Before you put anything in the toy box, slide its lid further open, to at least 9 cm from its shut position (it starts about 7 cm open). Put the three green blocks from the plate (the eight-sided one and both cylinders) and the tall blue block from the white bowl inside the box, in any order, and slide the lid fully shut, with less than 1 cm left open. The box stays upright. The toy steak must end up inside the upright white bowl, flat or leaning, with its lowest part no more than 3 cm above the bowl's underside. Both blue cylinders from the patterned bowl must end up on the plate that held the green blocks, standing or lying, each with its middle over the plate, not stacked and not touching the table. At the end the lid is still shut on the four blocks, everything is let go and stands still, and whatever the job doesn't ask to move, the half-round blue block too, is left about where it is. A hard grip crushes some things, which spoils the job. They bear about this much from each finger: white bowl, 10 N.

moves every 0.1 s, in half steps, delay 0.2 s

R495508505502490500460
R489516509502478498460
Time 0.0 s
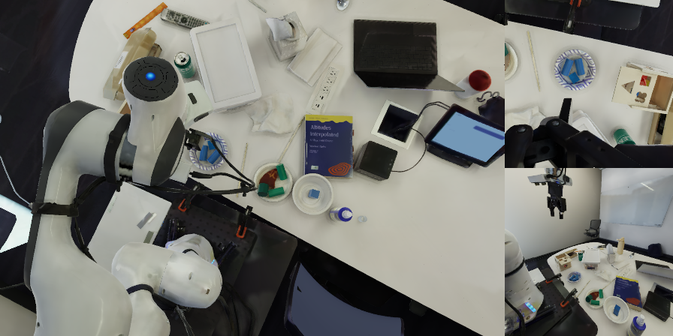C583 R450695288484599496406486530088e437633173

R473540527504466498460
R461562543505458495460
R443590561505452495460
R430610573505450493460
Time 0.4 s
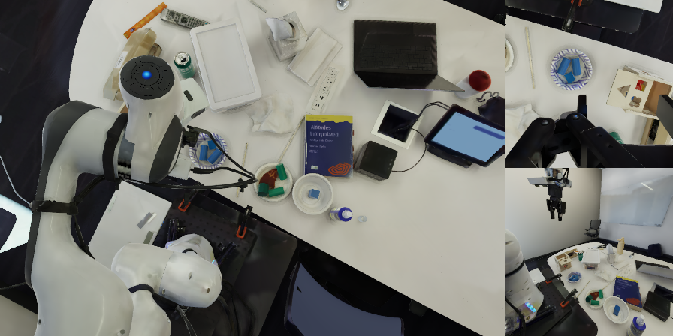C583 R447699290485599496403486518054e439632176

R421622582505450495460
R417626584505450495466
R416626587504452498476
R416624587504454500486
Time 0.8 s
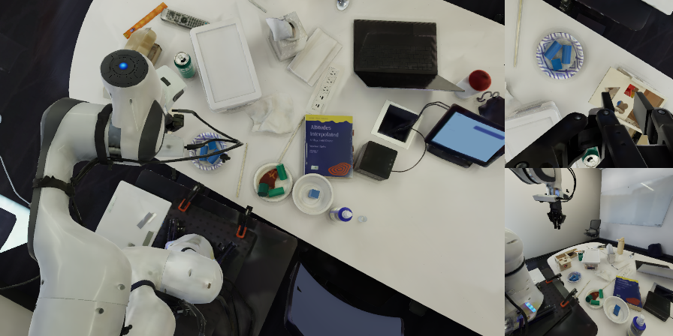C583 R438713299490599495401489496019e442628184

R414624589504456500500
R414624591504458500500
R414622593502458500500
R415620597504456498500
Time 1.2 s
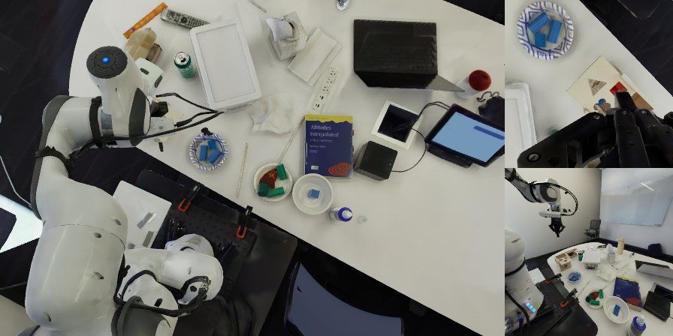C583 R425732310492600496404491474000e443624202

R415622601504452498500
R413624601504450498500
R413628601504448498500
R411630601504446498500
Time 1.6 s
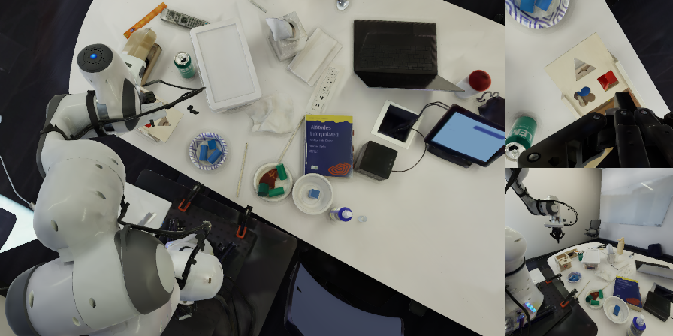C583 R413750321495600496412494453000e443624224

R413632599506444497500
R413632599506442497500
R428618585506442497500
R444602573506442497500
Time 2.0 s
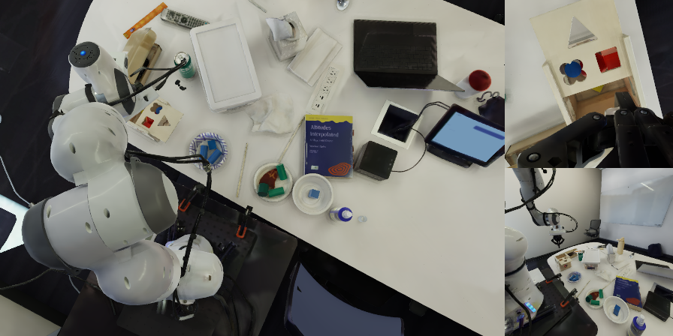C583 R400771334499600498430497429000e442634250

R468578556506460499500
R485556542504476500500
R496532531504488500500
R499512524506492499500
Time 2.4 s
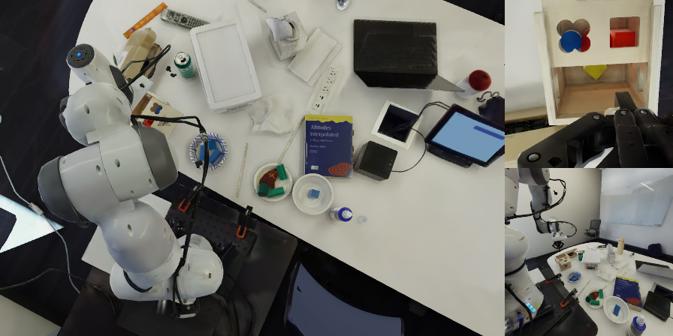C583 R393784340500600498446498416000e440643264

R501502522506494499500
R500498518506494499500
R500498516506494499500
R502498516504496498500
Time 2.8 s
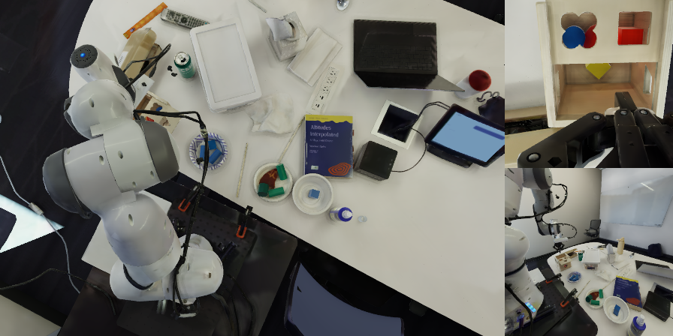C583 R393788341499600498448498415000e439645267

R502502516504496498500
R501508512
R499508508
R499508506
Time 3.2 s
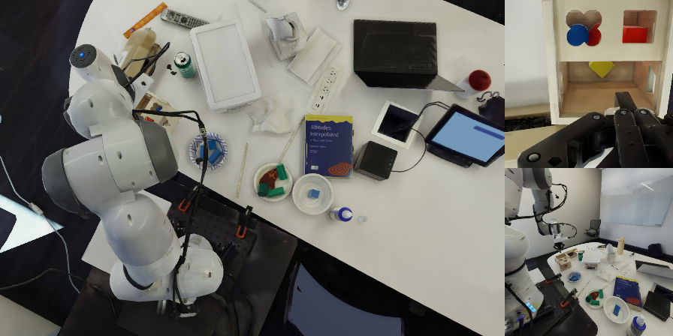C583 R393788342500600499449499414000e439646267

R499504506
R501502506
R501502506
R501502506
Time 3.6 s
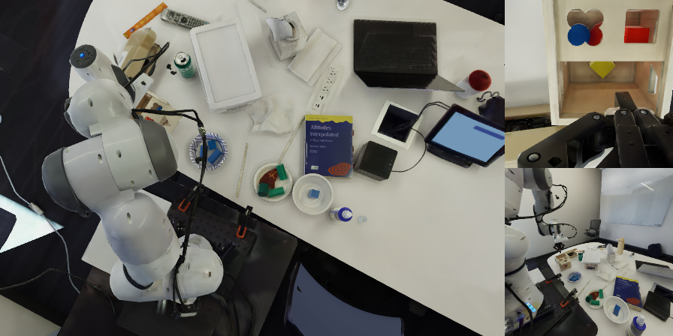C583 R393789342500600499449499414000e438646268

R500502504
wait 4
R500512500
R500524500
R502554500
R500578500
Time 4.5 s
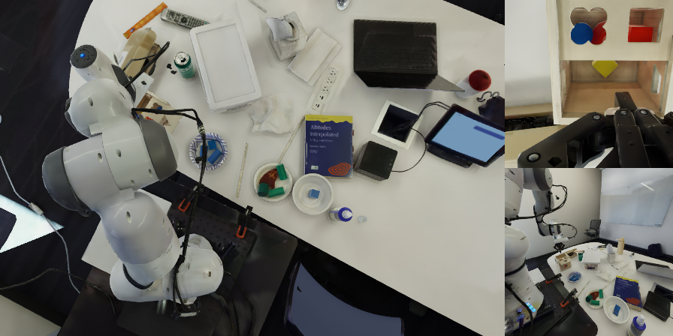C583 R393789343500600500450500413000e438647268

R502590500
R502594498
R515570492
R528544485
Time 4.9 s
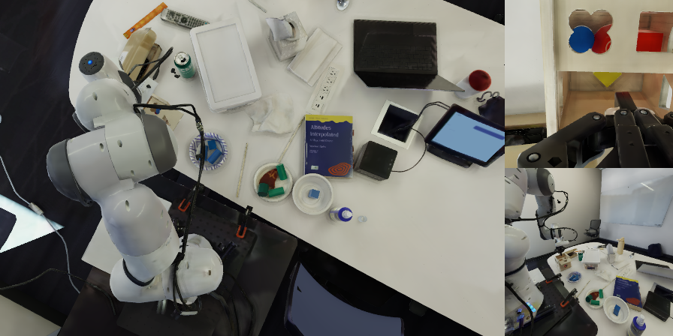C583 R394799342500600500452500413000e437651272

R540516479
R547500472
R548492466
R552488462
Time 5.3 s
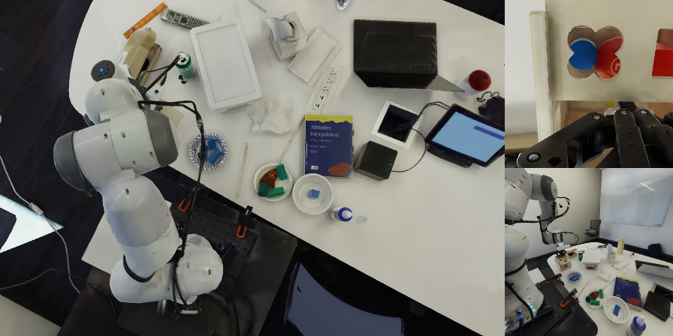C583 R397808341501600500451500413000e437656276

R542482465
R531478472
R521478477
R516478480
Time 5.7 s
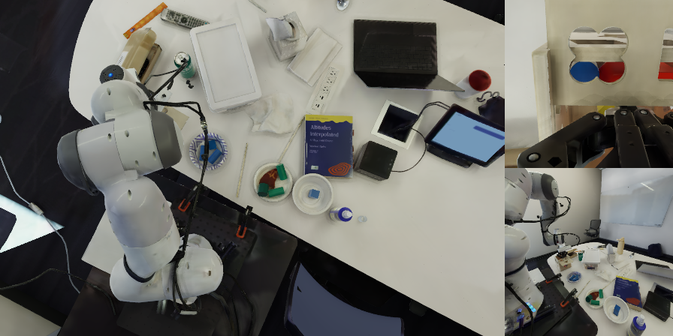C583 R402809339500600500450500413000e438656276

R516480480
R516480482
R518482482
R518484482
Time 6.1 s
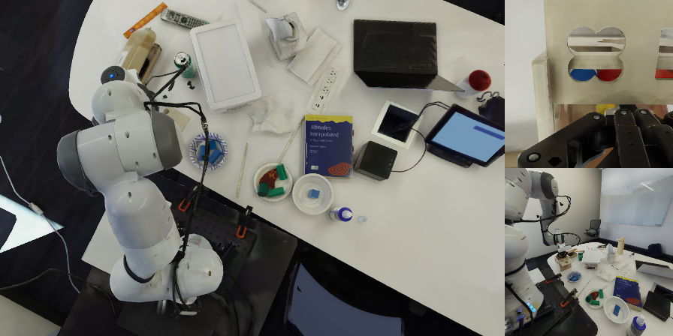C583 R403809338500600500450500413000e439655275

R516488484
R512488486
R511488487
R509488489
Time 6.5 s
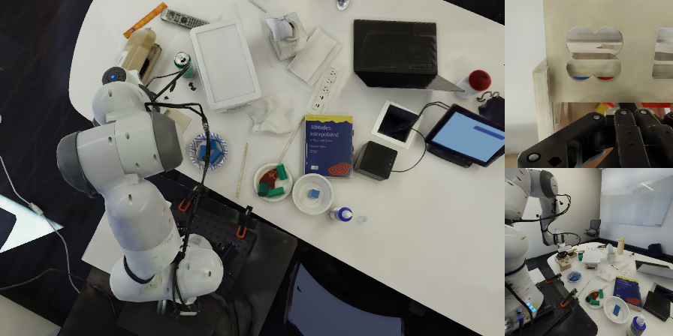C583 R405808337500600500450500413000e439654275

R509488489
R509490489
R507490491
R503492494
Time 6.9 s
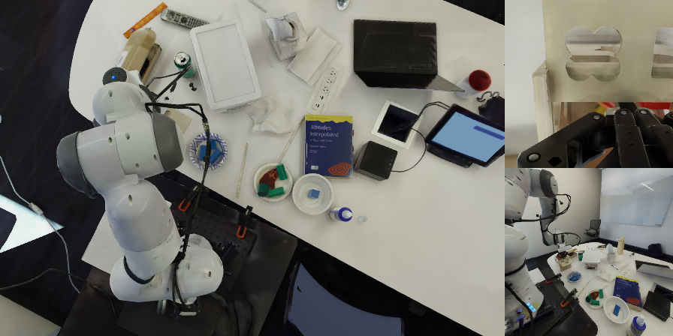C583 R405808336501600500450500414000e440653274

R500494496
R496498498
R496500498
R496502500
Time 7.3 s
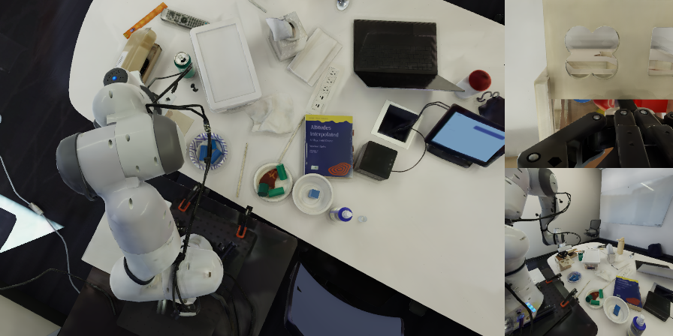C583 R406806336501600500450500414000e440652273

R496502502
R496502502
R498502502
R498502502
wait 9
R494484501
R490466499
R478450505
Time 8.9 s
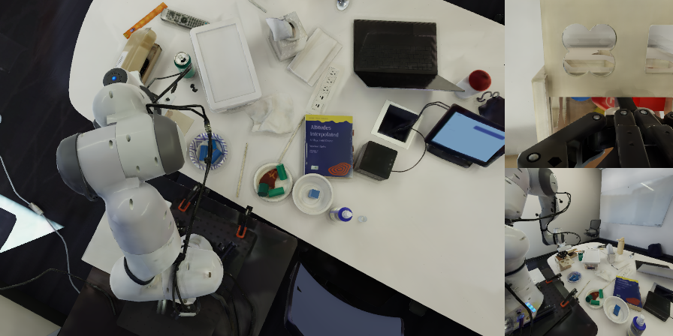C583 R406806336500600500450500414000e441651273

R471436509
R484434504498506498540
R500438496498512498540
R542448477496518498540
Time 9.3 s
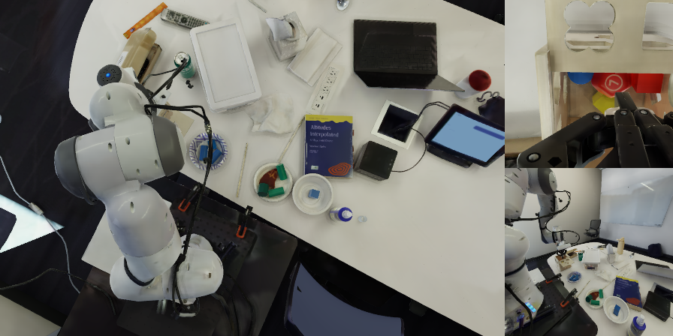C583 R402801338499600501451501413002e441650271

R576454459496524498534
R615464436496528498525
R640470421498530498516
R651478416500530498506
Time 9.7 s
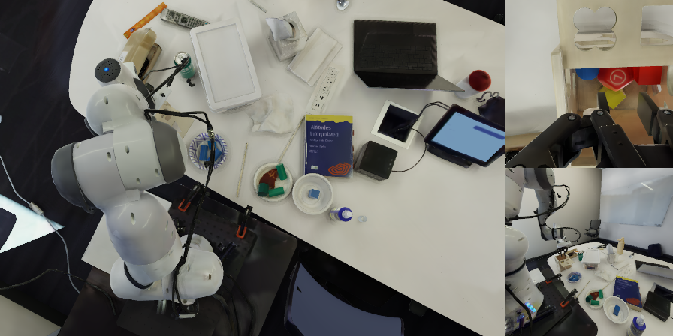C583 R406795338499600501445501417036e443645267

R655482415502530500500
R655490417502528500500
R654494419502526502500
R650498422504524502500
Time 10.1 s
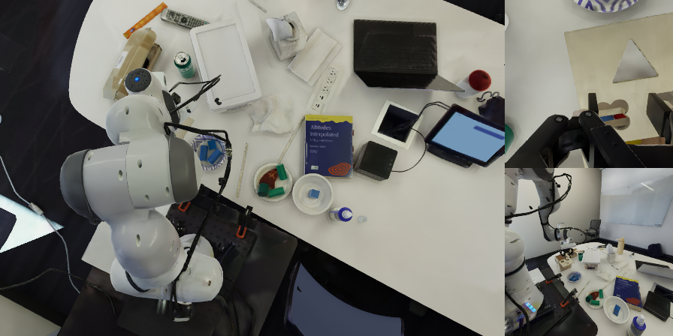C583 R429794329500600500434500425048e450640261

R650500424504522502500
R648504426504522500500
R649506428504522500500
R647508430504520500500
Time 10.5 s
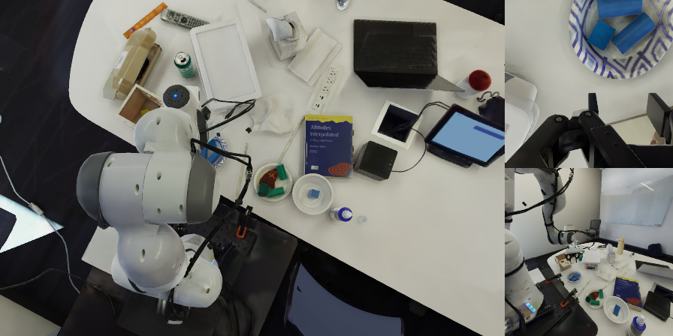C583 R452796319500600500426500433048e458637256

R645508432504520500500
R645510434504520500500
R645514434504520500500
R646520436504520500500
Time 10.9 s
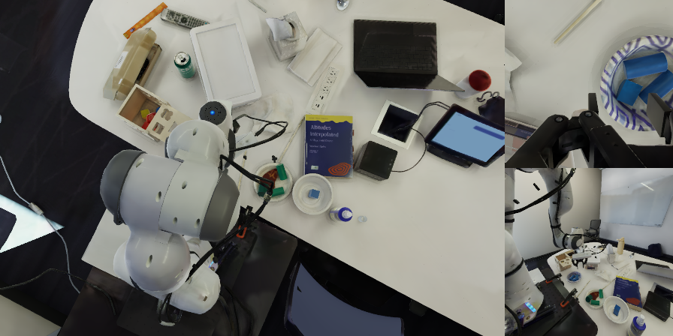C583 R475799309500600500419500441048e467637253

R646526436504522502500
R646532438504522502500
R648536442502524502500
R643540449502526500500
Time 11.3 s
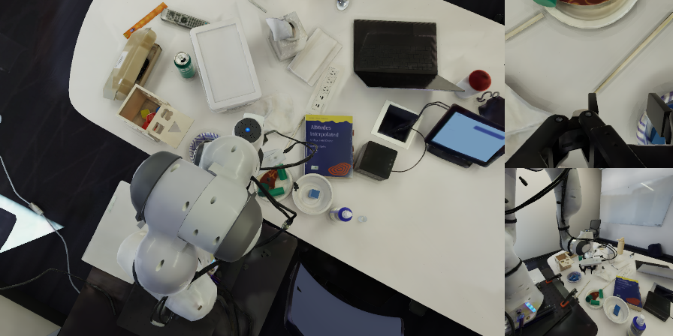C583 R498801299500600501414501449048e477638249

R638544455504526500500
R607546467504526500500
R580546478504524500500
R545546493502516500500
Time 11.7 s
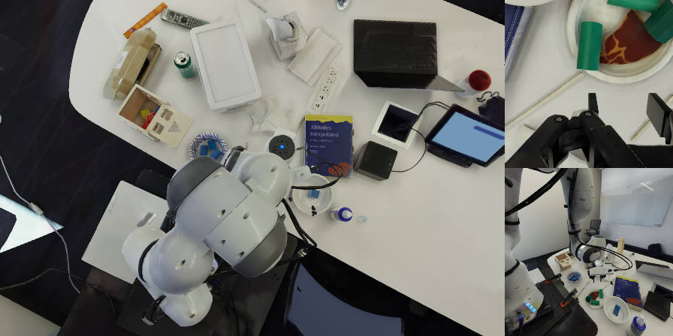C583 R519805290500600502408501460048e488642246

R522546501502510500500
R511536505502506500500
R508524503
R508514503
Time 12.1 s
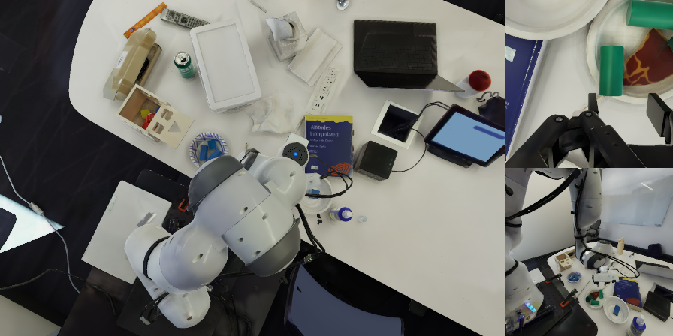C583 R526810287500600502406501466048e495647246

R510508501
R508506501
R508506499
R506510499
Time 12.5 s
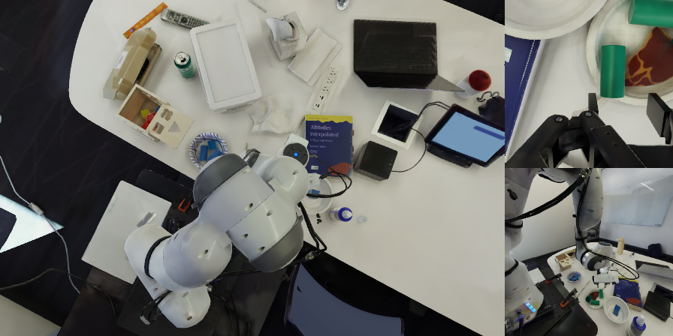C583 R526812288500600503406501467048e496649247

R506514499
R504514500
R504512500
R504508500
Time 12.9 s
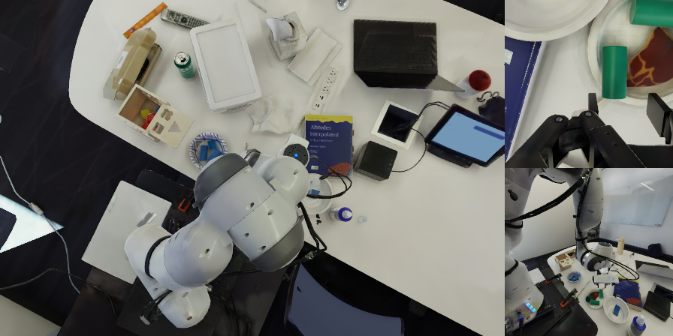C583 R526813288500600503405501468048e497649248

R504506502
R504504502
R504504502
R502502500
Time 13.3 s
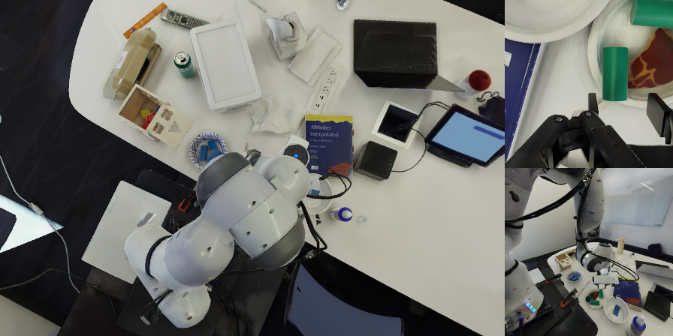C583 R527814288500600503405501468048e497650248

hold
hold
hold
hold
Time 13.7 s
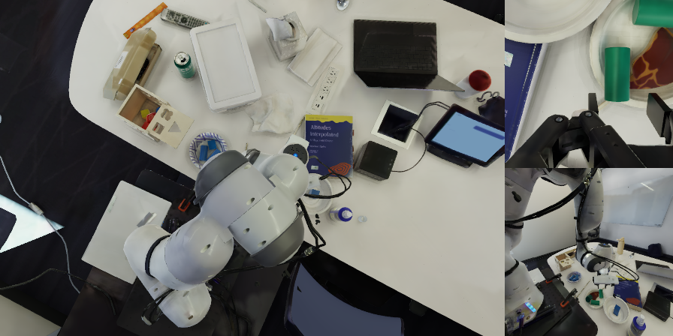C583 R527814288501600503405501468048e497650249

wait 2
R498510498
R498520496498498500500
R496540496
R496558496
R498566500
R500568502
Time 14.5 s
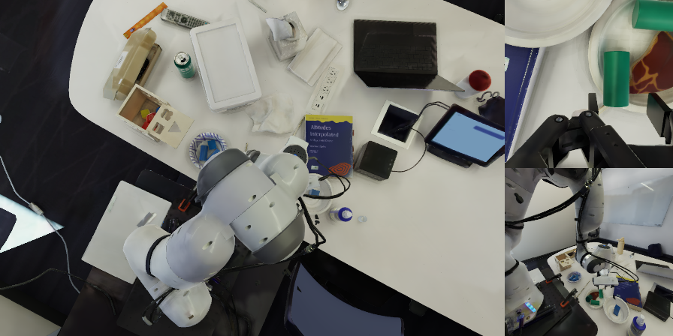C583 R527817287501600502405501468048e498652251

R502558504
R503548506
R503534506
R503522506
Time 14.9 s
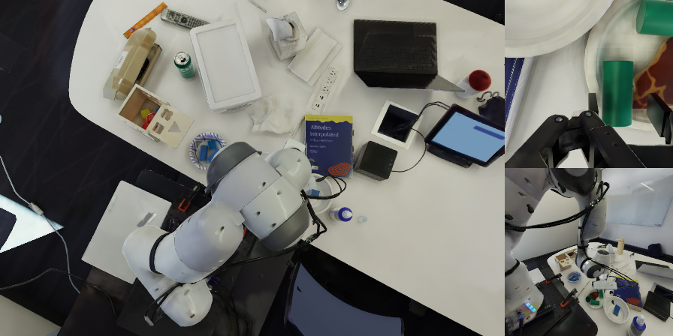C583 R526826286500600502406501467048e501659255

R503512506
R502506504
R500502504498500500460
R500502502498500500460
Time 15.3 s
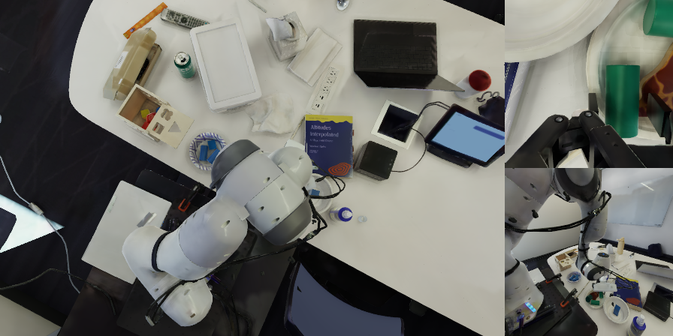C583 R526829287500600502406501467048e502663257

R498502502498500500460
R498502500498502500466
R498502498498502500471
R498502498498502500471
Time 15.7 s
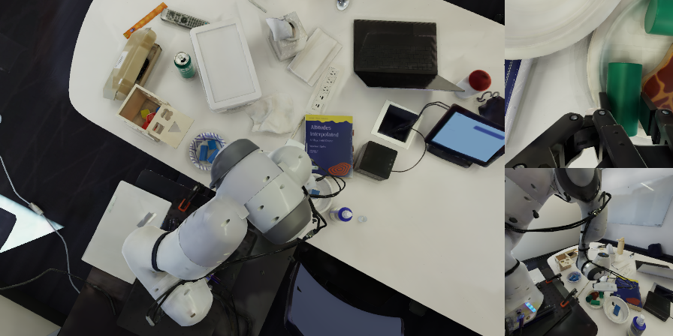C583 R527829287501600502406501466029e502663257

R493480495500502500471
R491458491
R491436491
R491414491
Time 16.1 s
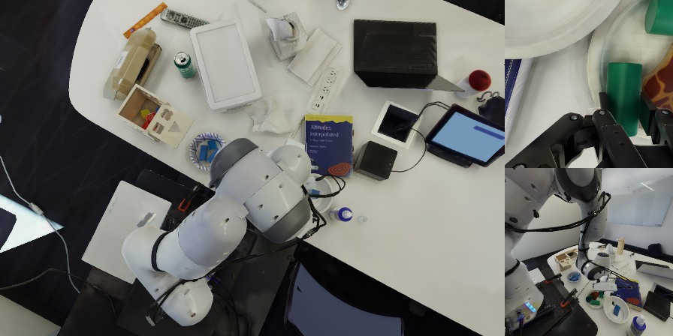C583 R527829287501600502406502467029e501662258

R479414494498492500490
R466422498498480498490
R433430510496468496490
R406434521495460495490
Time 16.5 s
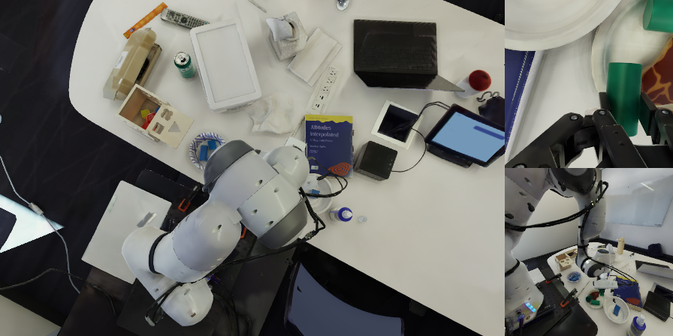C583 R527823288502600503406503466029e498657256

R377432533495456493490
R358426543495454493490
R349422548497456490490
R347420548499458490490
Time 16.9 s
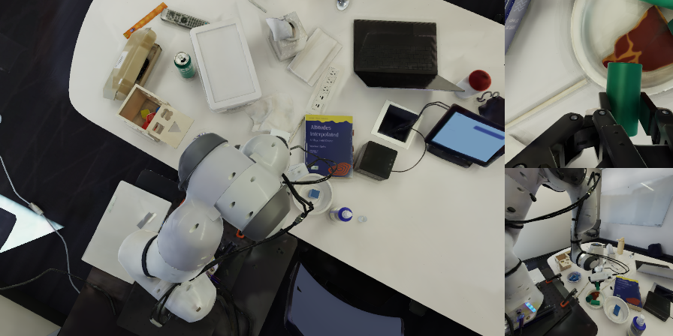C583 R515817293505600501414504449029e487651259

R350422546499460492490
R352424546499462492490
R358428543497466494490
R360432543497468492490
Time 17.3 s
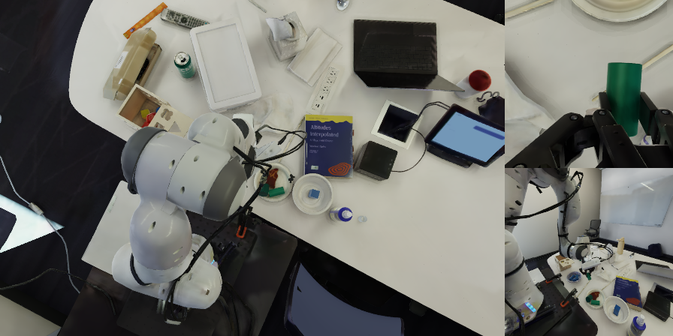C583 R491809305509600502428508431029e467645264

R362434543497468492490
R362436545497468492490
R365438548495468493490
R369438554495468493490
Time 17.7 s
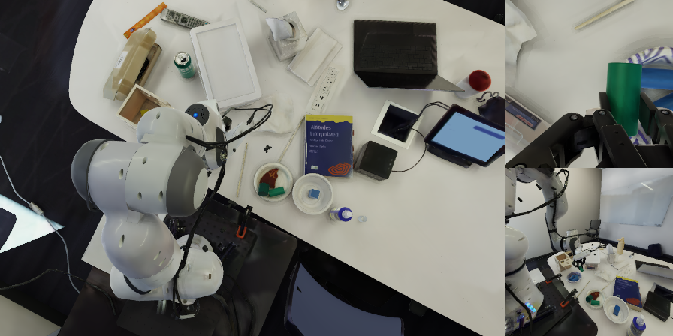C583 R468801314512599504442510419029e451640261

R370440558497466490490
R368442560497464490490
R366448560497460488490
R366450560497458488490
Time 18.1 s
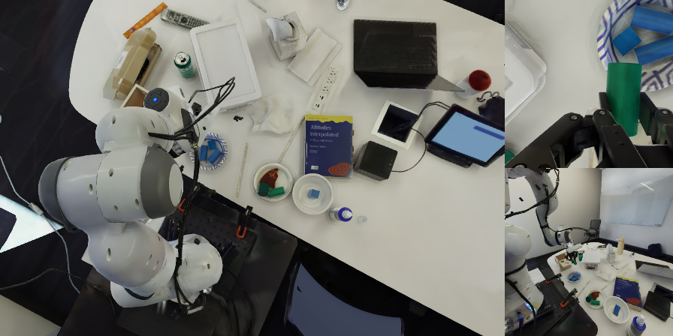C583 R446795323514599505457511410029e442637257

R366456562496456486490
R367460566496454486490
R369472568496450484490
R373484569496444484490
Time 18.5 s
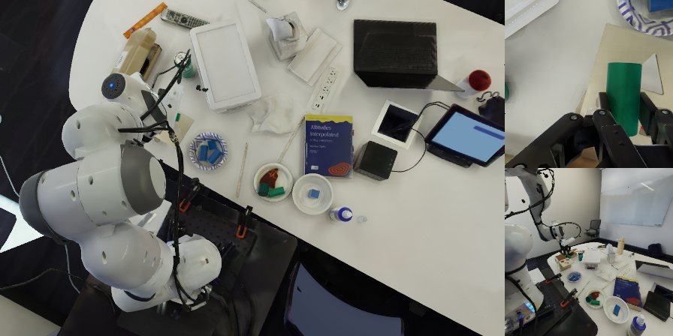C583 R423788333517598508477512403029e435637256

R402508558494444485490
R429526549494446485490
R468540534494462487490
R493546523497476490490
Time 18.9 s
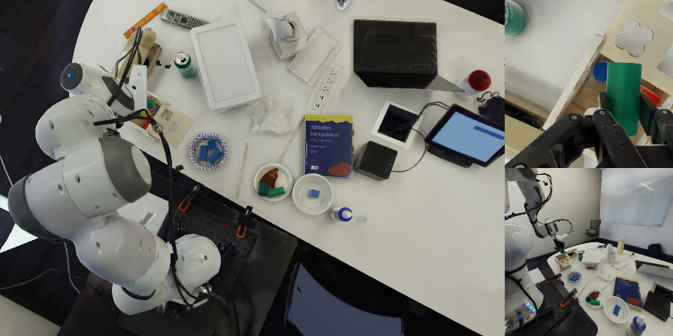C583 R403785341520597513504512401029e429640258

R506534515497486492490
R507518511498490496490
R505504511500492498490
R505496509500494498490
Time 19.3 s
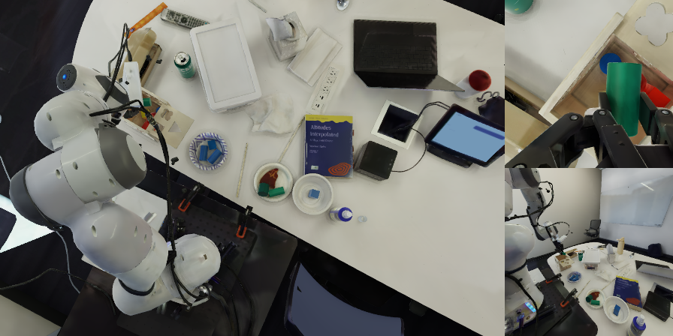C583 R400791343522597513515510402029e425645262

R507494509502494498490
R507496507500494498490
R507502505
R506508503
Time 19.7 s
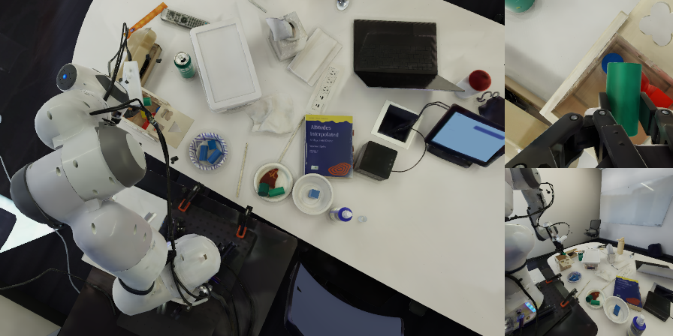C583 R400792344523596514516510402029e425646263

R504508502
R502506500
R500504500
hold
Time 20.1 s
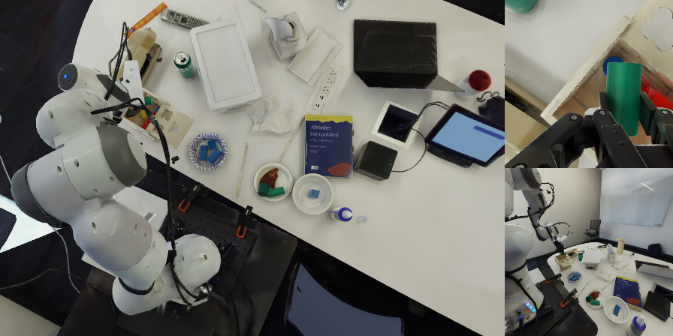C583 R401792344523596514517510402029e425646264

hold
R500514500
R498526500498498498490
R498550500
R496568500
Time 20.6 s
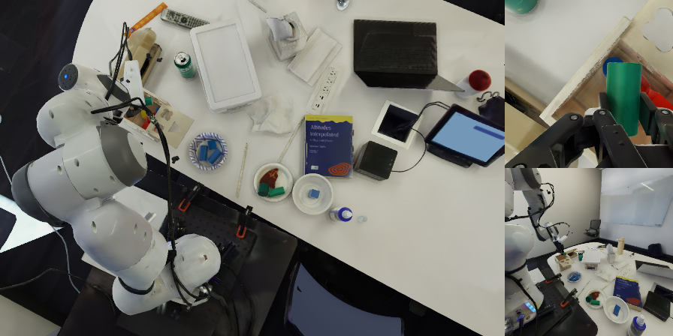C583 R401793344524596513518509402029e424648265

R494582503
R493590505
R495586507
R499578508504504504490
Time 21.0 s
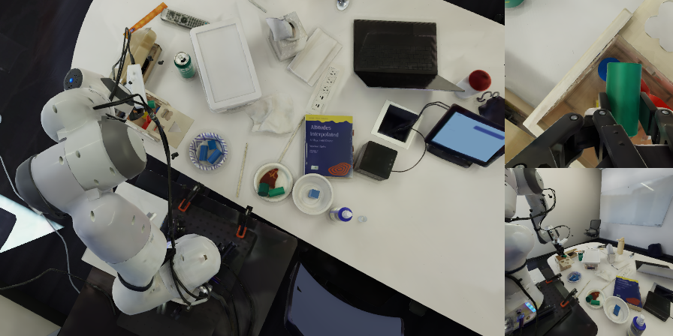C583 R401801343524596512520507402029e423652268

R501560510506504503490
R501544510506504501490
R501528508506504501490
R497518506506504501490
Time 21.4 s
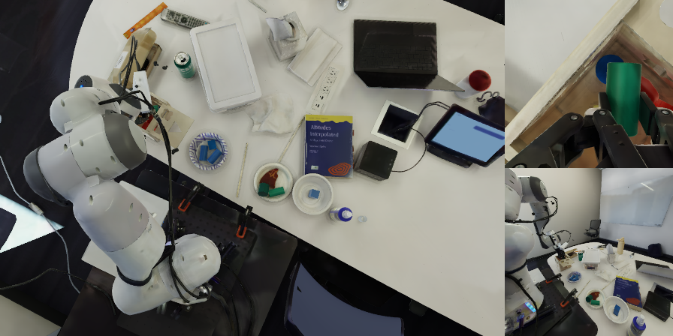C583 R401812343524597511520506402029e421659273

R497510506506504501514
R496506504506504501510
R496502504506504501510
R496500504
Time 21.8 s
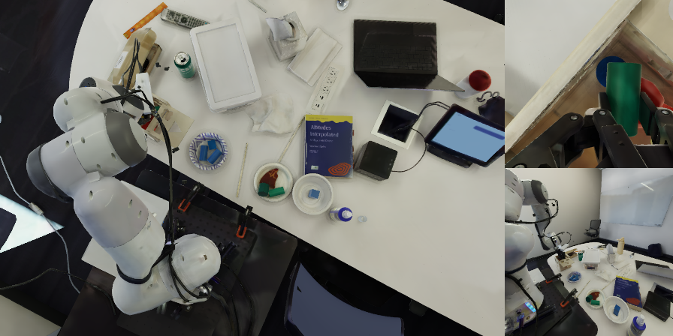C583 R402816343523597511520507402033e420661274

R496500502
R496500502
hold
hold
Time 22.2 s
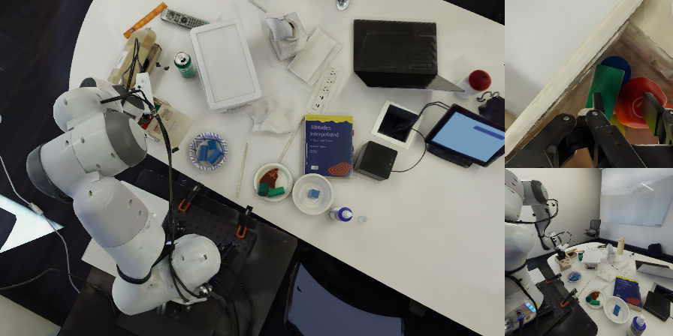C583 R402815344523596512519508402039e420661274

hold
hold
hold
hold
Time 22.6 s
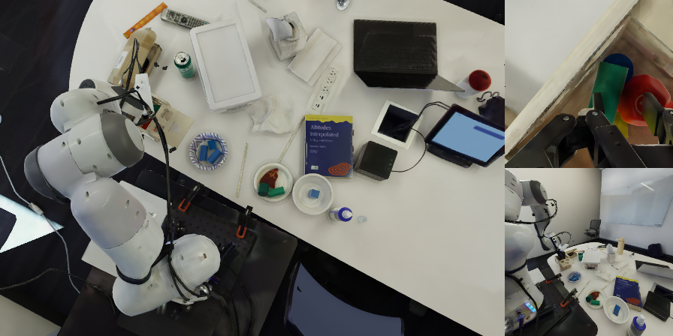C583 R401816344523596514518510402039e419662274

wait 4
R501476494
R503454490
R503420490
R505392489
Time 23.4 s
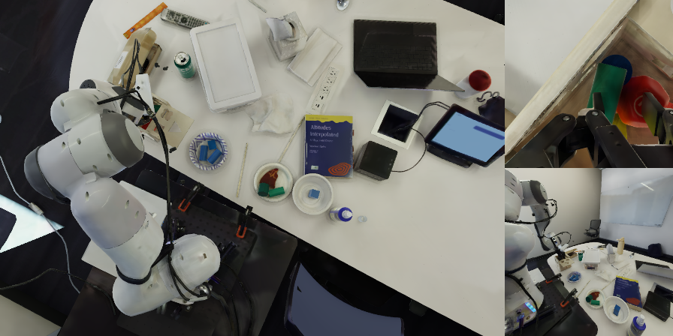C583 R401816344523596514518510402039e419661274

R507372487498506498500
R510362483496512496500
R526376469499540494500
R543394457501564492500
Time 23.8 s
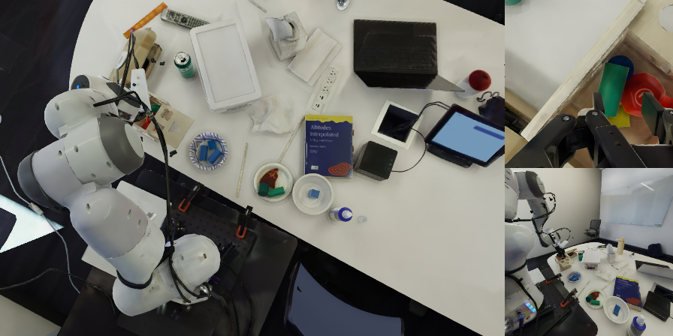C583 R401803345523596516517513402039e421654269

R571422437505584491500
R588444427507592489500
R609464417507598489500
R620476411509600489500
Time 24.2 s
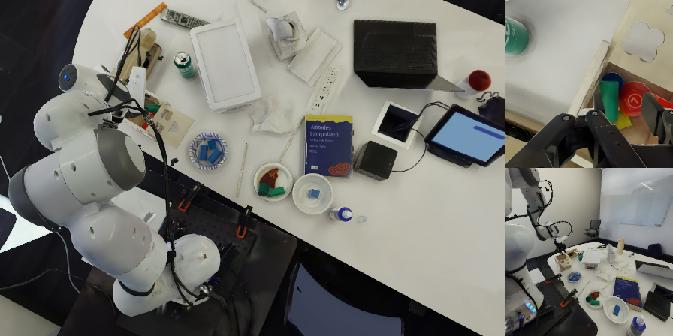C583 R409789341531594511481517403039e425644261

R630486406509600491500
R636490403509600491500
R637498399509598491500
R637502399509596491500
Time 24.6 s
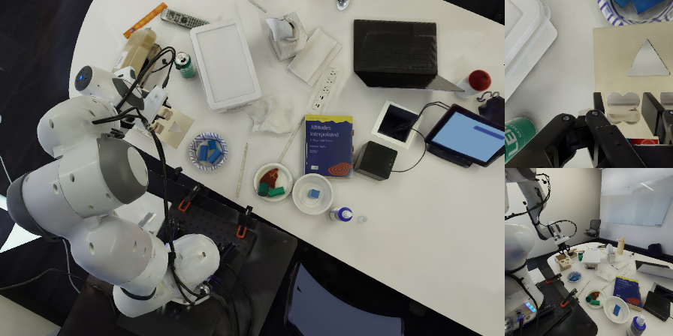C583 R426788332537593501443524422039e428640257

R637508399509592493500
R636512403509590493500
R634518408509584495500
R631522412512580497500
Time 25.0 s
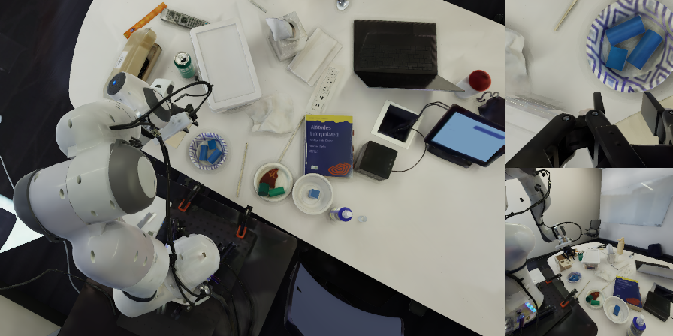C583 R451791317541590486413533464039e433638256

R629526416512574499500
R629530416512572499500
R631534418512572497500
R632540422512572497500
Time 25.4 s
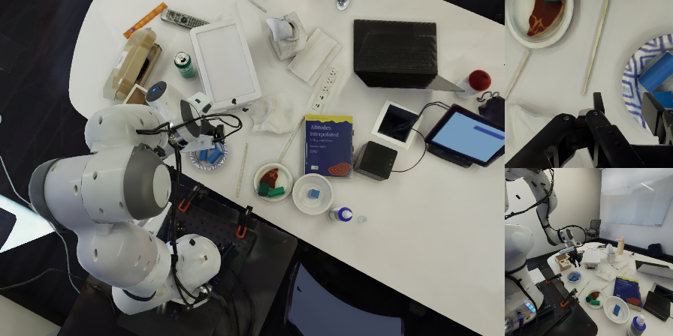C583 R473795304536590477407537501039e440638258

R634544424511574495500
R634548426509576495500
R636550425509580493500
R638552425511582493500
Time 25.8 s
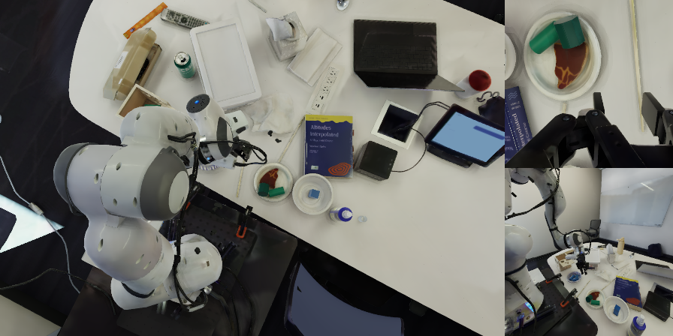C583 R494800292528591470416538538039e448640261

R639552429511586491500
R637554433513590490500
R611552449513592490500
R584554462513592490500
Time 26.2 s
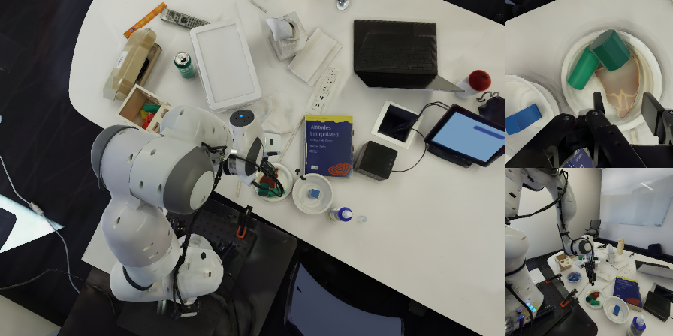C583 R512806280519592466438538568039e457645266

R544554481507564495500
R518554496504538498500
R501544506502518500500
R493534511500508502500
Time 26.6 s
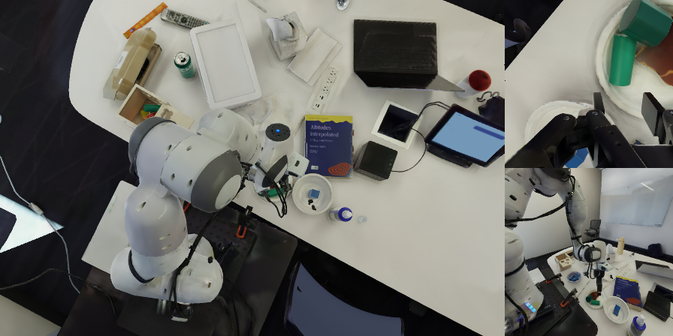C583 R526811271510593466472536589039e468650269

R493524511
R497516510
R499514510
R499512510
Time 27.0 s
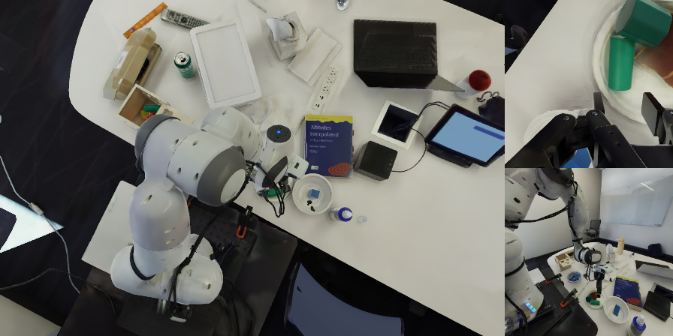C583 R525814271510593465476536590039e469653271

R499518508
R498520504
R500516500
R500512500
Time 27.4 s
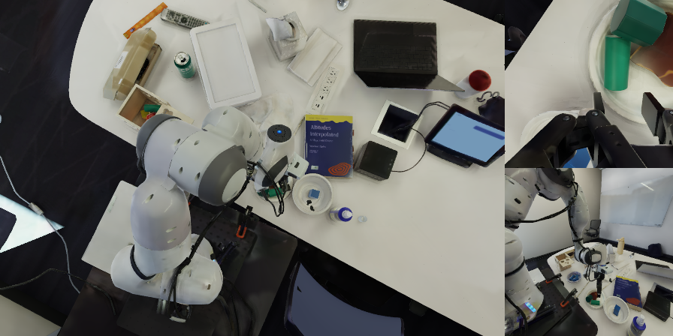C583 R525816272509593466477536591039e470654272

R500508500
R500504502
R498504502
R498504502
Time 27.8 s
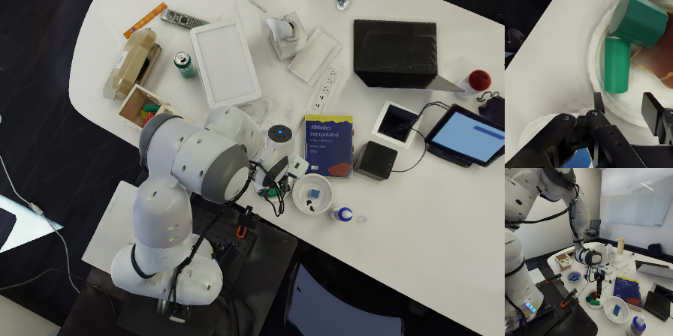C583 R525817272508593465478536591039e471655272

R500502502
hold
hold
hold
hold
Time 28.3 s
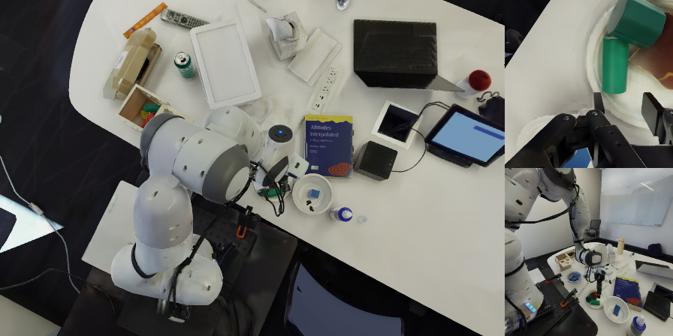C583 R525817272508594465477535591039e471655273

hold
hold
R500510496502500500500
R501520494
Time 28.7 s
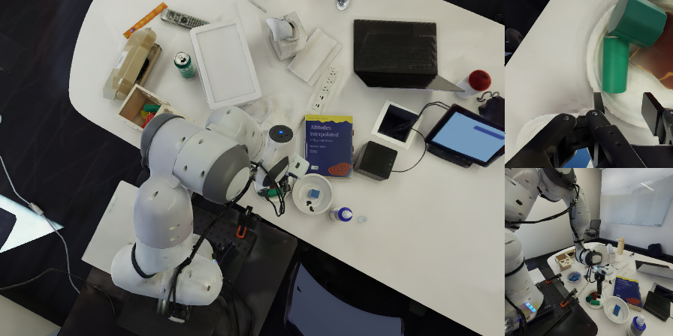C583 R525817272508594466477535591039e472656273

R503540488504498498500
R506554481
R508560479
R508562479
R508552485
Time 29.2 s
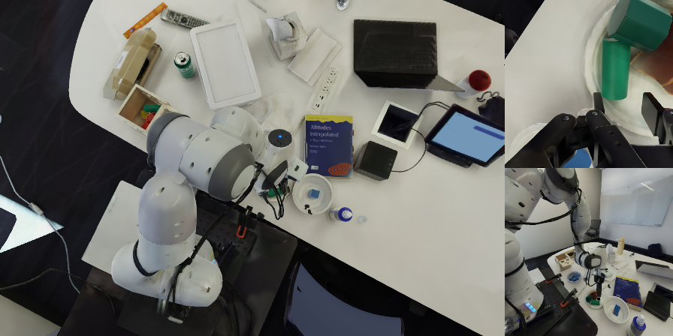C583 R525822271508594467476534591039e474659274

R509542491
R507528495
R508520499
R506510501
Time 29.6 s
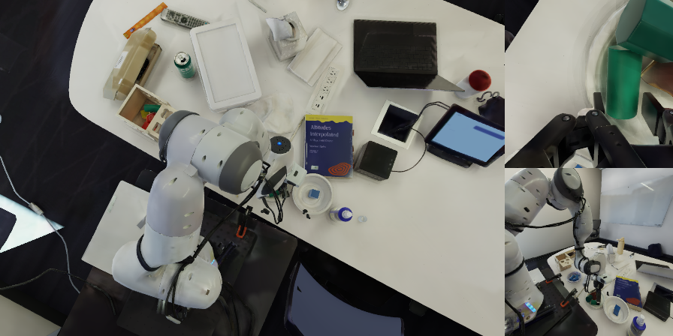C583 R526830267508594467476534591039e477665277

R504504502
R504502502502500500461
R504504502502500500461
R502504500502500500464
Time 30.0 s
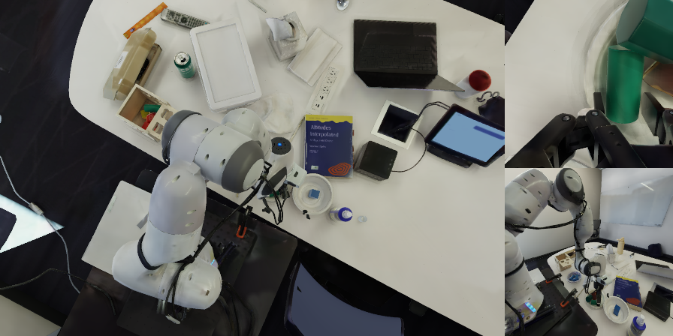C583 R526831267509594467476534591037e478667278

R502502500502500500471
R502502500500500498471
R502502500500500498471
R500480496
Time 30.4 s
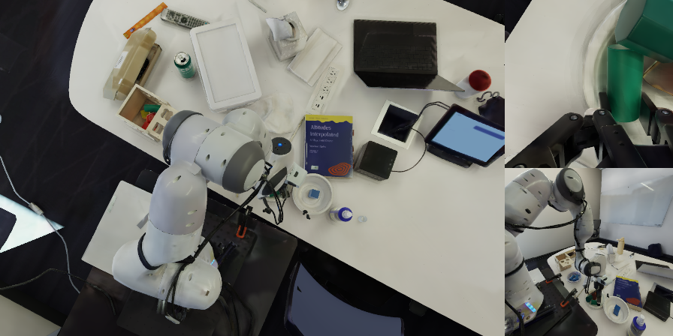C583 R526831268508594467476534591029e478667277

R499460494
R506430497
R512400501
R510376503
R502362502
R478348503499500506490
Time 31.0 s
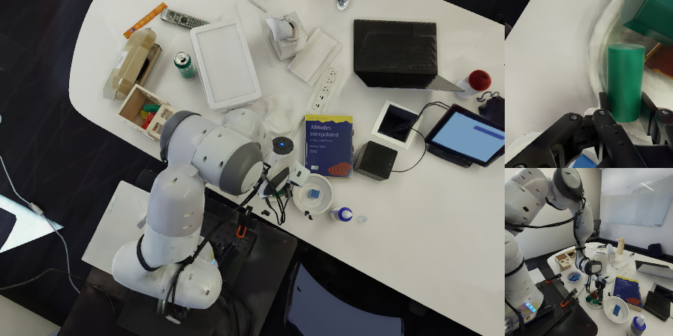C583 R530826268511594468477533591029e477663276

R456340503501500506490
R419340514503500508490
R388344523505502507490
R353364538507504509490
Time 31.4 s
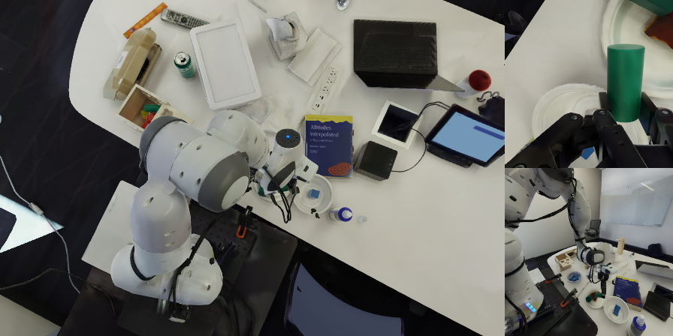C583 R533809271512594469477533592029e470650268

R334384546507506509490
R323408549507508509490
R322426547507508507490
R324442547507508507490
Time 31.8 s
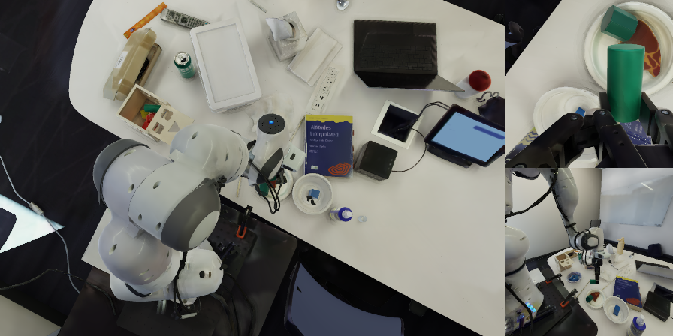C583 R518791280511596473476529593029e459635253

R330454546505506505490
R333466548503506506490
R335474550502506504490
R337482552500506504490
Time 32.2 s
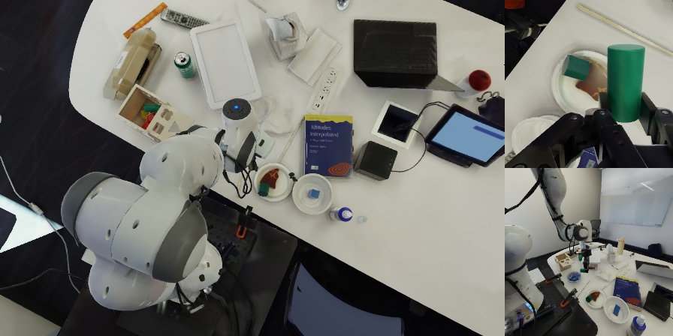C583 R491784293509597479476523594029e453629242

R339488551500508504490
R341492555498508502490
R346494559498508500490
R350500560496506498490
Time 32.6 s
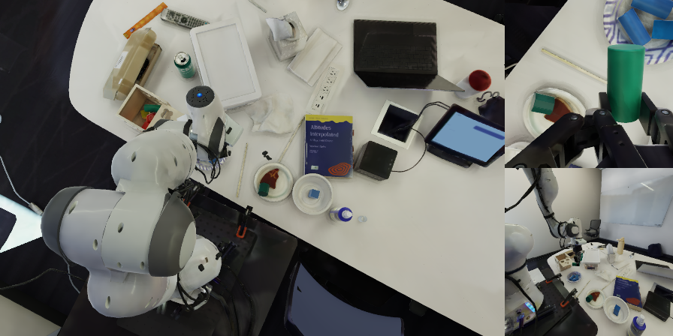C583 R470783302507598483476518595029e449628241

R354506560494506497490
R356512561494506497490
R356514563494506497490
R357514565496506496490
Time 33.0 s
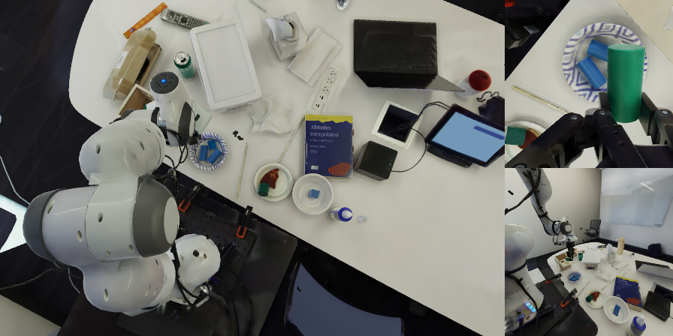C583 R447783313505599486476515596029e442630244

R357514565495506495490
R355514566495506495490
R355514566495508495490
R360516563496508496490
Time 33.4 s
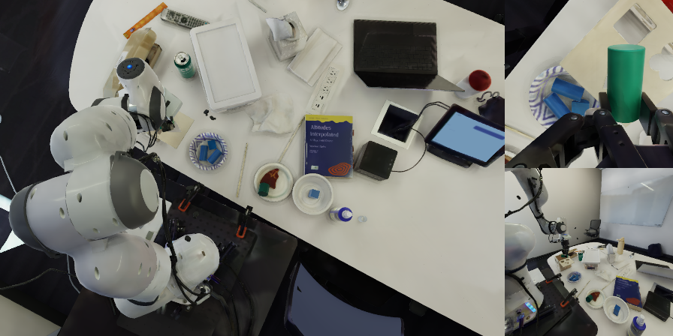C583 R425784324504599488477513596029e433635251

R368516560498508496490
R401518544497506494490
R429518529497506494490
R461524511495506495490
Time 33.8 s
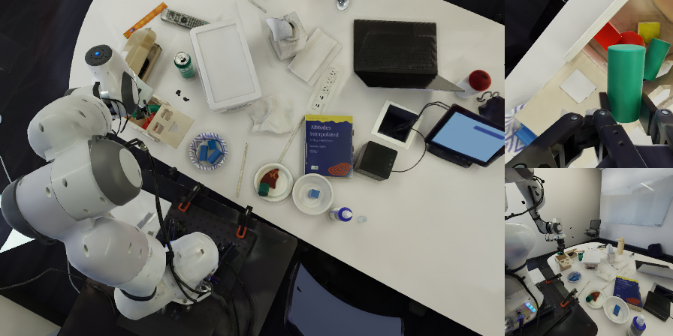C583 R405786335503599490478511597029e424641257

R482528498493506495490
R491520493493506495490
R493510491493506495490
R493500491496506496490
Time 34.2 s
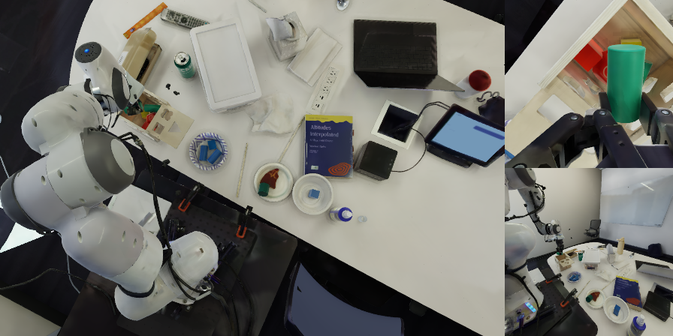C583 R399791339504599490478510597029e420646261

R491496491496506496490
R493494489496504496490
R493494489496504496490
R494500487496504496490
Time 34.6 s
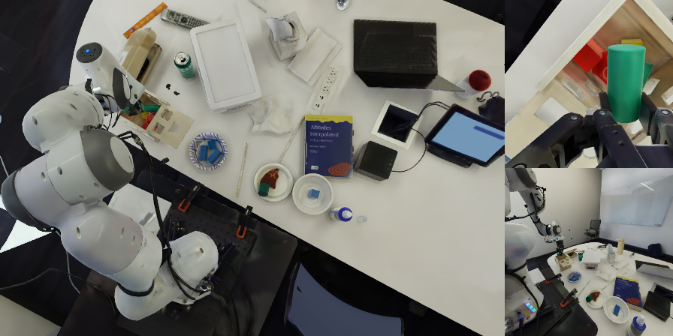C583 R398792339504599490479511597029e419647262

R495504491
R499506492
R502504496
R502502498
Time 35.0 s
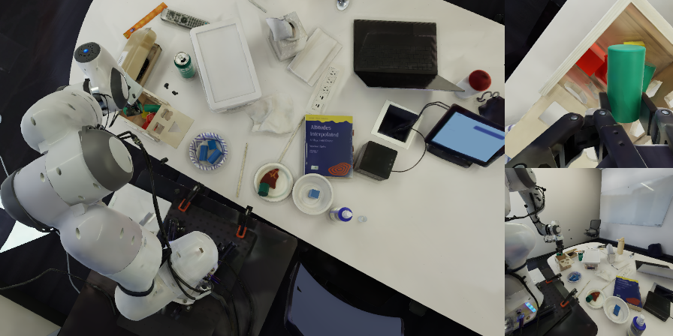C583 R398792338505599489481512597029e419647262

hold
hold
hold
R502512498
R502522498498498498490
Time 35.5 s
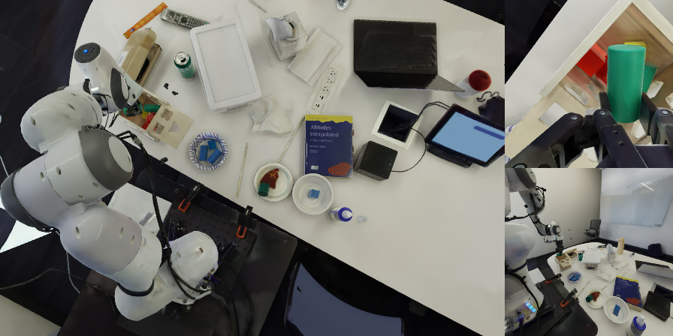C583 R398793338505599488481513597029e419648262

R502546498
R500566500
R498580502
R497588508
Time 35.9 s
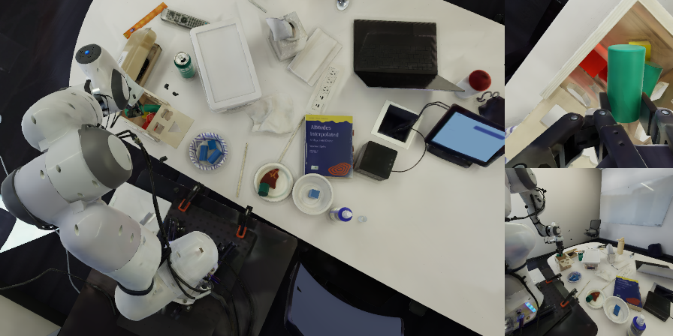C583 R398797336506599486481515597029e417650264

R495584513504498504490
R498578514505498505490
R498560516505498505490
R498546518505498505490
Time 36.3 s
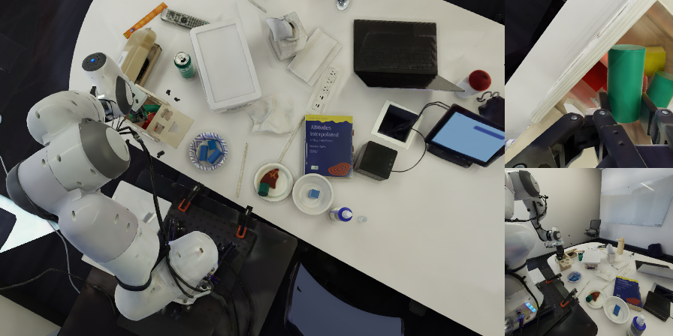C583 R398807335508599485481516597029e414656267

R498530518505496505490
R496520517505496505490
R498512514505496505514
R497508512505496507510
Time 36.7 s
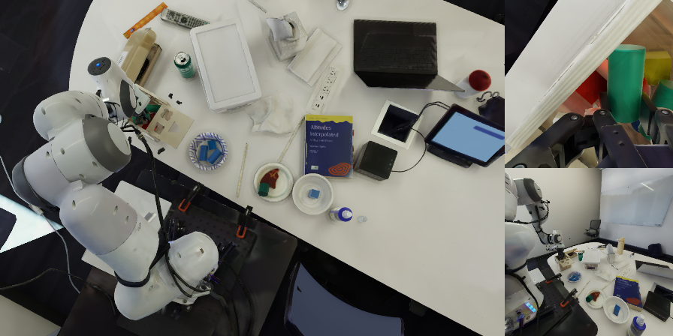C583 R398814336508599485482516597029e413661271

R497506510505496507510
R499506510505496505500
R499506510505496505500
R499504510505496505500
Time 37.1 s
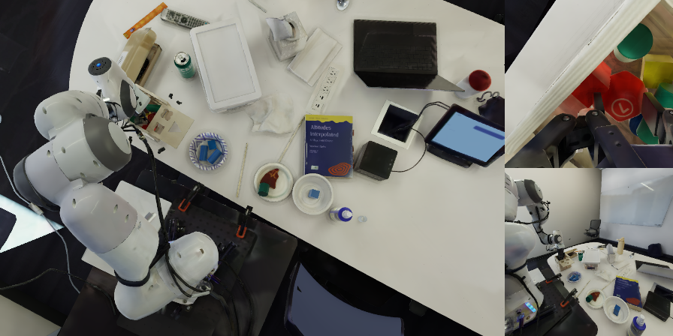C583 R398815336508599485482516597039e413662271

R501504506505496505500
R502502504
hold
R502500496
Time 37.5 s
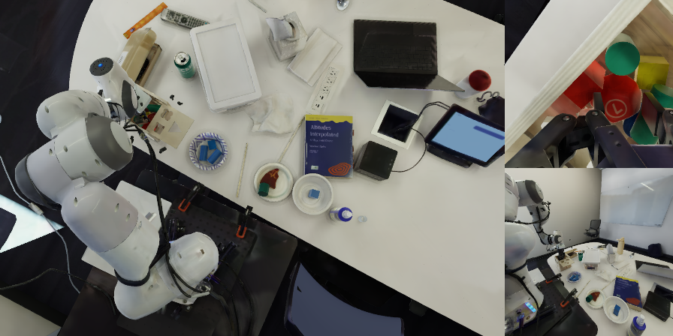C583 R397815338506599487480514597039e414662272

R499498494
R499498494
R500496496
R502496498
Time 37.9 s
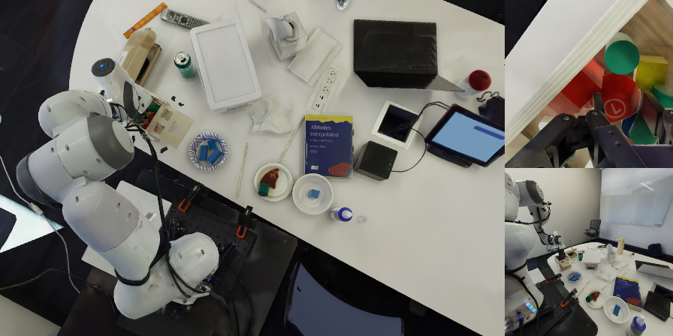C583 R398816338505599488479513597039e414662272

R502496498
R500496498
R500496498
R500494500
R500494500
R500494498
R500496498
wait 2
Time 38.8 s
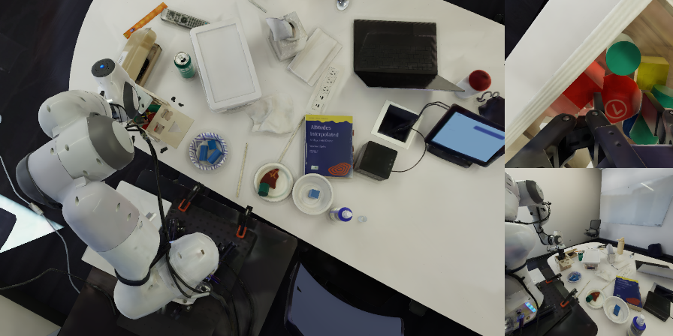C583 R398816338505599488479513597039e414662272

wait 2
R503478494
R505456489
R505422491
R507394493
R509384491498498498518
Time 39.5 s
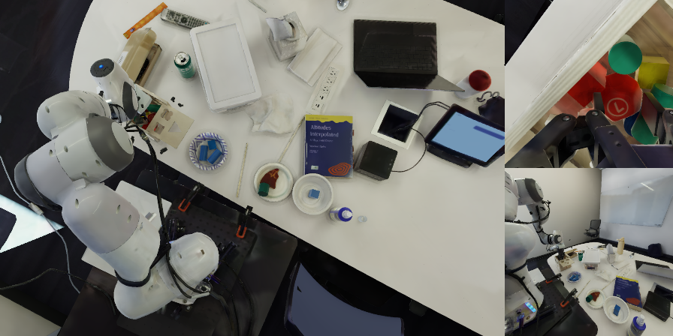C583 R397813337504599488479512597039e415659270

R511386487496496498518
R533408476498486504514
R556430465501476508505
R600456444502466514500
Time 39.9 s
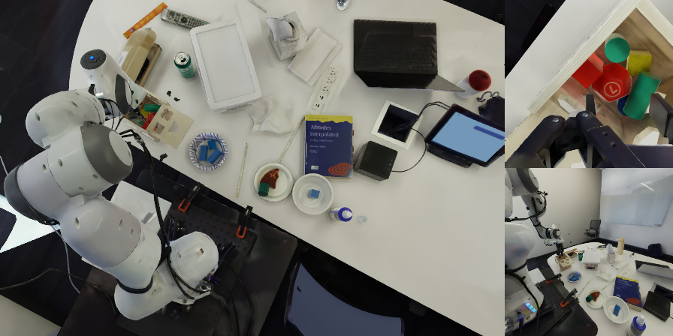C583 R396796338502599490478510597057e419649263

R631470432504462518500
R650484422507462521500
R653488415507462523500
R651492414507462523500
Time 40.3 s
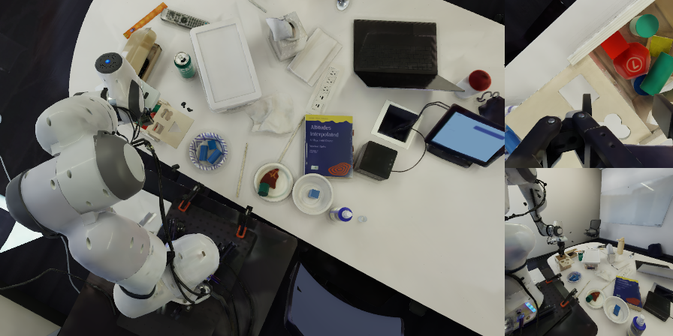C583 R410792331497600490463508593057e427641258

R647496416509464523500
R644500422509466521500
R642506425510468519500
R643510429510470519500
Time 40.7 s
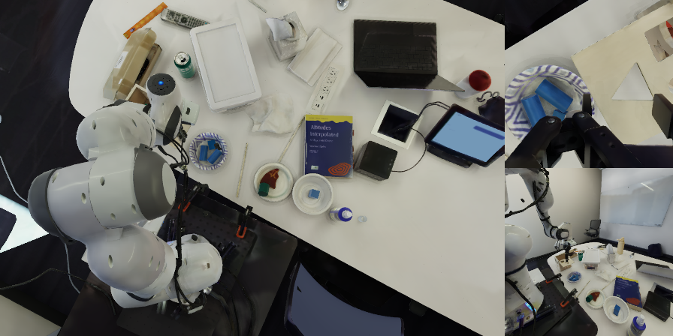C583 R437793316486599491445500583057e443635254

R641512433508470517500
R643514435508472517500
R642516437508472517500
R640518437508472517500
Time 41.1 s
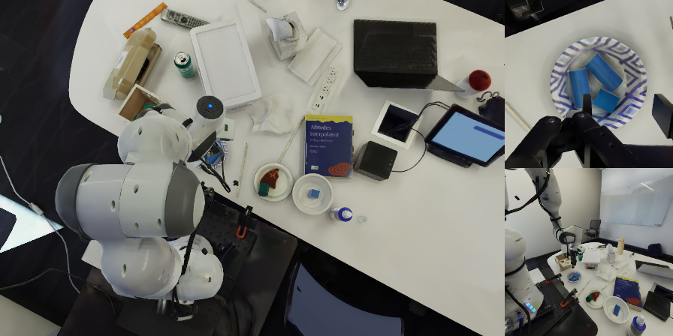C583 R460795303479597492433492574057e454634251

R641522435506472519500
R643526435504470520500
R647532434503470522500
R652538438503468522500
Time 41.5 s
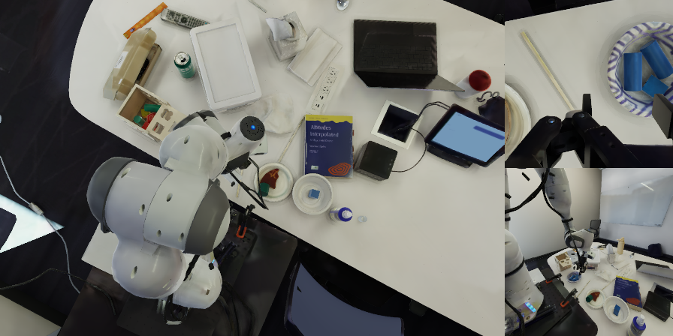C583 R478797293474596493426485565057e464634250

R658542437503466522500
R656548437503462524500
R653550435503460526500
R621552447501460526500
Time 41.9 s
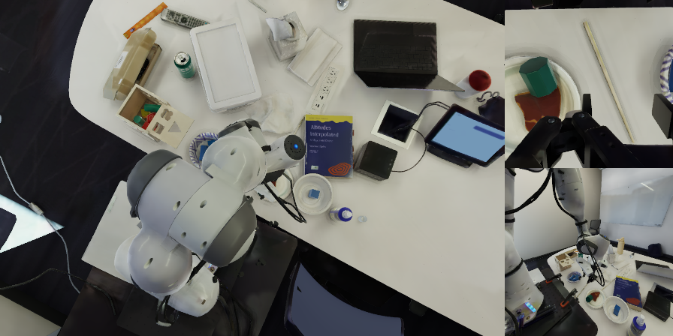C583 R502800279465593491418474551057e477638250

R592552461501462524500
R552554478498472516500
R523554491497482510500
R510540499497488506500
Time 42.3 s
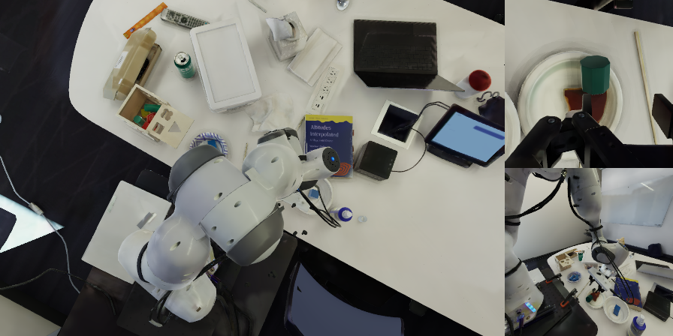C583 R515805272458590488414465537057e487644251

R508528501496492504500
R515518504498494502500
R517514504
R519512504
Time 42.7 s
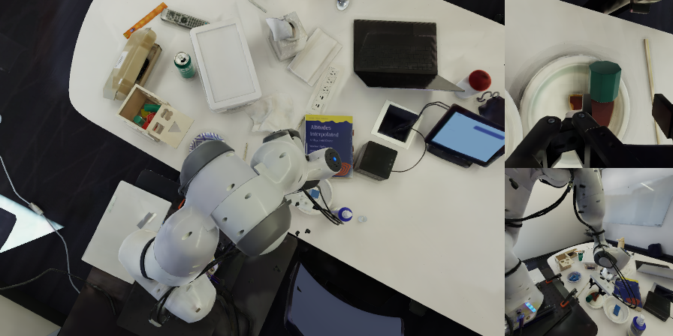C583 R515809271456589485413462533057e490648254

R517514504
R515518504
R512522503
R512520501
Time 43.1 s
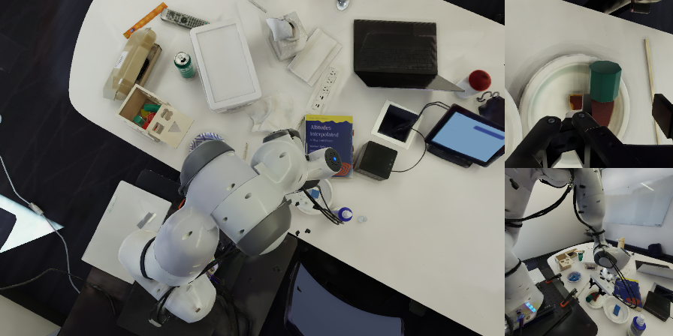C583 R515809271456589485413462532057e490649254

R512516501
R512514501
R514510502
R512510501
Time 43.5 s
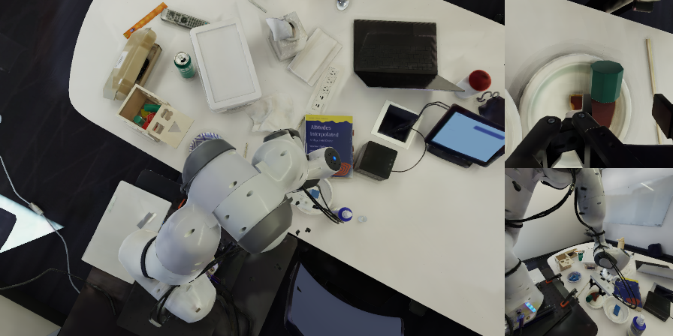C583 R515811271456588485413462532057e491650255

R512510501
R508508499
R504504500
hold
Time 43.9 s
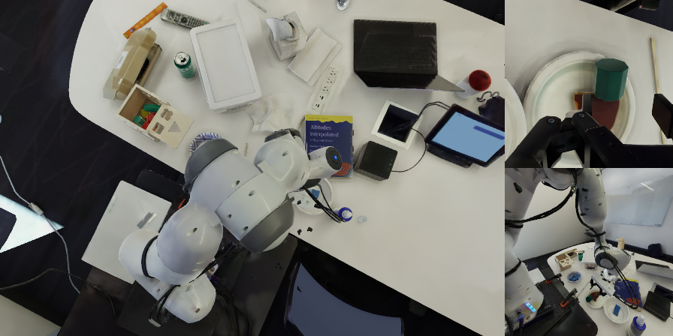C583 R516812271456588484413462531057e492651255

hold
R498496500
R498496500
R498496500
R498496500
R498496500
R498496500
R498496500
R498496500
R498496500
R498496500
R498496500
R498496500
R498496500
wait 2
R494506499
R490514497498502498500
R485524494
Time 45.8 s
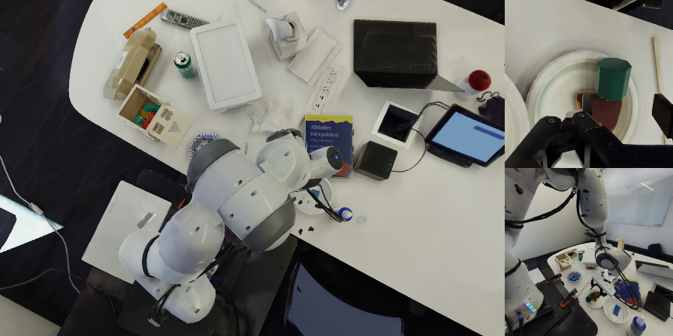C583 R517812271456588484413462532057e493651255

R483534492497502494500
R487532493499502494500
R494532497499500494500
R500528498501500494500
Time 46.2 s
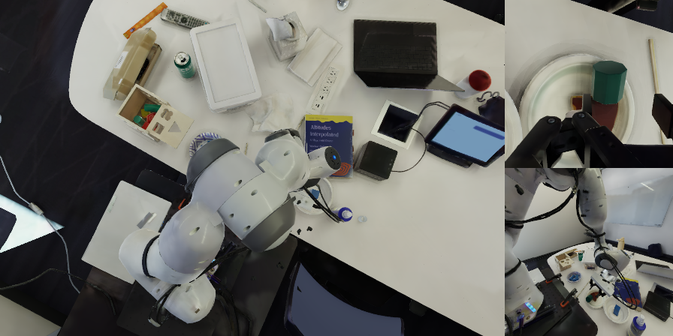C583 R514813271455588483413462533057e493651255

R504526500501500494500
R504524500501502494500
R504524500501502494500
R498530498
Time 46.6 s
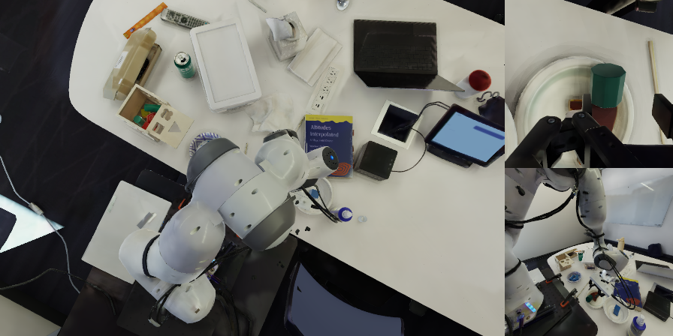C583 R514814270455588483413462533057e493652256

R492534497
R485542496
R481548494
R479550492
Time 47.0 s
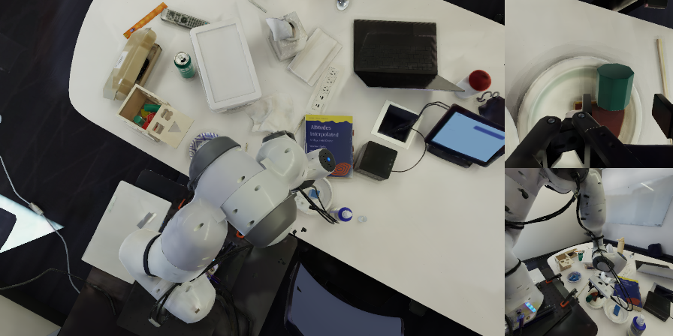C583 R513817270457589484413464534057e494654257

R481550492
R485542494
R489534495
R496524496
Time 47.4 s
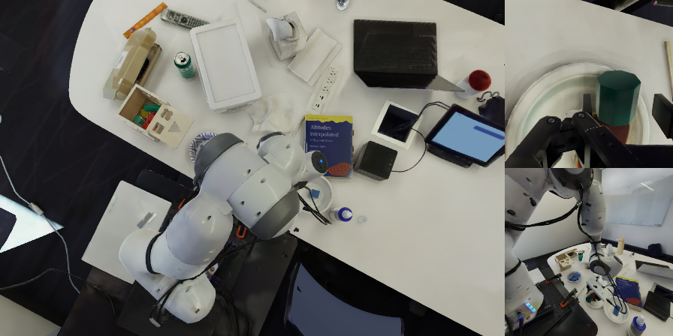C583 R509824269458589483413465535057e495658260

R500516500
R504510502
R506504503506498501500
R506504503506498501460
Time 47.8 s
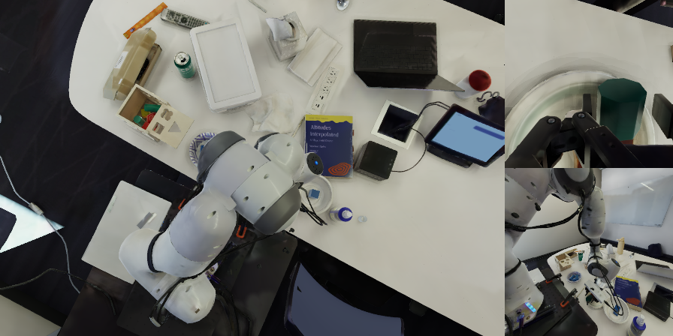C583 R507828268458589482413466535057e496661261

R506502503506498501460
R506502503504498502460
R504502502504498502460
R504502502502500502461
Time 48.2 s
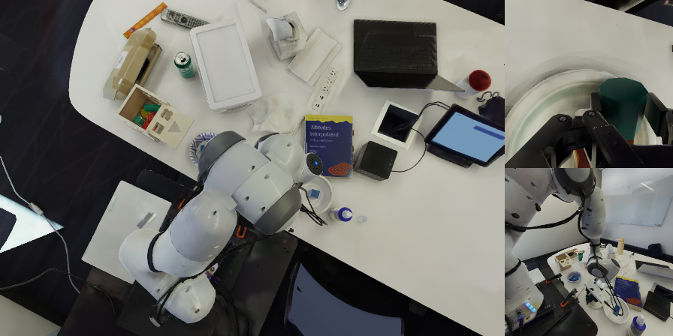C583 R508828268458589483412466534041e497661261

R502502504502500502461
R500480498500500500461
R495458493
R495426489
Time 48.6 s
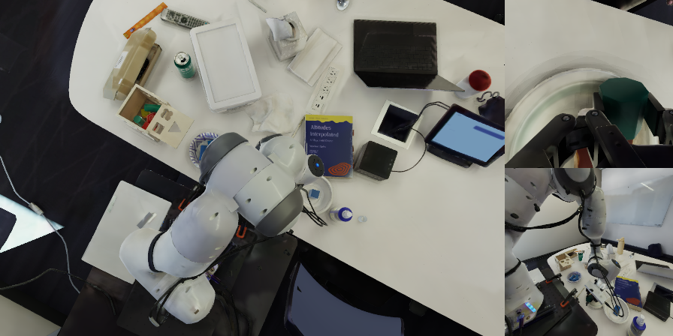C583 R508828268458589484413464533039e497661260

R494396485
R494380481498498500490
R489376479498496500490
R465384492500490496490
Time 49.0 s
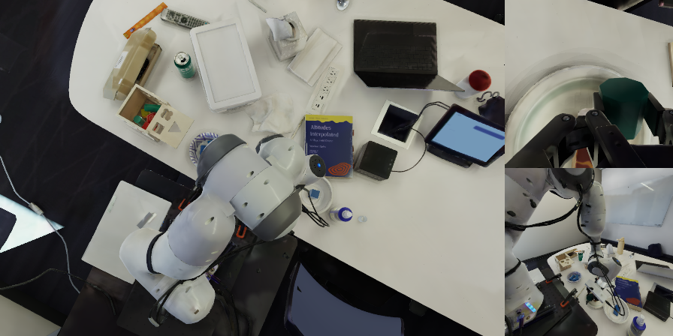C583 R509823268459590485412465533039e495657258

R440392507499484490490
R401402530498478486490
R375410549500476482490
R358420563502476480490
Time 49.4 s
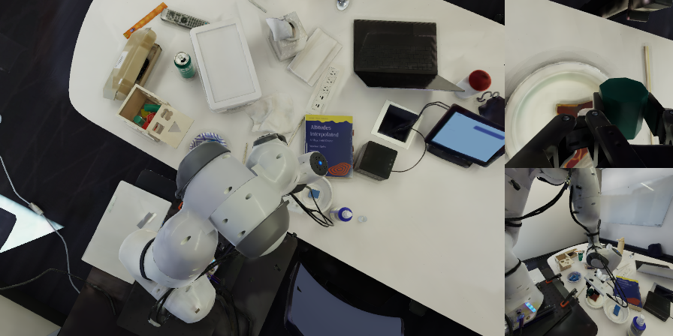C583 R508810270461591486410466527039e488646253

R351428568503478477490
R351436568504480479490
R357442567506480479490
R361448567506482479490
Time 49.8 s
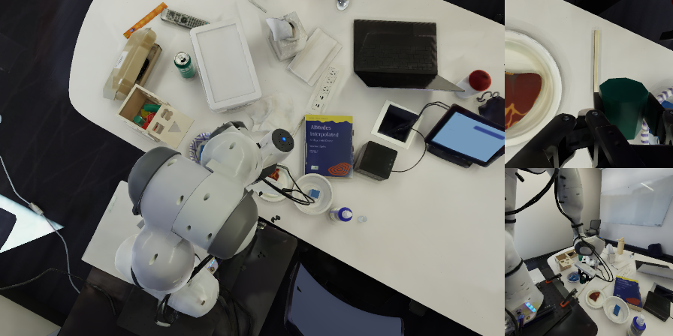C583 R485801284472595483404474513039e471637251

R365454568506482479490
R365458570504484481490
R366462572504486483490
R368464576504486483490
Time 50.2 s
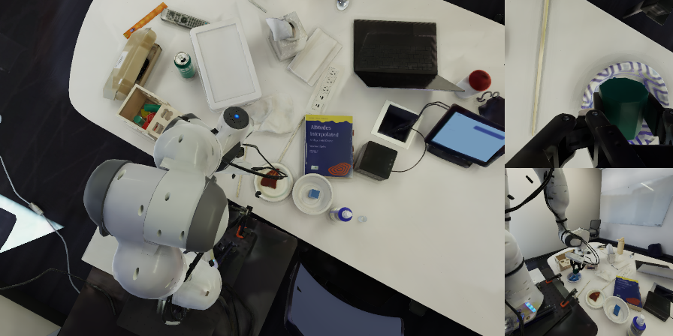C583 R467796295481597484402481503039e460633250

R371468582504488483490
R371470584504488483490
R369474584504488483490
R369480582502486484490
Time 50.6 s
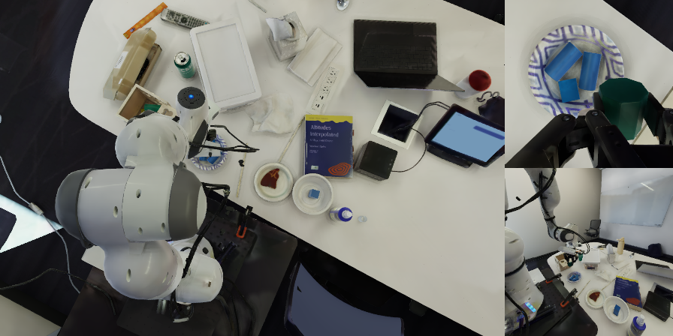C583 R446792308489598486401488493039e451633251

R369486580498486484490
R369488582498484482490
R371490584498484480490
R377494583499484478490
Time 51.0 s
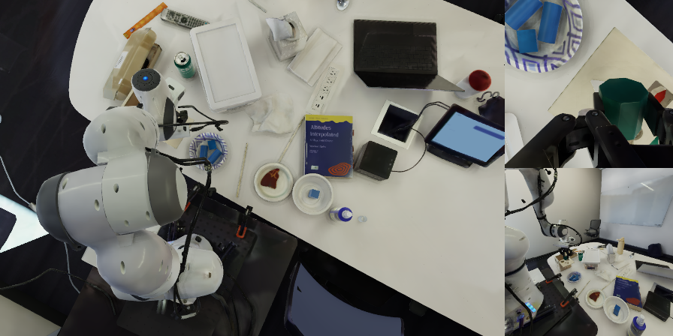C583 R425787322495599491401494484039e444635253

R385496580501482476490
R415504562501484476490
R445512545501484476490
R481524526500492480490
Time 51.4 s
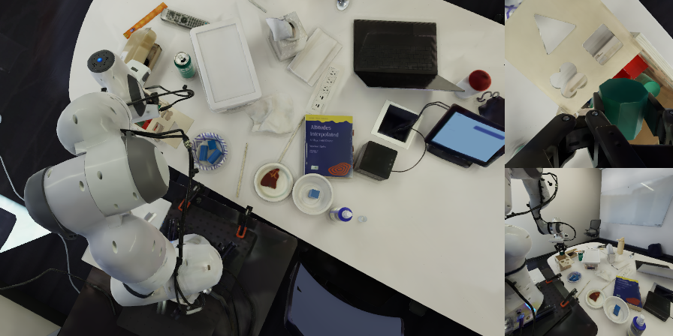C583 R405785334503600494403501474039e436639259

R504532514498496482490
R515524504498500486490
R516514502499502488490
R512504501499502488490
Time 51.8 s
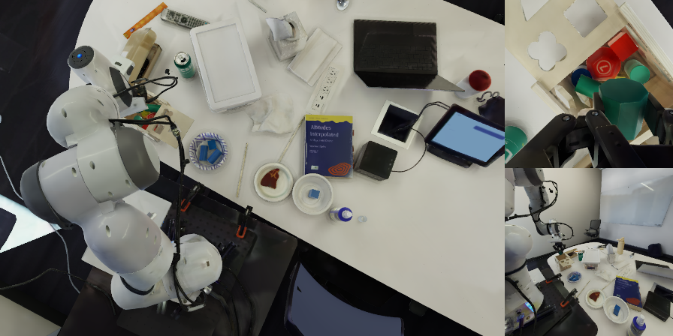C583 R399789338508600494405506468039e431644263

R510498501501502490490
R508498499501502490490
R510498497501502490490
R507502495499502490490
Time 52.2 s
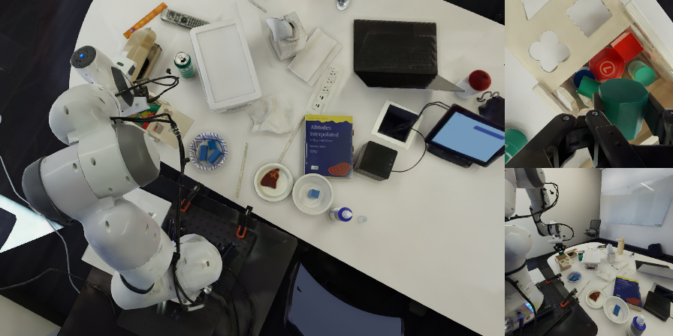C583 R399790339508599494405506468039e431645264

R504506496499502492490
R502506498
R504506500
R504504500
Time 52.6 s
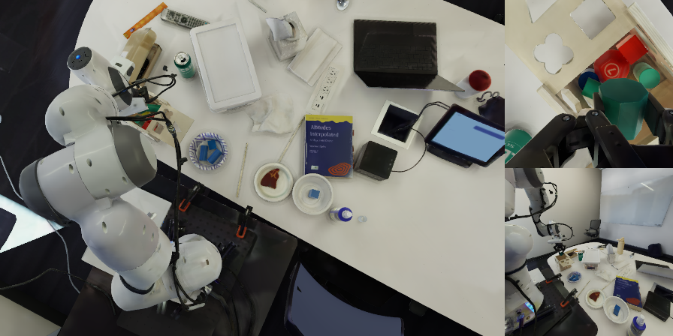C583 R400790339512599495405510469039e430645264

R504502500
hold
hold
hold
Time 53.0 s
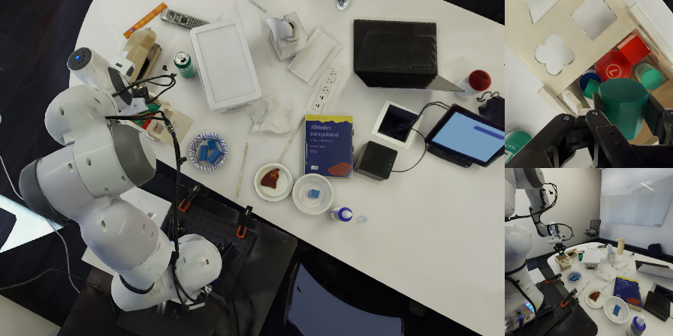C583 R400791339513599495405511469039e429645264

hold
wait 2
R500510500496500500490
R500522498490502499490
R500546498490502501490
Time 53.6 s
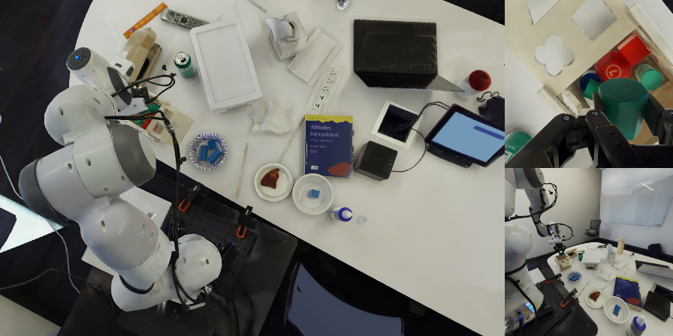C583 R400791338513599494405511469039e429646265

R496566500492502503490
R496580500496502502490
R495588505
R493582509
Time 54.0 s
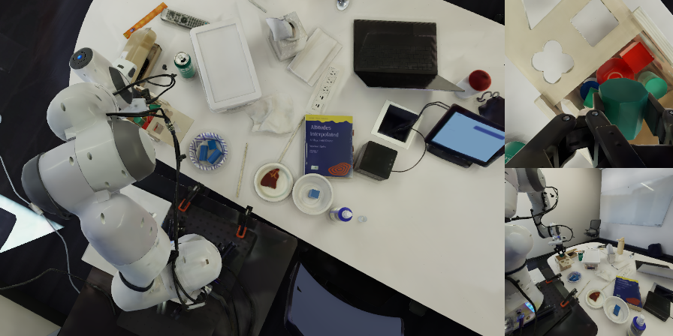C583 R401798337516598489406512469039e427650268

R491576511503502506490
R491560513505500505490
R491546513505500505490
R493530513505500505490
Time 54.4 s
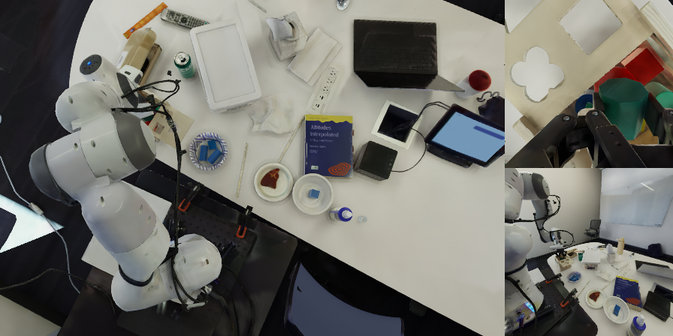C583 R401809336515598487405511470039e426656273

R493520511505500505490
R493512511505500505514
R493508511507500505510
R493506509507500505510
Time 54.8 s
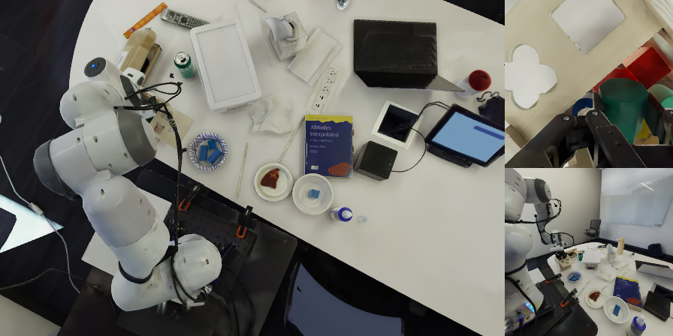C583 R401813337515598487405511470039e425659275

R495506509504500504500
R495506507504500504500
R495506507504500504500
R495506505
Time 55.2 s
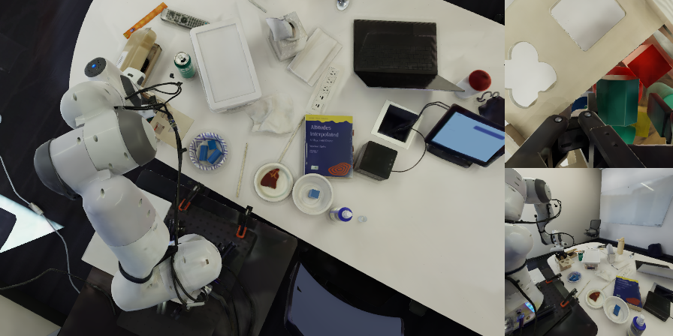C583 R401813337515598488405510470049e425660275

R498504502
hold
hold
hold
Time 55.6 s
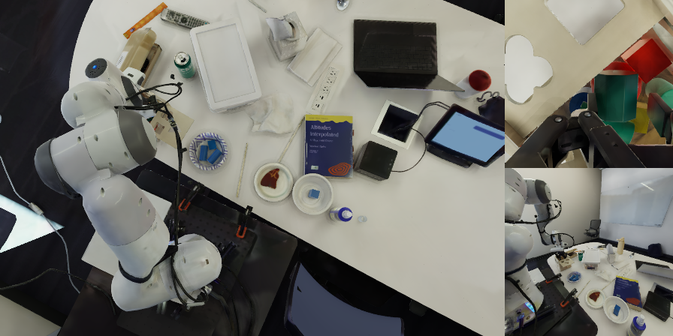C583 R400814338514599489405510470049e425660276

R502498496
R502498496
R502498496
R500498498
R500496498
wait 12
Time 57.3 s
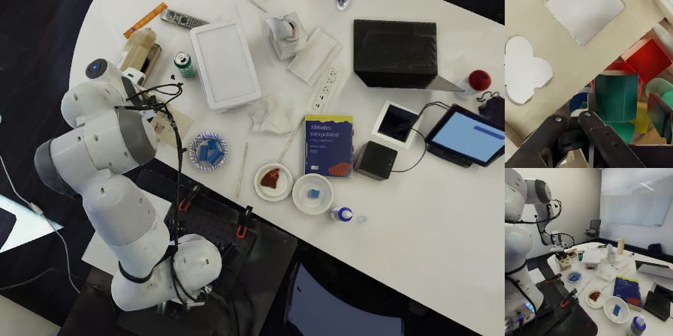C583 R400814338513599490405510470049e425660276

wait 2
R501480494
R503458490
R503426490
R503400490
R505394487
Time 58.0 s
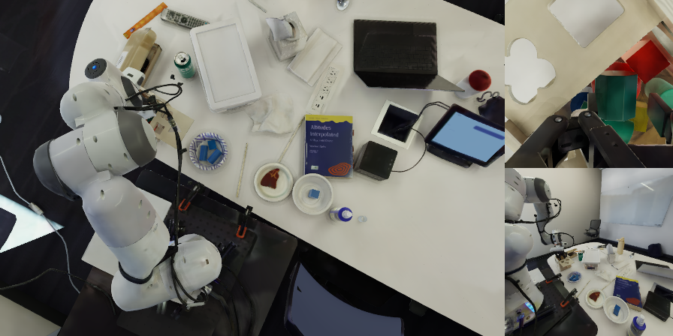C583 R400810338513599491405510470049e426657273

R506396485496504500500
R529416472498508502500
R552436460498514502500
R591456439500516504500
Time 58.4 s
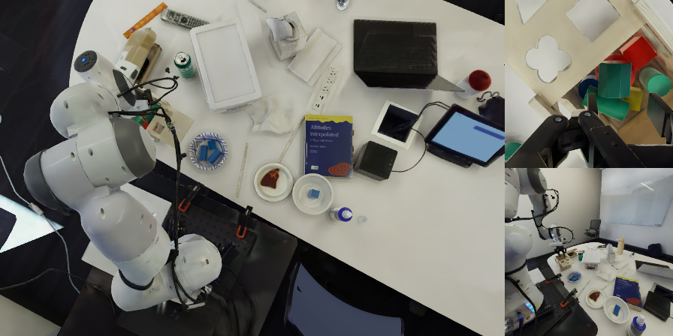C583 R401797339513599493405511471049e428649268

R620468427502518504500
R640478421505518505500
R649482418507518505500
R651486418507514507500
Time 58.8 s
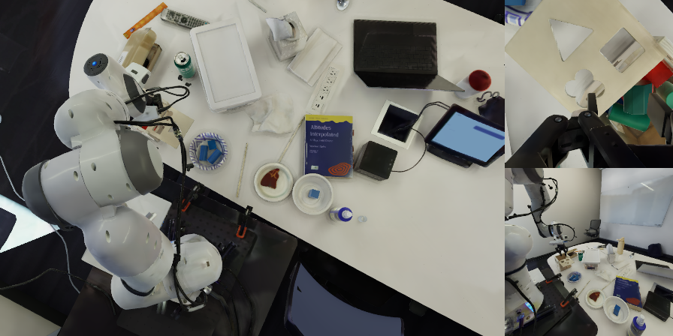C583 R413791332513599493403511478049e434641261

R649488418507512505500
R650490422509510505500
R648492424509508505500
R649496428509506505500
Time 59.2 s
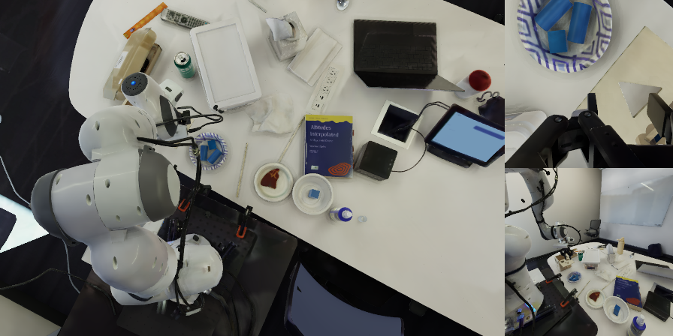C583 R439790318510599494401509490049e444634253

R649498430508506503500
R651502434508508503500
R651504436510510503500
R651504436510512503500
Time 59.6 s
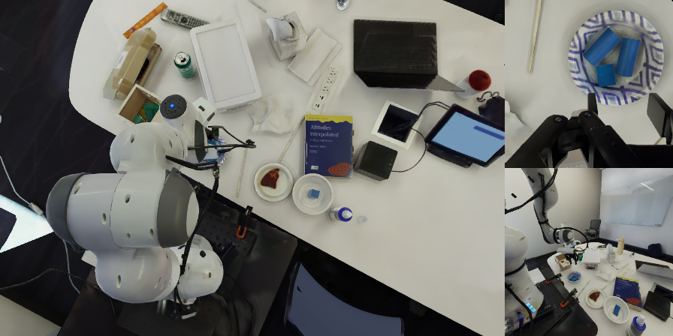C583 R459791307508600496400508496049e451631248

R654506437510512503500
R656506437510512503500
R658508439510512503500
R656510439508510501500
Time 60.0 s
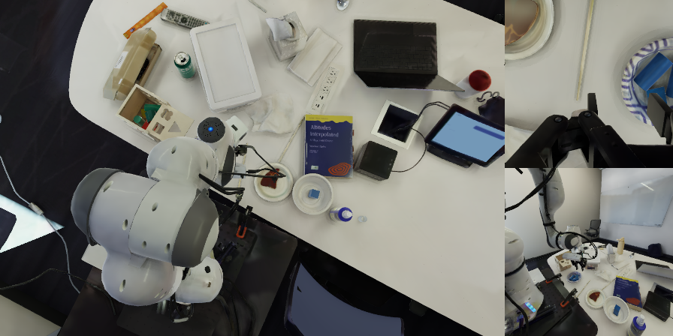C583 R484793295506600500400506506049e461631244

R656514441508508501500
R654520441508508501500
R656526443506508501500
R661530447506508501500
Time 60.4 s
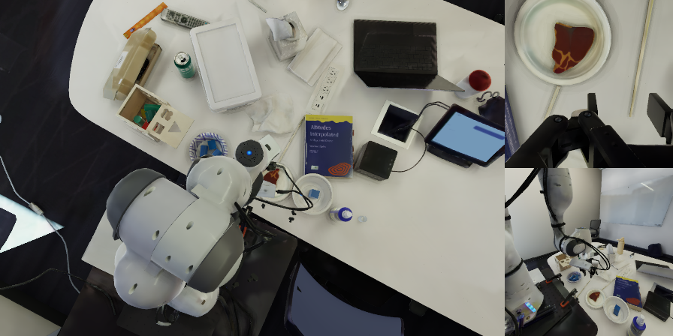C583 R506793283505600504401505513049e472632239

R663534450506508503500
R666538452508508503500
R665540450509510505500
R661544451509510505500
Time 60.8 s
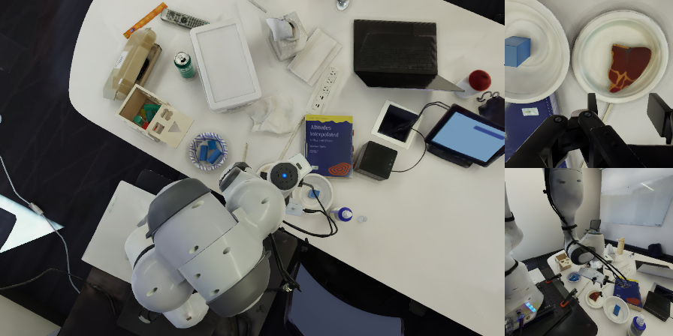C583 R525795273506600506402505519049e483634234

R655546451509512507500
R625550467509512507500
R595550483509512509500
R559554503507506507500
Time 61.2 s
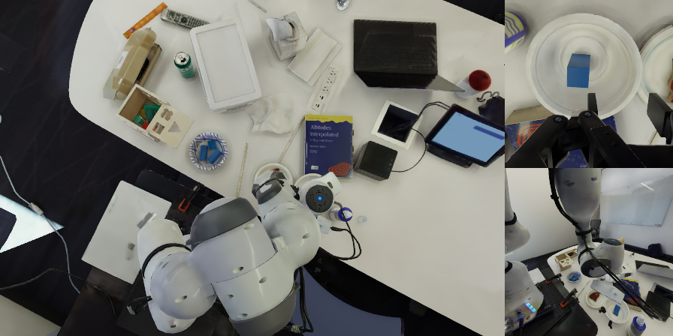C583 R547798263507599509404504526049e495639226

R534554516505502507500
R520544520503498506500
R518532518
R520522514
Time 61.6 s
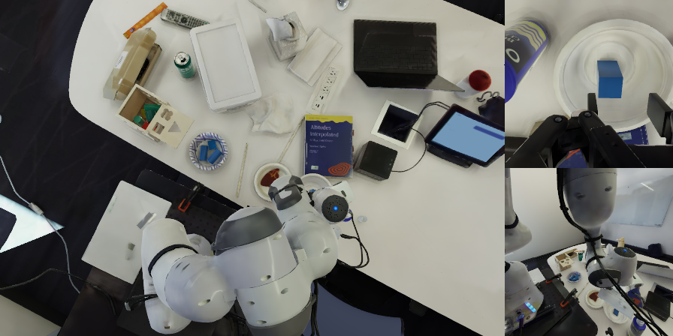C583 R555804260505599511405501531049e503644223

R520516512
R517514510
R517514510
R513520511
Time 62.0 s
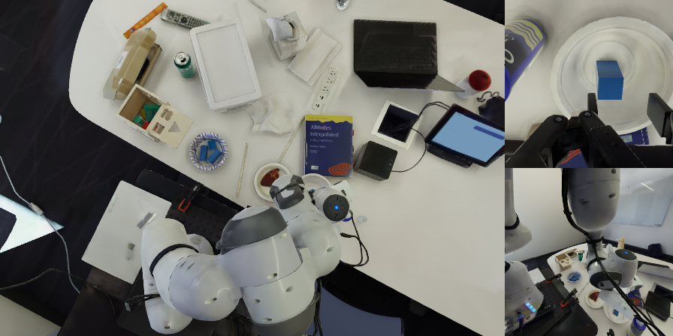C583 R555805261505599512405501531049e505646223

R509522507
R505516505
R502510502
R502504498
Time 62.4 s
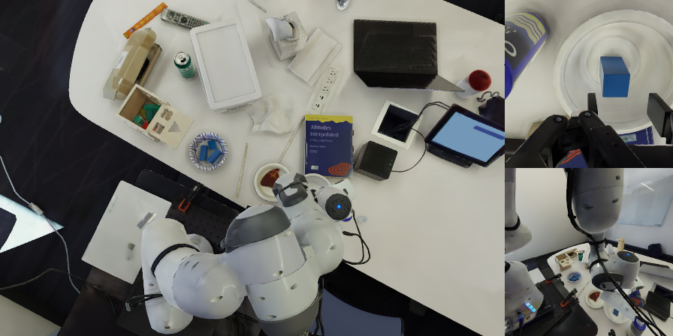C583 R557807262504599513405500530049e507648223

hold
hold
R502500496
hold
hold
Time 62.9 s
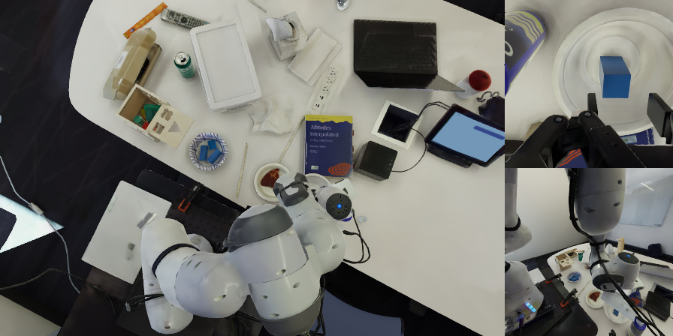C583 R557808263504599513405500530049e508649224

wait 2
R500510496506500497500
R498520496513500494500
R496540500519500492500
R494556503525500489500
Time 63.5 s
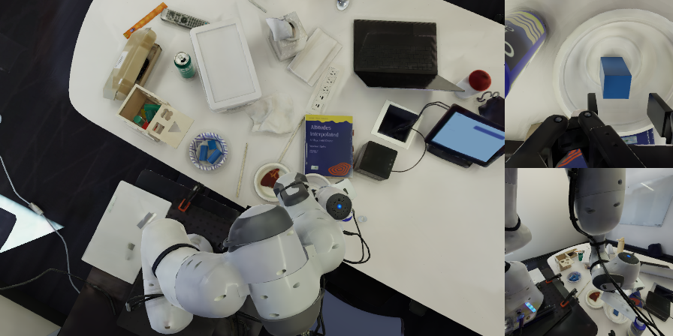C583 R557809262504599513404500529049e508650223

R495564509521500491500
R496562519517500494500
R503548524511500495500
R509534529509500495500
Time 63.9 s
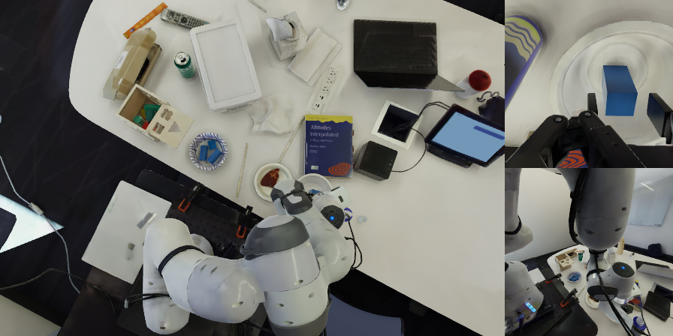C583 R556816261507598520404501530049e514656219

R511522527507500495500
R511514523505498495500
R508506519505498495500
R506502515505498495500
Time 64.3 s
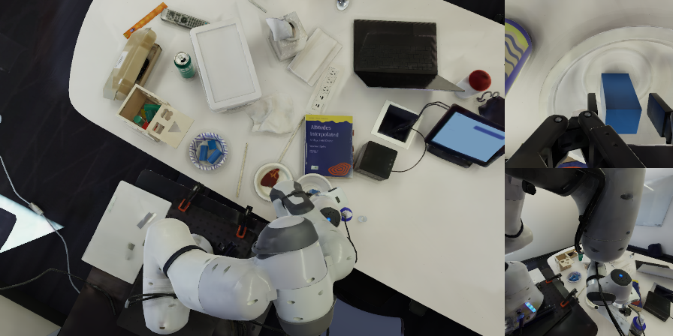C583 R556823263507597522405500530049e519663218

R506500513505500495460
R503498512505500495460
R503498512505500495460
R503498512505500495465
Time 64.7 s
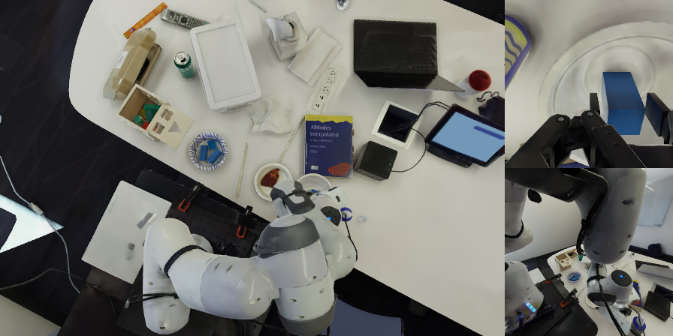C583 R557823263507597522405500530040e519664219

R501498510504500498471
R501498506504500498471
R494476501502502500471
R487454495
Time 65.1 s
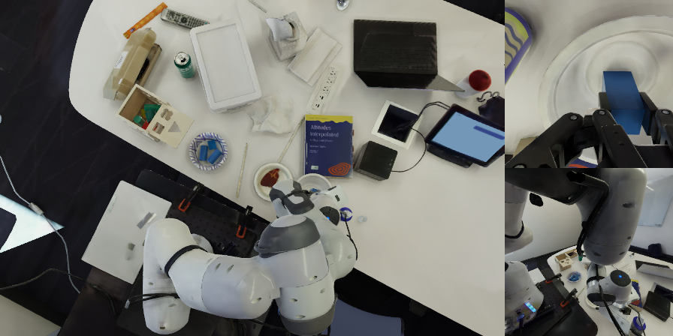C583 R557823264508597524404501528030e519664218

R484422488
R484394482
R481384478498498502490
R477386475495494505490
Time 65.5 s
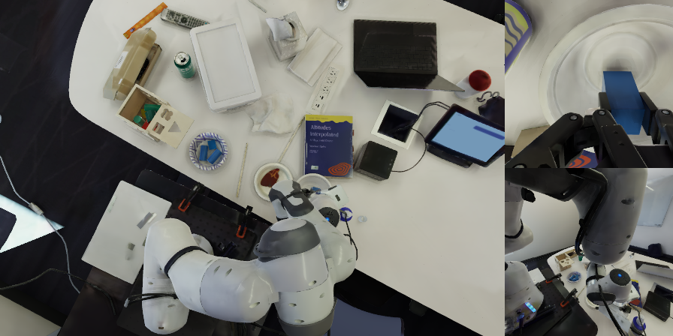C583 R558818266510596526404502529030e517661216

R450398484493480505490
R425410497493468505490
R387424517491460505490
R360432529491454505490
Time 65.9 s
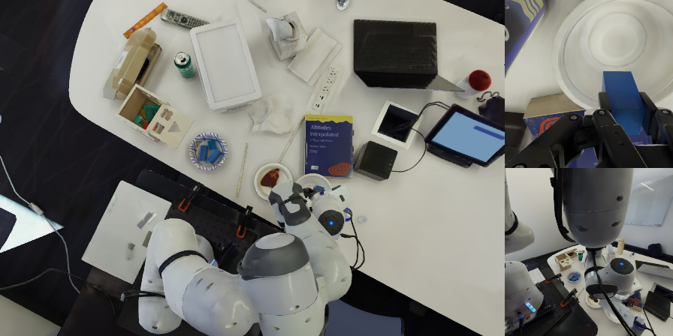C583 R557806266510595528403502525030e511652211

R341442537490454503490
R333446538488454503490
R335454534488456501490
R338458529488458499490
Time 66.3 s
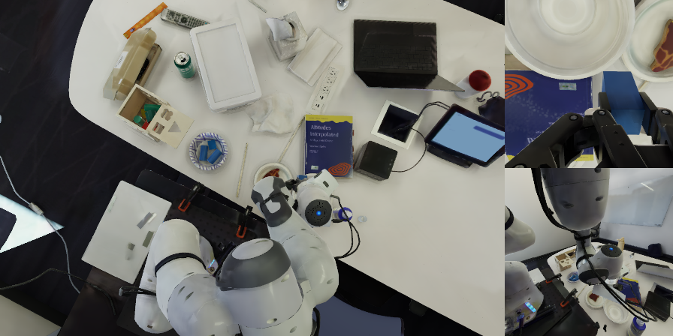C583 R539797276502595531400501504030e504644210

R344464527488460497490
R348468528487462495490
R351474532487466495490
R353476538487468493490
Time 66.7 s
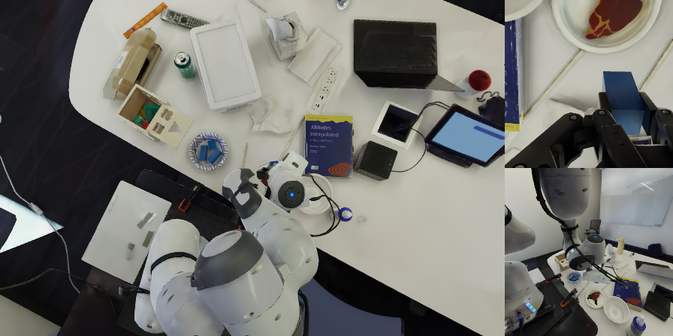C583 R514792287494595531402499482030e496638215

R356478541489466493490
R360478545491462491490
R362480545493458491490
R365484546493454491490
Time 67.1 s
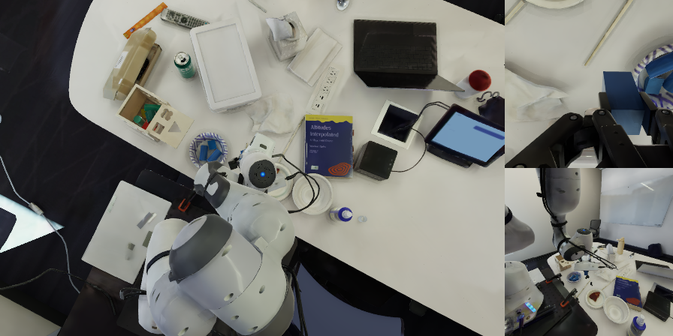C583 R490789297487595528407498463030e490635223

R367486546493450491490
R369486550491448491490
R371486554491454491490
R372486560491460491490
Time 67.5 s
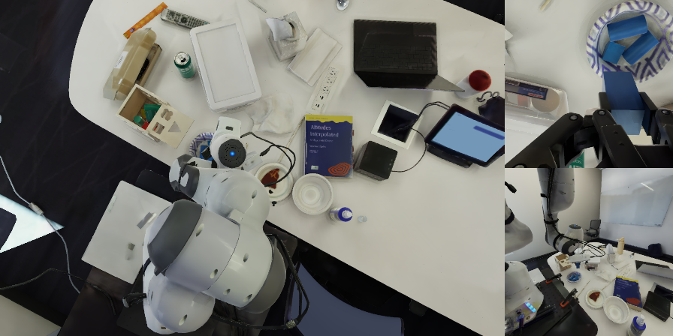C583 R466786307481595526419499441030e484634231

R368488562493466491490
R367490564493470493490
R369494564493472493490
R369494566491472493490
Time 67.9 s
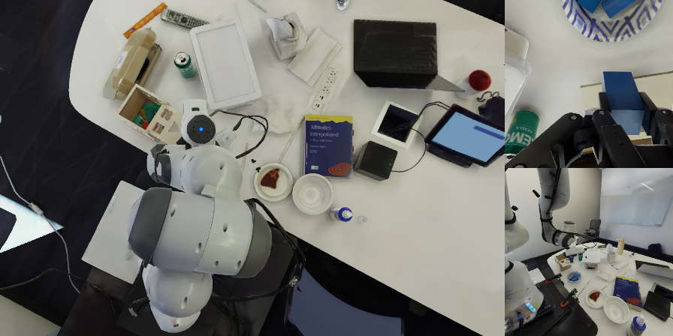C583 R444783317477595521434501425030e478634240

R369496568491472495490
R368498572491470495490
R366498572493468495490
R364500573494468497490
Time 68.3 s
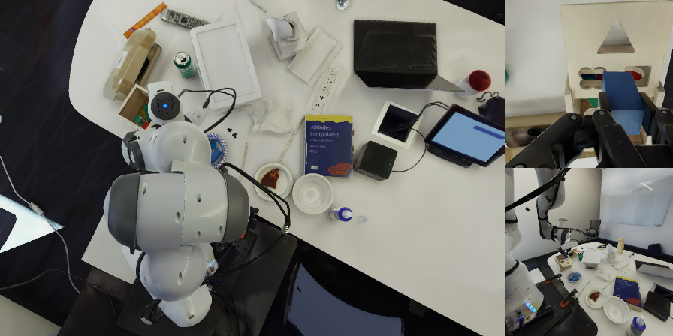C583 R421780327475595517447502415030e469635250

R367504570494464497490e475552581
R373508567492462497490
R406516554491464495490
R436522542493464495490
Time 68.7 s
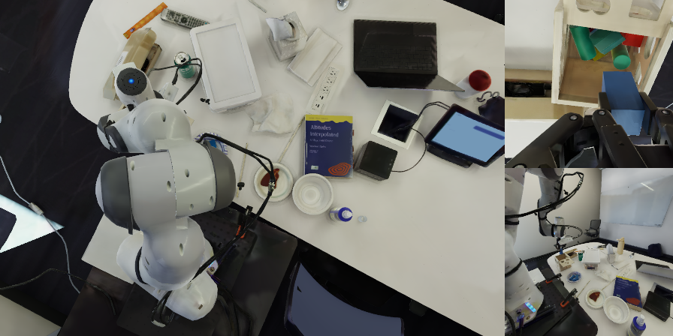C583 R399778338473595513464503407030e464640259

R471534526493474495490
R491542513495482495490
R502538504495490495490
R504528498495492495490
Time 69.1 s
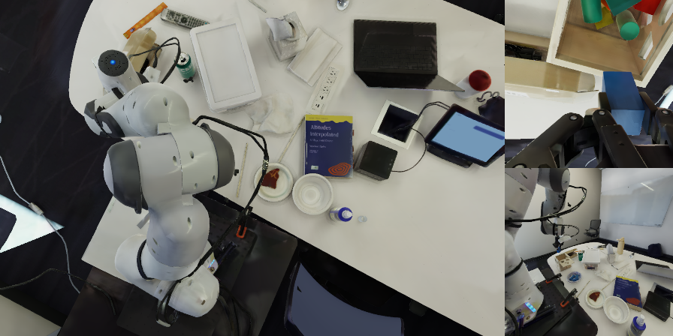C583 R388780344471595508478501402030e464647268

R504516498495494495490
R504508500497494494490
R504506500497496492490
R504506498497496492490
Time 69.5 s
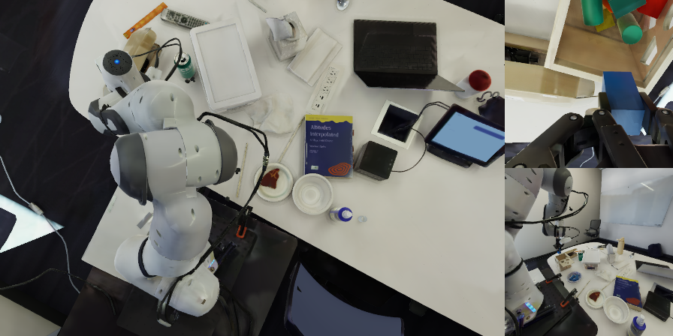C583 R388783344470595507479500402030e465650270

R505512495497496492490
R504514496497496494490
R504510498
R506506497
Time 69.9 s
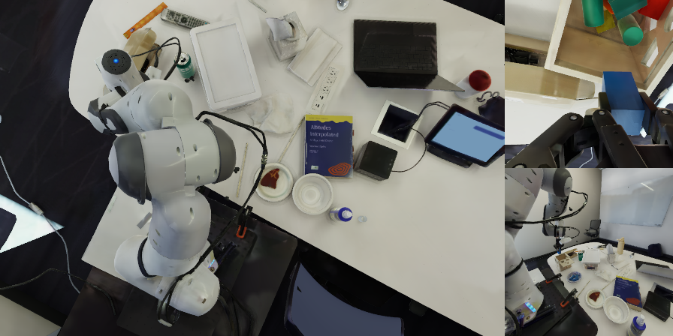C583 R388784344471596506480500402030e464650271

R504504500
R504504500
hold
hold
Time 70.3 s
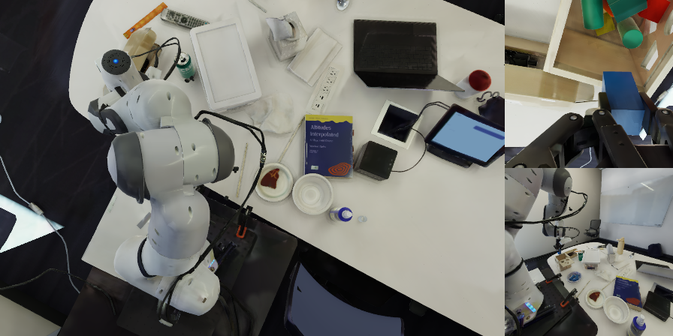C583 R389785344472596505481500402030e463651271

hold
hold
hold
hold
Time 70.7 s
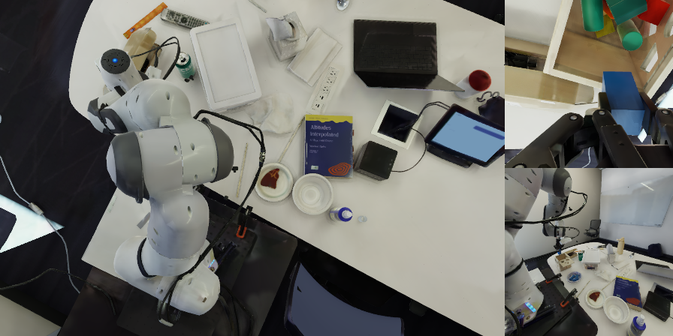C583 R389785344473596505481500402030e463651271

R507502495502498498490
R515504492503496494490
R519516492505494493490
R521526489505494493490
R513542492505496495490
R502556496
R490566499
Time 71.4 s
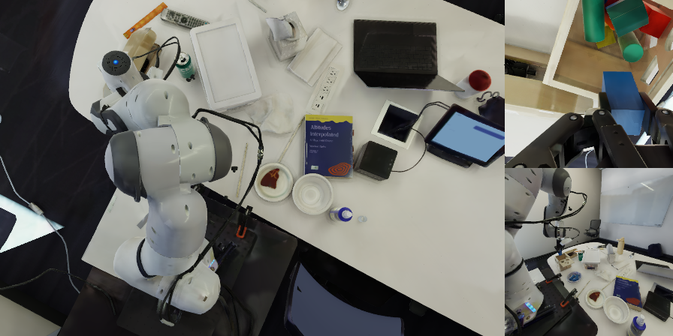C583 R392789343477597505485501401030e461652272

R480572504
R479562509502504504490
R481552512503506506490
R485532512505506505490
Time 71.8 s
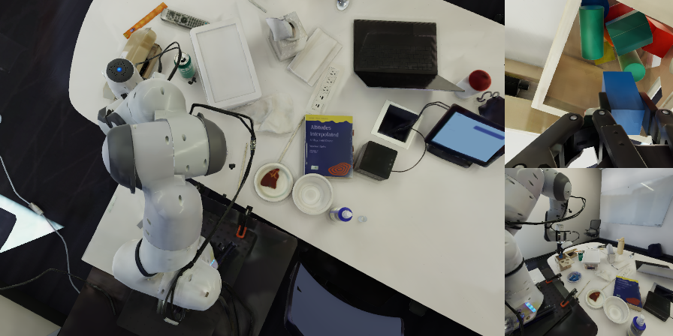C583 R392799342479598504487501401030e459656276

R487516512505506505490
R489504509505506505490
R489498507505506505490
R491496507504506504490
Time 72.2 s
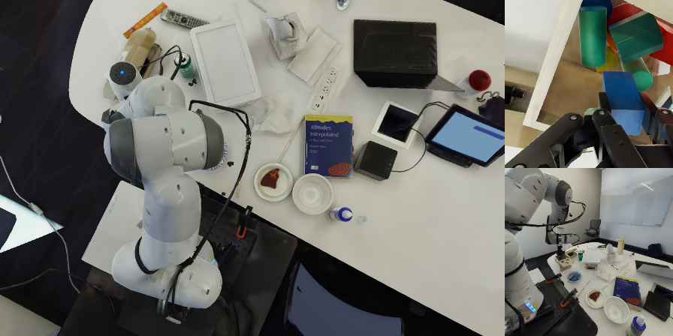C583 R392803343478598504487501401030e458659279

R491498505504506504490
R492504501502506504490
R496510498
R498508498
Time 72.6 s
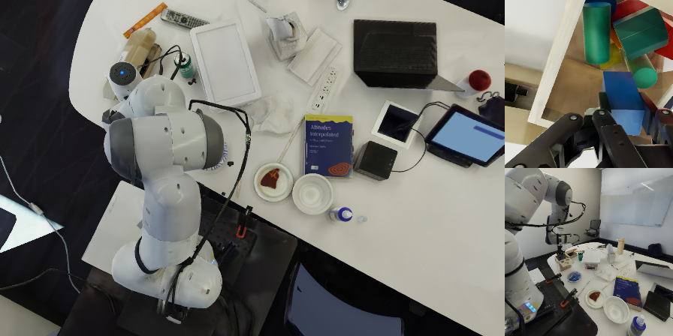C583 R391803344477597506485502401030e458660279

R500506498
hold
hold
hold
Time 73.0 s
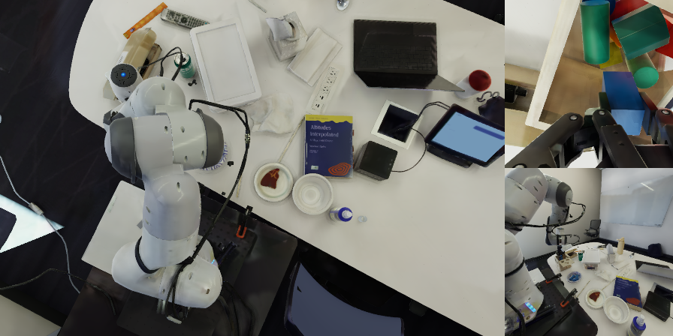C583 R390804343477597506484502401030e457661280

hold
R500506500
R500512500
R500518500
R500520500
R498518500
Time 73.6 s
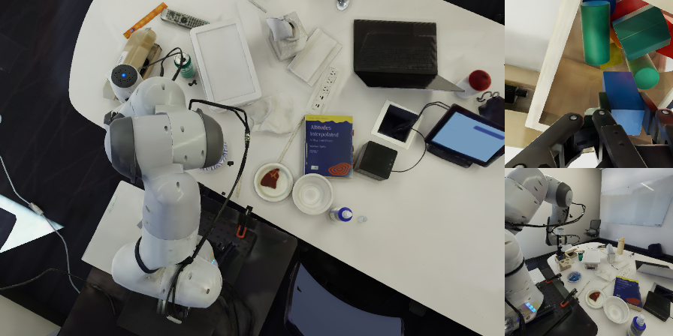C583 R390805343477597506484502401030e457661280

R498518502
R498518502
R498514504
R498516504
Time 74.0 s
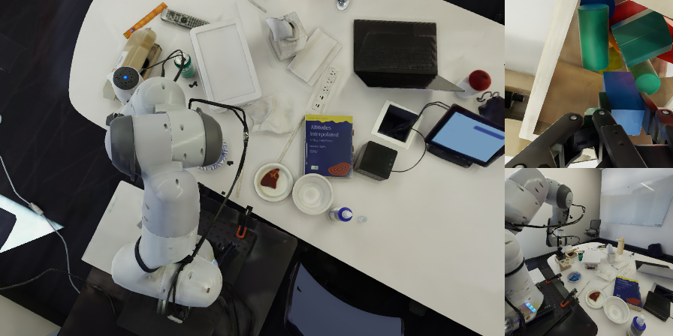C583 R391808343476597506484502401030e457663281

R498518504
R498516504
R498518502
R498518502
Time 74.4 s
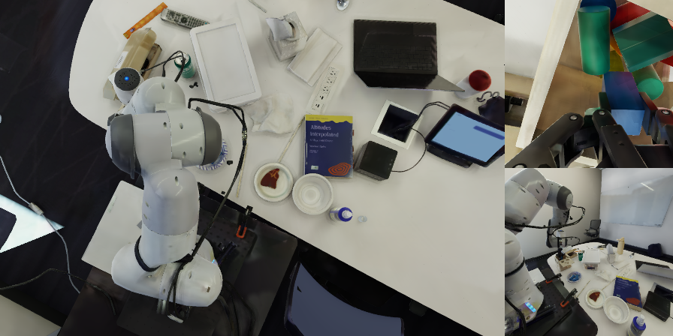C583 R391810343477597506484502401030e456664282

R498514502
R498510502500500500514
R498506504500500500510
R498502504500500500510
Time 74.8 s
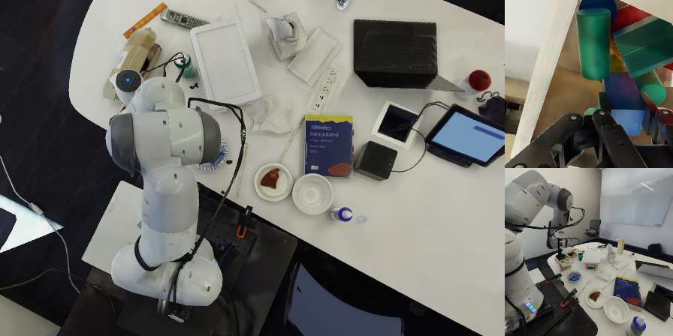C583 R391812343476597506484502401030e456666283

hold
hold
hold
hold
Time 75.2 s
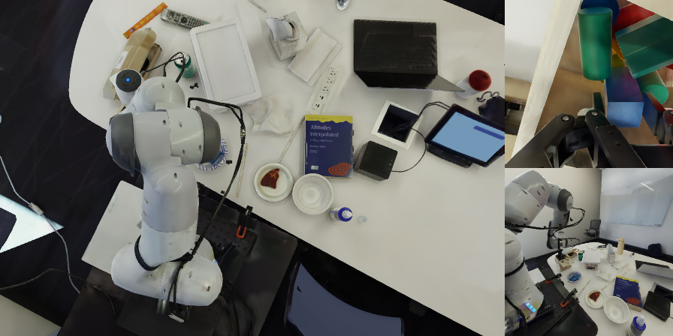C583 R390813343476597506484502401039e455666283

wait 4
R503478494
R505456489
R505422489
R507392487
R516384482498500496461
R523388475495502495461
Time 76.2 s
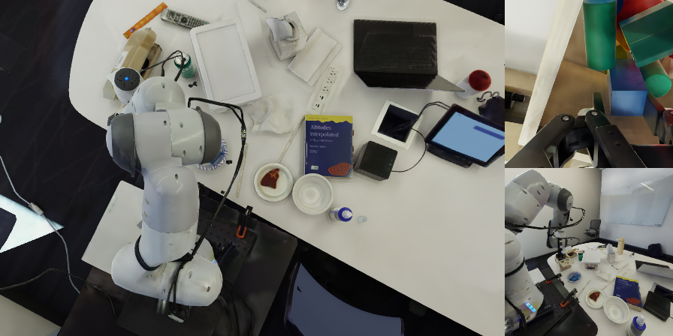C583 R389809345475597507484504401039e456665282

R540410461495506493464
R556430447493508489474
R594454424490512487484
R624468407488518485494
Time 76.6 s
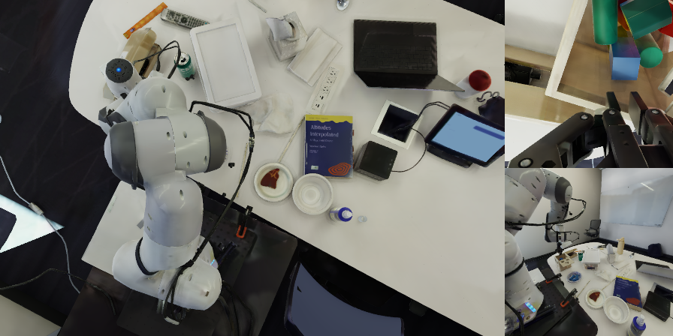C583 R390794346476597509482505402006e460655275

R650476393486524482500
R662480386485530478500
R665480384487534475500
R667480383487536475500
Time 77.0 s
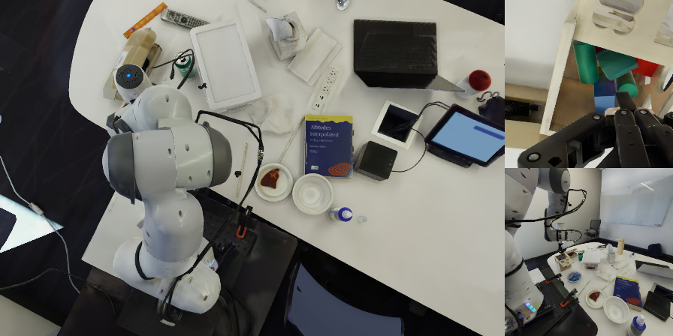C583 R405793337481598507474502403000e462648269

R664480386489532475500
R660480390491530479500
R638496403492524483500
R617510416494520485500
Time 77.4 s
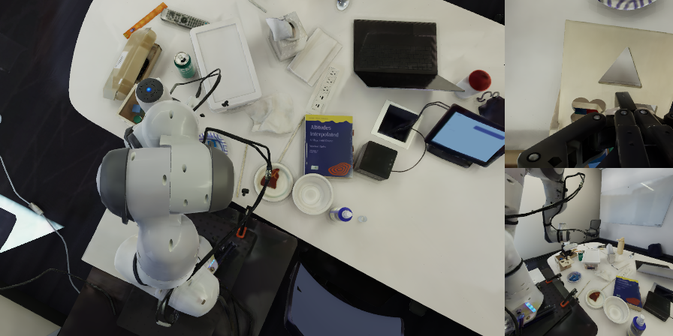C583 R428793324492600503459499409000e464640259

R577540438497512490500
R545564456499508494500
R500566482
R468566500
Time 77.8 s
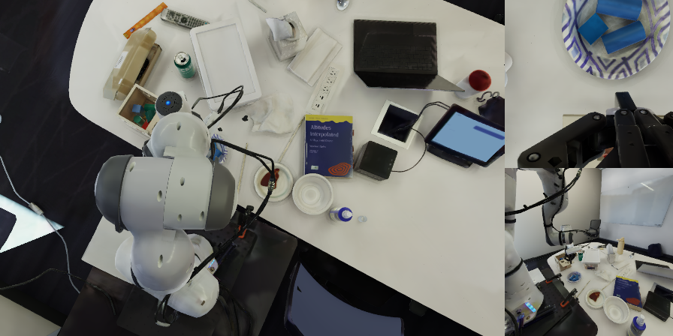C583 R445797314500600500451500413000e464638256

R446548521
R438530536
R436518542
R440512541
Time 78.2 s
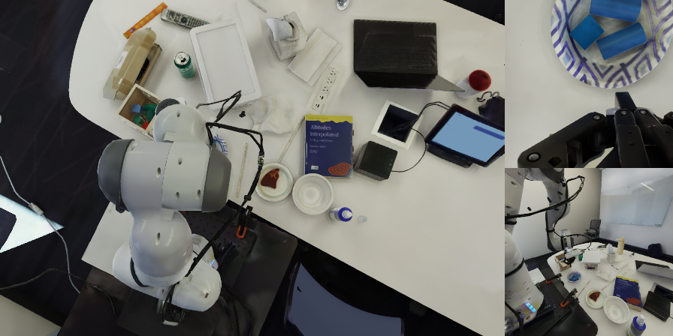C583 R442805314501600500450500414000e462643263

R440508537
R438508536
R436506534
R434504534
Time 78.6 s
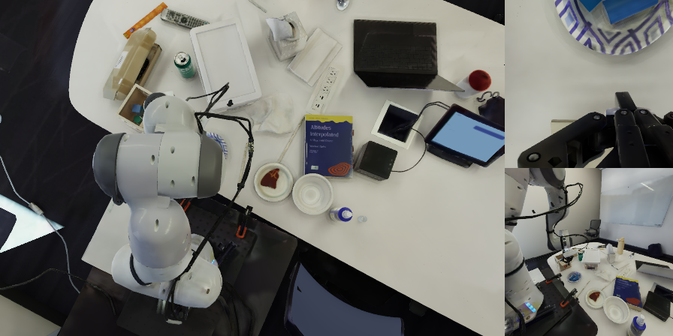C583 R433806320500600502450501413000e459646267

R433504532
R433504532
R445504525
R456504519e477512513
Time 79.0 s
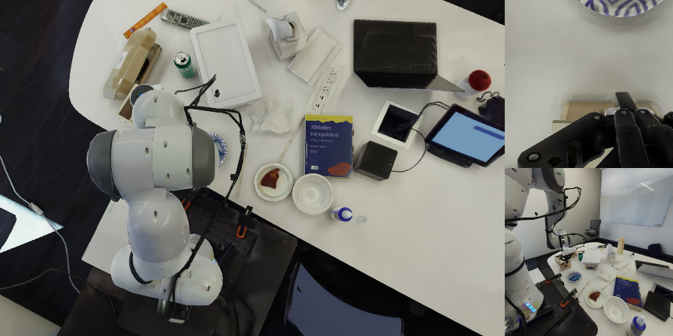C583 R422806327500600502450502413000e455648270

R475504509
R486502502
R498502496
R503502494
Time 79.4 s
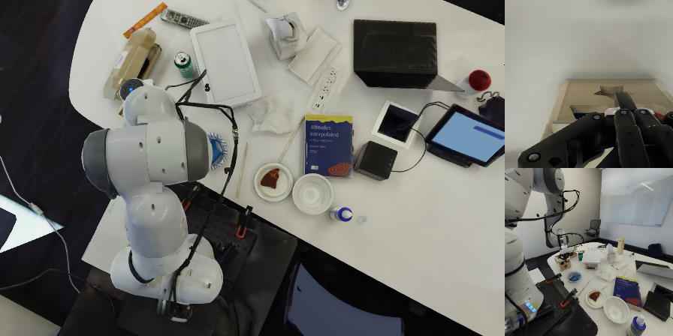C583 R417807330500600502450502414000e452650272

R503502492
R503502492
R498502496
R494502499
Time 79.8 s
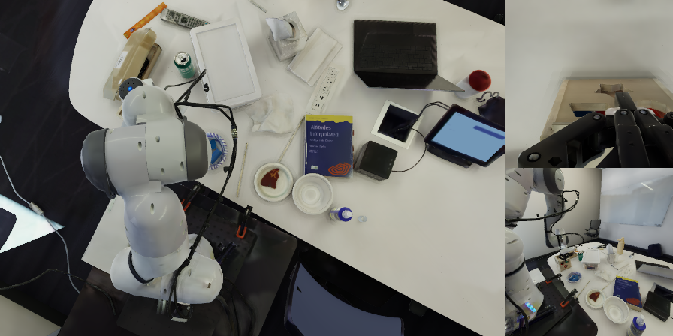C583 R416807330500600501449501414000e452650272

R492500501
R494500501
hold
hold
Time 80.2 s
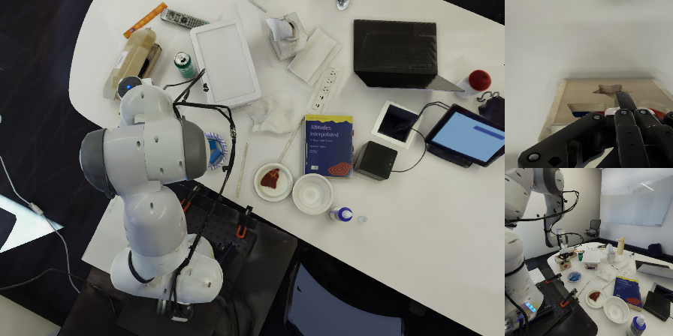C583 R416807330501600500449500414000e451650273

hold
hold
hold
hold
hold
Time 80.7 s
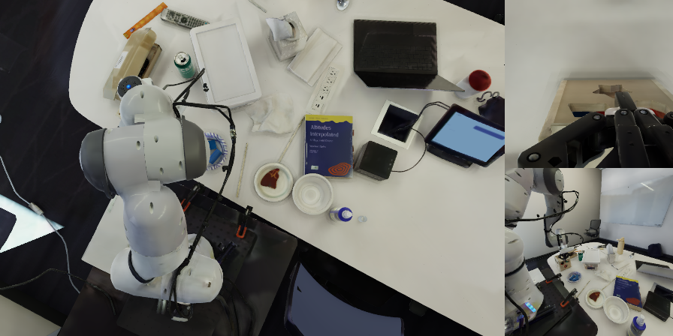C583 R416807330501600500449500414000e451650273

hold
hold
hold
hold
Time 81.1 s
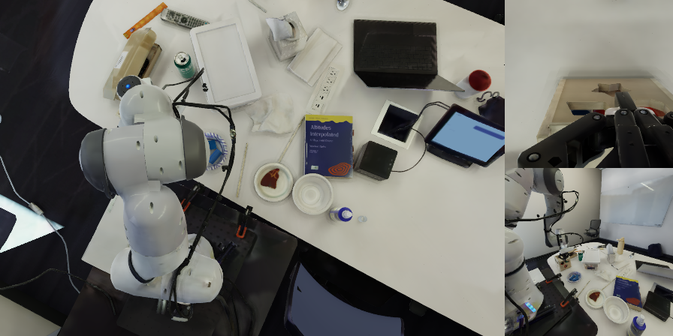C583 R415807330501600500449500414000e452650272

hold
R511482489
R520462480
R533446472
R546432466
R556436463502514498540
R558448461504528498540
R578464448504542498540
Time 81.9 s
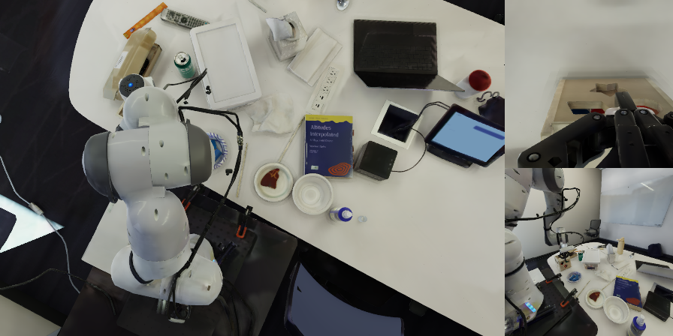C583 R417803329499600499449498414002e454647270

R595476438506554497540
R626486427508564499540
R647490418510570501540
R657494413510570501539
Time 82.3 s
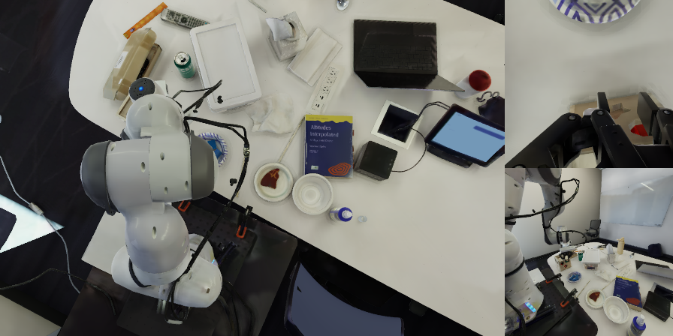C583 R430800322500600499431499428041e457642263

R659496411510568501530
R653496413510564501520
R647498416510560501511
R646500420510558501500
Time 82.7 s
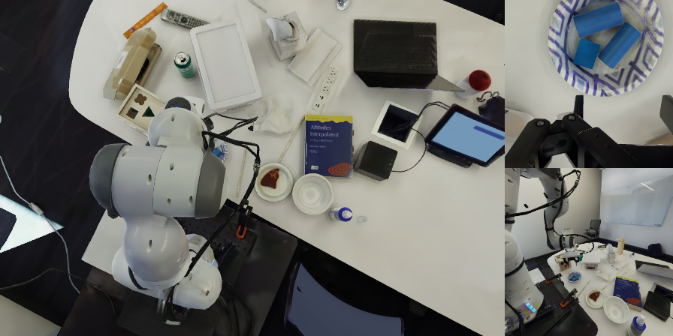C583 R452802312500600500413500451074e462640260

R644502420512556501500
R644504422512558501500
R642510423510560501500
R640518425510564503500
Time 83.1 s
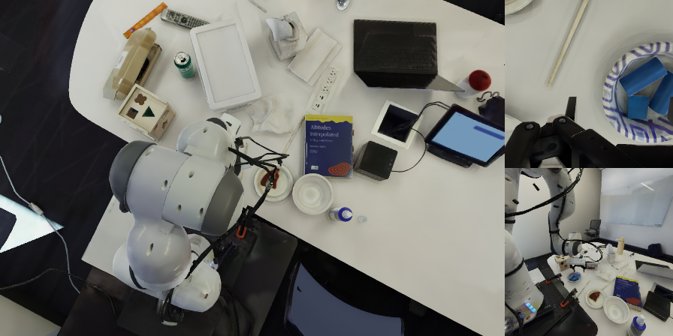C583 R476805300501600502403502478080e469640257

R641524429510568503500
R641530431512574503500
R641534435512576501500
R615538452510576501500
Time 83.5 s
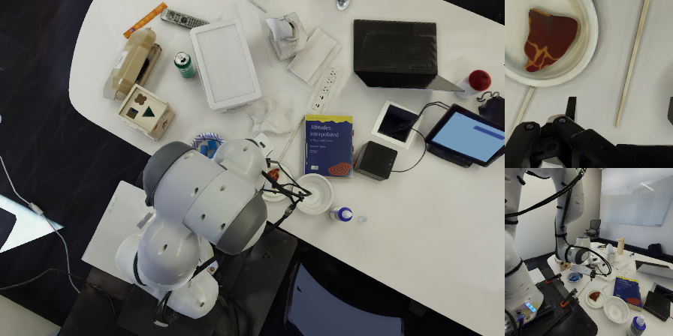C583 R499807288502600503400501509080e480642253

R587540468510572501500
R547540490510550501500
R519540508508530499500
R504530514508516499500
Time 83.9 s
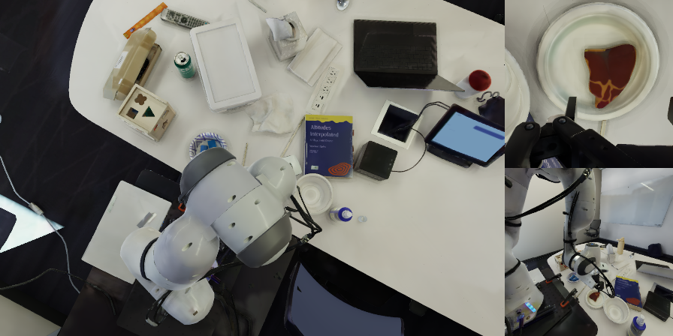C583 R517813278503600505411501545080e492647251

R502518514506510499500
R501508512506508497500
R501500512506508497500
R501496510506506497500
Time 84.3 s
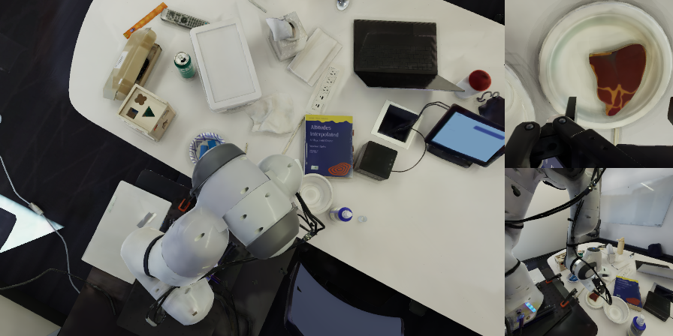C583 R518817279503600505413500549080e495651253

R501496508506506497500
R501500508506506497500
R499506506504504498500
R498508500
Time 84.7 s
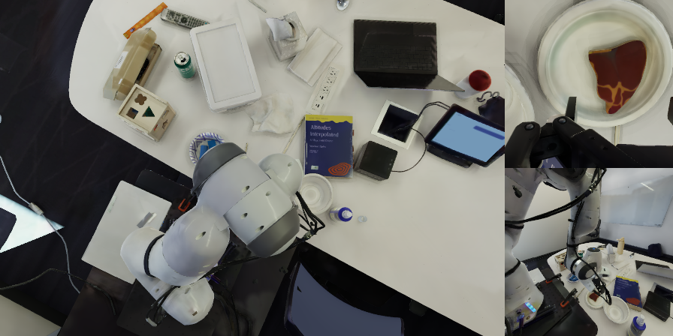C583 R518817280503600507414499551080e495652253

R502506498
R506502497
R508500497
R508498497
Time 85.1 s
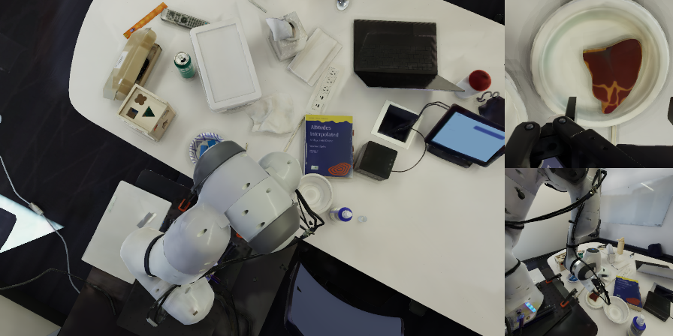C583 R517818281503600507414499551080e495653254

R506498497
R504498498
hold
hold
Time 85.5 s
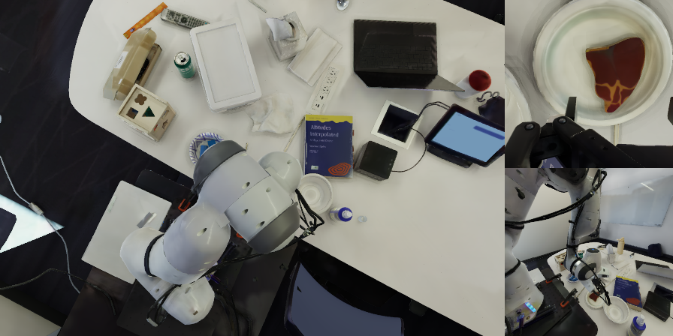C583 R518818281504600508414499551080e495653254

hold
hold
hold
R500510498
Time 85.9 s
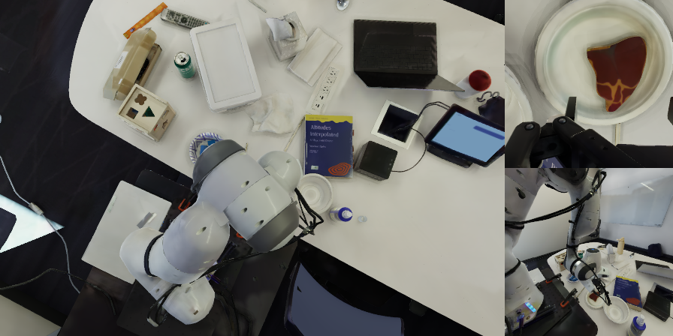C583 R518818281504600508414500552080e495653255

R500522500502500502500
R500540502
R503558506502500504500
R507566507
R509570509
R509560511
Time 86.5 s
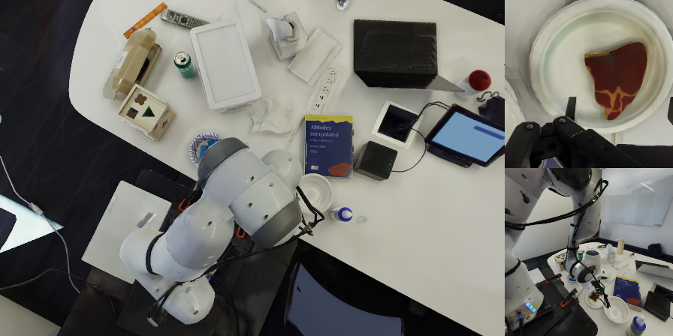C583 R517823280504600508414499552080e497657257

R509550511
R507536511
R507526511
R505516509
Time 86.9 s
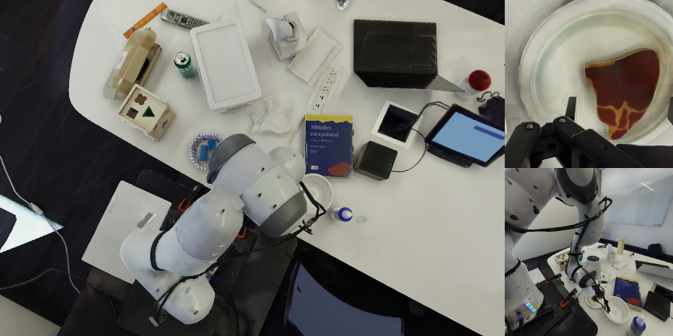C583 R518831280503600508414498551080e500665261

R505508509
R503506508502502500460
R503504508502502500460
R503504508502500500460
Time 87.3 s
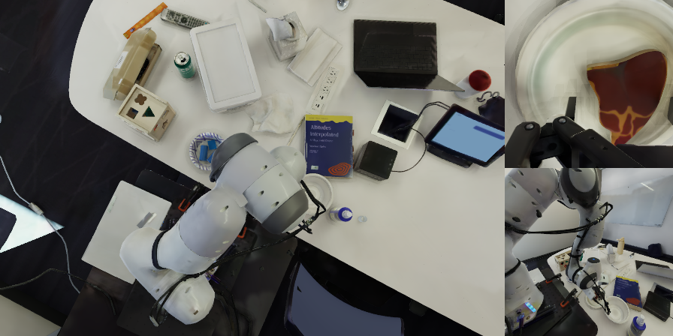C583 R518833281503600509414498551077e501667262

R503504506500500500460
R501504506500500500460
R501504506500500500460
R496482500500500500460
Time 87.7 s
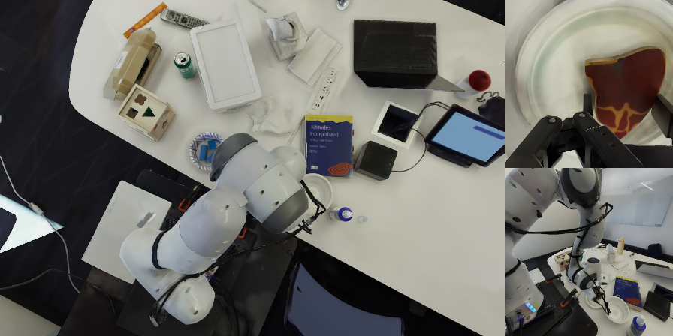C583 R518833281503600509414498552056e501668262

R492460497
R492428497
R491396495
R491386493
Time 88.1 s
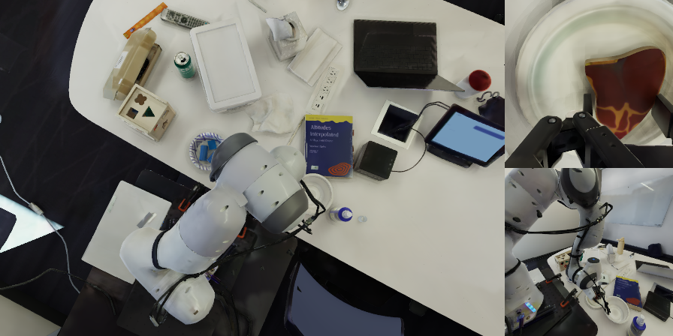C583 R519832282504599509415498552056e500665261

R488388487
R505402473495504505490
R522418463493508505490
R560426449493510505490
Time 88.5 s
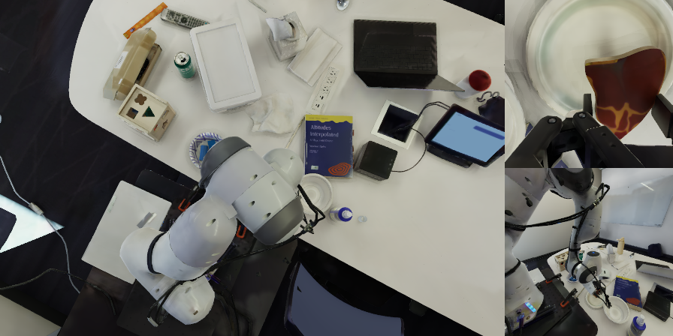C583 R520821283505599511415499553056e498657256

R589430437493512505490
R617432430493514505490
R638432425492514503490
R640448427490514503490
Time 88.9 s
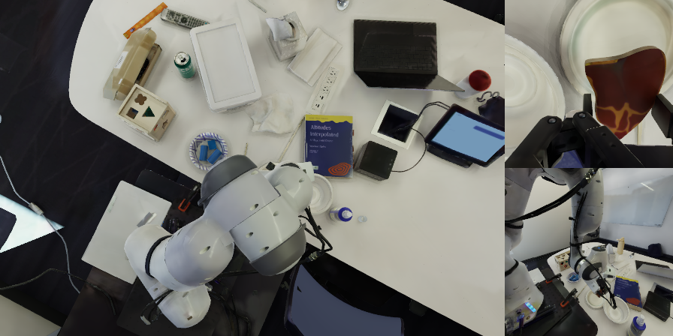C583 R529813279504600509419498559056e499649244

R635462430490516503490
R601494448491514505490
R568522464491512505490
R532544482493506505490
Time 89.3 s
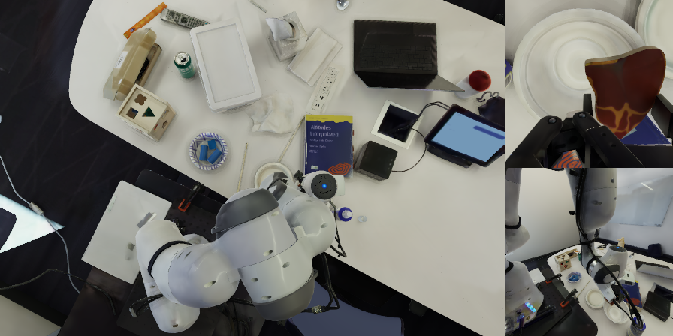C583 R553806267505600505428500569056e504648230

R511556491495502507490
R503544492495502505490
R503528492
R505510493
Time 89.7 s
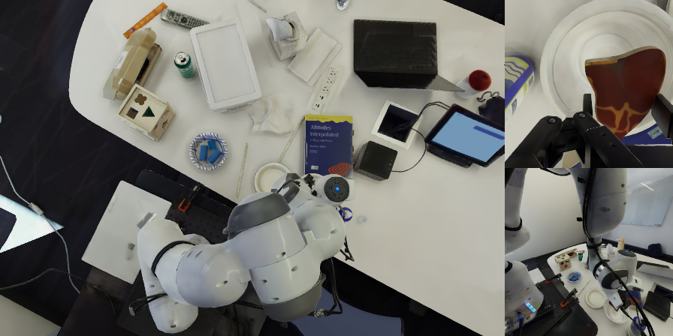C583 R556813266503600504429499571056e508651229

R507500493
R505496493
R505496491
R503502492
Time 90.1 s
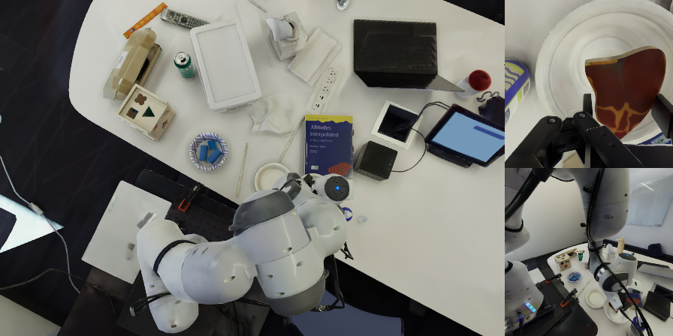C583 R557815266502600503430499571056e510654230

R501506494
R500506496
R498504498
hold
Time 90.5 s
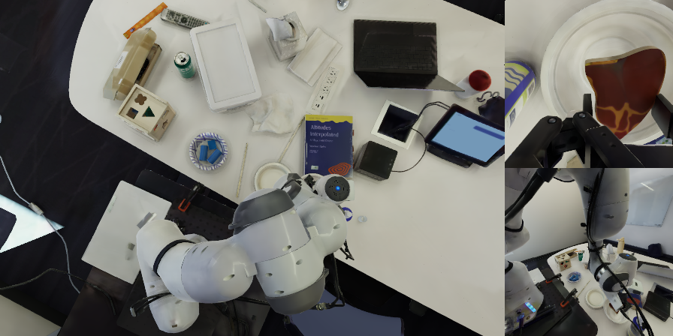C583 R557815265503600502430500571056e510654231

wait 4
R500512500506498497490
R500520500510496497490
R500542498512494497490
R498560496510494497490
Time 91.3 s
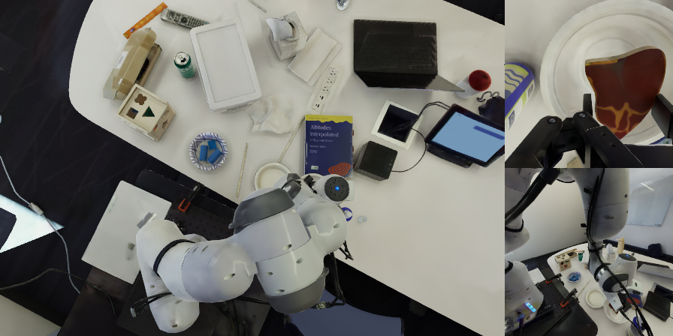C583 R557816265503600503430500572056e511655231

R499566494508494497490
R502566498504494498490
R506552501502492498490
R507540505502492498490
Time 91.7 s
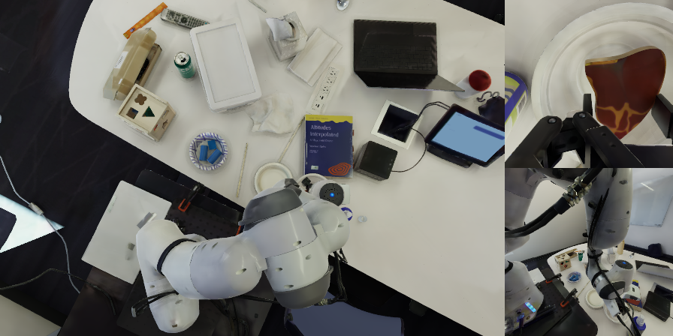C583 R556823264504600506431498572056e514660232

R509526507502492498490
R509518505502494498490
R508510503502494498514
R506506501502494498510
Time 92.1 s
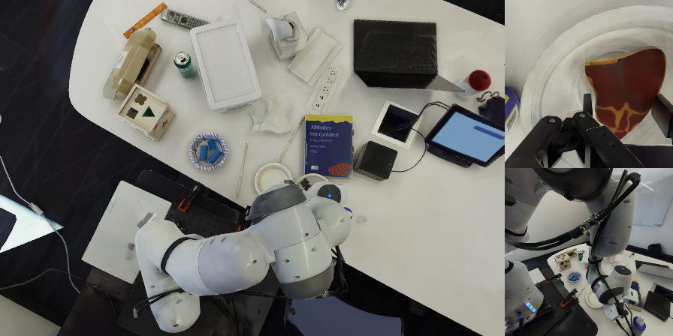C583 R556829265504600506430498571056e517665234

R504502502502494498510
R504500500502494498500
R502500500502494498500
R502500500502494498500
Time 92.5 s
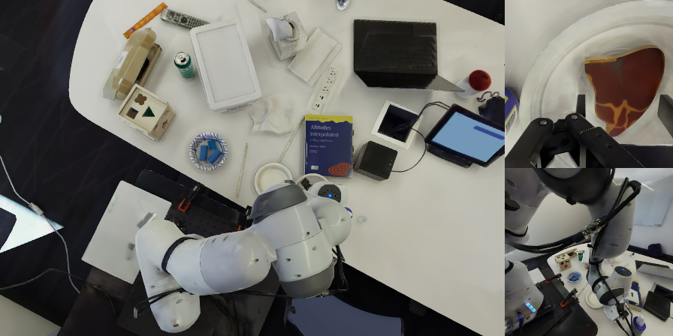C583 R556830265504600507430498571066e518667234

hold
hold
hold
hold
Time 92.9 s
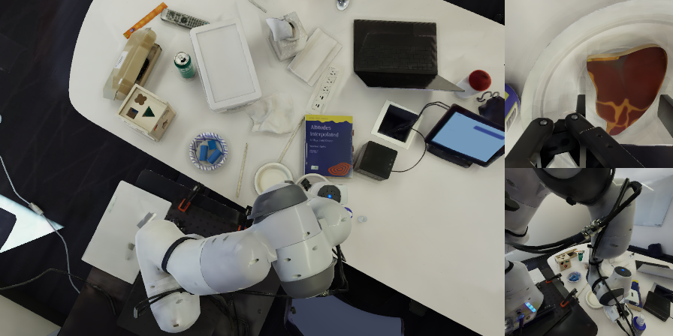C583 R557830265505600507429498570066e518667234

hold
R494478497
R489456493
R487432491498496500512
R485410490498492500512
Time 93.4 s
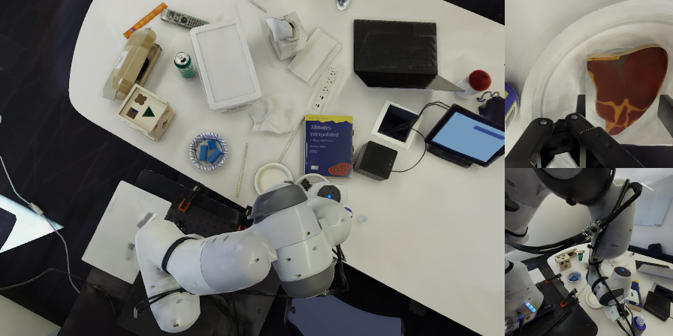C583 R557830265505600507428498569066e517666234

R462402499492476499509
R438402503484460500500
R394414521478446501500
R363422532473436497500
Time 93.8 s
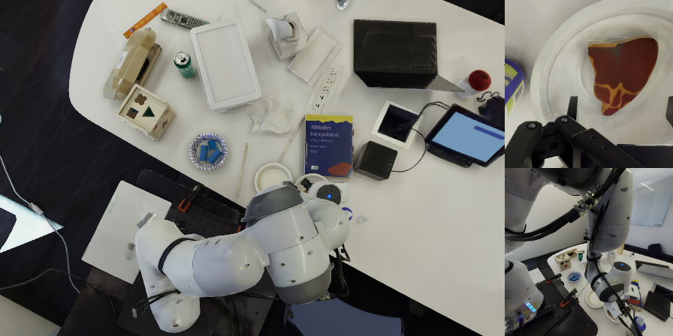C583 R556822266507599508423500564078e513660234

R342434541471434495500
R334442542471436495500
R334450544473442493500
R340458543475446493500
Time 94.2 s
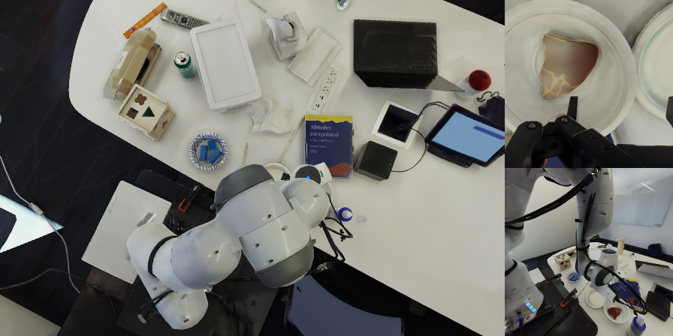C583 R535814274508600499404508529078e498650246

R346464540477452493500
R350470542479456492500
R354472542481458492500
R356474541481460490500
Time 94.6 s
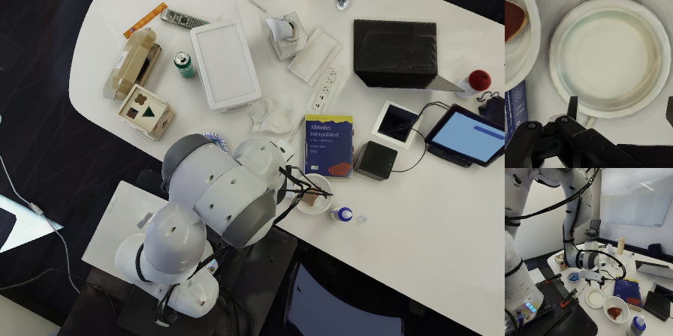C583 R510811284512599493401511497078e479646259

R358476543481458490500
R360478545481456490500
R359480547481454490500
R361482553480450488500
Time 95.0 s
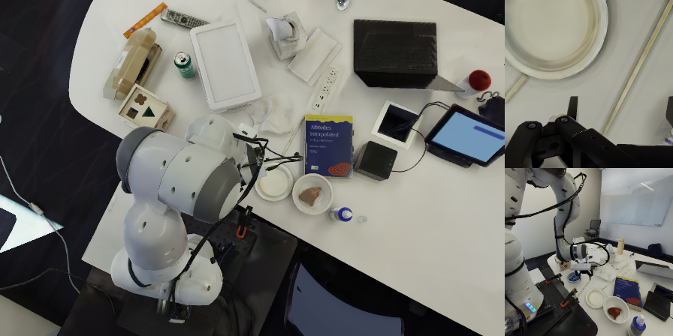C583 R486811292516598488405512470078e464644264

R369486554480446486500
R376490555480442486500
R410498541480444488500
R441508529480448488500
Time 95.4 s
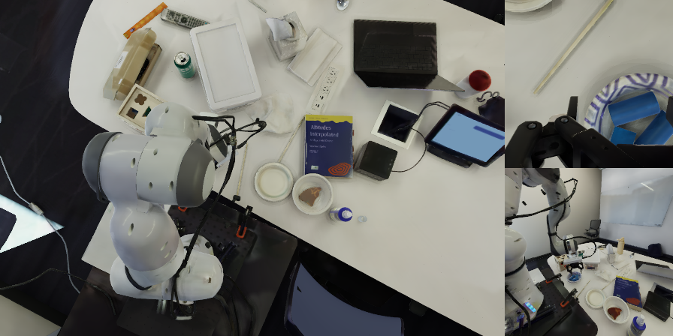C583 R466810299523596486416512447078e454644266

R481522512483466492500
R506532501489482493500
R516526498491492495500e493524523
R516516498495498495500
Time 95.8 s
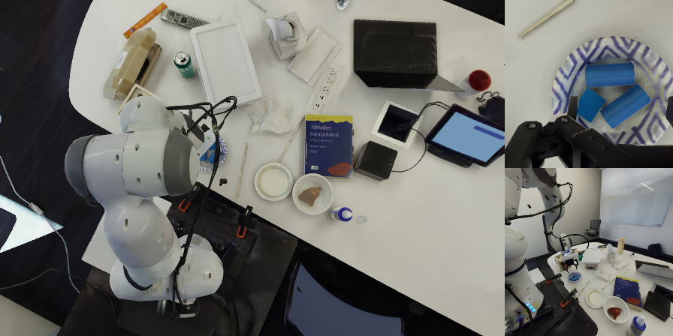C583 R455811304529595486432510427078e448645268

R512506503
R507500505
R502498504
R502500504
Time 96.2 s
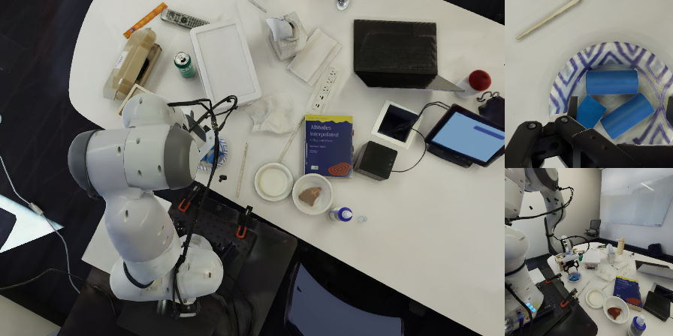C583 R457814303531594485434509425078e447648270

R504504502
R506508499
R506508497
R504506498
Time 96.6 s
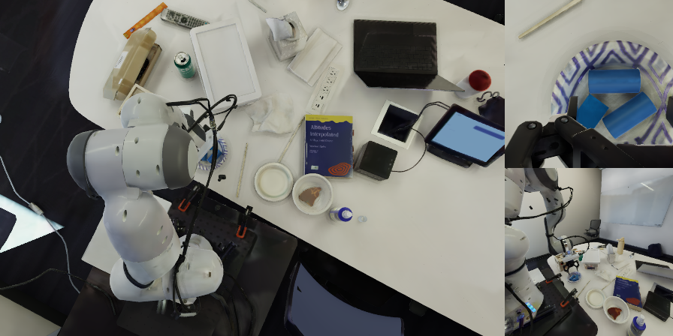C583 R457814304531594485435510425078e447648270

R502504500
hold
hold
hold
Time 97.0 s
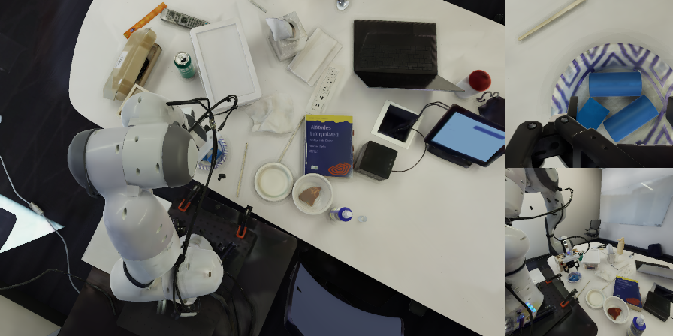C583 R458815303532594484434510425078e446649271

hold
R502508498498498502500
R504516498497498506500
R506526497497496512500
R508534497496492517500
R508530499496494517500
R506522499497496512500
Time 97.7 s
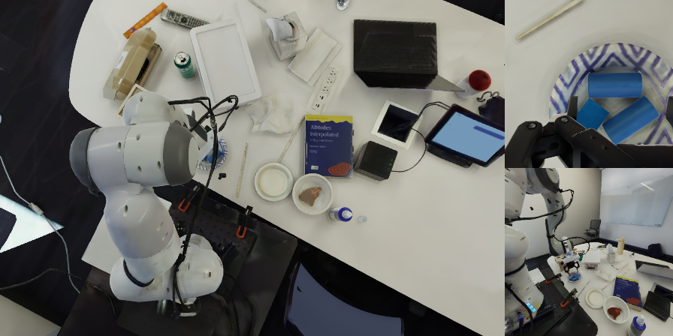C583 R458817303531594484435508424078e447650272

R498512502499498510500
R492506503499498508500
R490502503501496506500
R490502503501498506500
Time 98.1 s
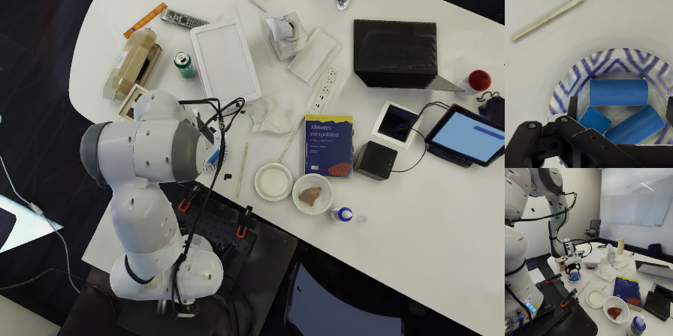C583 R460820303528595483436505424078e450652274

R496512500
R502522496
R507536493
R513548492
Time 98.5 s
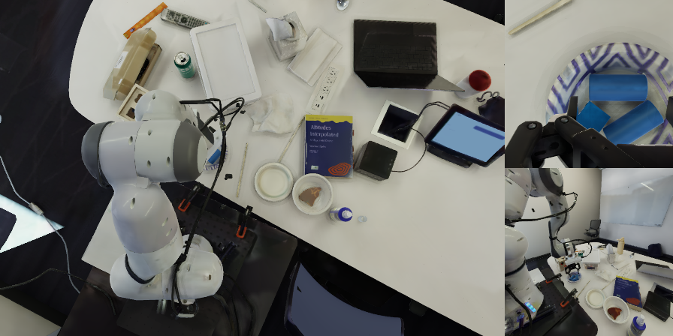C583 R459821303526595484436504423078e450653275

R515548494
R518544496
R514532498
R512522501
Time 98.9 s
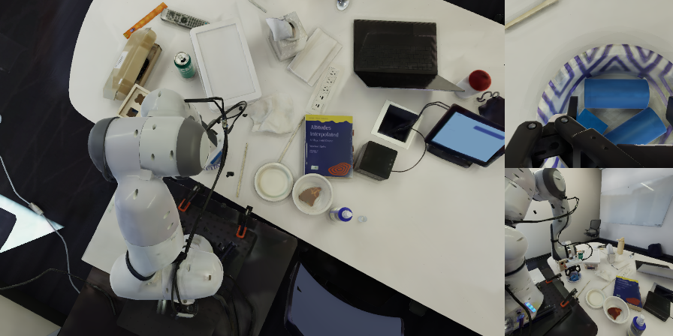C583 R460826301524596483436502423078e451657278

R508512503
R506506503
R506502503502500496460
R506500503502500496460
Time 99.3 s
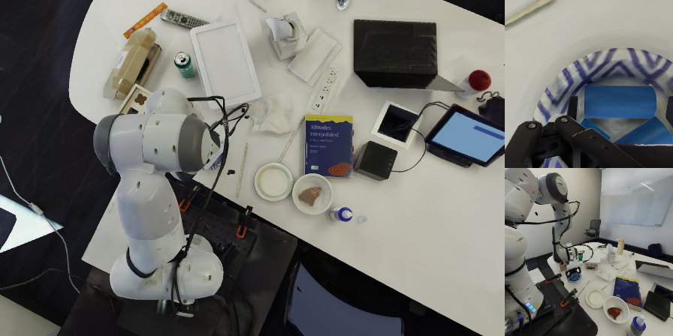C583 R461830301523596482437501423078e451660280

R506500503502500496460
R506500501502500496460
R506500501502502496460
R506500501502502496460
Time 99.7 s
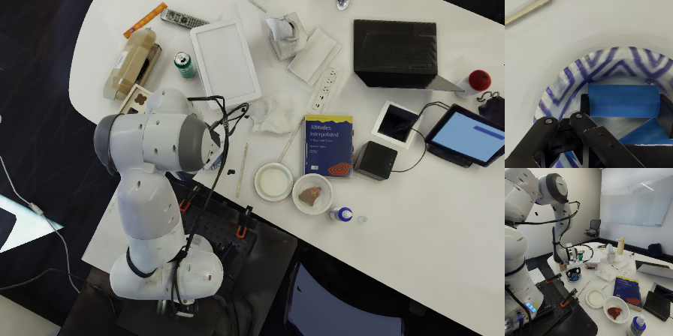C583 R461830301523596482437501422060e451661280

R505478495502502496460
R505454487
R505430487
R508408485
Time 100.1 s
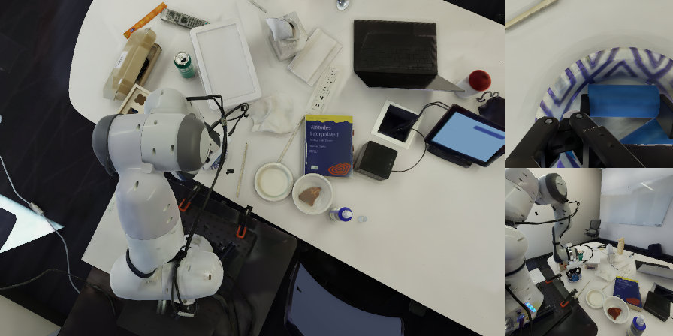C583 R461830301525595483436503423060e450659279

R520408480502504502490
R529418470502506504490
R559432453503510508490
R585442438503512510490
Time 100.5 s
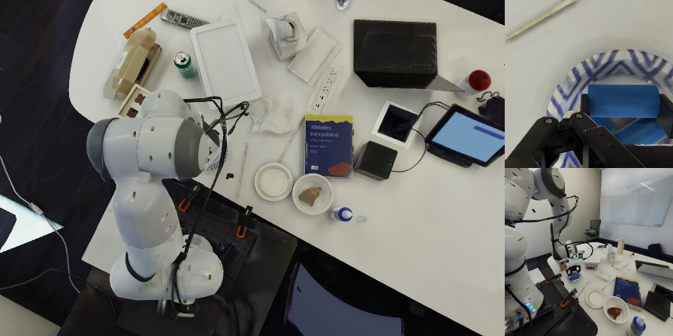C583 R462822302524596485435505424060e452654275

R616452426508512513490
R633456418510512517490
R643460415512514517490
R643464415512514517490
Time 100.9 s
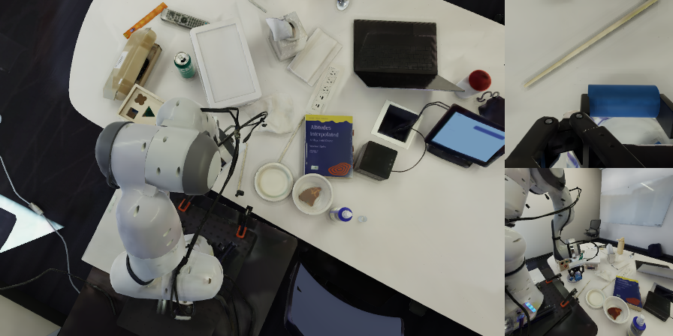C583 R475817295521597486430505429060e459649270

R639468419512512517490
R638470423514512516490
R636476427516514516490
R633480432516514518490
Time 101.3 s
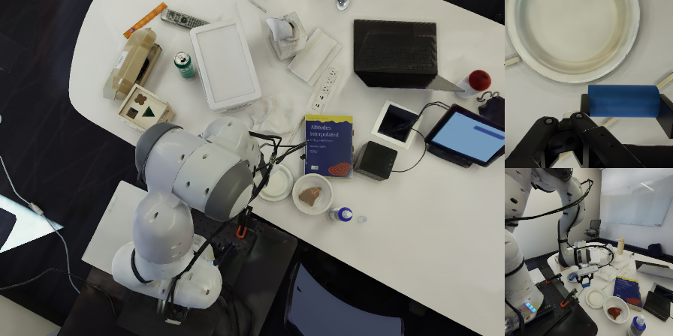C583 R502815281512599489423502436060e478648261

R607492451516514516490
R585500468516514514490
R550512484509508509490
R520528498505502505490
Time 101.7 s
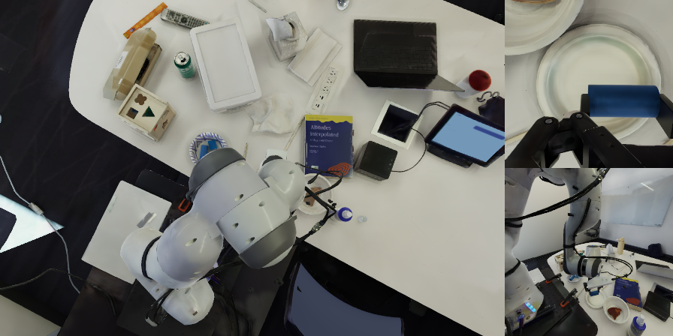C583 R521814271503600497417501444060e495648248

R499526508
R492520515
R495510513
R501504510
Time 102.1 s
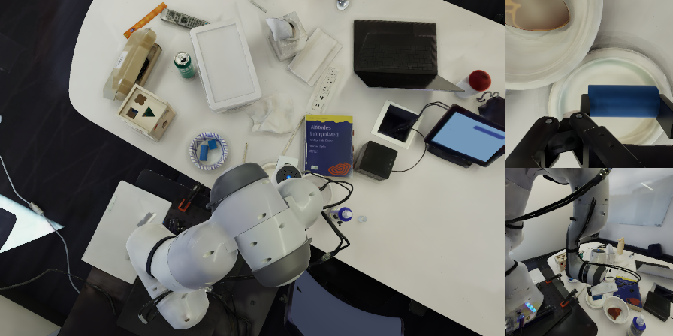C583 R523817269501600498416500445060e501650243

R503500508
R505500507
R503504506
R500508502
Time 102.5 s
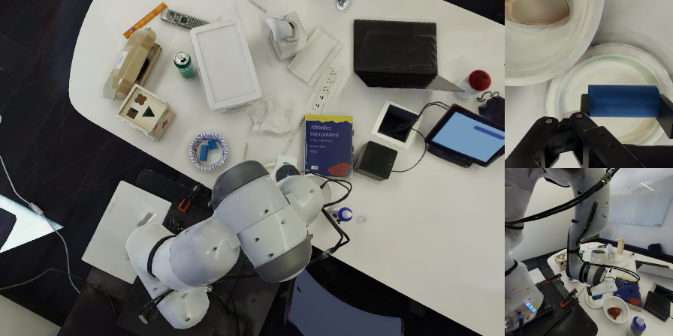C583 R523818270501600498416500445060e502652244

R500508500
R500506500
R502504500
hold
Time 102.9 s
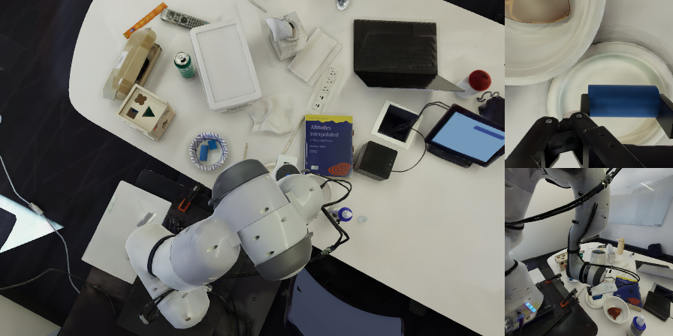C583 R523819270501600499416500445060e502652245

hold
hold
hold
hold
hold
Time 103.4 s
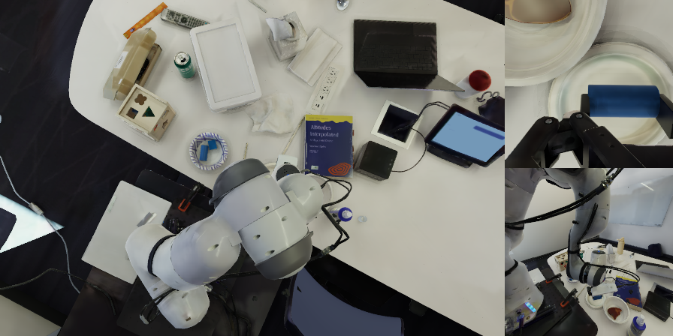C583 R523819270501600499416500445060e502653245

hold
hold
R498510500
R498522500
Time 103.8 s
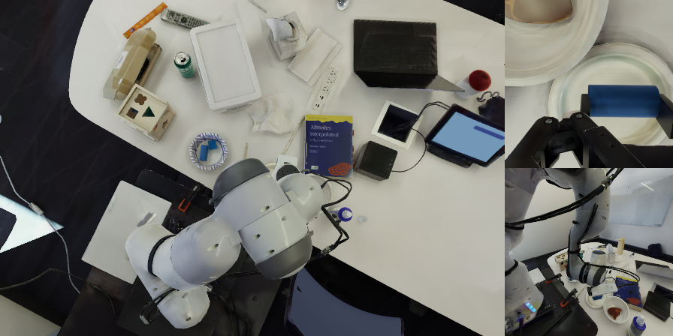C583 R523819270501600499417500445060e502653245

R498538500
R500552502
R500552502
R500548504
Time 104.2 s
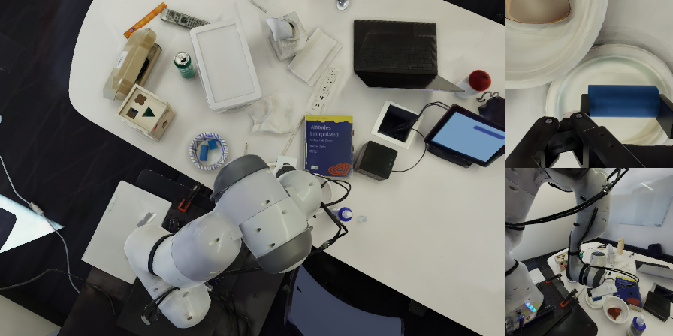C583 R523822270501600499417500444060e503655248

R500538504
R503526506
R503516506500506500514
R502508504500506500510
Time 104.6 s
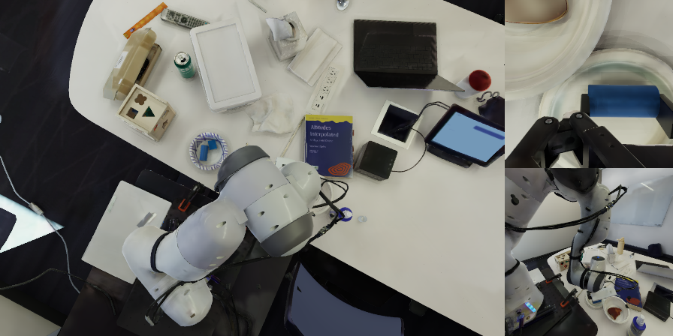C583 R523828270501600499418500443060e504661253

R500504504500506500510
R498502504
R498502504
R498502502
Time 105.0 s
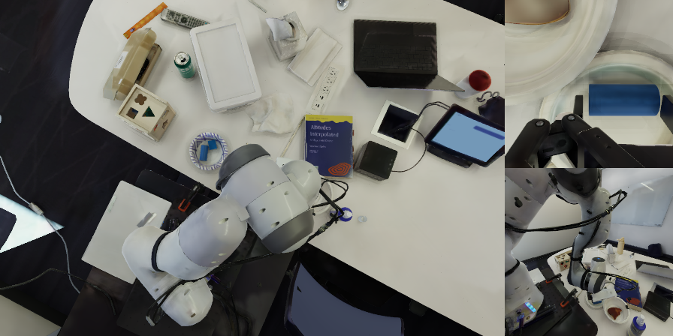C583 R523829270501600499418500443069e504663254

R498502502
hold
hold
hold
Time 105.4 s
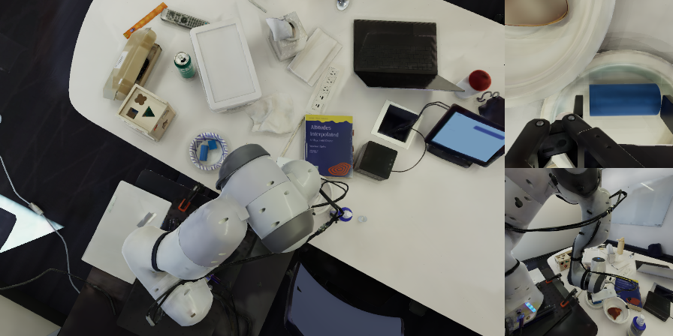C583 R523829270501600499417500445069e504663254

hold
hold
R494478497
R489454493
R489428495500502502478
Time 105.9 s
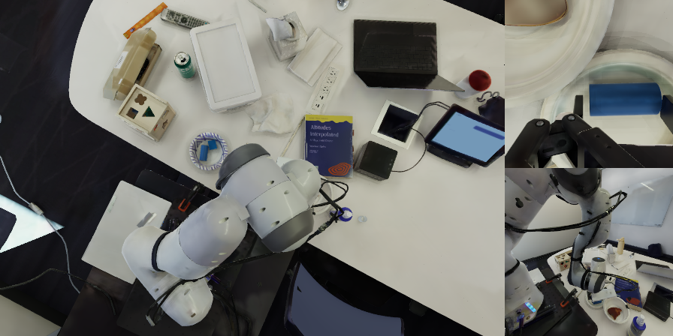C583 R523830270501600499416500445069e504662254

R489402495498506502478
R468392502496518504482
R446390506495526505492
R404404520491534507500
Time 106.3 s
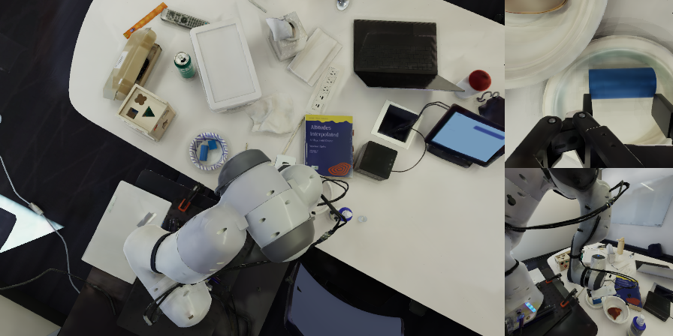C583 R522823273499600501415500447047e503656249

R367420534489538507500
R344440547487540510500
R339454551487538508500
R343466551487536506500
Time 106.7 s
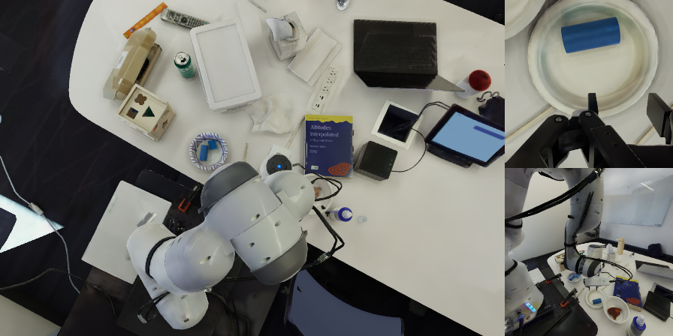C583 R506813282495600501407496464048e496647245

R349474552487534506500
R353482552488534503500
R355486553488534503500
R359494551488534503500
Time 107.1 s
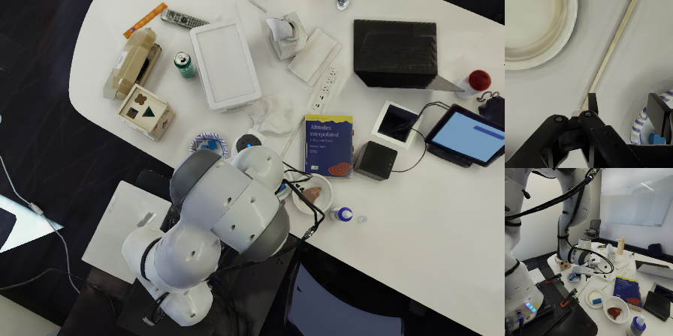C583 R481810294490599499402490481048e486645252

R360500555489536505500
R388512543489534505500
R413524532489534505500
R451536512491524505500
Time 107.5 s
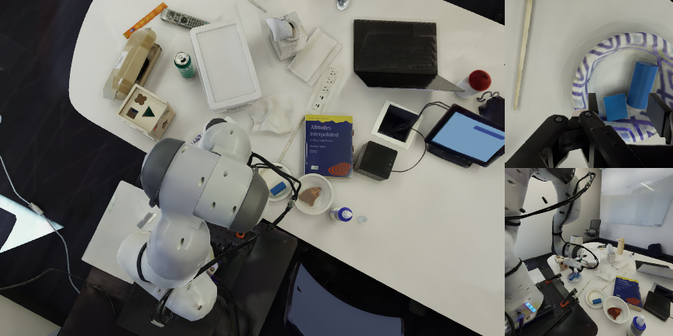C583 R462810303487599499401487497048e478645259

R476542501492514503500
R493534495494508503500
R503524494496506500500
R505514495
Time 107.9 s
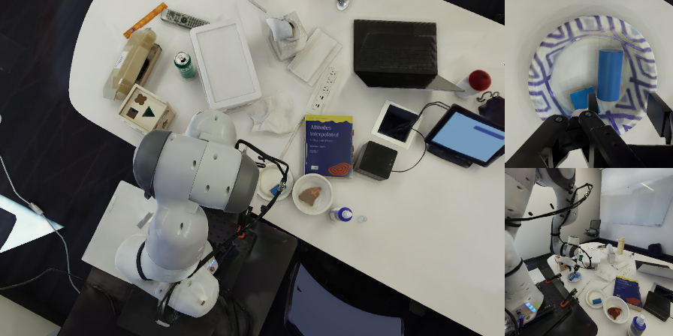C583 R452814306485599497402485508048e474649265

R505506495
R504502496
R502502496
R502506496
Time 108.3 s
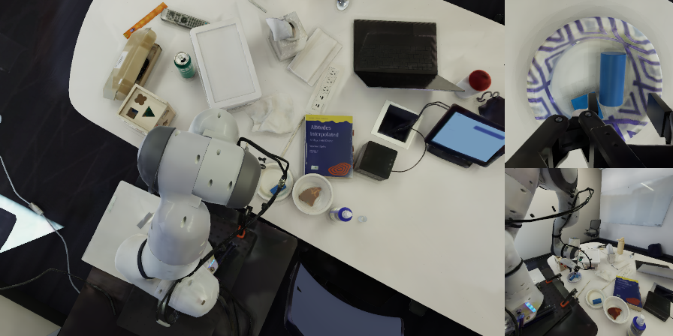C583 R452816306484599497402485510048e475651267

R500510496
R500508496
R500508498
R502504498
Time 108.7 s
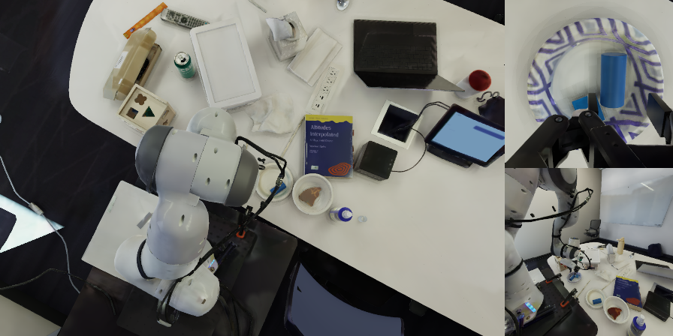C583 R452816306485599497402485511048e474651268

R502502500
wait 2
R500512498
R500522498
R496542498
R492558499
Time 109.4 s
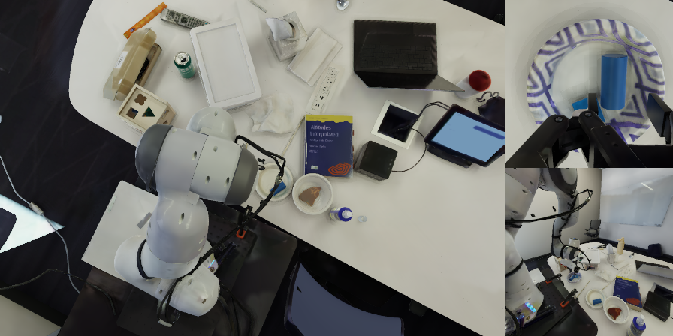C583 R452817305485599497402485511048e474652269

R488564499
R488566499
R490556501
R492546503
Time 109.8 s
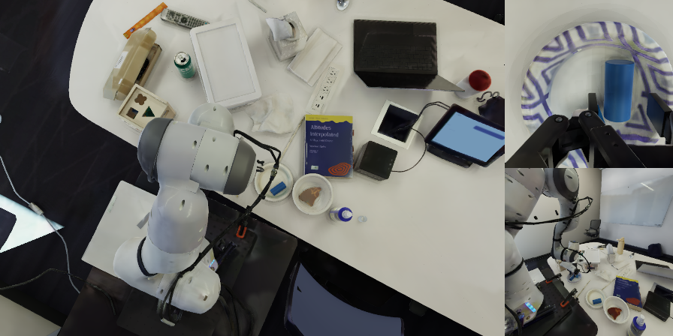C583 R451825305485599497402485511048e473658274

R495532505
R496522504
R498512504
R498506502
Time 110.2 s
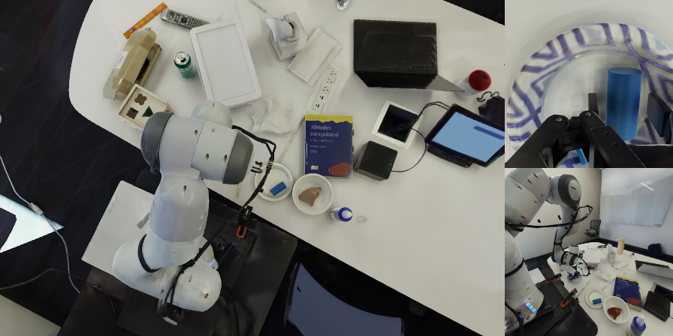C583 R450831305485599496402485510048e472663278

R498502502502500502460
R498502500500500502460
R498500498500500502460
R500500498500500502466
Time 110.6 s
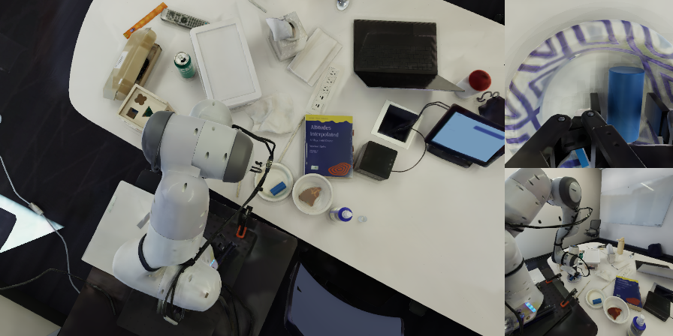C583 R450832305485599497402485510040e472665279

R500500498500500502471
R500500498500500502471
R497478492500500502471
R496454486
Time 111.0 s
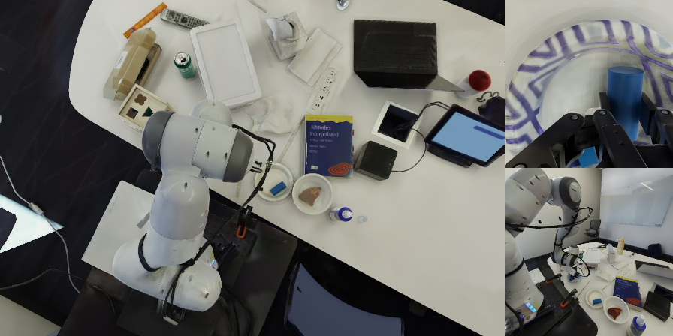C583 R450832305484599497402485511029e472664278

R492428485
R490406485
R504408483500504498490
R519420476495508495490
R558434461493514493490
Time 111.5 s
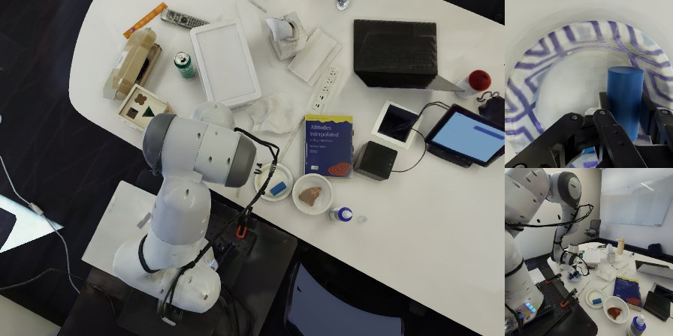C583 R449826305483598499402483511029e473661276

R585444450493520493490
R622452439493526493490
R649456430491528493490
R664460426491524493490
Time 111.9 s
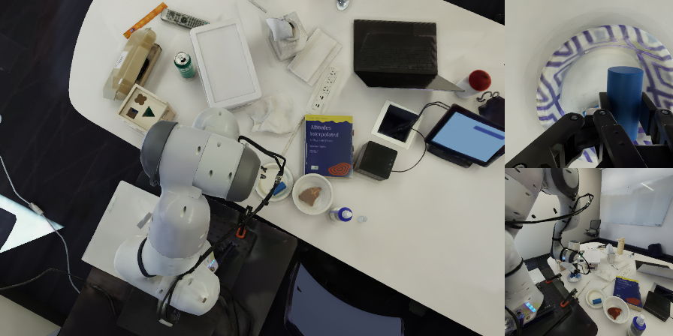C583 R457820303484599500403485519029e476654269

R666462426493520493490
R667466428493520491490
R661470429493520491490
R655476433493522493490
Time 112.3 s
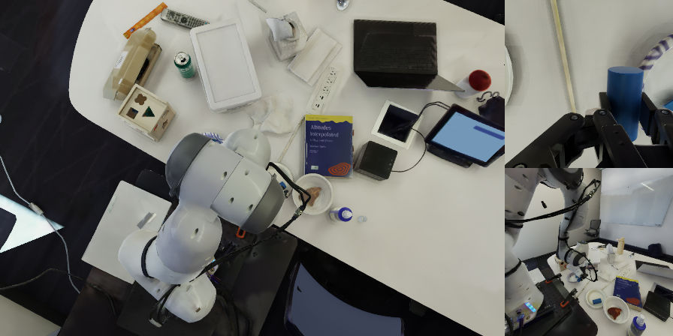C583 R482817295487599501407488534029e487650259

R654482439493524493490
R627492451491524493490e524494461
R600502458491522493490
R551516476492514497490
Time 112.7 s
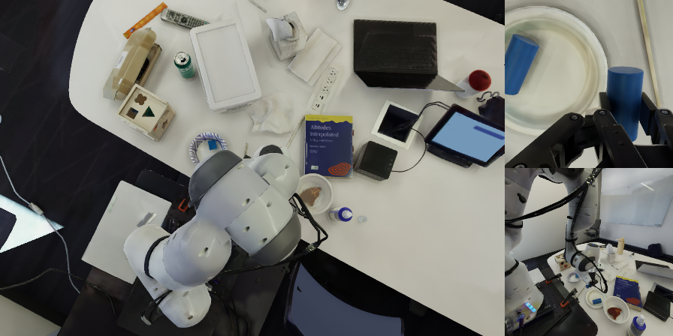C583 R506815286491600502412491548029e495649249

R517528490494506501490
R502528498
R498520500
R500512502
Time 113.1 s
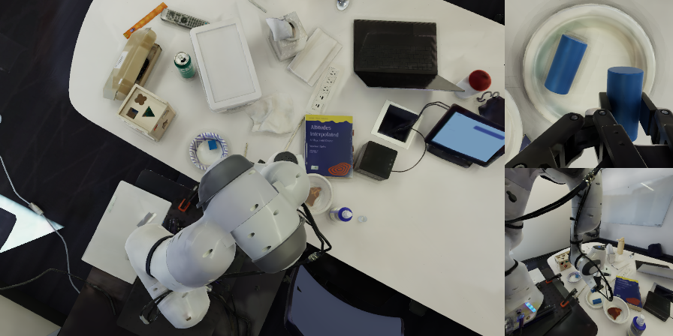C583 R515817281494600501416494554029e498650247

R502504504
R504500504
R502500502
R502504502
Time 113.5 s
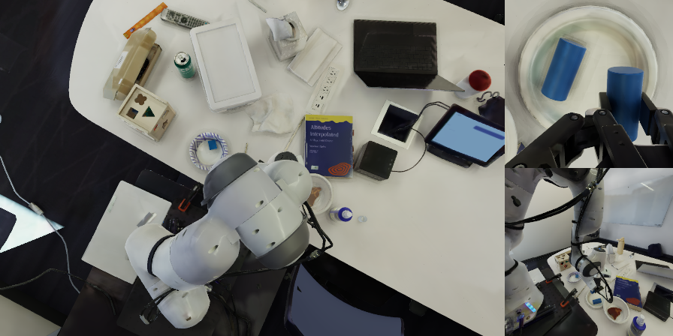C583 R515819281493600500416494555029e500652248

R500508502
R500508502
R500506500
R502504500
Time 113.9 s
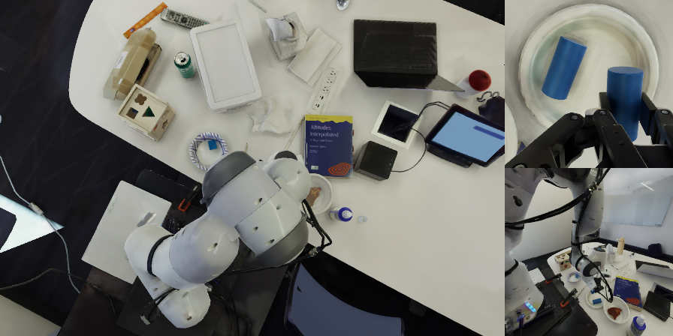C583 R515820282493600500416494554029e499653249

hold
hold
hold
hold
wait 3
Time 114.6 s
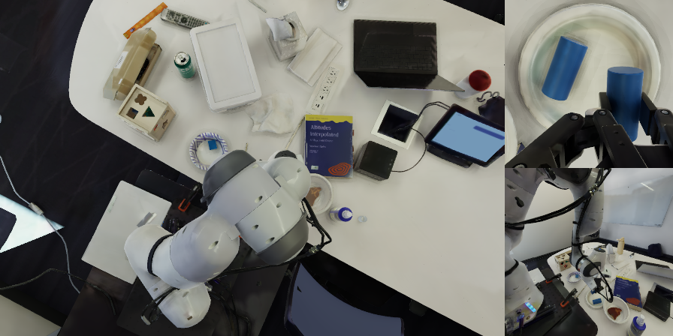C583 R515821282493600499416495554029e499653250

hold
R500510500
R500522500502500498490
R500538500
R498552502
R498552502
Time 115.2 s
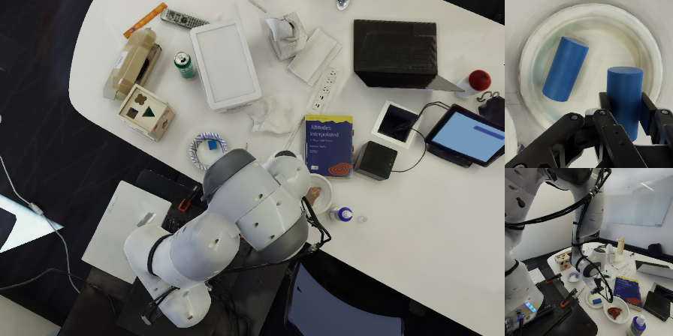C583 R515822281494600499416495554029e500655252

R500548504
R503536506
R503524506
R503514506502502498514
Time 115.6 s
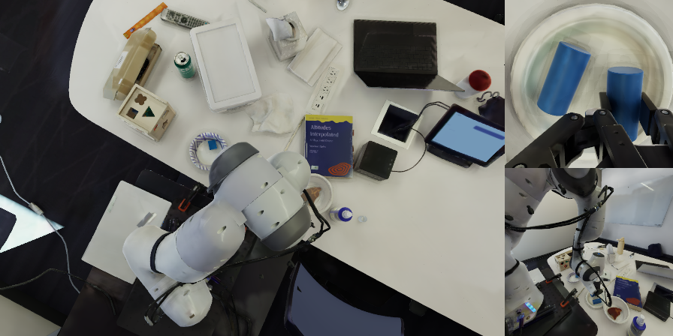C583 R515828281494600499416495554029e502660255

R501506506502502498510
R500502504502502500510
R498500504
hold
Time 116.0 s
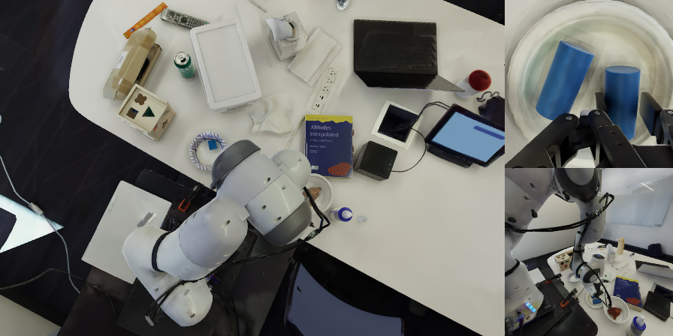C583 R515831281494600499416496554037e502663257

hold
hold
hold
hold
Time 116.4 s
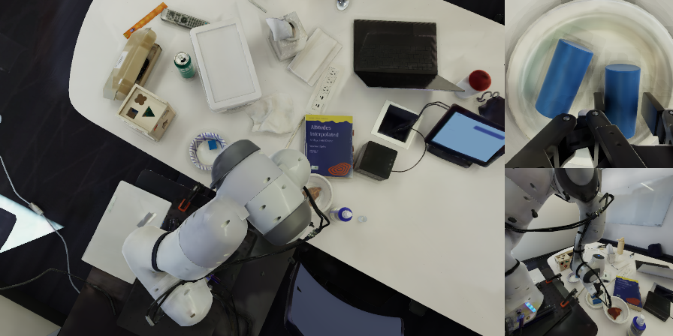C583 R516831281495600500416496554039e502663257

R494480497
R491460493
R491432493
R493404493
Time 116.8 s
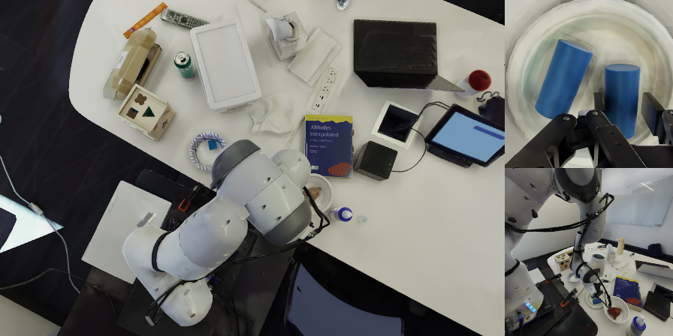C583 R516831281495600500416496555039e502662256

R500372498500498500540
R504352500496498500540
R515348508494496501540
R524354513494494501536
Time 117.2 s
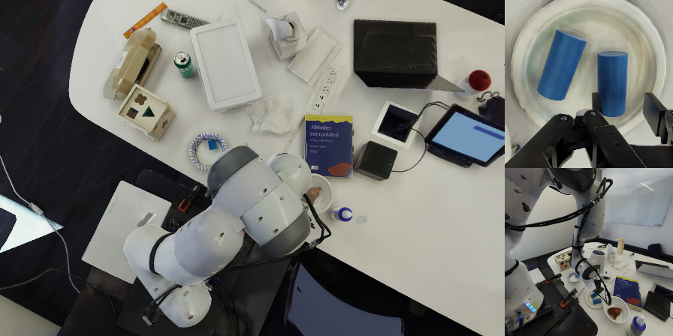C583 R516822284495600503417494556047e500655251

R521382506494494501527
R512410497492494501517
R498444486492494501508
R490468481492494503500
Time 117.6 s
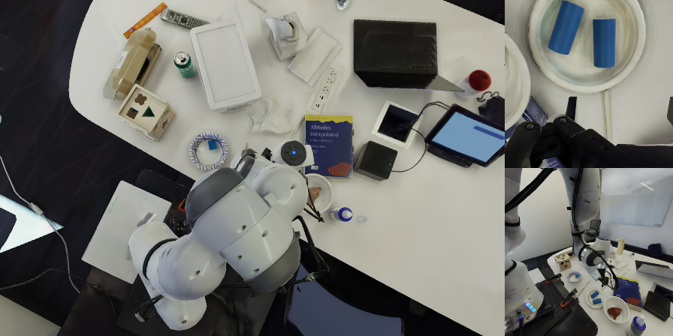C583 R522802289496600503418495556088e493642240

R485480480494494503500
R487484479494494503500
R489484479494494503500
R490482483494494503500
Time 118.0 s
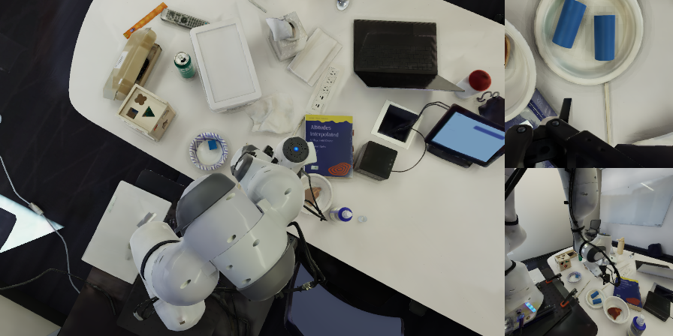C583 R522800289496600503418495556088e491640238

R492478485496496500500
R495476491
R497482492
R497488494
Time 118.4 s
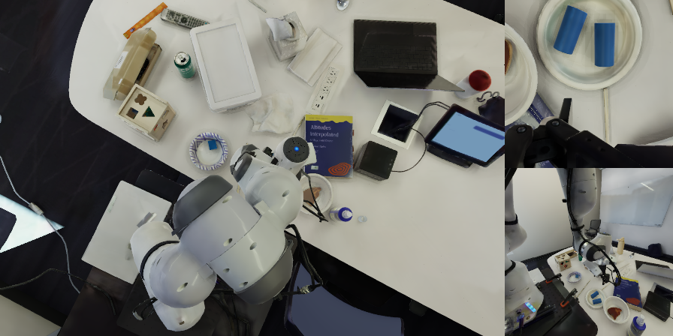C583 R521798288495600501417495555088e490638237

R500496496
hold
hold
hold
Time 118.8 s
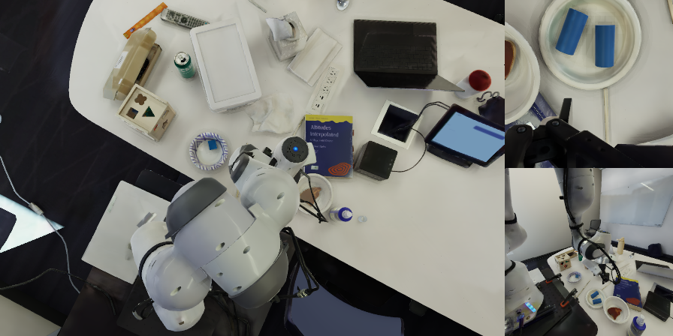C583 R520797287495600501416496555088e488637236

hold
hold
hold
hold
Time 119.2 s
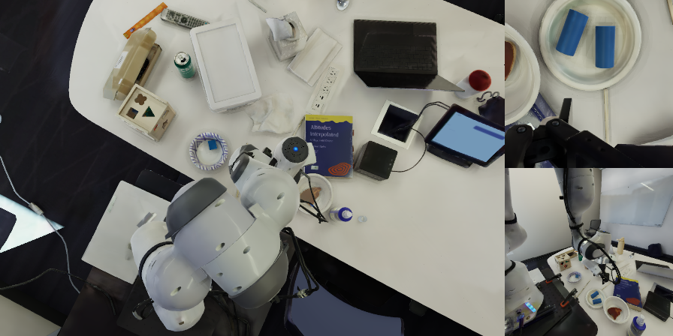C583 R520797287495600500416496555088e488637236

hold
hold
hold
hold
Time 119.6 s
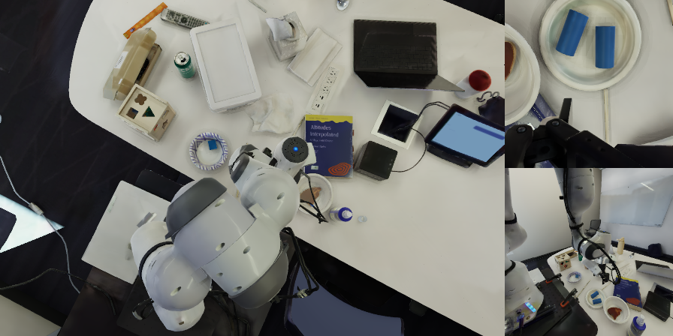C583 R520797287495600500416496555088e488637236

hold
hold
hold
hold
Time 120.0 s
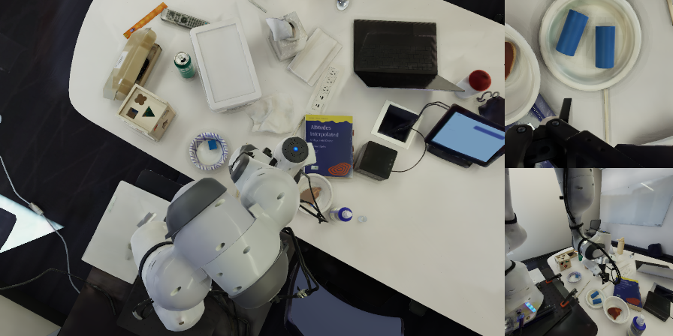C583 R520797287495600500416496555088e488637236

done
